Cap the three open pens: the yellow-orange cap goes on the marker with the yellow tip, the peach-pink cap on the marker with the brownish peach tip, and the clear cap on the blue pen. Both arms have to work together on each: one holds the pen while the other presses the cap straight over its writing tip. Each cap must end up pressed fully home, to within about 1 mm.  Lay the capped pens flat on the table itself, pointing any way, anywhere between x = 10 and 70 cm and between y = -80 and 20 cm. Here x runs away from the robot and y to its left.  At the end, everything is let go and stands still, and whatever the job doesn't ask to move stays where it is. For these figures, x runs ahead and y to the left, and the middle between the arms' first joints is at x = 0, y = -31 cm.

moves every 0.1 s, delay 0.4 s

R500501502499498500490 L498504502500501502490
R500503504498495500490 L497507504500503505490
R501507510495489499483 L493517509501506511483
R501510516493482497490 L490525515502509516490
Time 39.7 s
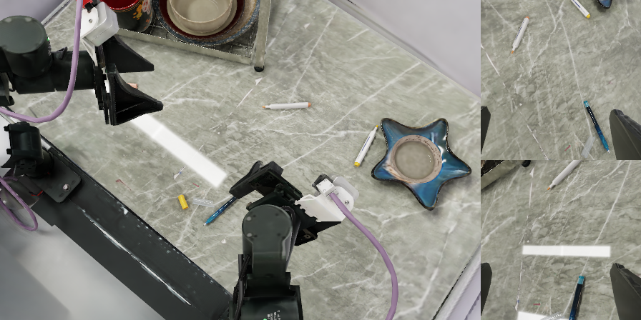C573 R524667297533539586576543451088 L471656335594525524531470410088

R499512521492476496483 L486528517504513520483
R495507525493471495489 L486528515504516522490
R492500527496468495482 L485525513505519522483
R491492530498467494489 L484524511506519522490
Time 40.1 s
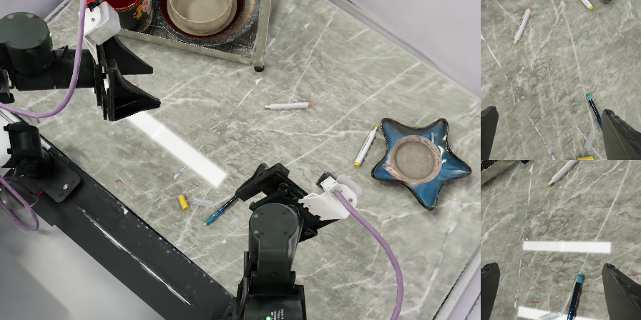C573 R526670298530544585577541452070 L469660338592532522532471410070

R492490530500467493483 L482524512507519522483
R493491530500467493490 L482524513507519522490
R494493527500467492492 L482526516507518522492
R495494526499467492500 L481527518508516523500
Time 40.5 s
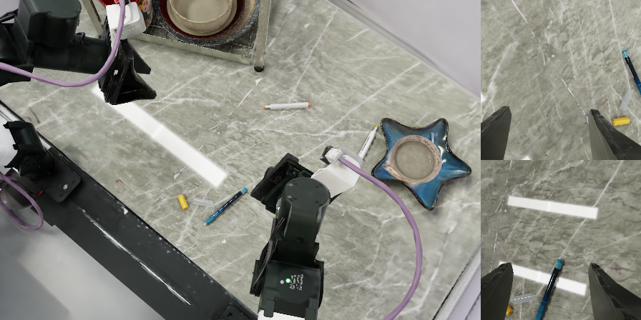C573 R527679303511557581587534464050 L465673345582555514530478407051

R494498524498467491500 L481528518508515523500
R495501523497468491500 L481527520509514523500
R495503521497468490500 L480527525511513524500
R496504520497469490500 L478528528512511525500
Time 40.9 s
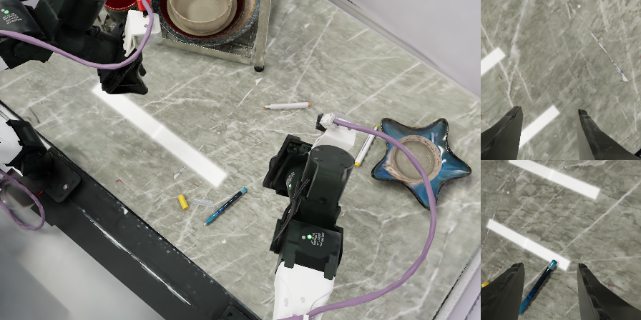C573 R526682312492562578595529486040 L460684350568573505522487403041

R497505520497469490500 L478528530512510525500
R497505519497469490500 L477529531513509525500
R496506519497469490500 L478529531513509525500
R496507518497469490500 L478529532514508525500
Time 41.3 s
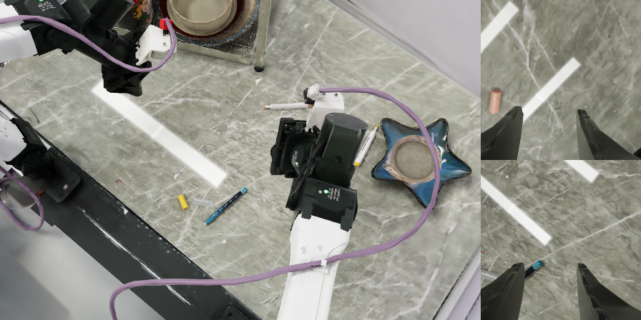C573 R526685319477568569597522511040 L455695354549587502512495401041

R496508517498469490500 L479528530513507524500
R493509516498468490500 L482527528513507522500
R491509516498468490500 L486523520510505515500
R490509516498468490500 L490520513507504510500
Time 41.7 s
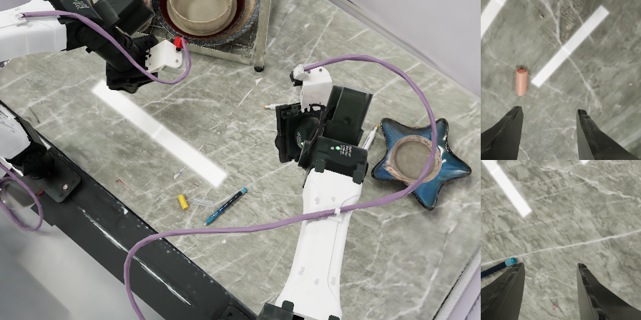C573 R528689325468575558593514533040 L449706361526596507504506400041

R491509517499468490500 L494512506505503505500
R493511516499469489500 L497505505503503503500
R495512515500469489500 L498501503502503502500
R496512514500470488500 L498500502501503503500
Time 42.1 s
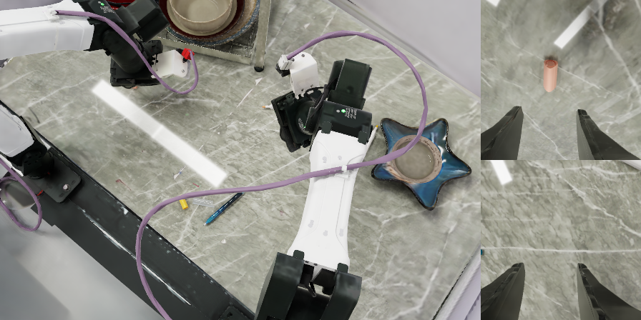C573 R529694332462580547583507555040 L445715367511598514500514401041

R497512514501470487500 L497500501501503503500
R498512515501470486500 L496500501501503503500
R498513515502470486500 L497500500501502503500
R498514515502471486500 L497500499
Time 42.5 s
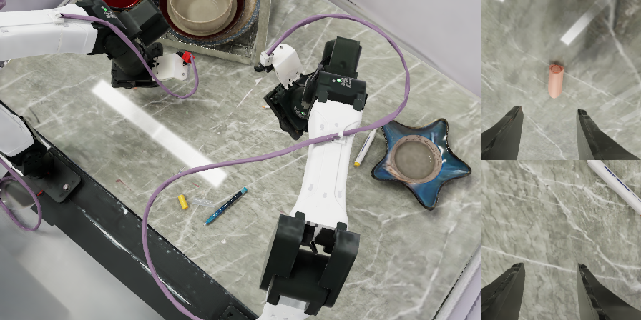C573 R528698338459584536566500575040 L445716368511598516499516401041

R499515515503471487500 L498501499
R499515516504471487500 L498501499
R500514517505471488500 L498501499
R499513516505472488500 L498500499
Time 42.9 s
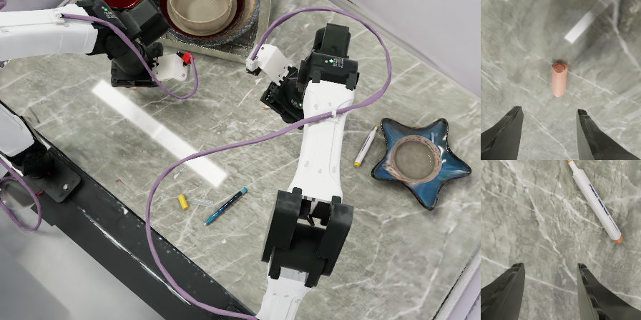C573 R529703344462588528544491589040 L444716369510598517497517402041

R498509512504478491500 L499499499
R497507510503481492500
R496505508503483494500
R497504509503485495500
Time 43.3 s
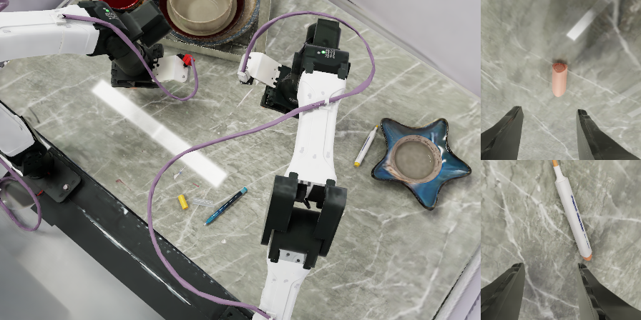C573 R530709350465591523520483596040 L444716369509598517496517402041

R496504506502487496500
R495505504502491497500
R494506502501493498500
R494507502501495499500
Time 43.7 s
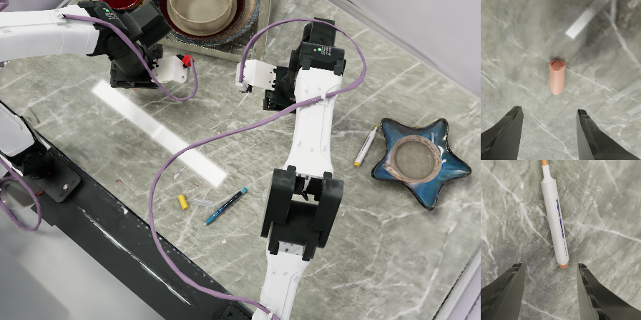C573 R531711352468592522505479598040 L444716368508598516496517401041

R493509500500496499500
R493507499499497499500
R493505498499497500500
R493502499499497500500
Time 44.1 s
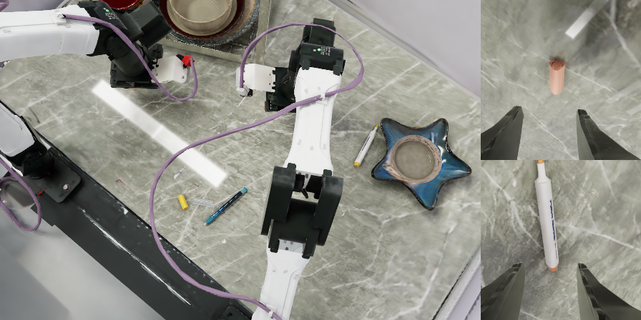C573 R531713354469592522499476597040 L444716368508598516496517401041

R493502498499497500500
R493502498499497500500
R493502498499497500500
R494502498498497500500
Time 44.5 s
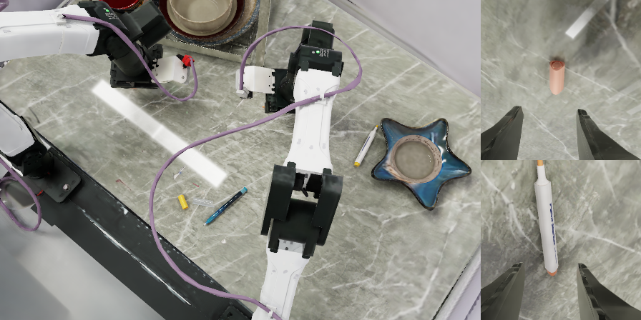C573 R531714354469592522499476597040 L444716368508598516496517401041

R495502497
R497502497
R500502498
R501501498
hold
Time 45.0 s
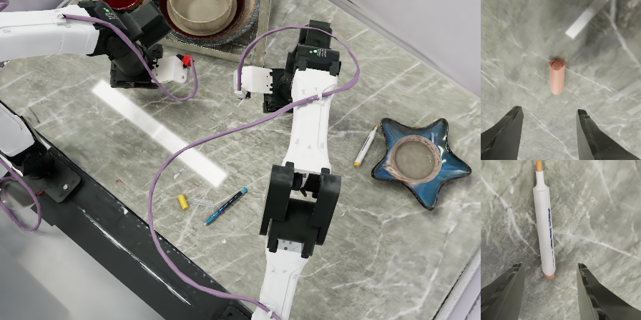C573 R530714354469592521496476597040 L444716368508598516496517401041

R501498501
R501496503
R501496503
R501497502
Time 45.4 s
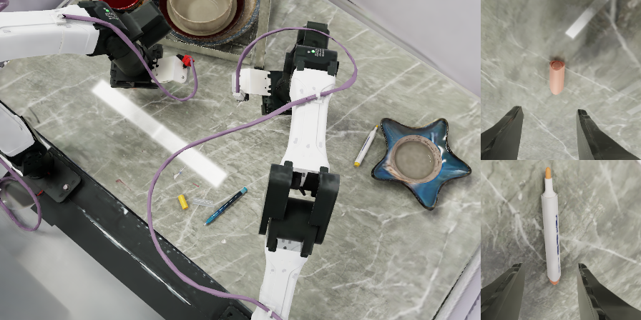C573 R529716353468593519495479598040 L444716368508598516496517401041

hold
hold
hold
R498503504502500500500 L501506503500501498500
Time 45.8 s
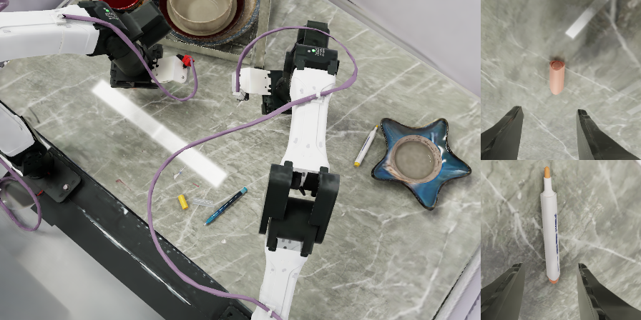C573 R529715353468593520495478597040 L444716368508598516496517401041

R496506508 L502513505500502497500
R494514510 L502522505501503498500
R492521509502499500500 L499528503500503499500
R491523508 L495533499499503501500
R492520506 L494528498498503502500
R494519503 L494521498498502501500
R496518502 L494517498
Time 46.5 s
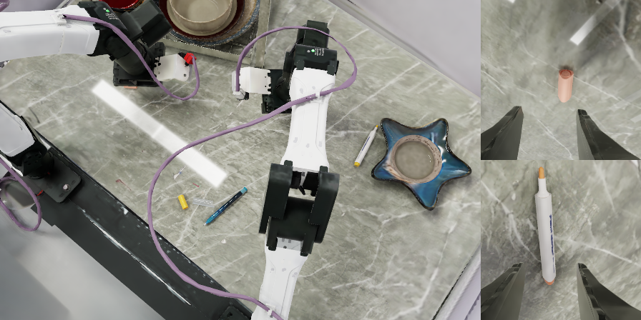C573 R529717355468593521495476597040 L446718370511598519496519402041

R497520499 L492516497498502502500
R497519499 L490517495497502503500
R497517499 L490515495497502503500
R497515497498500500500 L490514495497501503500
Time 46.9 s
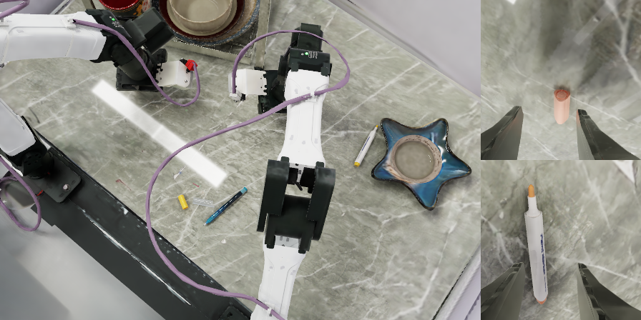C573 R527720357468592522494475597040 L446722370511598519495519402041

R497515495497500500500 L490513495497501503500
R497515494497500501500 L491512495497501503500
R497514494497500501500 L491512495497501503500
R497512494497500500500 L491512495497501502500
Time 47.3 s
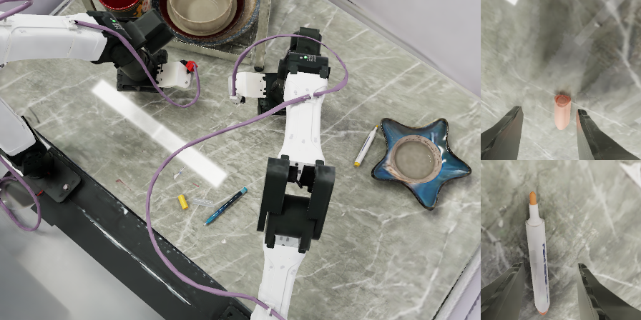C573 R527723357468592522494474596040 L446723370511598519494519402041

R497511495 L492510495498501502500
R497510495 L495507497
R497510495 L499502499
R497508496
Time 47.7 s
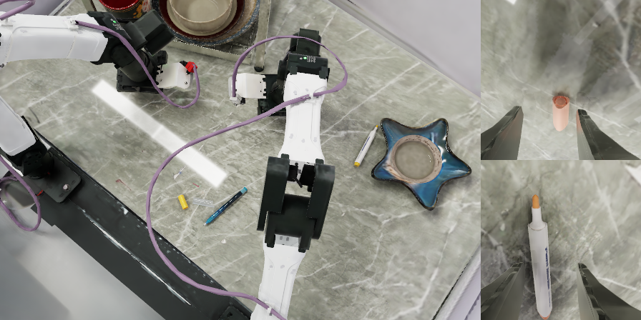C573 R527724356468592522494475597040 L445725370510598518494518402041

R498505499
R498505499
R498506499499501500484 L501503500500500499484
R499507499499501501484 L501506500500500499484
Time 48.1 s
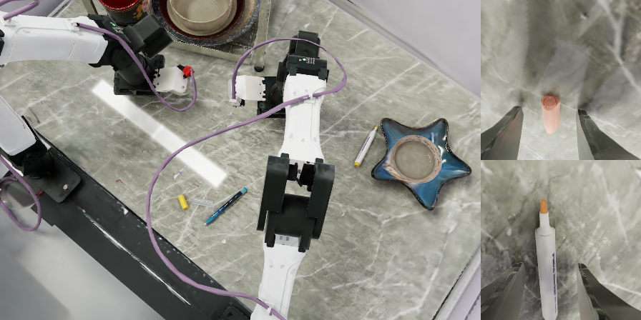C573 R527725356468593520494477597040 L443726369508598516493517402041

R499507500499500501481 L501506500500500500481
R499505500500501501492 L500505501500500500492
R499505500500501501494 L501504502501500500494
R500504500 L501504503
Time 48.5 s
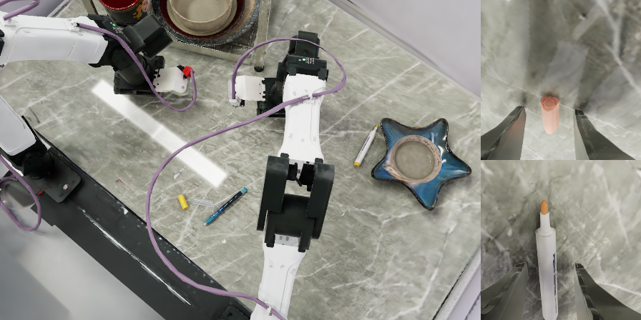C573 R527725355468593520494477597025 L443726369509598516493516402025

R499504500 L501504503
R499505500 L501504503
R500504500500501501482 L501503503502500500482
R499503500500500501482 L501502503502500500482
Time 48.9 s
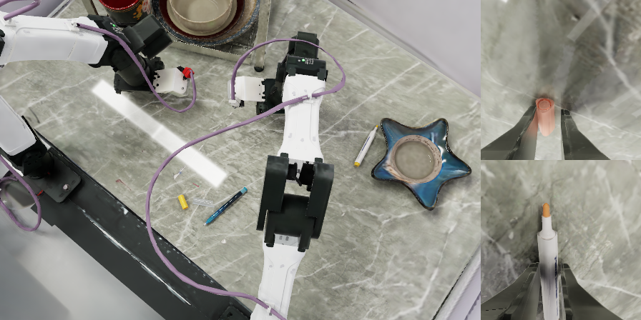C573 R527726355468593520494477597017 L443727368509599515493515401018

R499502500500500501489 L501502503502500500490
R499502500499501501489 L500502503501500500490
R499502500499501501489 L500502503501500500490
R499502500 L500502503
R499500500 L500499503
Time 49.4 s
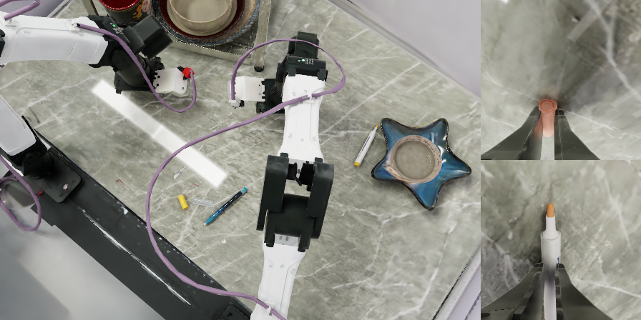C573 R527726355468593520494477597011 L443727368509598515493515401011

R499498500 L500497502
R499488500 L500488502
R499479500 L500479501
R500467500497507500490 L503467496497493500490
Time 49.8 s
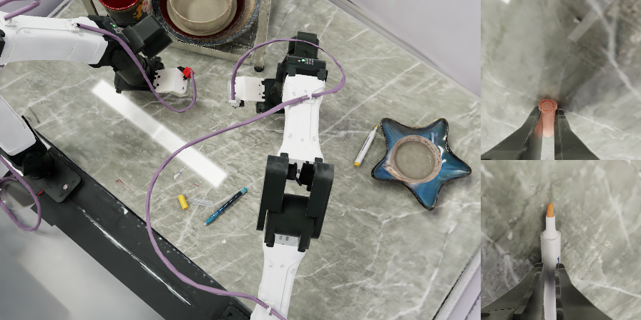C573 R527726355468593520494477597011 L443727368509598515492516402011

R499457501495514500490 L507455491494487500490
R497456497492520501490 L515455483492480498490
R494461488488524501490 L518462472489476498490
R490476473484527503490 L515474461486473499490
R487486464481528503490 L515481457483472499490
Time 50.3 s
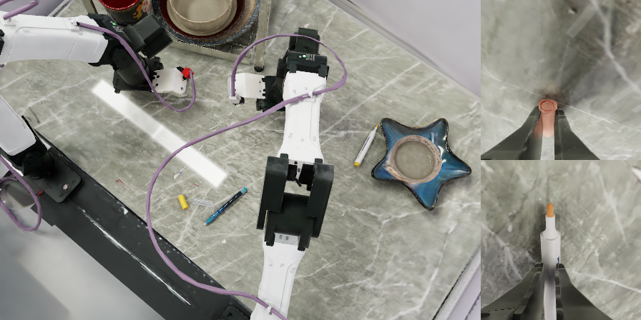C573 R527720357469593520497478597011 L443723368507599513494514401011

R485493460481529504490 L516485460483471498490
R484490461483529504490 L517487463483470497490
R484488463484529505490 L519486466484470496490
R484479468488529505490 L522486467485471495490
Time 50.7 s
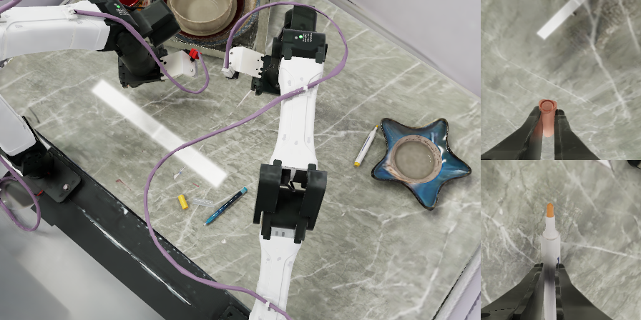C573 R525712355472594518518487598011 L448716362507599507515506401011

R483473472490529506490 L523486470486471494490
R481474472490528507490 L524486471486471493490
R479475475490527510490 L524487473487470492490
R476479475490527512490 L525487474488470491490
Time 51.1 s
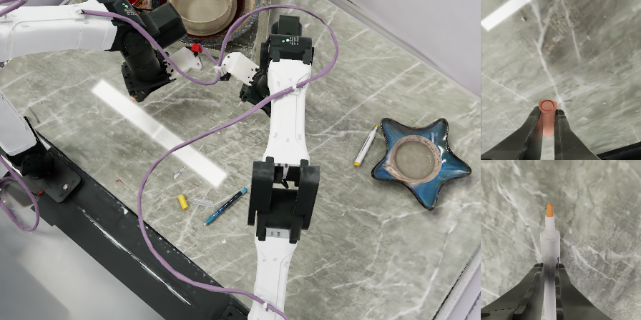C573 R520717345472596506541507591011 L452715354509599496540493409011

R473481475490527514490 L525488474489470490490
R472481476490526515490 L523488473489471489490
R472479481493526516490 L522486474491470488490
R472479485495526517490 L524485477492470486490
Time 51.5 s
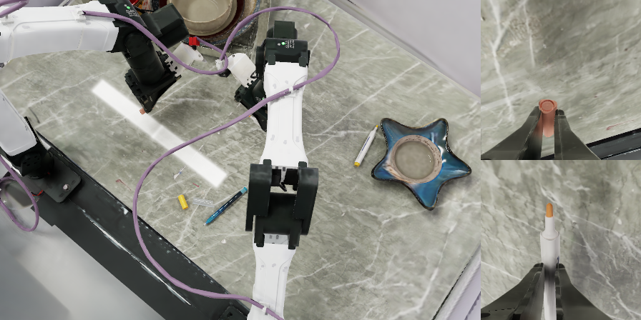C573 R516716338469595502562519576011 L457715348516598489562481424011

R473481485495526518490 L525485479493470486490
R474481487496526519490 L526485480494470486490
R476482490497526520490 L526485481494470486490
R476482491498525521490 L526485482495470486490
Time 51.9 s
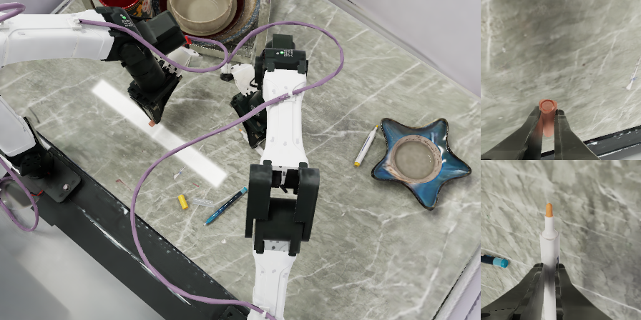C573 R509717328459591496574536556011 L460716341525596487578472444011

R478482493499525522490 L525485484496469485490
R479481495501525523490 L525486487498469486490
R484480501503519518490 L521486493499476488490
R484479504504517517490 L521486496500477489490
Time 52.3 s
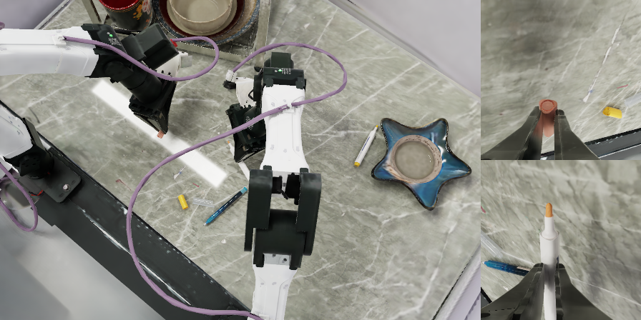C573 R502719321446584497579551535011 L464716335536593491587463468011

R486479506506516516490 L520486499501478490490
R486481502505515517490 L517488497501478491490
R491480504505512514490 L514488498501483492490
R493479508506511512490 L513487500502484492490
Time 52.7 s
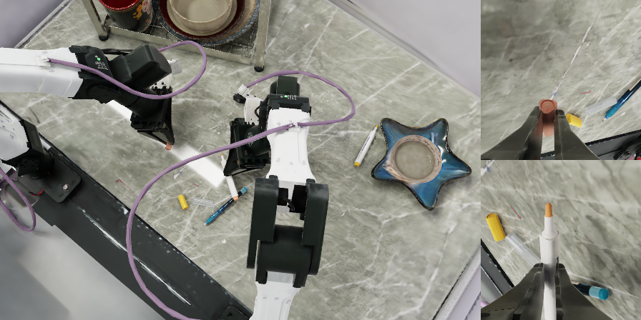C573 R497719316435576504576563516011 L468716330545589497588455487011

R493479509507510512490 L512487502502485492490
R493480504506509512490 L511488500502486493490
R493480503506509512490 L511488498502486493490
R494480505506509511490 L511488500502487493490
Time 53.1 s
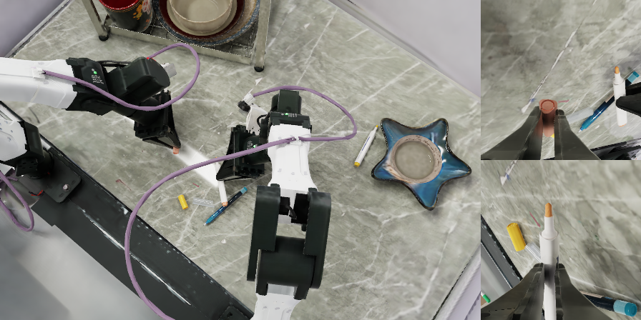C573 R494720313429570511571571506011 L471716328548587504588452501011

R495480505506508511490 L510488500502487493490
R497479508507506509490 L508488502502490494490
R499479509507504507490 L507487503502492494490
R500479509507503506490 L506487504502495495490
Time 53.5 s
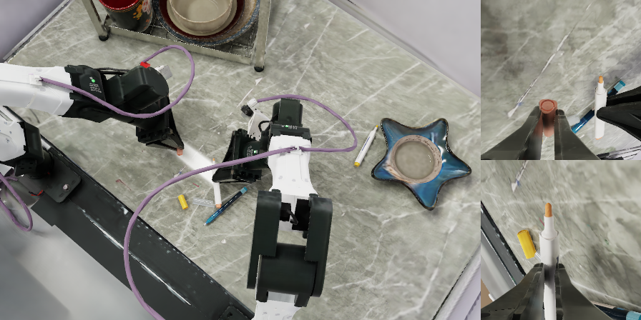C573 R492721311426565516566575500011 L472716326550586509586450509011

R500480507506502505490 L505488503502496495490
R500480506506501505490 L505488502502497496490
R500480505506501505490 L505489502502497496490
R500482505505501504490 L505490502502498496490
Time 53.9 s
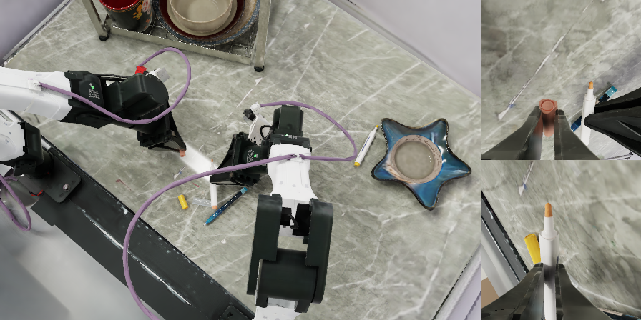C573 R491720312425563520564577498011 L473716326550586513585448514011

R500488503504501503490 L504493501502498497490
R499496501 L502496501
R499502499 L501498500
R500504499
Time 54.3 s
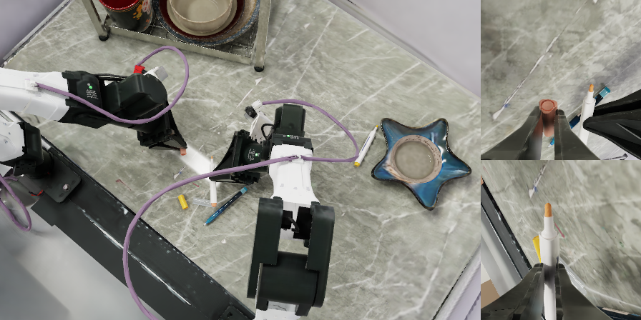C573 R491716313423559523561579501011 L474714327552584515583446515011

R501503500
R501503500
R501503500
R501503500
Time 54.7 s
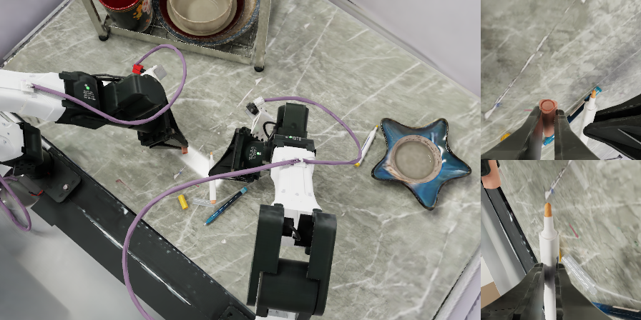C573 R490715313422557525560580502011 L475713327553583517582445515011

R500503500
R500503500
R500503500
R500503500
R500503500
R500503500
R500502500
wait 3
L503501503
L506502506
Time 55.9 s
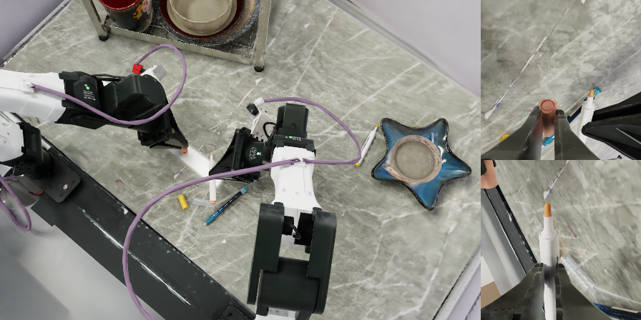C573 R490715313422557524560580502011 L475713327553583517582444515011

L515504511
L522506513
L526504515
L528498513
L527495509501501497490
L524496506501501497490
L520498505
L518499504
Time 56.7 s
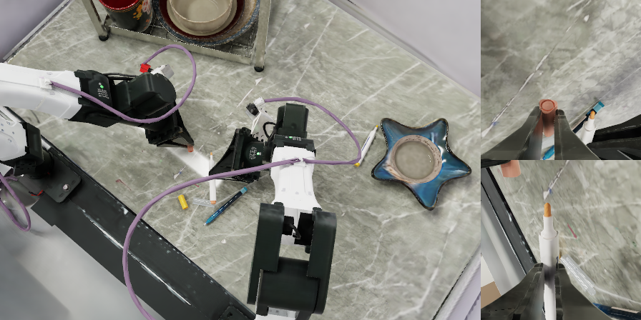C573 R490715313422557524560580502011 L479717330551585517583447516011

L515498504
L517497504
L517497503
L515498503
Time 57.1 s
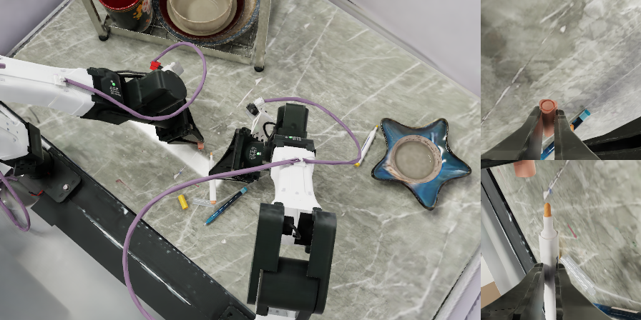C573 R490715313422557524560580502011 L483717331551584517583446516011

L513498503
L510497502
L509497502
L509496502
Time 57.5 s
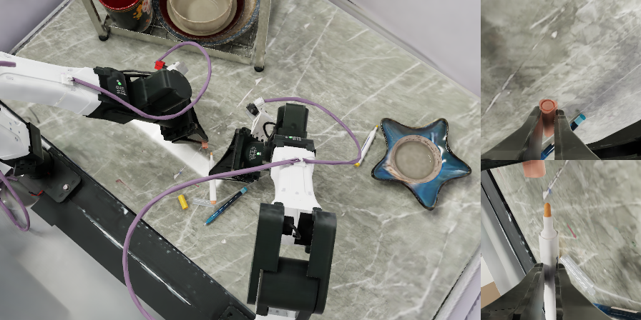C573 R491715313422558524560580501011 L485717331552584517583446515011

L509497503
L508497502
L505498502
hold
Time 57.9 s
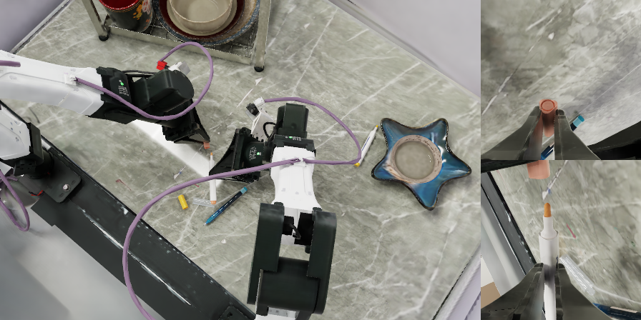C573 R491715313422558524560580501011 L486717331552584517583446515011

hold
hold
hold
L499501500
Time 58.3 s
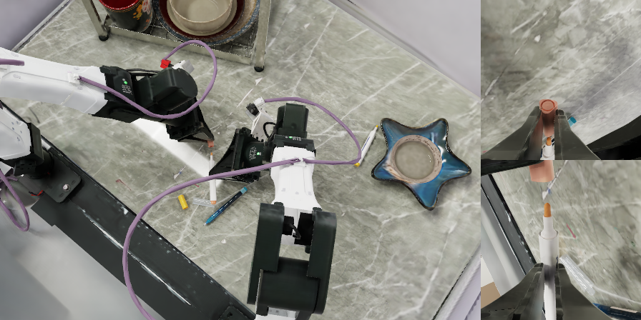C573 R491715313422558524560580501011 L488716332553583517582445515011

L499502499
L500502495500502500490
L500502491500503500490
L500502487500504501490
L500502485500505501490
L500502484500505501490
L500502485500505501490
L499502485500505501490
L499502485500505501490
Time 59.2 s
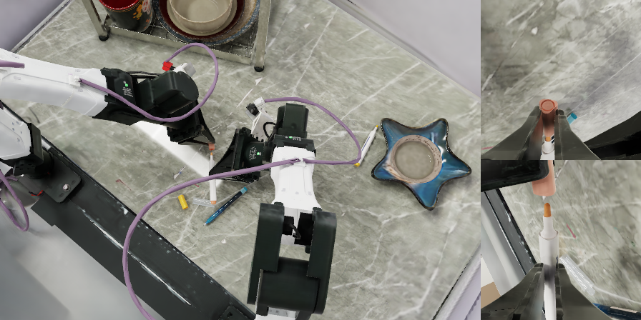C573 R491715313422558524560580501011 L489716329554583516582444512011

R503496510505500498490 L498501479498507500490
R505492520510500497490 L497500470495510500490
R506488528515500496490 L496499464492512500490
R508485534519501496490 L496499459490514500490
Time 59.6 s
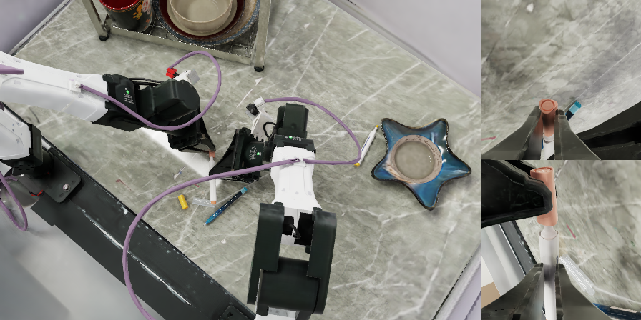C573 R491715313422558524560580501011 L489717325554583514583444509011

R508483540522501496490 L496498455488516500490
R508483540522501496490 L495498455488516500490
R509481544525501495490 L495498451487517500490
R510480547527501495490 L495497448486518500490
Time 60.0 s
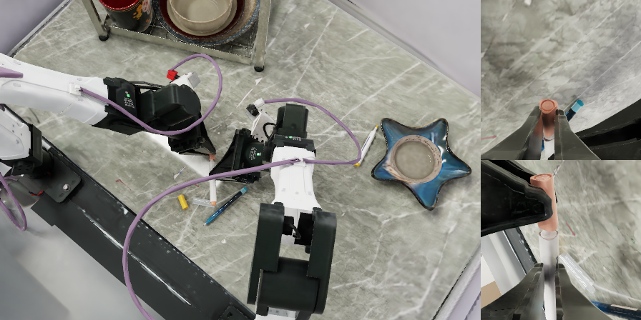C573 R491715313422558524560580500011 L489717324554583515583445507011

R511479549528501495490 L495497445485519500490
R511478552530501495490 L494497443484520500490
R512477555532501495490 L494497440483521500490
R512475556532501495490 L493497440482521500490
R512475557533501495490 L493497439482521500490
R512475557533501495490 L493497439482521500490
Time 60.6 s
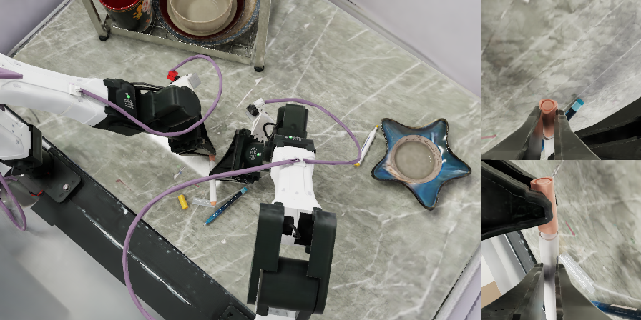C573 R491715313422558524560580501011 L490717323555583515583444506011

R512475557533501495490 L493497439482521500490
R512475557533501495490 L493497439482521500490
R512475557533501495490 L493497439482521500490
R512475557533501495490 L493497439482521500490
R512475557533501495490 L493497439482521500490
R512475557533501495490 L493497439482521500490
R512475557533501495490 L493497439482521500490
R512475557533501495490 L493497439482521500490
R512475557533501495490 L493497439482521500490
R510479547527501495490 L494498450485518500490
R508483537521501496490 L495498461488514500490
R507487527516501496490 L496499471491511500490
R505492517511501497490 L497499481494507500490
R503496507506500499490 L499500492497504500490
R501500497501500500490 L500501502500501500490
R501500497 L500501501499501500522
R501499498 L500500500499501500522
R501499498 L500500497499502500520
R501499498 L500499497
R501499498 L500499497
R501499498 L500499498
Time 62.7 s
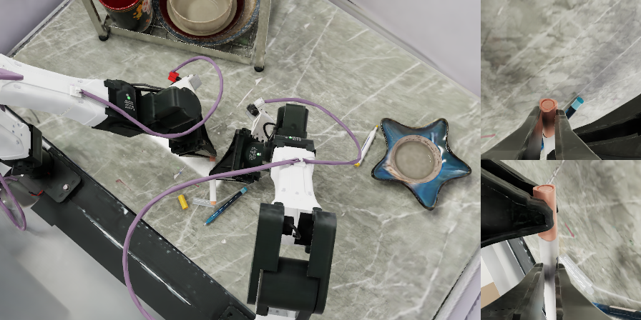C573 R491716313422558524560580501011 L490717323554583515583444506030

R501498498 L500499498
R500498498 L498497497
R500497499 L496495498
R500497500 L494494498499500500505
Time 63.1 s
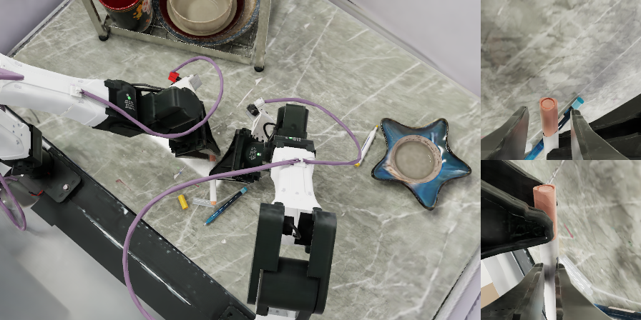C573 R491716313423558525560580501011 L490717323555583514583444506032

L493492498499500500505
R504500501500500497490 L488485498500500500505
R508501501500500495490 L484479497
R519502501501500488490 L482477496501506502500
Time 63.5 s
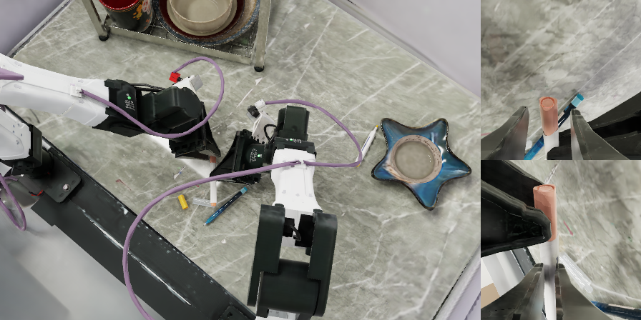C573 R491715313423558525560580501011 L490717322555583513583444505033

R529502501501499481490 L482480495501511505500
R537501503502499475490 L484488493502518509500
R542500505503498472490 L486495491503522511500
R544501504503498470490 L487500490504524512500
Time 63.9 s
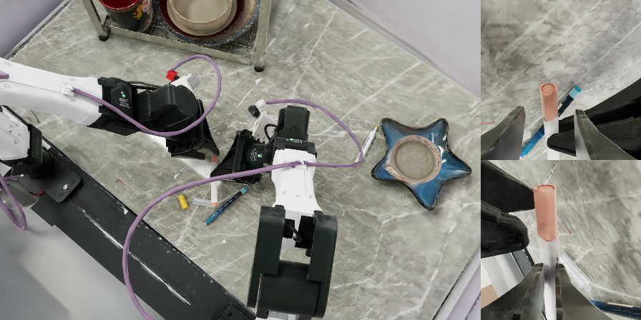C573 R492716312424560525563578501011 L488712322556582513582443504038

R546503502501498469490 L486506488504525513500
R547504502501498469490 L486511487505526514500
R548503503501498468490 L485511486505527514500
R548502503501499468490 L487509485506527512500
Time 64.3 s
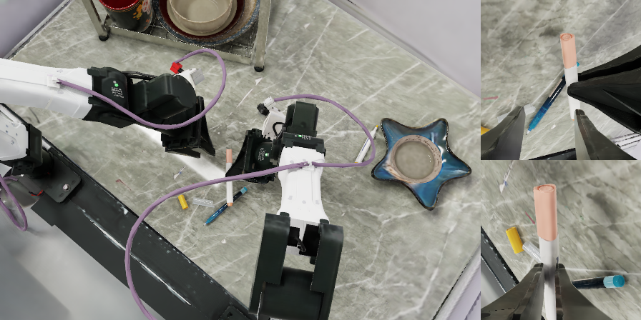C573 R503717313439575527578562503011 L487706320555583506583446487038

R549501504501499468490 L487508485506527512500
R548501505502499468490 L487508484507527511500
R546501506502499470490 L487508485507525510500
R539501507502499475490 L487507488505520509500
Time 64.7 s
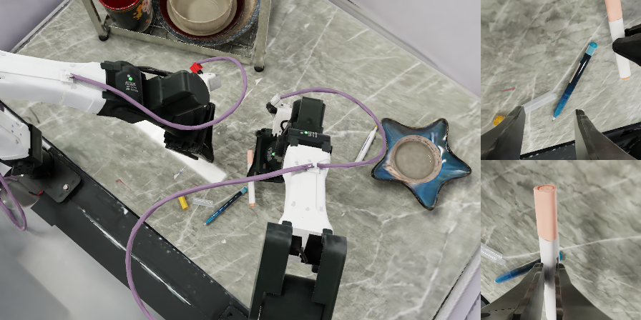C573 R514719313461588527592539504011 L487707318547588498583455465038

R529506507502499481490 L486507490505518508500
R520509507502499486490 L488506492504515507500
R513512505502499490490 L489505493504513506500
R509515503500499492490 L490505493503511506500
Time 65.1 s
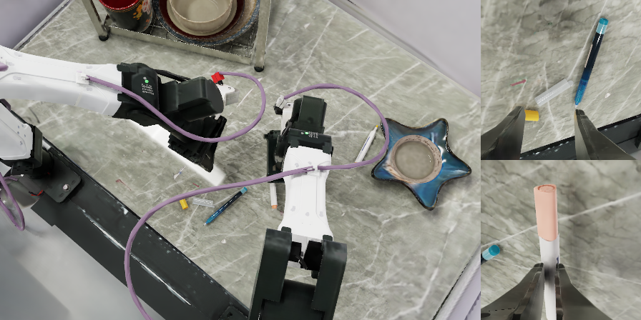C573 R526720312484595527599515505011 L486708314541591494574463444038

R508515502500500494490 L490504494503510506500
R507513503500500495490 L491504496502507505500
R505515502499500496490 L491505494503510505500
R504517500498499496490 L491505493505513506500
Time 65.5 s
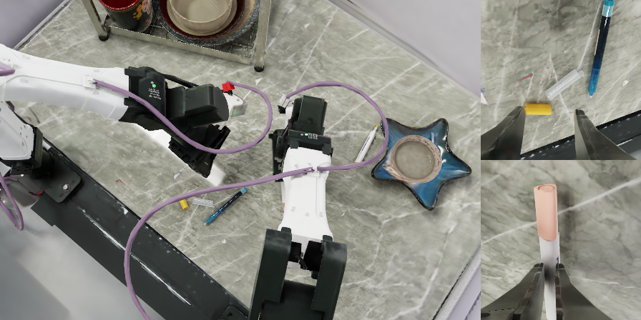C573 R530722313493596529600506506011 L486709313537592493567468433038

R504516500498499497490 L491505493504512506500
R503515499497499497490 L492505494504510505500
R503514499497499497490 L490505497503507505500
R503512499497499497490 L490504499502505505500
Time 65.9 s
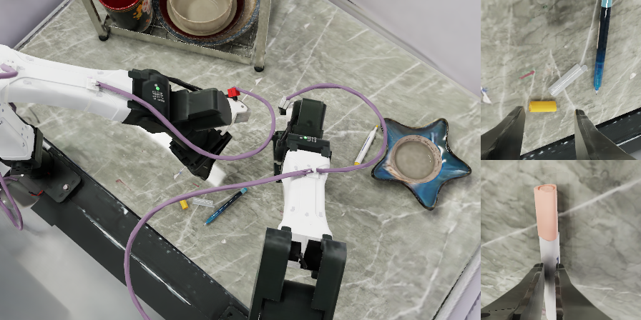C573 R531722314495595531600504505011 L486709311535593492561470427038

R503512499497500498490 L491504499502503504500
R502512498497500498490 L492503500501502504500
R502511498497500498490 L492503500501501504500
R501507499 L492503500501500504500
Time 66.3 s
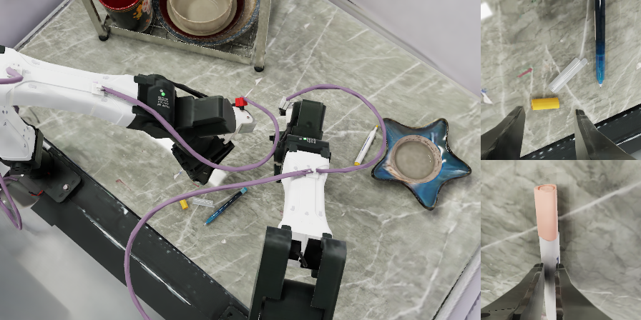C573 R531723314495595531600503505011 L486709310533594491555473421038

L493503499501500504500
L495503500
L497502500
L499501502
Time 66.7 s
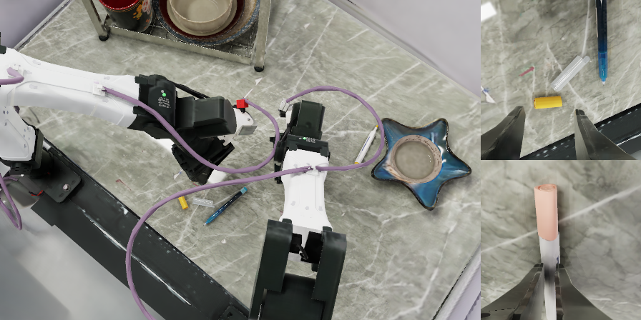C573 R531726314496596529600502505011 L485709310532594491554474420038

hold
hold
hold
hold
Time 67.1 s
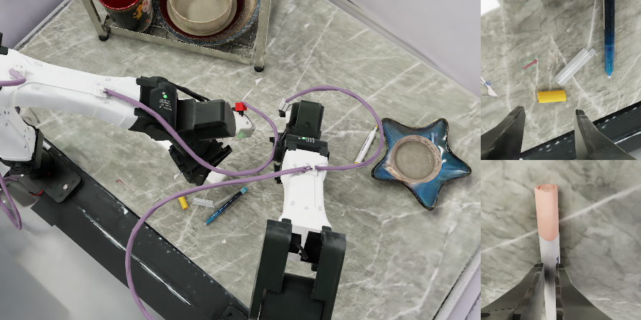C573 R531726314497596529600501505011 L483710309529595491554476419038

hold
hold
hold
R500500500500500500521 L501500499500502499500
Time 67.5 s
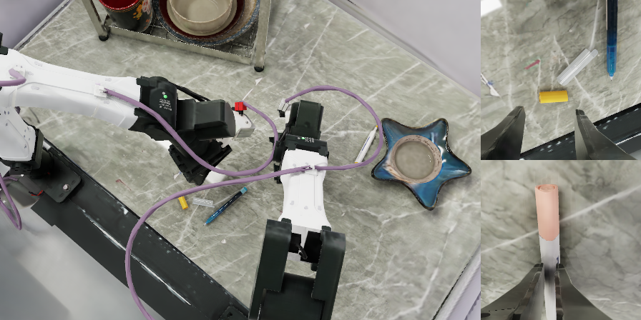C573 R531726314498596529600501505011 L483710310529595492554476419038

R500499500500500500521 L501500497501504500500
R500498500500500501528 L501502494503510500500
R499495500500500501511 L501504492506516500500
R500493500500500501507 L499507489508521501500
R501490500 L497509489509524502500
R501482500 L496509490509525501500
R501474500 L496508491510525501500
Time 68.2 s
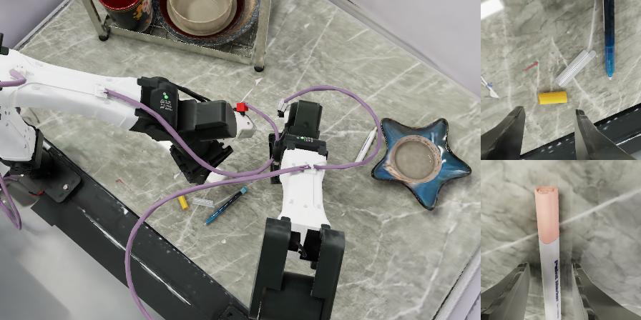C573 R531726314498596528600501506039 L484710309530595492549477416038

R501467500498506501500 L496508492510525500500
R502461503497512501500 L497507492510525499500
R501460503496518502500 L498508492510525499500
R499464500493524503500 L499507492510526498500
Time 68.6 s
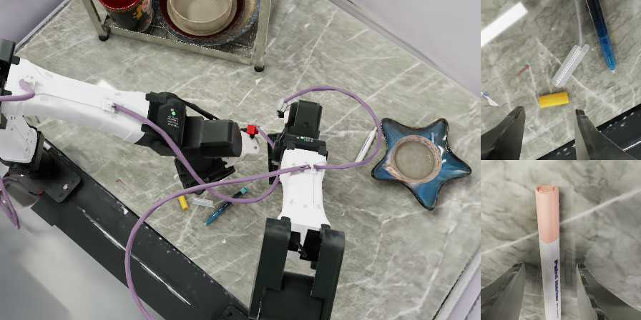C573 R531726313497596527600501506039 L484712305527596492530484406038

R495471495491527505500 L500508493509524498500
R491477492489529506500 L501507493508522497500
R487481490488530507500 L502506496506517497500
R484481491488530507500 L501506498505513497500
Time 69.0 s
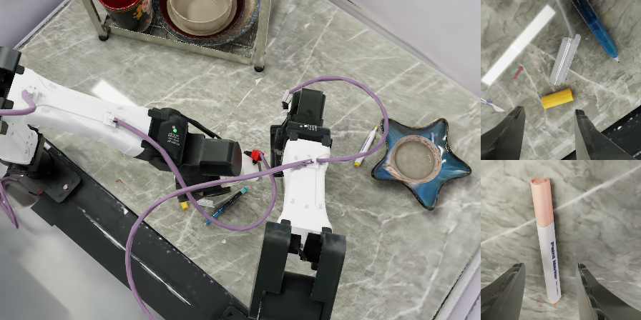C573 R532718316500597525600500497039 L483714302526596494507492401038

R486483493492523506500 L500506500503509498500
R486483493493522506500 L499506501502505499500
R487484493493520505500 L497506501502503500500
R487483496494520506500 L496506501
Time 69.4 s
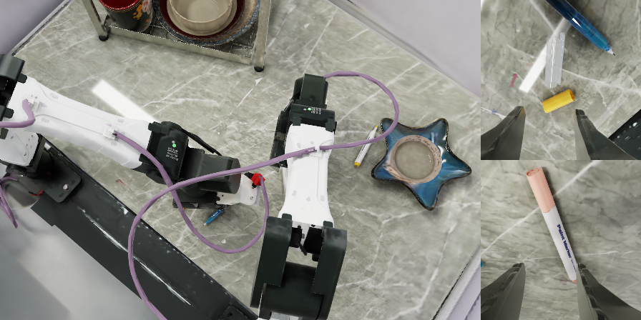C573 R531715315501599515596503473039 L484714300528596495489498401038

R486484498495520506500 L495506500
R485484496495520507500 L495506500
R486484496495517506500 L495506500
R487484497496515506500 L497503501
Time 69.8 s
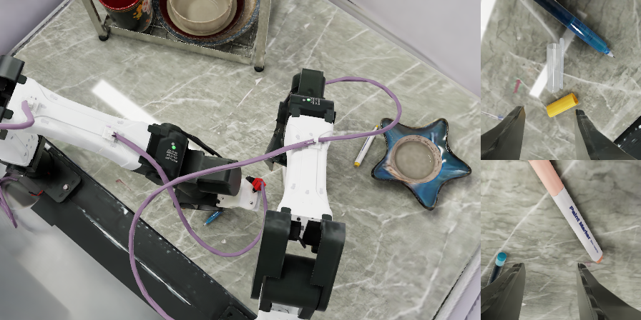C573 R528713314500600509590503457039 L485714300529596495486500401038

R488485498497512506500
R489486498498509505500
R490486499499507505500
R491487499500505504500
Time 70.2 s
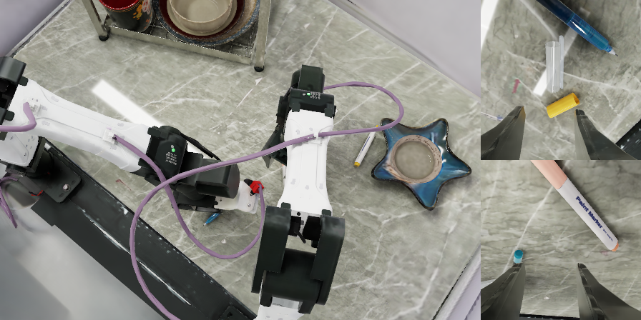C573 R527713314500600505583503444039 L484716300528596496484500401038

R492487500500504504500
R492487500500504504500
R493488500500503503500
R495491499500502502500
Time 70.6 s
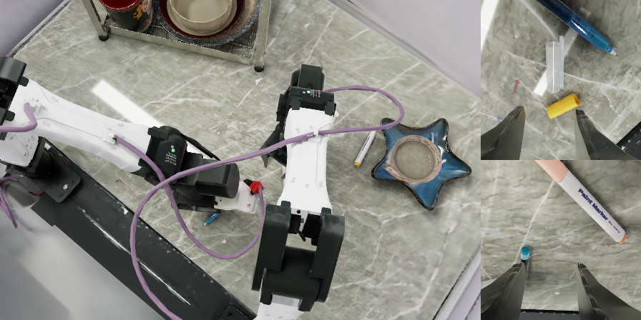C573 R526713313499600503580503440039 L484716300528596496484500401038

R497494498
R499496499
R501496500
R501497502
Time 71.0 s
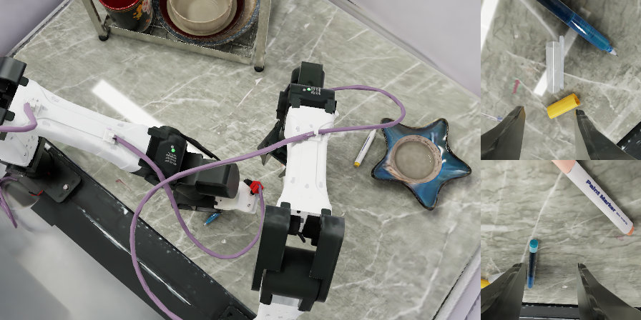C573 R524710314496600503578505438039 L484716300528596496484500401038

R501497502
R502497502
R502497502
R501498501
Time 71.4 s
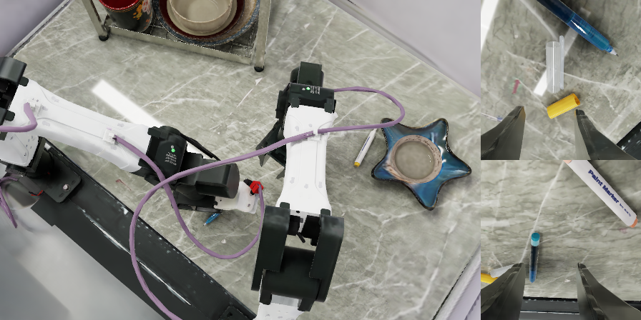C573 R524710313495600502578505437039 L484716300528596496484500401038

R501498501
R501498501
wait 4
L503504498500500499500
L506508498500500498500
L506516497
L506522497
L506525497500499499500
L506522496
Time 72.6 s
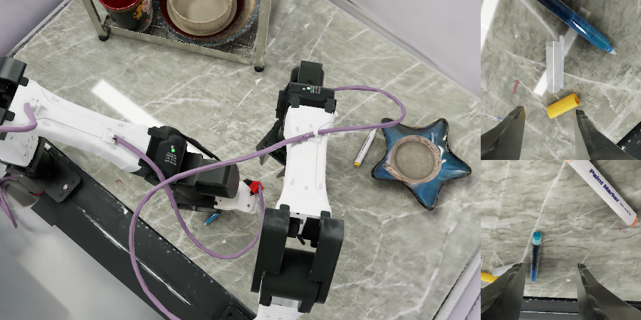C573 R524709313495600503578505437039 L484716300528596496484500401038

L506519496
L506516496
L505516497
L503517498
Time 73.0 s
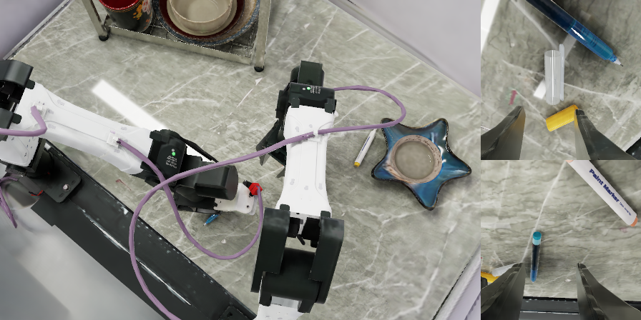C573 R524709313495600503578505437039 L484721300529596496484501401038

L503514498
L501513498499499501500
L500512499500499502500
L499512499
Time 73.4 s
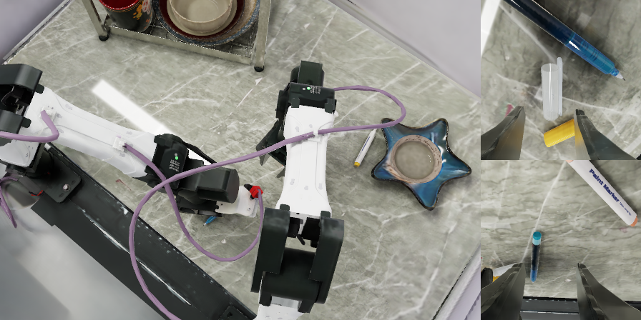C573 R524709313495600503578505437039 L485724299530595496484501401038

L499511499
L499510499
L500508498
L500508498
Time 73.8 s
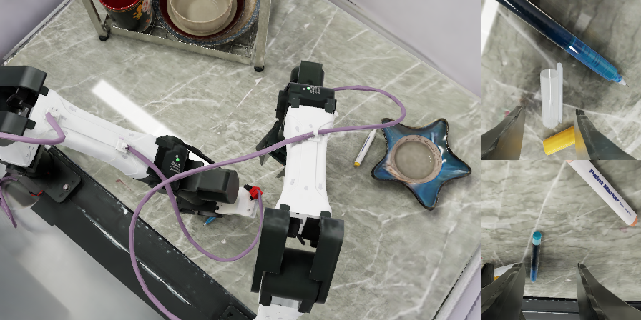C573 R524709313495600503578505437039 L485725299530595496484501401038

L500508498
L500507498
L500506499
L500506499
L500504499499499501463
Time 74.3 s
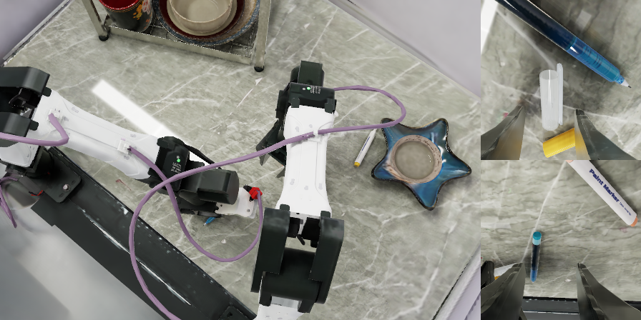C573 R524709313495600503578505437039 L484726299529596496484501401038

L500502499499499501463
L500501500500499501475
L500502500500499501488
L500502500500499501488
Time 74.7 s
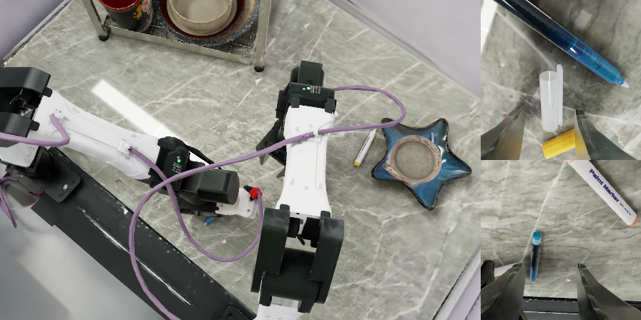C573 R524709313495600503578505437039 L484726299529596496484500401026

L500502501500499501488
L500499501
L500497501
L500488500
L500480500
L499467501495497501490
L502455501489494499490
L496453507482490498490
L489454515477487497490
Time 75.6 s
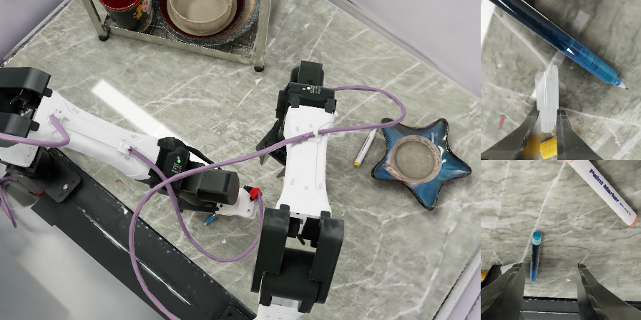C573 R524709313495600503578505437039 L483726299527596496484500401013

L481464521475486497490
L472477523473487500490
R496502496501501501500 L470487522472489502490
R491504492501502501500 L476488523471490502490
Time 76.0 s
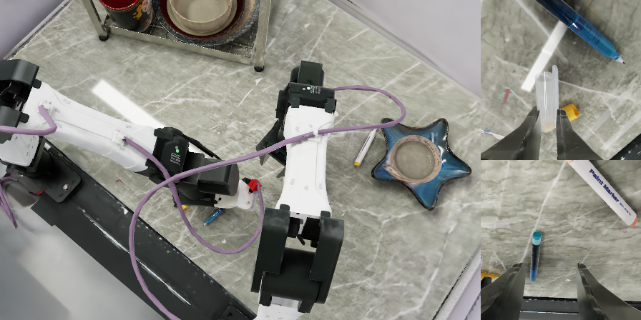C573 R524709313495600503578505437039 L483718302528596489492491401013

R481506482501505500500 L483486524471492500490
R471507475502508499500 L487484524472494498490
R473504481503508498500 L491485513477499497490
R472502484504510497500 L492488508479501498490
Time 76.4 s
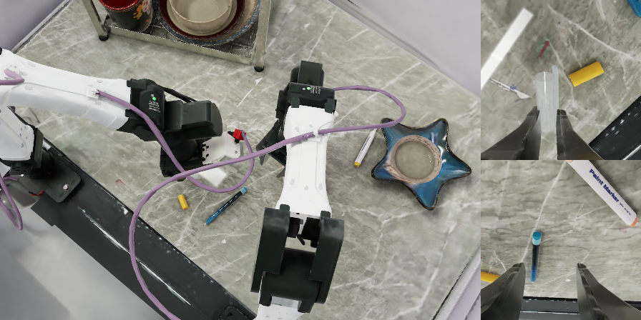C573 R523710312495600503578505437039 L475715313529592474511470405013

R475503489504512495500 L495490504481503498490
R477506485501513495500 L497490506482502498490
R483505488500511495500 L501487506486501497490
R487507493500510495500 L505484504489501495490
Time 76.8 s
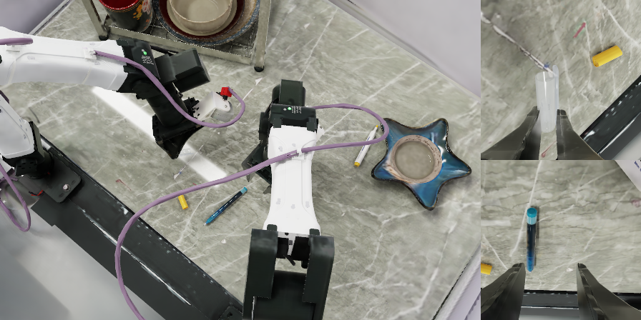C573 R515710305496600504577506436039 L472713322533585460521452415013

R491509495500510494500 L505484500491502495490
R491511494499509494500 L505485499492502495490
R491510494499508495500 L505487501493502496490
R493508495500507495500 L505487501493502496490
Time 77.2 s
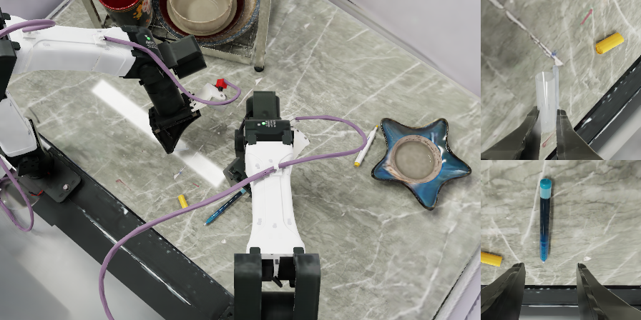C573 R508710301499600505572504431039 L470714325532581451524443421013

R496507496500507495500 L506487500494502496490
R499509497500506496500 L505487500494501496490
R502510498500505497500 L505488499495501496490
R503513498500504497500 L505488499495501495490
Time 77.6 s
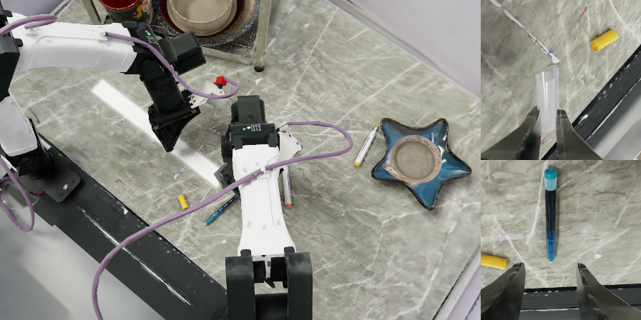C573 R504712300502600503570501428039 L470714325532580449523441423013

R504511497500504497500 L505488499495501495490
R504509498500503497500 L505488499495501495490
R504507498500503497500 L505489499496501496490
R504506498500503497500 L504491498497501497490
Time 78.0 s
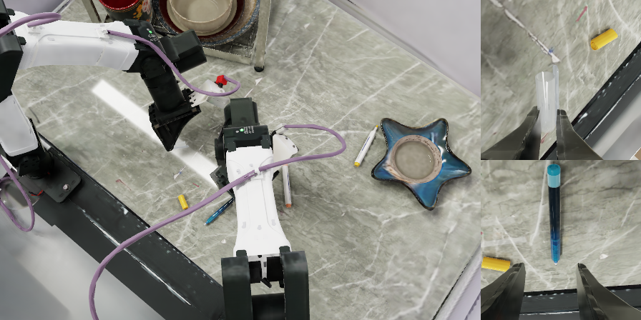C573 R503714299503600504568501427039 L470714325531579448523440423013

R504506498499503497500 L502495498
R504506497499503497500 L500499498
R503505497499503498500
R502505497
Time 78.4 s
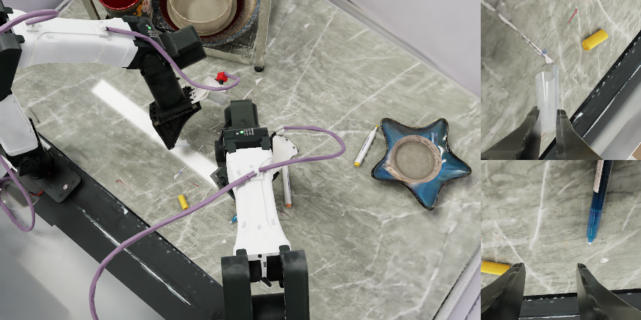C573 R503714299503600504568501427039 L471711325534576445521437425013

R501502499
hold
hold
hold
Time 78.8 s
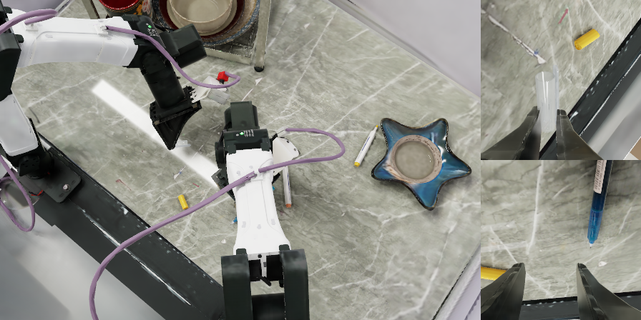C573 R504716298505600503566499425039 L471711325534575444520436426013

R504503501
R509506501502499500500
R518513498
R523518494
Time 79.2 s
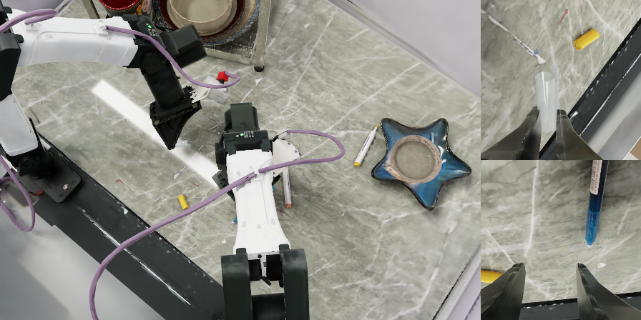C573 R504716298506600503566499425039 L471711325534575444520436426013

R526517494501499500500
R522511498
R513510502503497500500
R507510503503497500500
R504511502502497500500
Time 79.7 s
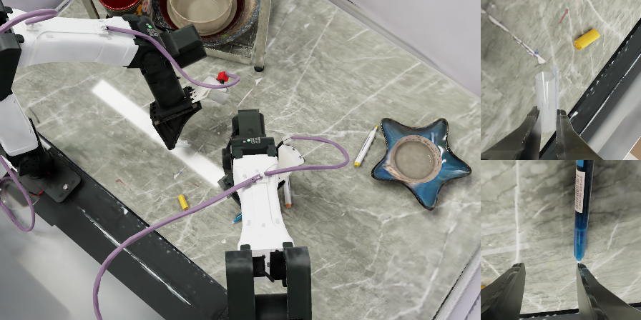C573 R508721296506600502564498423039 L471711325534575444520436426013

R503511501
R503512501
R503511500
R503511497
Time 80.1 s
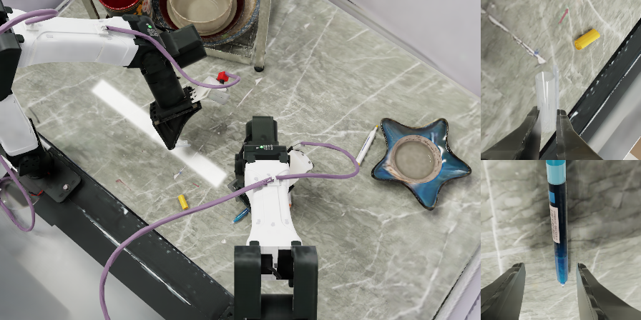C573 R511724296506600504564499423039 L471711325534575444520436426013

R503512495497498500500
R503511494496498500500
R503509495497498500500
R503508496497498500500
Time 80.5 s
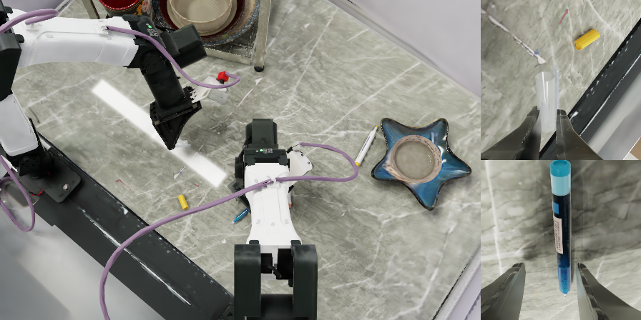C573 R511726297506600506564501423039 L471711325534575444520436426013

R503506496498498500500
R503506496498498500500
R503506496498498500500
R503506496498498500500
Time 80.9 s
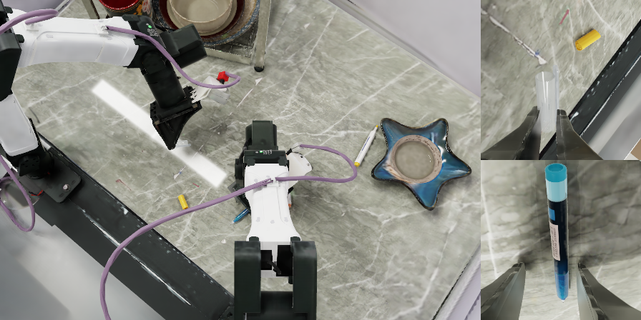C573 R511727296506600505564500423039 L471711325534575444520436426013

R503506497498498500500
R503506497
R503505497
R504503495498500500460 L500501498498499499490
R506501493498500500460 L500502497496498499490
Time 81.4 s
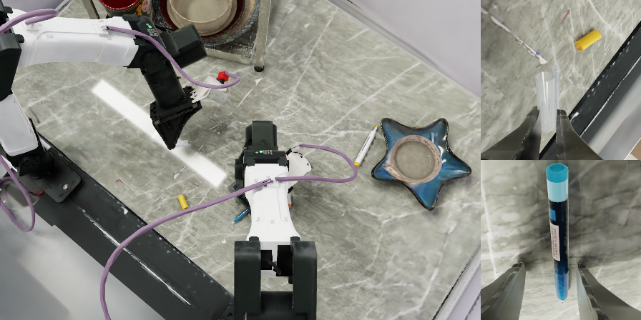C573 R511727296506600505565500424039 L471711325534575444520436426013

R505501494498500500473 L500504492491495497490
R502501497499500500492 L499507486485492495490
R502501497499500500492 L498509481480490493490
R502501497499500500492 L501506480477488491490
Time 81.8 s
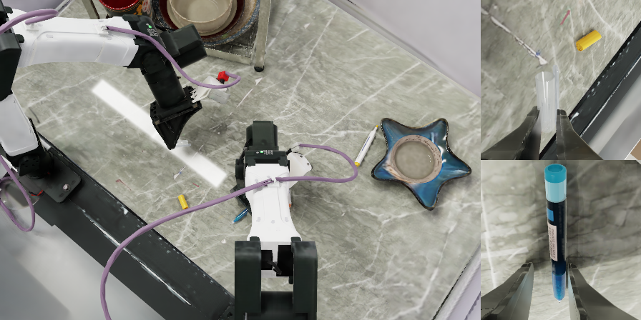C573 R512727295506600504566499425009 L472711325535575444520436426013

R502499497 L506501481477487488490
R502497497 L509498482477487485490
R502488497 L509495483479488485490
R501478497 L510492486480489484490
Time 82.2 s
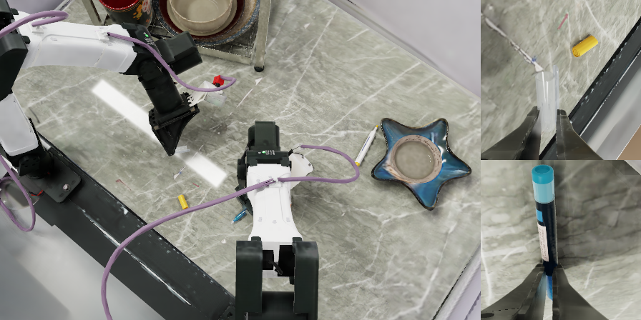C573 R512727295506600504566499425009 L470716321540568439526428436013

R497468500503506503492 L511488491485491485490
R493458505508511506492 L511486494488494486490
R483458516514516509492 L509486498492496489490
R473463523518521511492 L506486499494499491490
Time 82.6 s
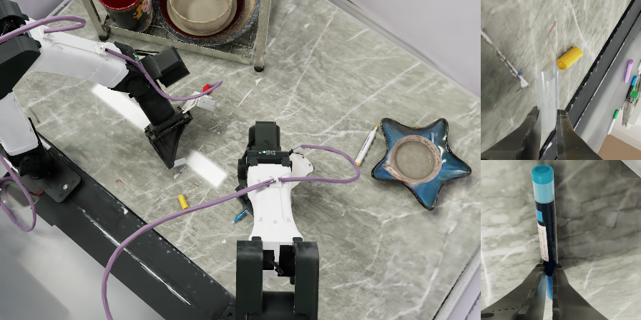C573 R513727294506600503566498425009 L470720315552554434529416454013

R465474525517522512492 L501489498496500494490
R464482522515521512492 L497491497496501495490
R465487520513518512492 L496493497496501496490
R474488516511514510492 L496493497496501496490
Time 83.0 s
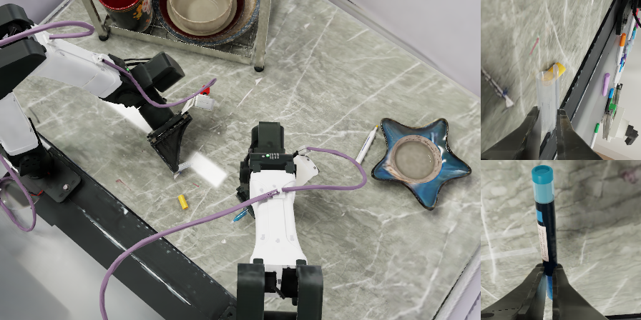C573 R512719295504599510559506419009 L473719314560545434524411462013

R478487517511512508492 L496494497497501497490
R480486516510510507492 L498495499
R479486515510509507492 L499496499
R481487514510508506492 L500497500
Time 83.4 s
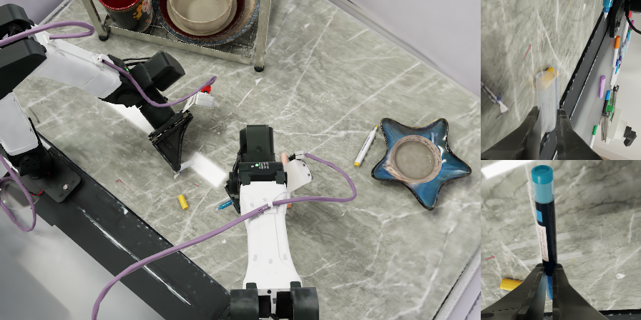C573 R504717299500598519545517412009 L473718314561542433523410464013

R483487513509508506492 L500498500
R486487512508507505492
R486487512508507505492
R486488511509507505492
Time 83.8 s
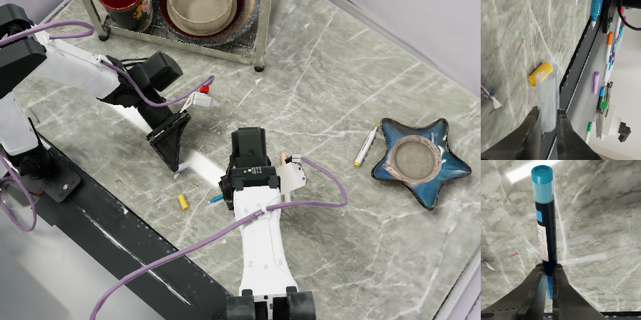C573 R501717301499597525537523410009 L473717313562540432521408466013

R487488509508505504492
R490488509507504503492
R492487510506503502492
R494488509505502502492
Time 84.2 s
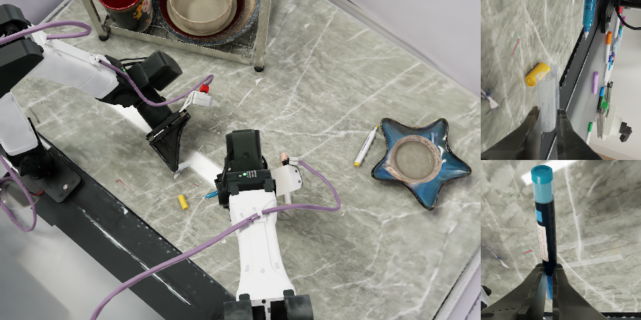C573 R499717302498596528532527409009 L473716313562539432520408465013

R494488508505502502492
R494488508505502502492
R494489508505501502492
R495491507504501502492
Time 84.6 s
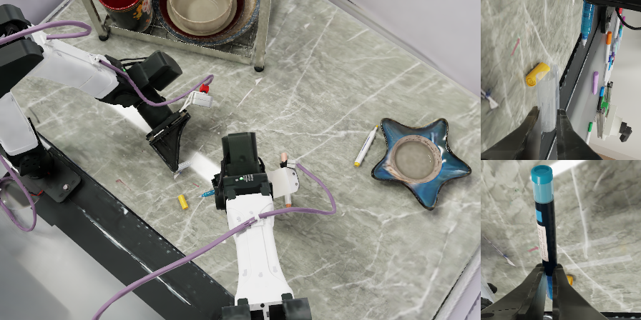C573 R498717303498595530530529409009 L473716313562539432520408465013

R498494505
R499497503
R499497502
R499498502
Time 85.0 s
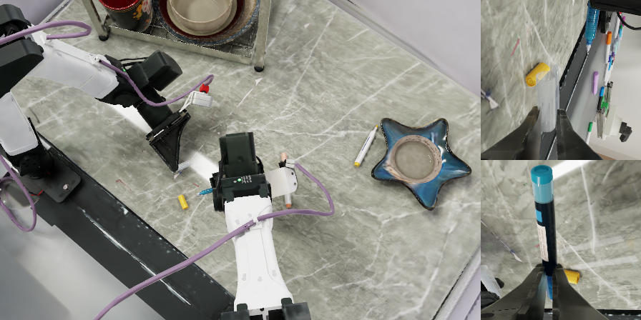C573 R496715304498594533529532410009 L473716313562539432520408465013

R499498502
R499498502
R499498502
R499498502
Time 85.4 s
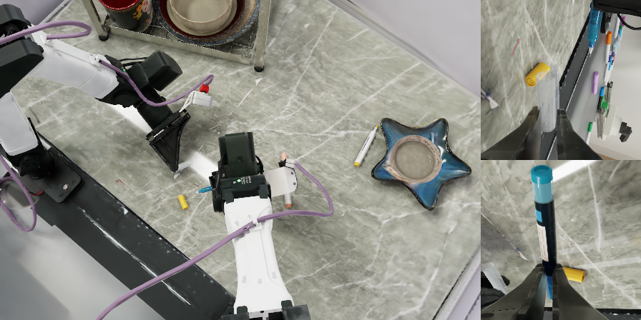C573 R496714304497594534528533410009 L473716313562539432520408465013

R499498501
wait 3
L497500495
L494500490
L492497478
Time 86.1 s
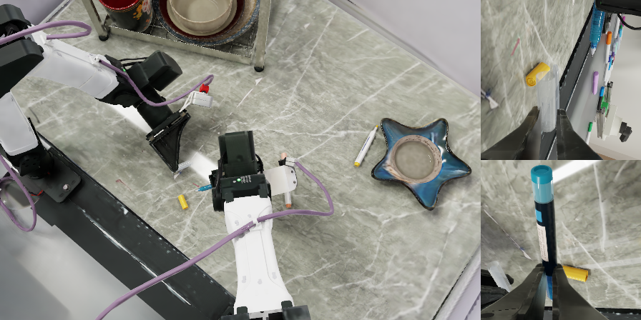C573 R496714305497594534528534410009 L473717313562540432520408465013

L495493472501501499490
L499490470
L506490475
L511492482500498498490
L513493486500498498490
L513493489500498498490
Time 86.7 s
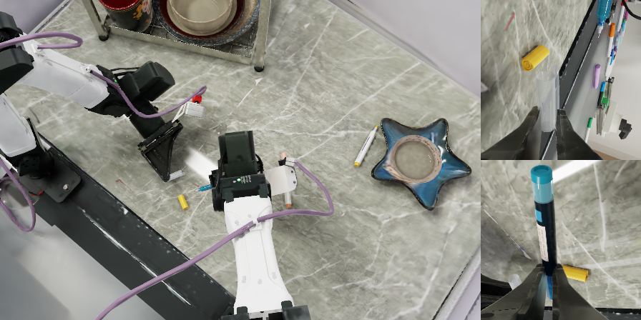C573 R496714305497594534528534410009 L468717305559541431521409464013

L512493491500498498490
L510493492500498498490
L510493492
L510493492
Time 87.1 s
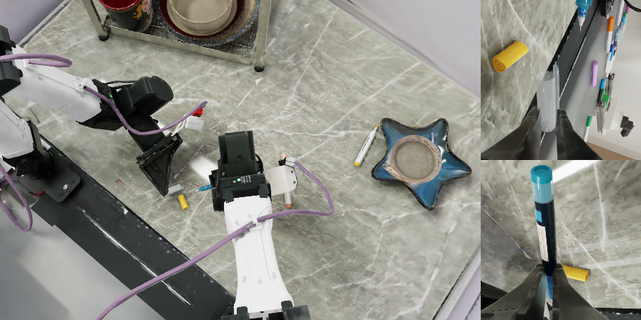C573 R496714305497594534528534410009 L469716299559541430521409464013

L511493493
L509494495
L508495497
L507495499
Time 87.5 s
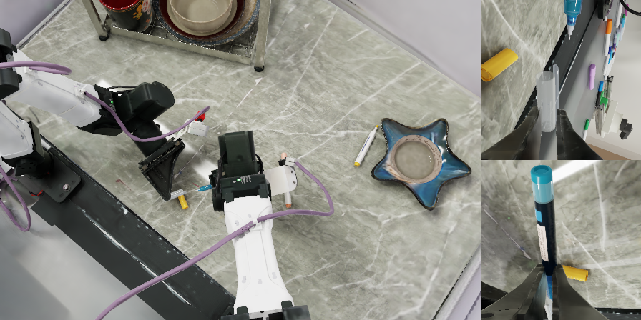C573 R496714305497594534528534410009 L470715297559541431521409464013

L506496499
L505496499
L505496499
L504496499
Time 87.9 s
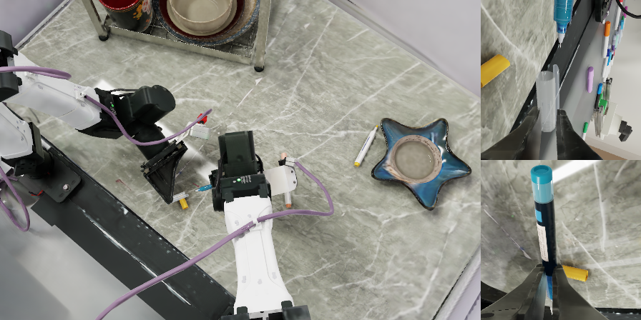C573 R496714305497594534528534410009 L471715296559541431521409464013

L503497500
L502498500
hold
hold
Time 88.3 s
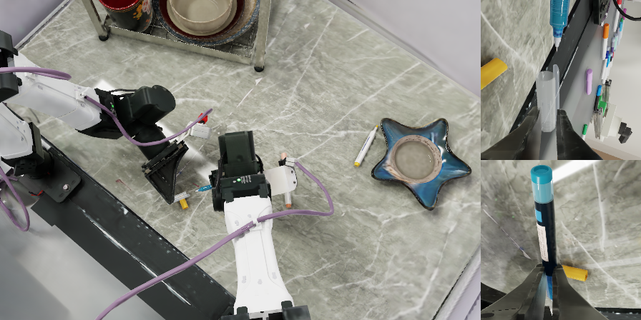C573 R496714305497594534528534410009 L472714296560541431521409464013

hold
hold
L500499499
L500498499
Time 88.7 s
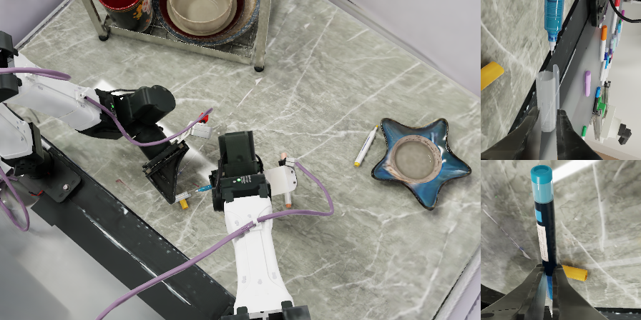C573 R496714305497594534528533410009 L473714296561540432520409464013

L500497498
L500497499
hold
hold
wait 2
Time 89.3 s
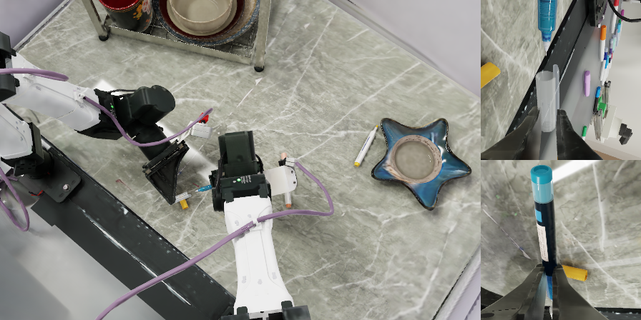C573 R496714305497594534528534410009 L473713295561540431519409464013

hold
R499501500 L499502500
R496501499500498500492 L499502500
R492500498500497500492
R488500497500496500492
R486501496500495499492
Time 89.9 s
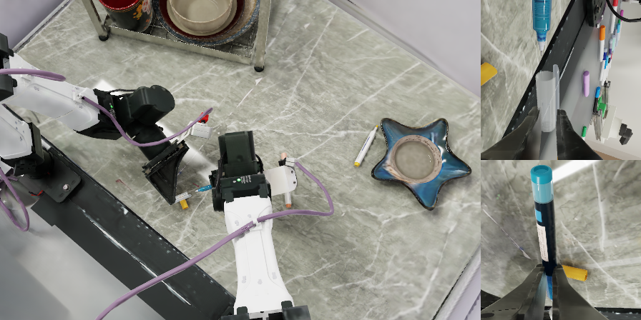C573 R496714305497594534528534410009 L473713295561540432519409464013

R486501496500495499492
R487501496500495500492
R487501496500495500492
R487500496500495500492
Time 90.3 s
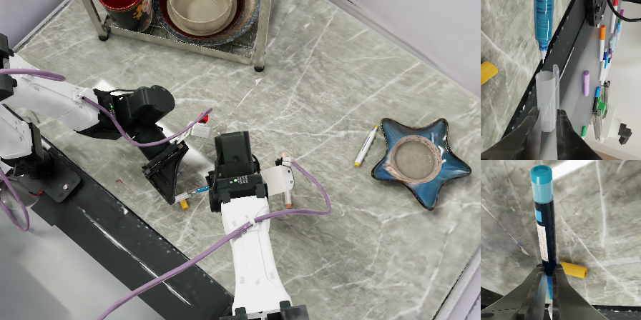C573 R493714304496594534531533411009 L473713295561540431520409464013

R486501495500495500492
R486501495500494500492
R482501491499493502492 L509498506503497497490
R477500488498492505492 L517494513506494494490
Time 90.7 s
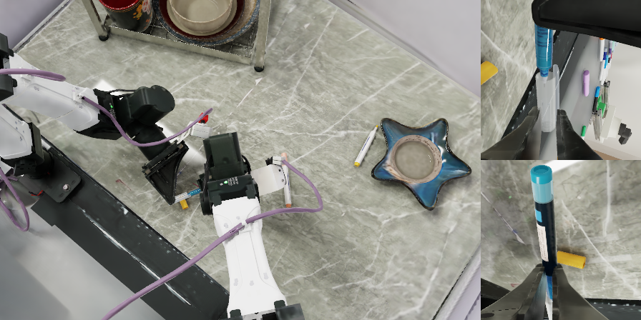C573 R490714303495594534535534413009 L472713295561540431520409464013

R478500489498492505492 L517494513506494494490
R472499487497491508492 L524491517508492491490
R468498484496489510492 L529488521510490488490
R464498482495488511492 L534487525511489487490
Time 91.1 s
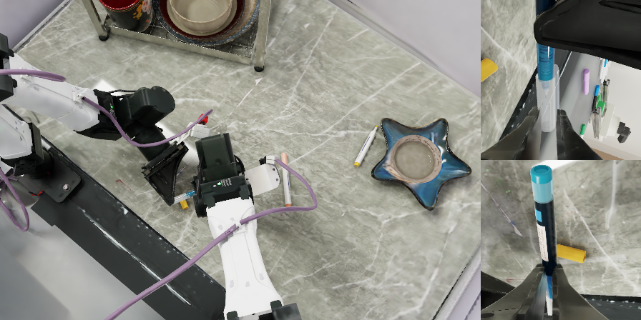C573 R488714302495594534537533414009 L472713295560541431521409464013

R464498482495488511492 L534486525511488486490
R461498481495487512492 L537485527512487485490
R459497479495487514492 L540484529513487484490
R461498479494487514492 L539484530513487484490
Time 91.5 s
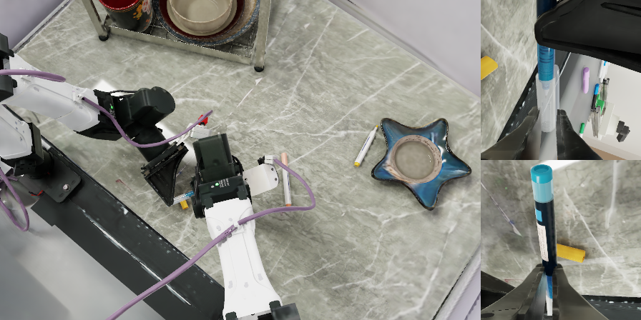C573 R487714302495594534538533414009 L472713295559541431521409464013

R462498479493488514492 L541483531514486483490
R460497477493487515492 L543482533514485482490
R457497476493486516492 L545481535515485481490
R457497476493486516492 L546481535515484480490
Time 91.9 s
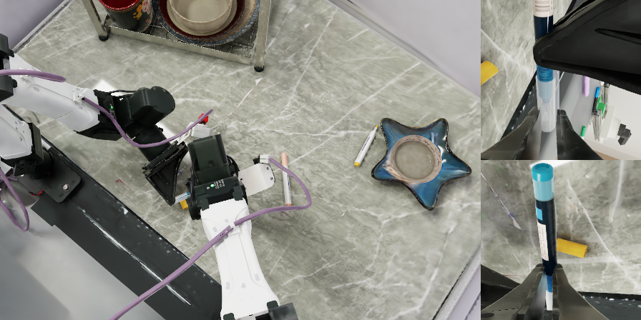C573 R485714302494594535540534415009 L473713295560541432521409464013

R457497476493486516492 L546481535515484480490
R457497476493486516492 L546481535515484480490
R457497476493486516492 L546481535515484480490
R457497476493486516492 L546481535515485480490
R457497476493486516492 L546481535515485480490
R457497476493486516492 L546481535515485480490
R457497476493486516492 L546481535515485480490
R457497476493486516492 L546481535516485480490
R457497476493486516492 L546481535516484480490
R457497476493486516492 L546481535515485480490
R468498482494489512492 L534486526512488485490
R479498488496493509492 L523490518509492491490
R480498489496493508492 L522491517508492491490
R490499494498496505492 L510495509505496495490
R501500500500499501492 L499500500501499499490
R501500501 L498500499500499500490
L498500500501499500520
L499501501501499499520
L499501501501499499518
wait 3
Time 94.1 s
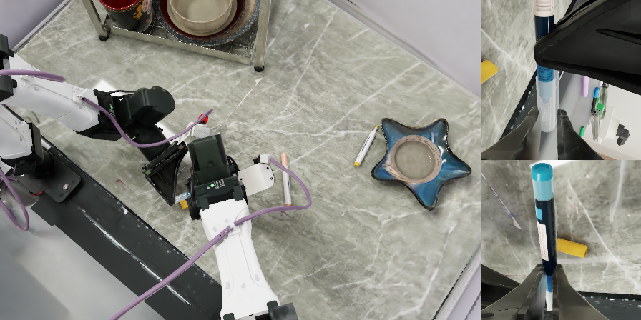C573 R485713302493594535540534415009 L473714295561541432522409464031

R502500501
R502500501 L498497502
L497495504
L496494506501500499505
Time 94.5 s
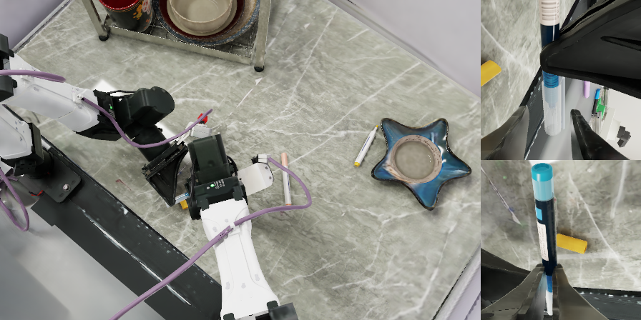C573 R485713301492594534542534416009 L472714295561542432522409464032

L495495507500500500505
R506501497499501499492 L489495511500501501505
R512501494498501498492 L485493514
R525501487495500497492 L485493511503508502500
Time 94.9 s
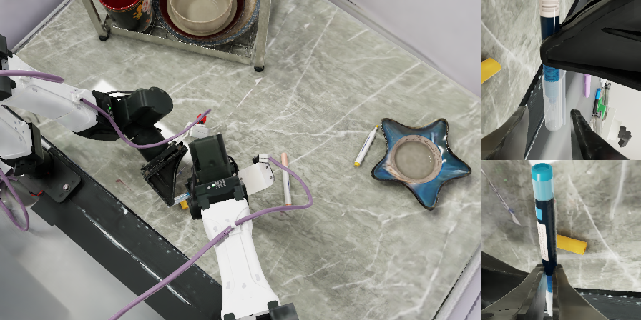C573 R485713302492594534541534416009 L472713295562541433521409464033

R535502479493500496492 L487492506506514502500
R537504475491499496492 L491493500507517502500
R538507469489498496492 L493493500508519502500
R537512464487497496492 L489497498508519504500
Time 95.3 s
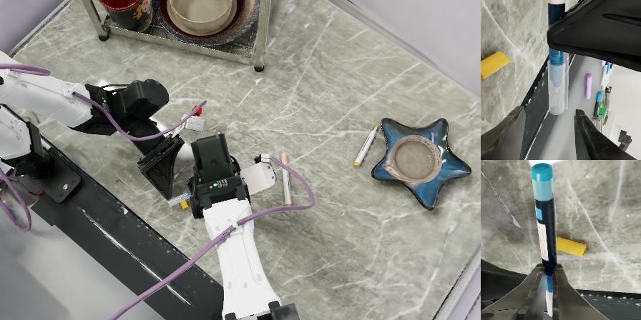C573 R487713302493594534541534415009 L470712300563543436523410462038

R537515461486496496492 L488499498507519506500
R538516460485496496492 L488500498508519506500
R538516459485496496492 L488501499509519506500
R536516460486496496492 L489502499510518505500
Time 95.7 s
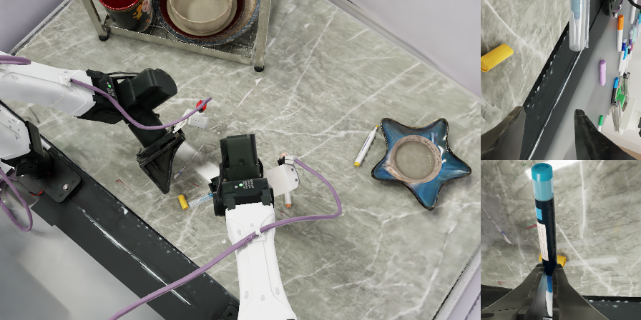C573 R500711299497595531540530413009 L470710302554550432517415451038

R536517459486496497492 L491502498510518505500
R535518460486496497492 L493503498511518504500
R534518461486496497492 L495503497511517504500
R533520462485496497492 L496502497511517503500
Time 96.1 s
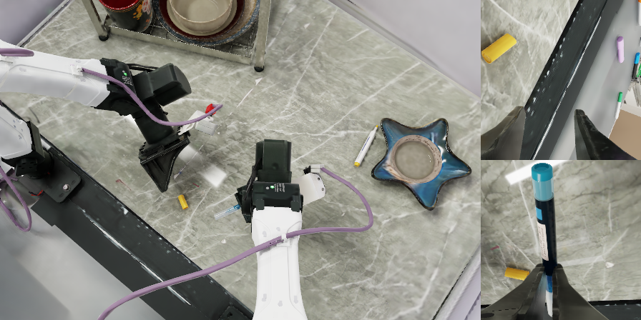C573 R513713292501597523540521411009 L469709302542557429510420441038

R530521463485496497492 L496502498510516503500
R527523464485496497492 L497502498509515503500
R522522466486496497492 L497502499507513503500
R513524471487496498492 L497502499507513503500
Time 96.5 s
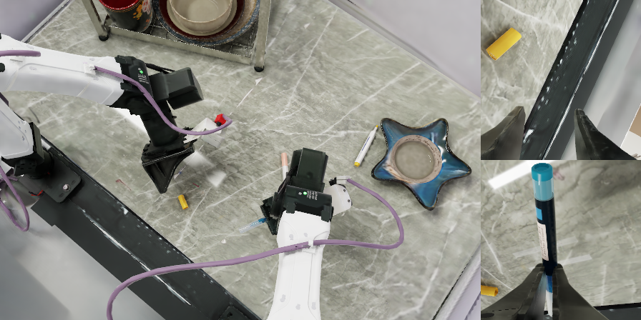C573 R525714286503598517540514410009 L469710302531565431501427432038

R506525476489497499492 L497501499507512503500
R501526480490497499492 L498500499507512502500
R501525483492499499492 L497500499506510502500
R501522486493499499492 L497500499505509502500
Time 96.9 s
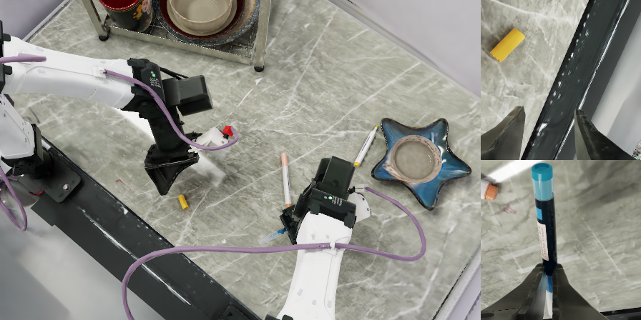C573 R533717281506599511542508410009 L470710301523571433493433426038

R501520487494500499492 L497500500504508503500
R500519487494500499492 L498500499506511502500
R500520486494500499492 L500500498508514501500
R499517486494500499492 L499500497508514500500
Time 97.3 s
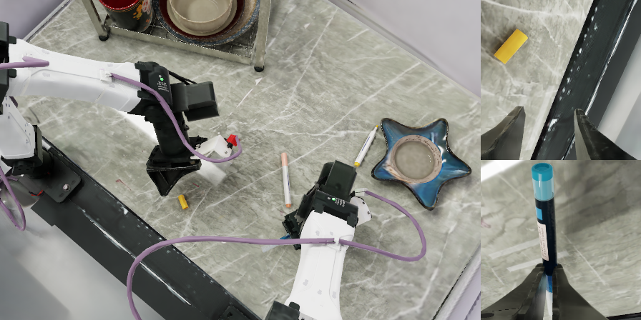C573 R534722279505600507544504410009 L470711301518575436486438423038

R499515486494500499492 L498500498506512501500
R499513486494500499492 L496500500504508502500
R499512485494500499492 L496500502502505503500
R498512484493500500492 L497499501501504503500
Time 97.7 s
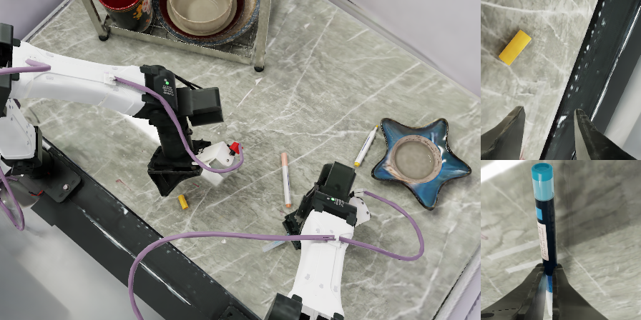C573 R534724279506600507544504410009 L472711301514579440477444421038

R498510486494500500492 L497498500500503503500
R499506491496500500492 L498498500500503503500
R500502495 L498499499500502503500
R499501497 L497499499500502503500
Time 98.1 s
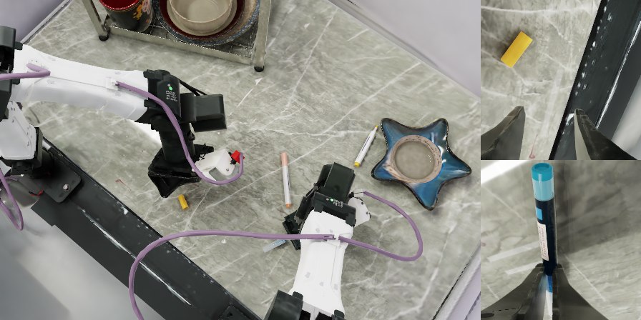C573 R534726278506600506544502410009 L471711301512581442473447420038

R499500497 L497500499
R499500498 L498499499
R499500498
R499500498
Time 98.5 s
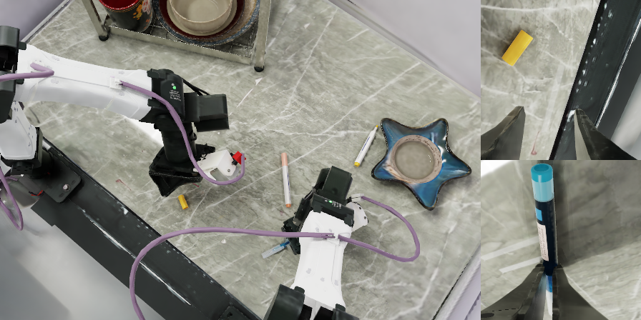C573 R534727276506600503545500410009 L471711301509581442472446420038

hold
hold
R500500499500501500524 L502501500501501498500
R500500500500501500524 L502501500502503498500
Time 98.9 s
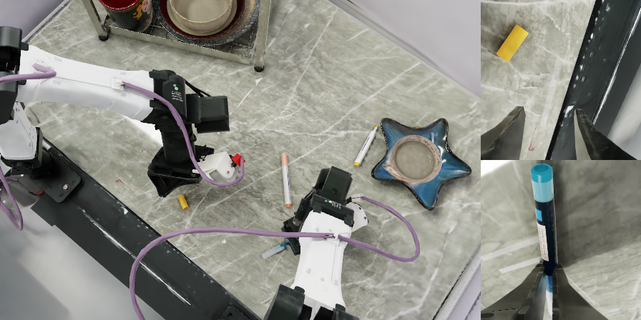C573 R534727276506600503545500410009 L470711301507581442472446421038

R500499500500500500530 L503502499506509496500
R500497502500500500510 L504503498509514494500
R499495503501500500506 L504505498512518493500
R499493505 L502507499513520493500
R499483506 L501508502513520493500
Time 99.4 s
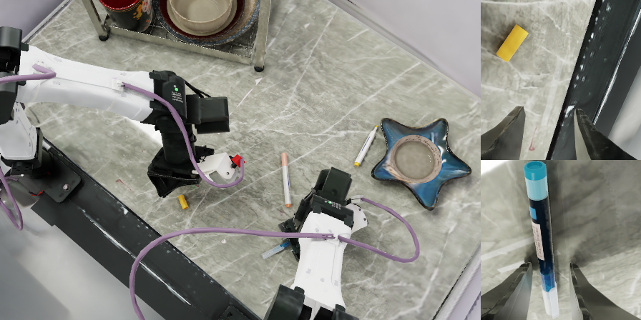C573 R534727275507600501544498410033 L471711300507582443470447421038

R499474506 L502508503514521492500
R506464516503497499500 L502507504513520491500
R515457528505493497500 L503507503512519491500
R517460532505492496500 L503506504509515492500
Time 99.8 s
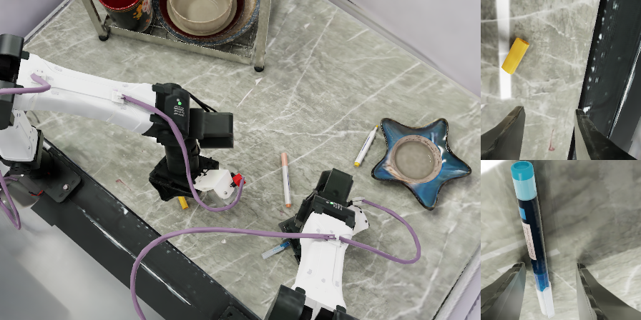C573 R534727274506600500544497410039 L472711298504587451451459423038

R521471533503490496500 L504505504508514492500
R523481531500489496500 L504504504508513491500
R527485536499488496500 L504504503508514491500
R522487530501490496500 L502503502506510492500
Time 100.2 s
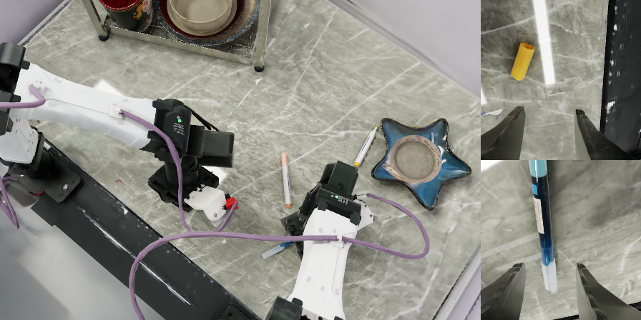C573 R537717280509600504546500411039 L473713298501592460434471431038

R524486533503489496500 L501503503505510492500
R526486534503489496500 L500503503505511491500
R532486542504488495500 L500503503506513490500
R526488535504490495500 L499500502504510492500
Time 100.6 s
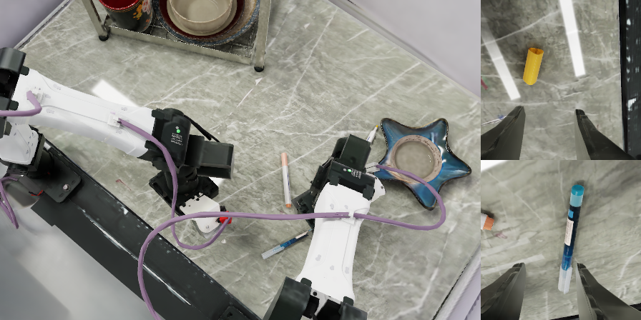C573 R543714288510599503555496416039 L474714298503594466424480438038

R524489533503490495500 L501499502504509491500
R525489534503489495500 L501500503503509491500
R531488543504488495500 L500501503504510491500
R526490535504490496500 L499500502503508493500
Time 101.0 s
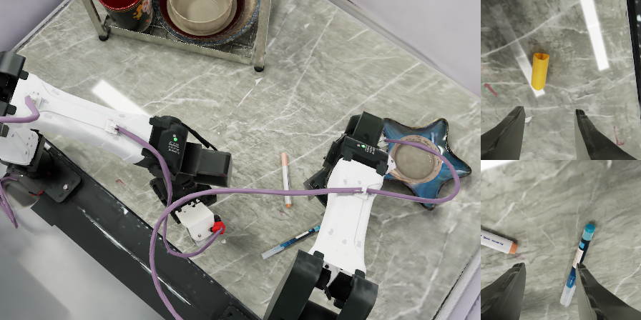C573 R550713297513599505562496422039 L475715297504595469417487447038

R526491533504490496500 L500499502502506493500
R526491534504489495500 L499499503501504494500
R531491543505488495500 L498499503501503495500
R525492535505490495500 L498498502501502496500
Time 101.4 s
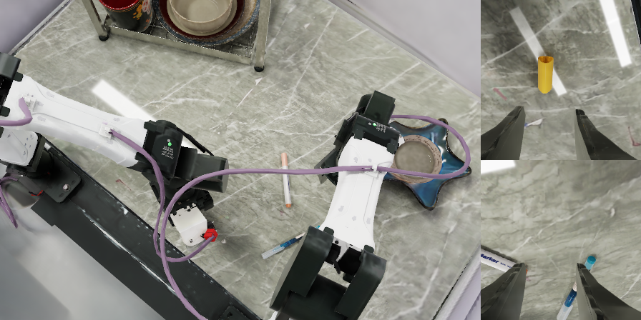C573 R557712307515599507569495428039 L476716297507596471412493454038

R525494533504490496500 L498498502501501496500
R526494533504489496500 L497499502501501497500
R530492541505489495500 L497499502501500497500
R526494535505490495500 L497498502
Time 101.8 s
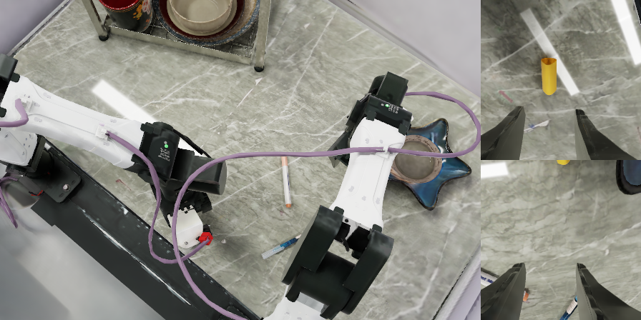C573 R564712316517598511575494434039 L476716297509596472410496457038

R520496527504491496500
R517495522503492497500
R517494524504493497500
R517494524505494497500
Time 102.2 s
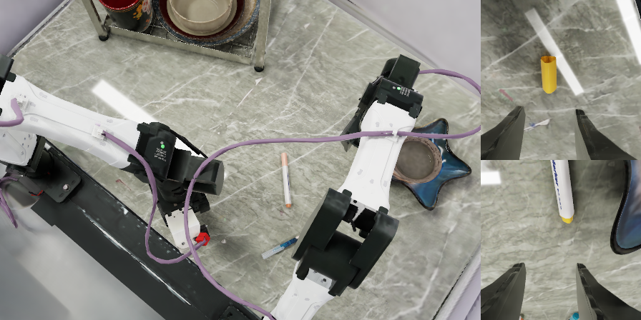C573 R571713325519597514580493441039 L475716298510596473409498458038

R513495519504494498500
R511494516504495498500
R508492514504496498500
R506495512504497499500
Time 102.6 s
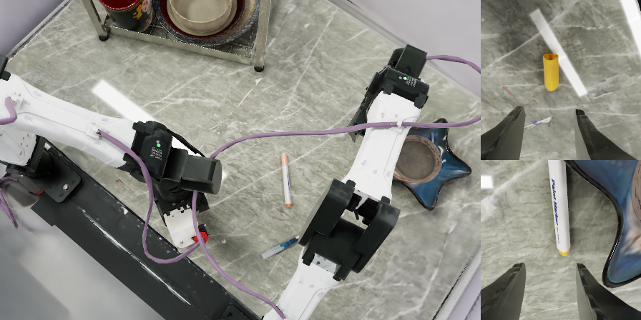C573 R575714330520597516584492446039 L476715298512596473409499457038

R505497510504498499500
R504500510504499499500
R504502510504499499500
R504501510504499499500
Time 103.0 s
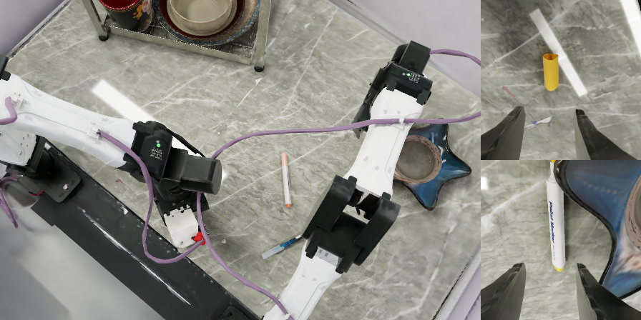C573 R577715332520597516585491449039 L476715298512596473409499457038

R504501510504499499500
R504501510504499499500
R504501510504499499500
R504501509504499499500
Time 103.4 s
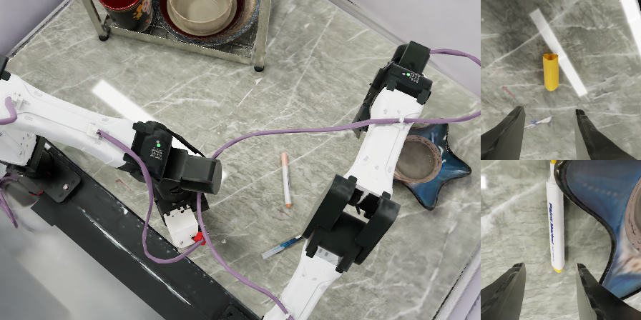C573 R577715332520597516586491449039 L476715298512596473409499457038

R503501508504499500500
R502500506503499500500
R500500504
R499500502
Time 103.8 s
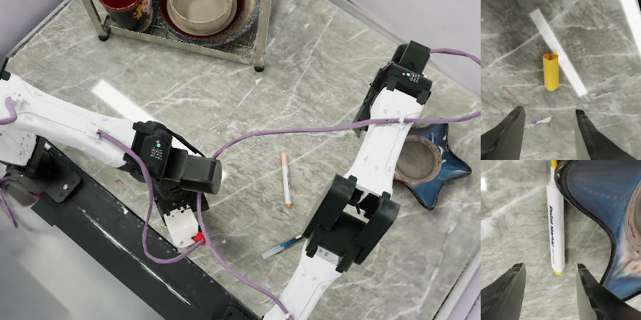C573 R577715333521596517586491449039 L476715298512596473409499457038

R498500501
R498500500
hold
hold
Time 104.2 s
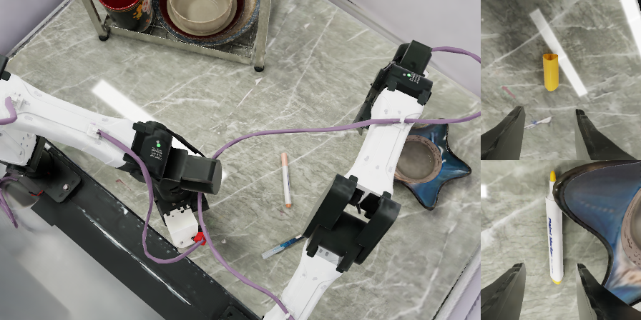C573 R579715334522596520586491449039 L476715298512596473409499458038

hold
hold
R500503498501500500495 L503506499500500500500
R501507497502500499495 L506510498500500498500
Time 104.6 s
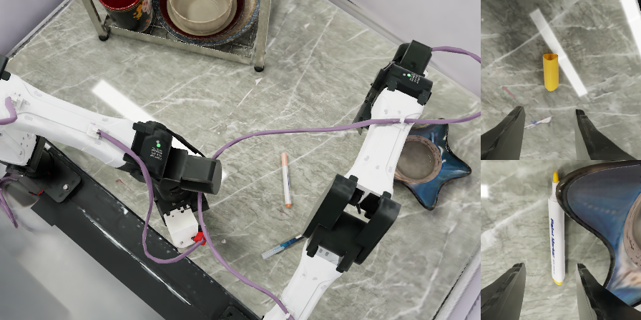C573 R578715334521596520586492450039 L476715298512596473409499458038

R501514494 L506518498
R503509496503500498500 L506523498499499499500
R506499501506500497500 L507523498
R508488507508500496500 L508518498
R507488508507500496500 L508514498499499497500
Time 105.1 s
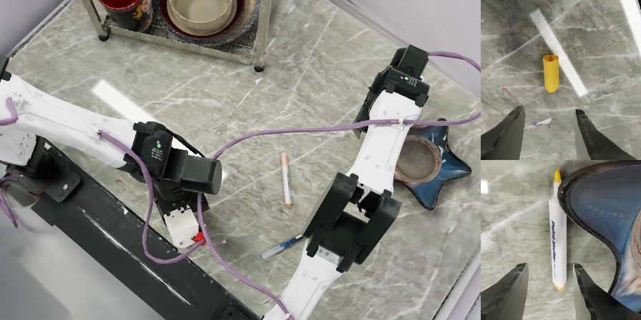C573 R577722331519597516586492450034 L476717298512595473409499458038

R507492508506500496500 L507511499499499497500
R506494507506500496500 L507511499
R506497506505501496500 L506512499
R506498506505501496500 L506510499
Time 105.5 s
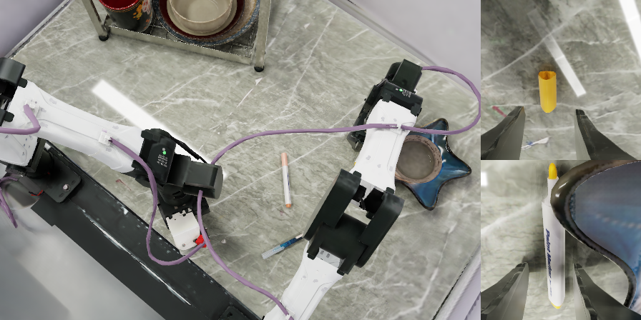C573 R577726330518597517586493450034 L476723298511596473410499457038

R505500504503501497500 L503509499500499500500
R504502503502501498500 L501508500
R504502503 L501507500
R504502502 L501506500
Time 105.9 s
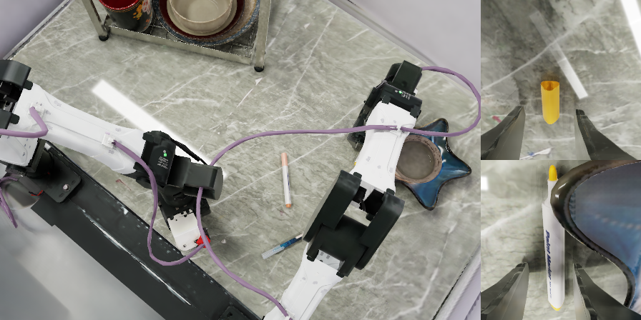C573 R577726330519597518586493450034 L476725298512595473410499457038

R504502503502501498500 L502504500
R504502503 L502504500
R504502503502501498500 L502504500
R504502502 L502504500
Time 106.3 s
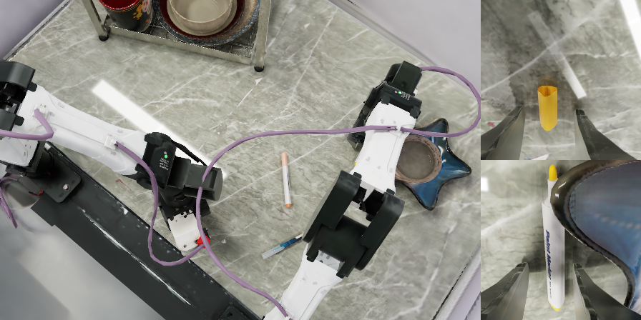C573 R577726330519596519586493450034 L476726298512596473410499457038

R504502502 L502504500
R504502503502501498500 L502504500
R504502503 L502504500
R503502502502501498465 L502503500500500500463
R502503502502501498465 L501501500500500500463
R503502500501501498477 L501502500500500500475
R503502499500501498489 L501501500500500500490
R503502499500501498489 L501501500500500500490
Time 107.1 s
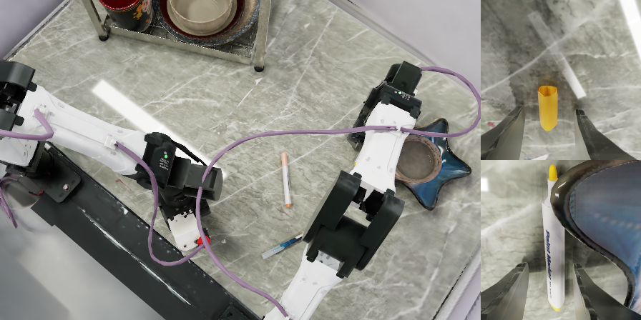C573 R577726330519596519587493450023 L476726298512596473410499457026

R502502499500501498489 L501502500500500500490
R502500498 L501499500
R501499496 L501497500
R497493490 L501488500
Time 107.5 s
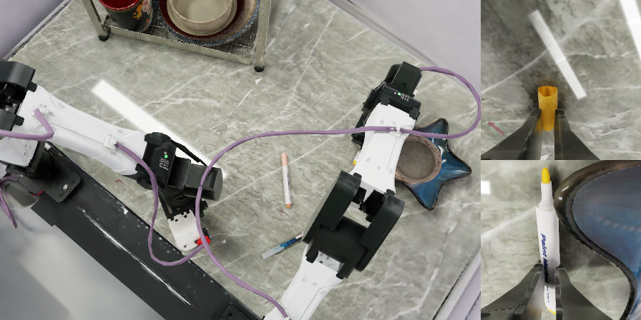C573 R577726331519596520586493450011 L476726298512596473410499457011

R494487484 L501480500
R486476472501498504490 L504466501502503496490
R481464464504495509490 L509452502503505490490
R477456463507492513490 L523451507504508483490
R476449468510491515490 L533456512505510479490
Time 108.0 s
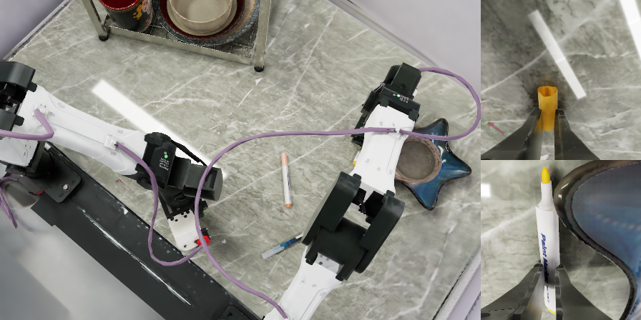C573 R576726329520596521586493450011 L475726298511596473410498457011

R476451477511490513490 L536467515506511480490
R464462482510489515490 L539476518506511481490
R454473482509488517490 L545477521506511478490
R451479485507488517490 L547476521505510478490
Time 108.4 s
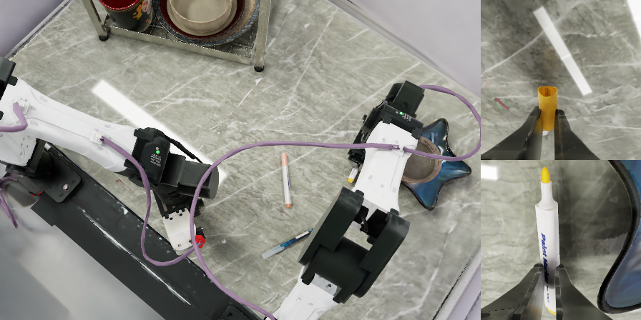C573 R572720318510597523588503453011 L477717298517595475408506461011

R448481487508489518490 L550475521505511476490
R447480491509489518490 L550475520505511476490
R447481492509489517490 L548476519504511476490
R445482494509488518490 L548476520504511476490
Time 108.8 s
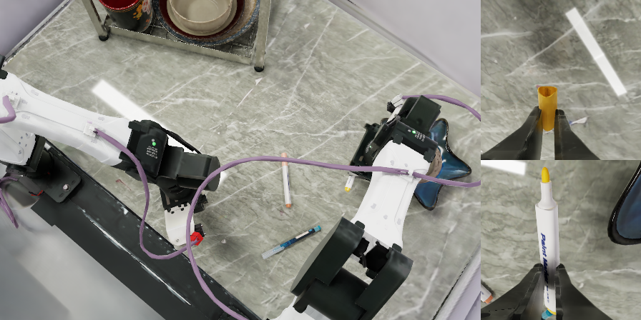C573 R563714311495595531590518460011 L483716303525594477406518470011

R443484495509488518490 L548478520504511476490
R446485495508489518490 L544480518503511478490
R445488494508489518490 L541483516502511479490
R445488495509489519490 L538487513501511481490
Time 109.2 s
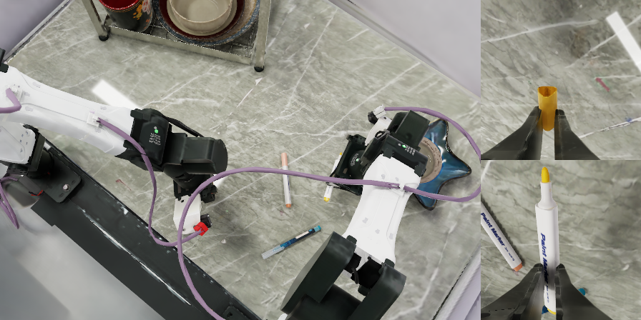C573 R551713308478591534589533468011 L493713308538590478408534479011

R448489495508489518490 L534490511501511483490
R447490496508489519490 L528492509500509486490
R449491497509489518490 L523492506500508488490
R450492496508490518490 L519492504500506490490
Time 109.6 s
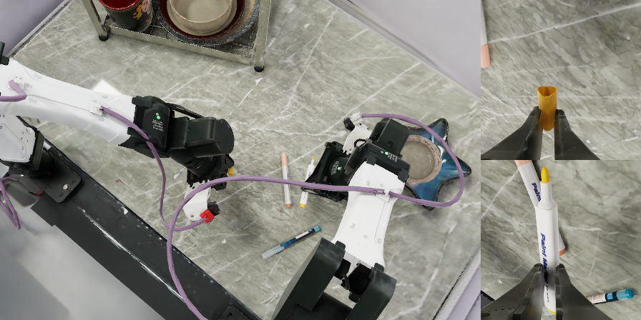C573 R537714304461585534584548476011 L503709313551583477414549486011

R462489498508492514490 L515492502499505492490
R468487501508494512490 L511494502499504494490
R472487502507494511490 L509495502499503495490
R472488500506494511490 L508495502499502495490
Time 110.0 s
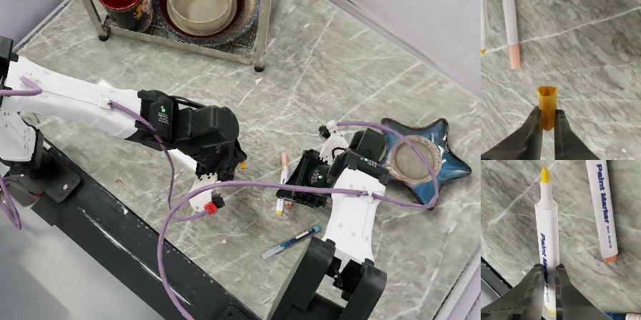C573 R524716301445577532577561484011 L509708315557578474418557492011

R472488500505494511490 L508495502499502496490
R475489499505495510490 L507496502499502496490
R478490499504496509490 L507496502499502496490
R483490500503497508490 L505496502500501497490
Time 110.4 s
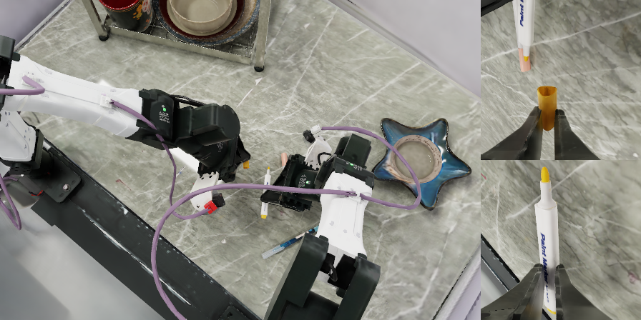C573 R517717301438572532573568489011 L510708315558577473419558493011

R483489500503497507490 L503497500
R483490500503497508490
R481491498502496508490
R481491498502497508490
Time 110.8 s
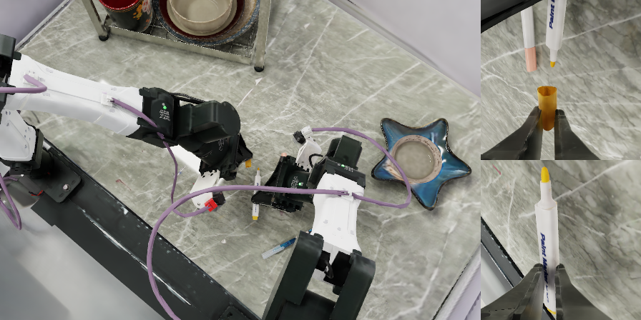C573 R513717300434568531570571492011 L511707316560575472421561493011

R484491499502497507490
R487491499501498506490
R489490500501498506490
R490490500501498506490
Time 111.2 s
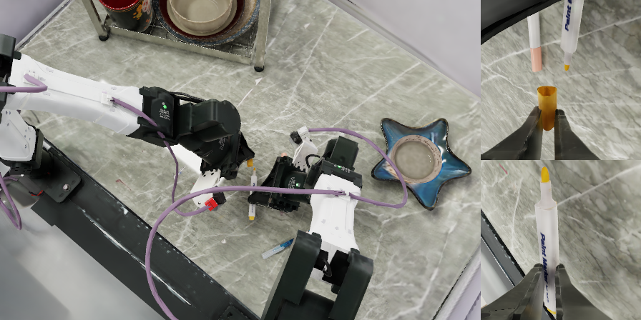C573 R511717300432566531568573494011 L512706316560575472421561494011

R490490500501498506490
R491491499501498505490
R493493499500499503490
R496495500
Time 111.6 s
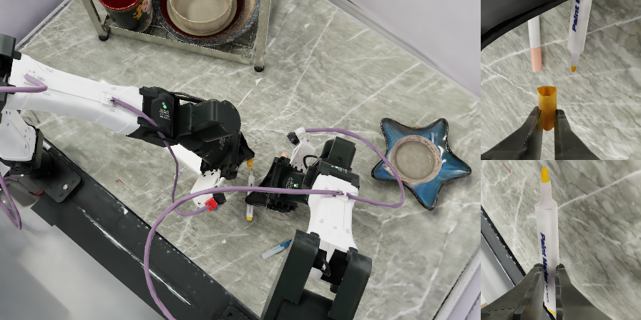C573 R510717300431565531567574495011 L512706316560575472421561494011

R499496500
R501497500
R502498501
R502498501
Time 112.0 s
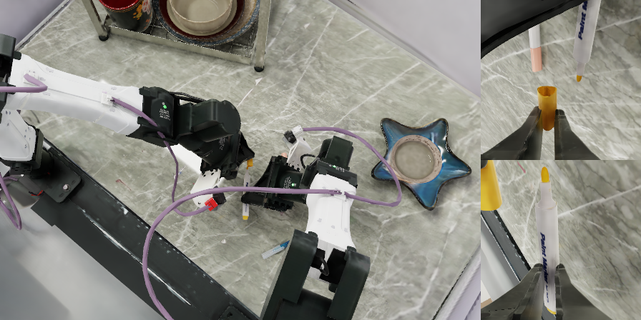C573 R508716300428562531564577497011 L512706316560575472421561494011

R502498502
R502498502
R502498502
R502498502
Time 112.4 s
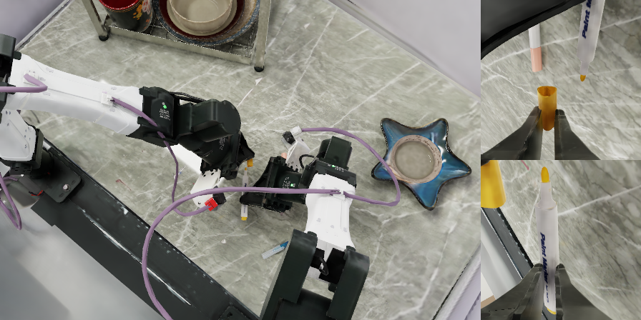C573 R507715300427562530564577496011 L512706316560575472421561494011

R502499502
R502500502
R502500501
R502500501
hold
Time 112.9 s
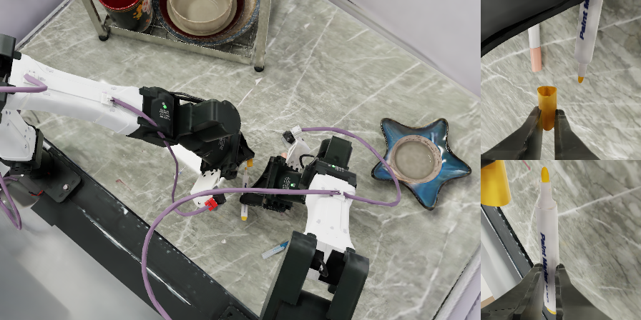C573 R507715300427562531564577497011 L512706316560575472421561494011

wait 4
L501502505
L500504510
L500508512500501500490
L499512513
L498515512
L498516507500503500490
L497516505499504500490
L498513503499504499490
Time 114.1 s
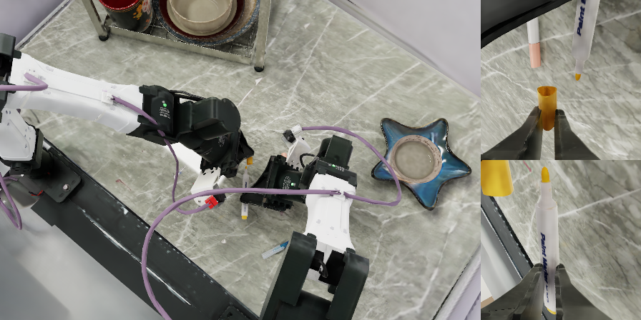C573 R507715300428562531564577497011 L511707319560575473421561493011

L498513501499504499490
L498513498499503499490
L498513497499503499490
L498512497498503499490
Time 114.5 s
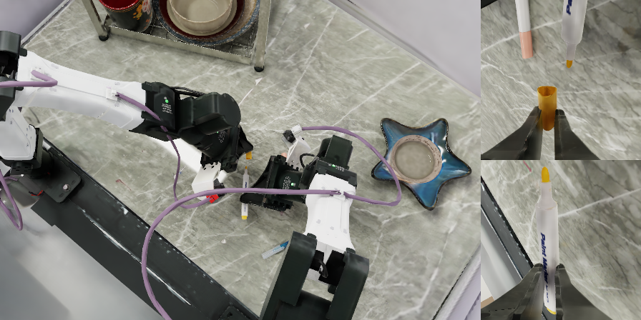C573 R507715300428562531564577497011 L511710321559576474420560494011

L499509497498503499490
L499507497498503499490
L499506497498503500490
L499507497498503500490
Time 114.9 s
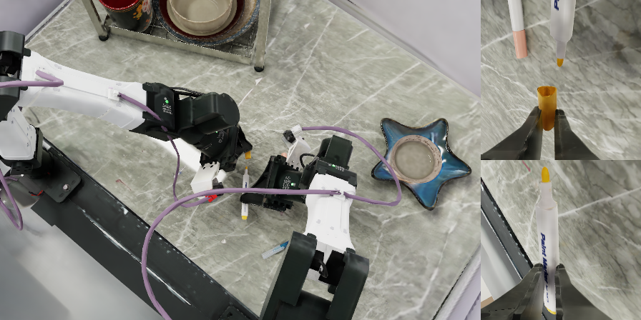C573 R507715300428562531564577497011 L511712321560576474421561495011

L498507498
L498505499
L499502501
hold
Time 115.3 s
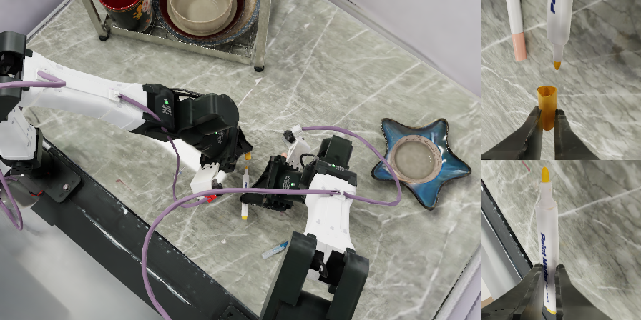C573 R508715300428562531564576497011 L511712321560575472421561496011

L501498500
hold
hold
L501499499
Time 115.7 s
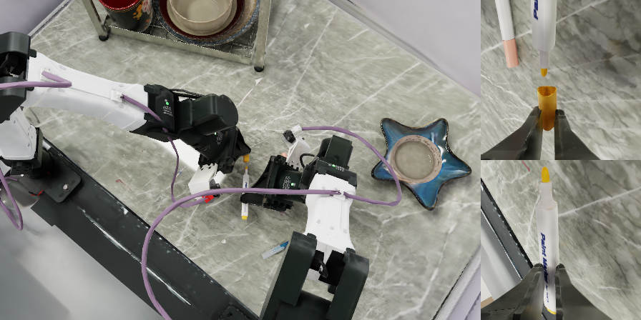C573 R508715300428562531564576497011 L510714320559575471421561496011

L501500499
L501500495500501500490
L501500491
L501500487500503500490
L501500484500503500490
L501500482500504500490
L501500481501504500490
L501500482500504500490
L501500483500504500490
R503497509505500498490 L499499476498506500490
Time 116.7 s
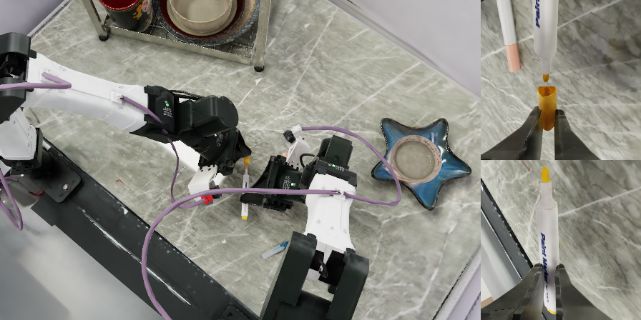C573 R508715300428562531564576497011 L510714318558575469421561498011

R506494519510500497490 L497498468496509500490
R506494518510500497490 L497498471496508500490
R508492526514500496490 L496498464494510500490
R510490532518500495490 L495497458492513500490
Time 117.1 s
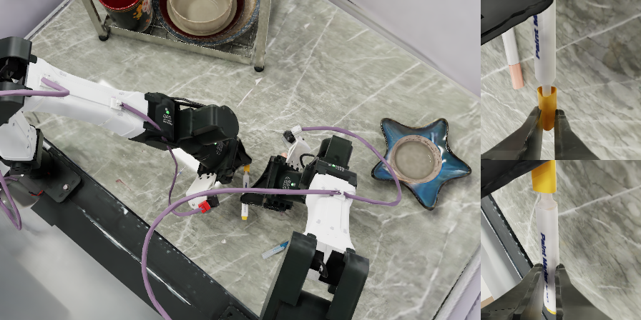C573 R507715300428562531564576496011 L510714314557575467421561501011

R512488537521500494490 L494497453491514500490
R512488536520500494490 L494497456491513501490
R513487540522500494490 L493497452490515501490
R514486543524500494490 L493497448489516501490
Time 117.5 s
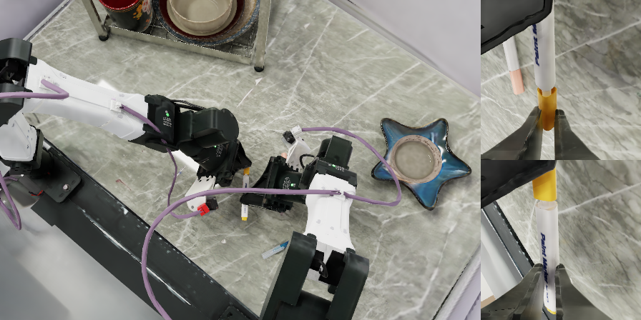C573 R508715300428562530564576496011 L510714312557575466421561502011

R515485545526500494490 L492497445489517501490
R515484547527500494490 L492497443488518501490
R515484549528500493490 L491496440488518501490
R516483552530500493490 L491496437487519501490
R517482554531499493490 L490496435486520501490
R517482554531499493490 L490496435486520501490
R516482554531499493490 L490496435486520501490
R516482554531499493490 L490496435486520501490
R516482554531499493490 L490496435486520501490
R516482554531499493490 L490496435486520501490
R516482554531499493490 L490496435486520501490
R516482554531499493490 L490496435486520501490
R516482554531500493490 L490496435486520501490
R516482554531499493490 L490496435486520501490
R516482554531499493490 L490496435486520501490
R513486541524500494490 L492497450489516501490
R509490528517500495490 L495498466492511501490
R508491525515500495490 L495498469493510500490
R504495513509500497490 L497499483496506500490
R500499500502500500490 L499501498499502500490
R499501497500500501490 L499501501500501500490
R499501498 L499502500499501501522
R499500498 L499501497499501501522
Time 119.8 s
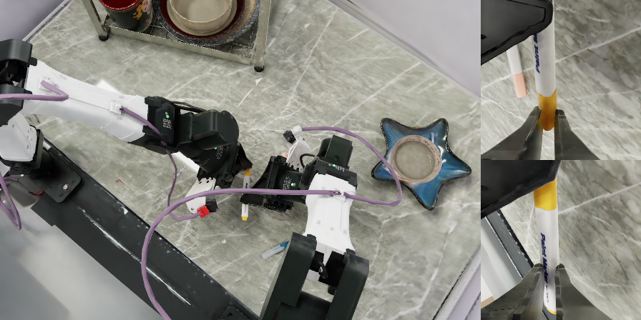C573 R508715300429563530565576496011 L511713312557575466421562502011

R499500498 L499501497499501501520
R499500498 L499501498
R499500498 L499501498
R499500498 L499502498
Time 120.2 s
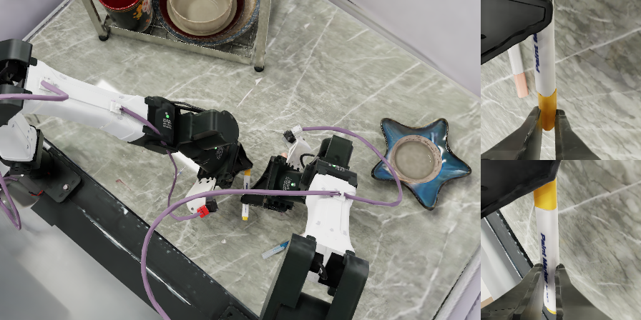C573 R508715300429563530565576496011 L511713312557574466421562502030

R499500498 L499501498
R499501498 L497499499
R498501498 L495496500
R498501498 L492491502500501500505
R498500498 L490485504500501500505
R502500501501500499490 L484472508500500499505
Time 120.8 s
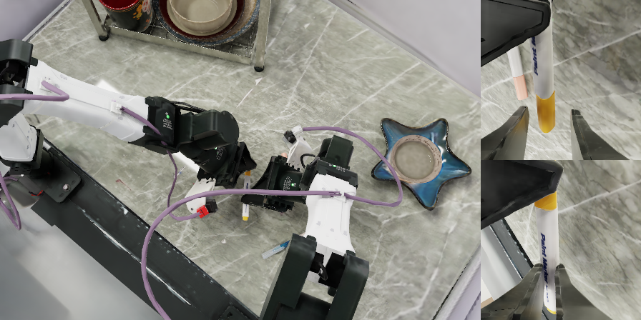C573 R508715300429563531565576496011 L511714311557574465421562502032

R507500503501499496490 L479459513
R508500504501499496490 L480458512
R520500509501499489490 L478457512
R532501514501499482490 L476462511
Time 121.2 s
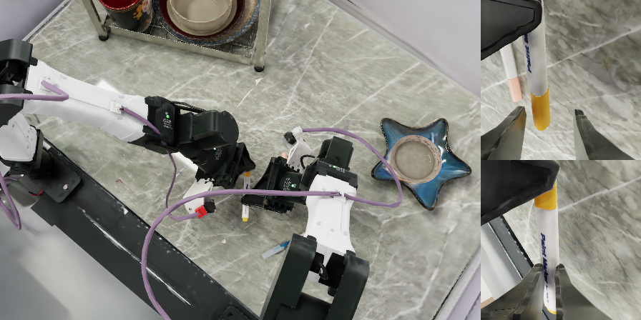C573 R508715299429563530565576495011 L509713312555576465420560503037

R545502520500499475490 L478469510
R552504520499499471490 L483470509
R554508518497499470490 L491475505
R554513515495500470490 L497480503
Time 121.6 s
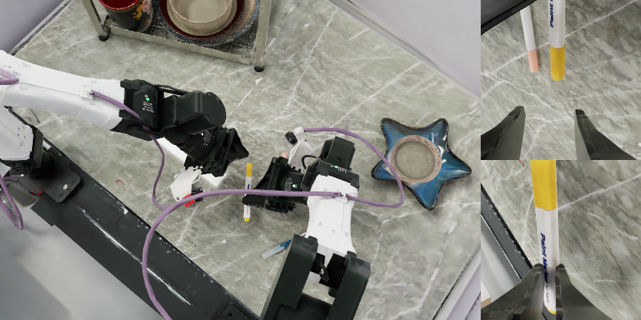C573 R510714300431566531568573496011 L504702315557574465421561502038

R555516513493500469490 L500483502
R556516514493500469490 L501483502501501497500
R558515515494500468490 L503482503501500496500
R558514516495500468490 L503481503501500496500
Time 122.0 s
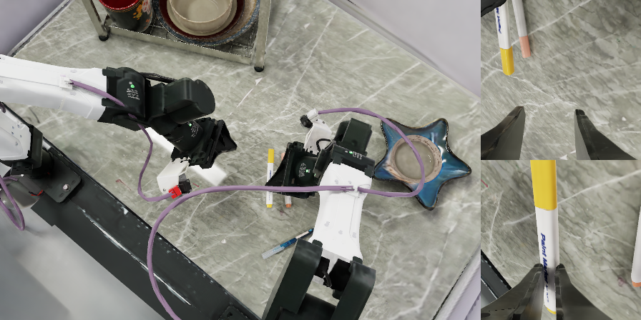C573 R524713307449579533584555499011 L499699317555576465419559502038

R545512511496500475490 L504483503501500496500
R544512512496500476490 L502487502500500497500
R542512514498500478490 L501494501
R542512516498501478490
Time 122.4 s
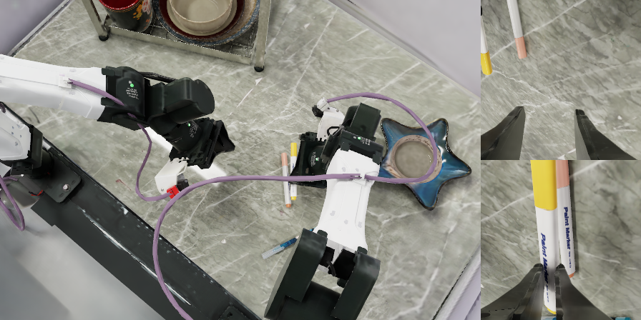C573 R537715311470590530595532498011 L499698317554576465419559503038

R535509515499501481490 L499503499
R528511513500501485490 L500503499
R522512512501500488490 L500503499
R519515511501500489490 L500502499
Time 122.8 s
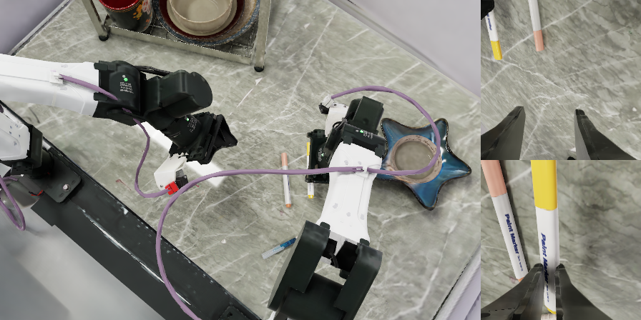C573 R545718312484595527599517498011 L500694317557574465421562503038

R515517509500500491490 L500502499
R513519506499501492490 L500502500
R512520503498501493490 L500502500
R511520501497501494490 L500502500
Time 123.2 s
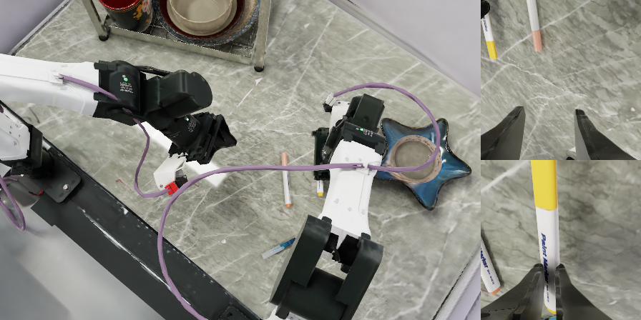C573 R549720314492596528600509498011 L500694317557574465421561503038

R510520501497501494490 L500502500
R509517501497501494490 L500502500
R509515500498501495490 L500502500
R509512500498501495490 L500502500
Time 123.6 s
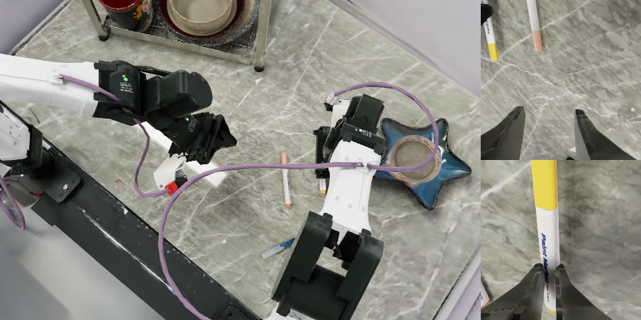C573 R551722315495596529600506498011 L500694317557574465421561503038

R508511501498501495490 L500502500
R508510501498501495490 L500502500
R508510501498501495490
R507510500498501496490
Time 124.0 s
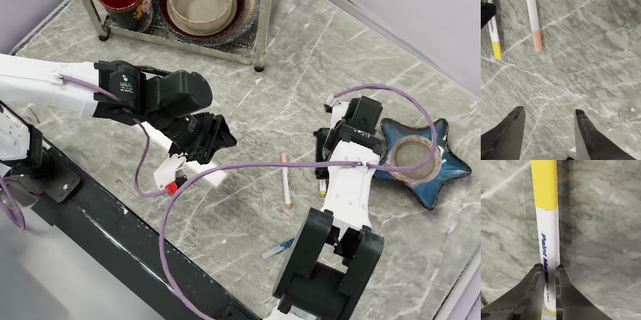C573 R551724315495596529600506498011 L500694317557574465421561503038

R505507500498500497490
R502503500
hold
hold
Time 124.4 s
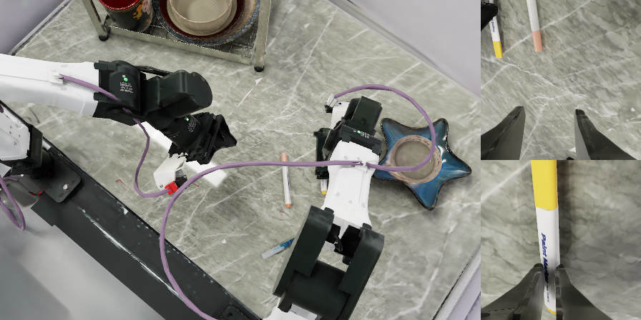C573 R552726315498596528600503497011 L500694317557574465421561503038

hold
hold
hold
R501500500500500499521
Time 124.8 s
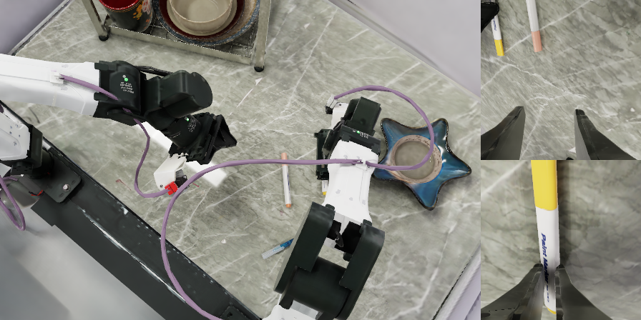C573 R553726315498596527600503497011 L500694317557575465421561503038

R500499500500500499521
R500498500500500499528
R499497500500500500511
R498496500500499501506
R497494500
R497488500
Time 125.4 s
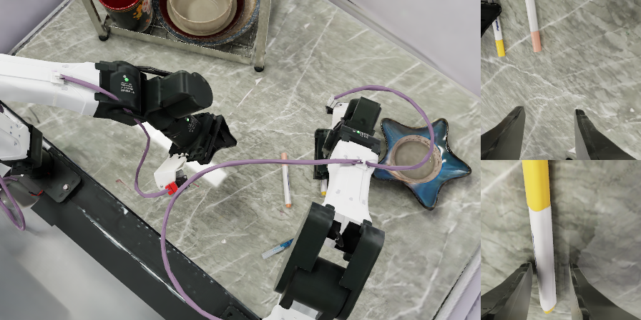C573 R554726315500596527600501496033 L500694317556575465421561503038

R497483500
R497473500
R498462502
R499451505
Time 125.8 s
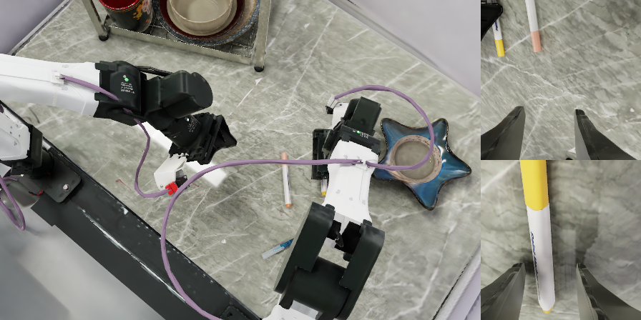C573 R554726315500596527600501497039 L500694317556575465421561503038

R499444505503500500500
R498448503503500500500
R497455501
R496468499
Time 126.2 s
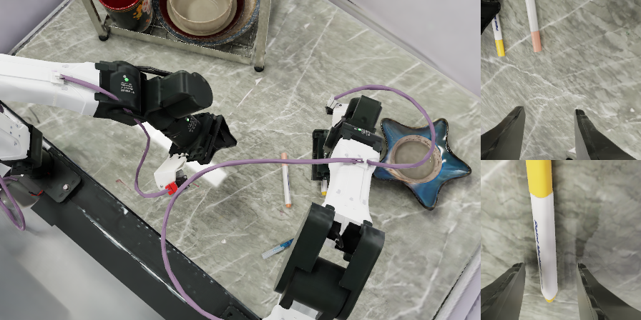C573 R553723314499597524600502497039 L500694317557575465421561503038

R496477498
R497480500
R498481502
R498480503503500500500
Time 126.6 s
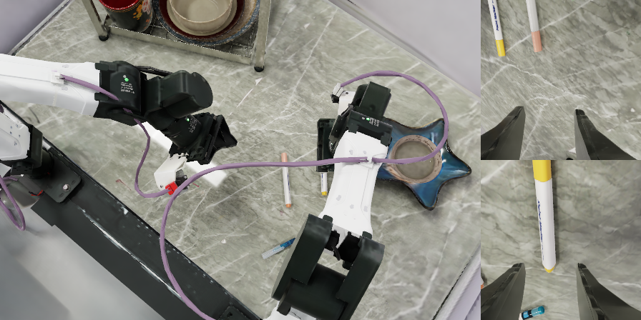C573 R554714316499597525600501497039 L500694317557574465421561503038

R498480504504500500500
R499482504504500499500
R498486503503500499500
R498492502
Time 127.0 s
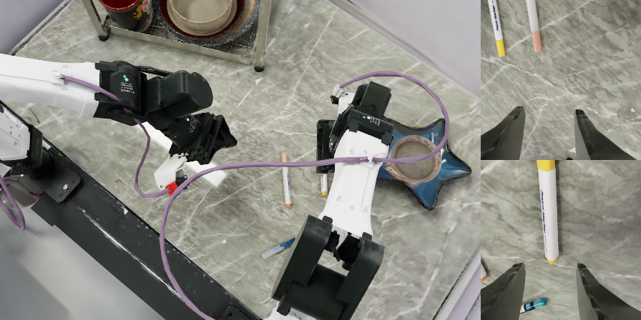C573 R553714314499597523600502497039 L500694317557574465421561503038

R498499501
R498504500
R499505499
R500504499
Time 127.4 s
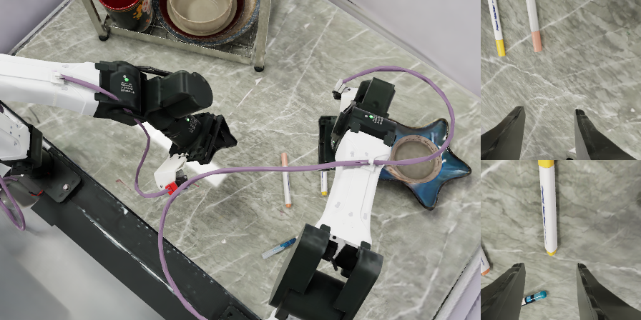C573 R554708316500596527600501497039 L500694317557574465421561503038

R500504499
R500504499
R500504500
R500504500
R500504500
R500504500
R500504500
R500504500
R500503500
R500502500
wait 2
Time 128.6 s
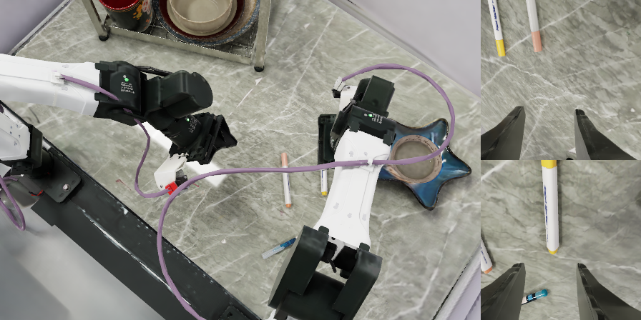C573 R553708316500596527600501497039 L500694317557574465421561503038

hold
hold
hold
hold
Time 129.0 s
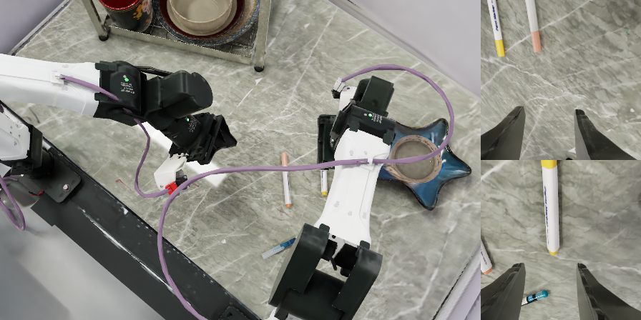C573 R553709316500597526600501497039 L500694317557575465421561503038

hold
hold
hold
hold
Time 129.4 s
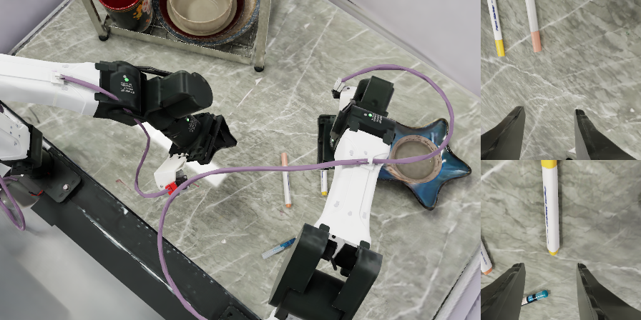C573 R553709316500597526600501497039 L500694317557575465421561503038

hold
hold
hold
hold
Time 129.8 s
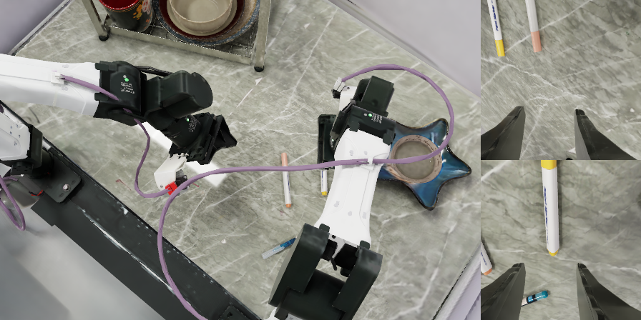C573 R553709316500596526600501497039 L500694317557575465421561503038

done
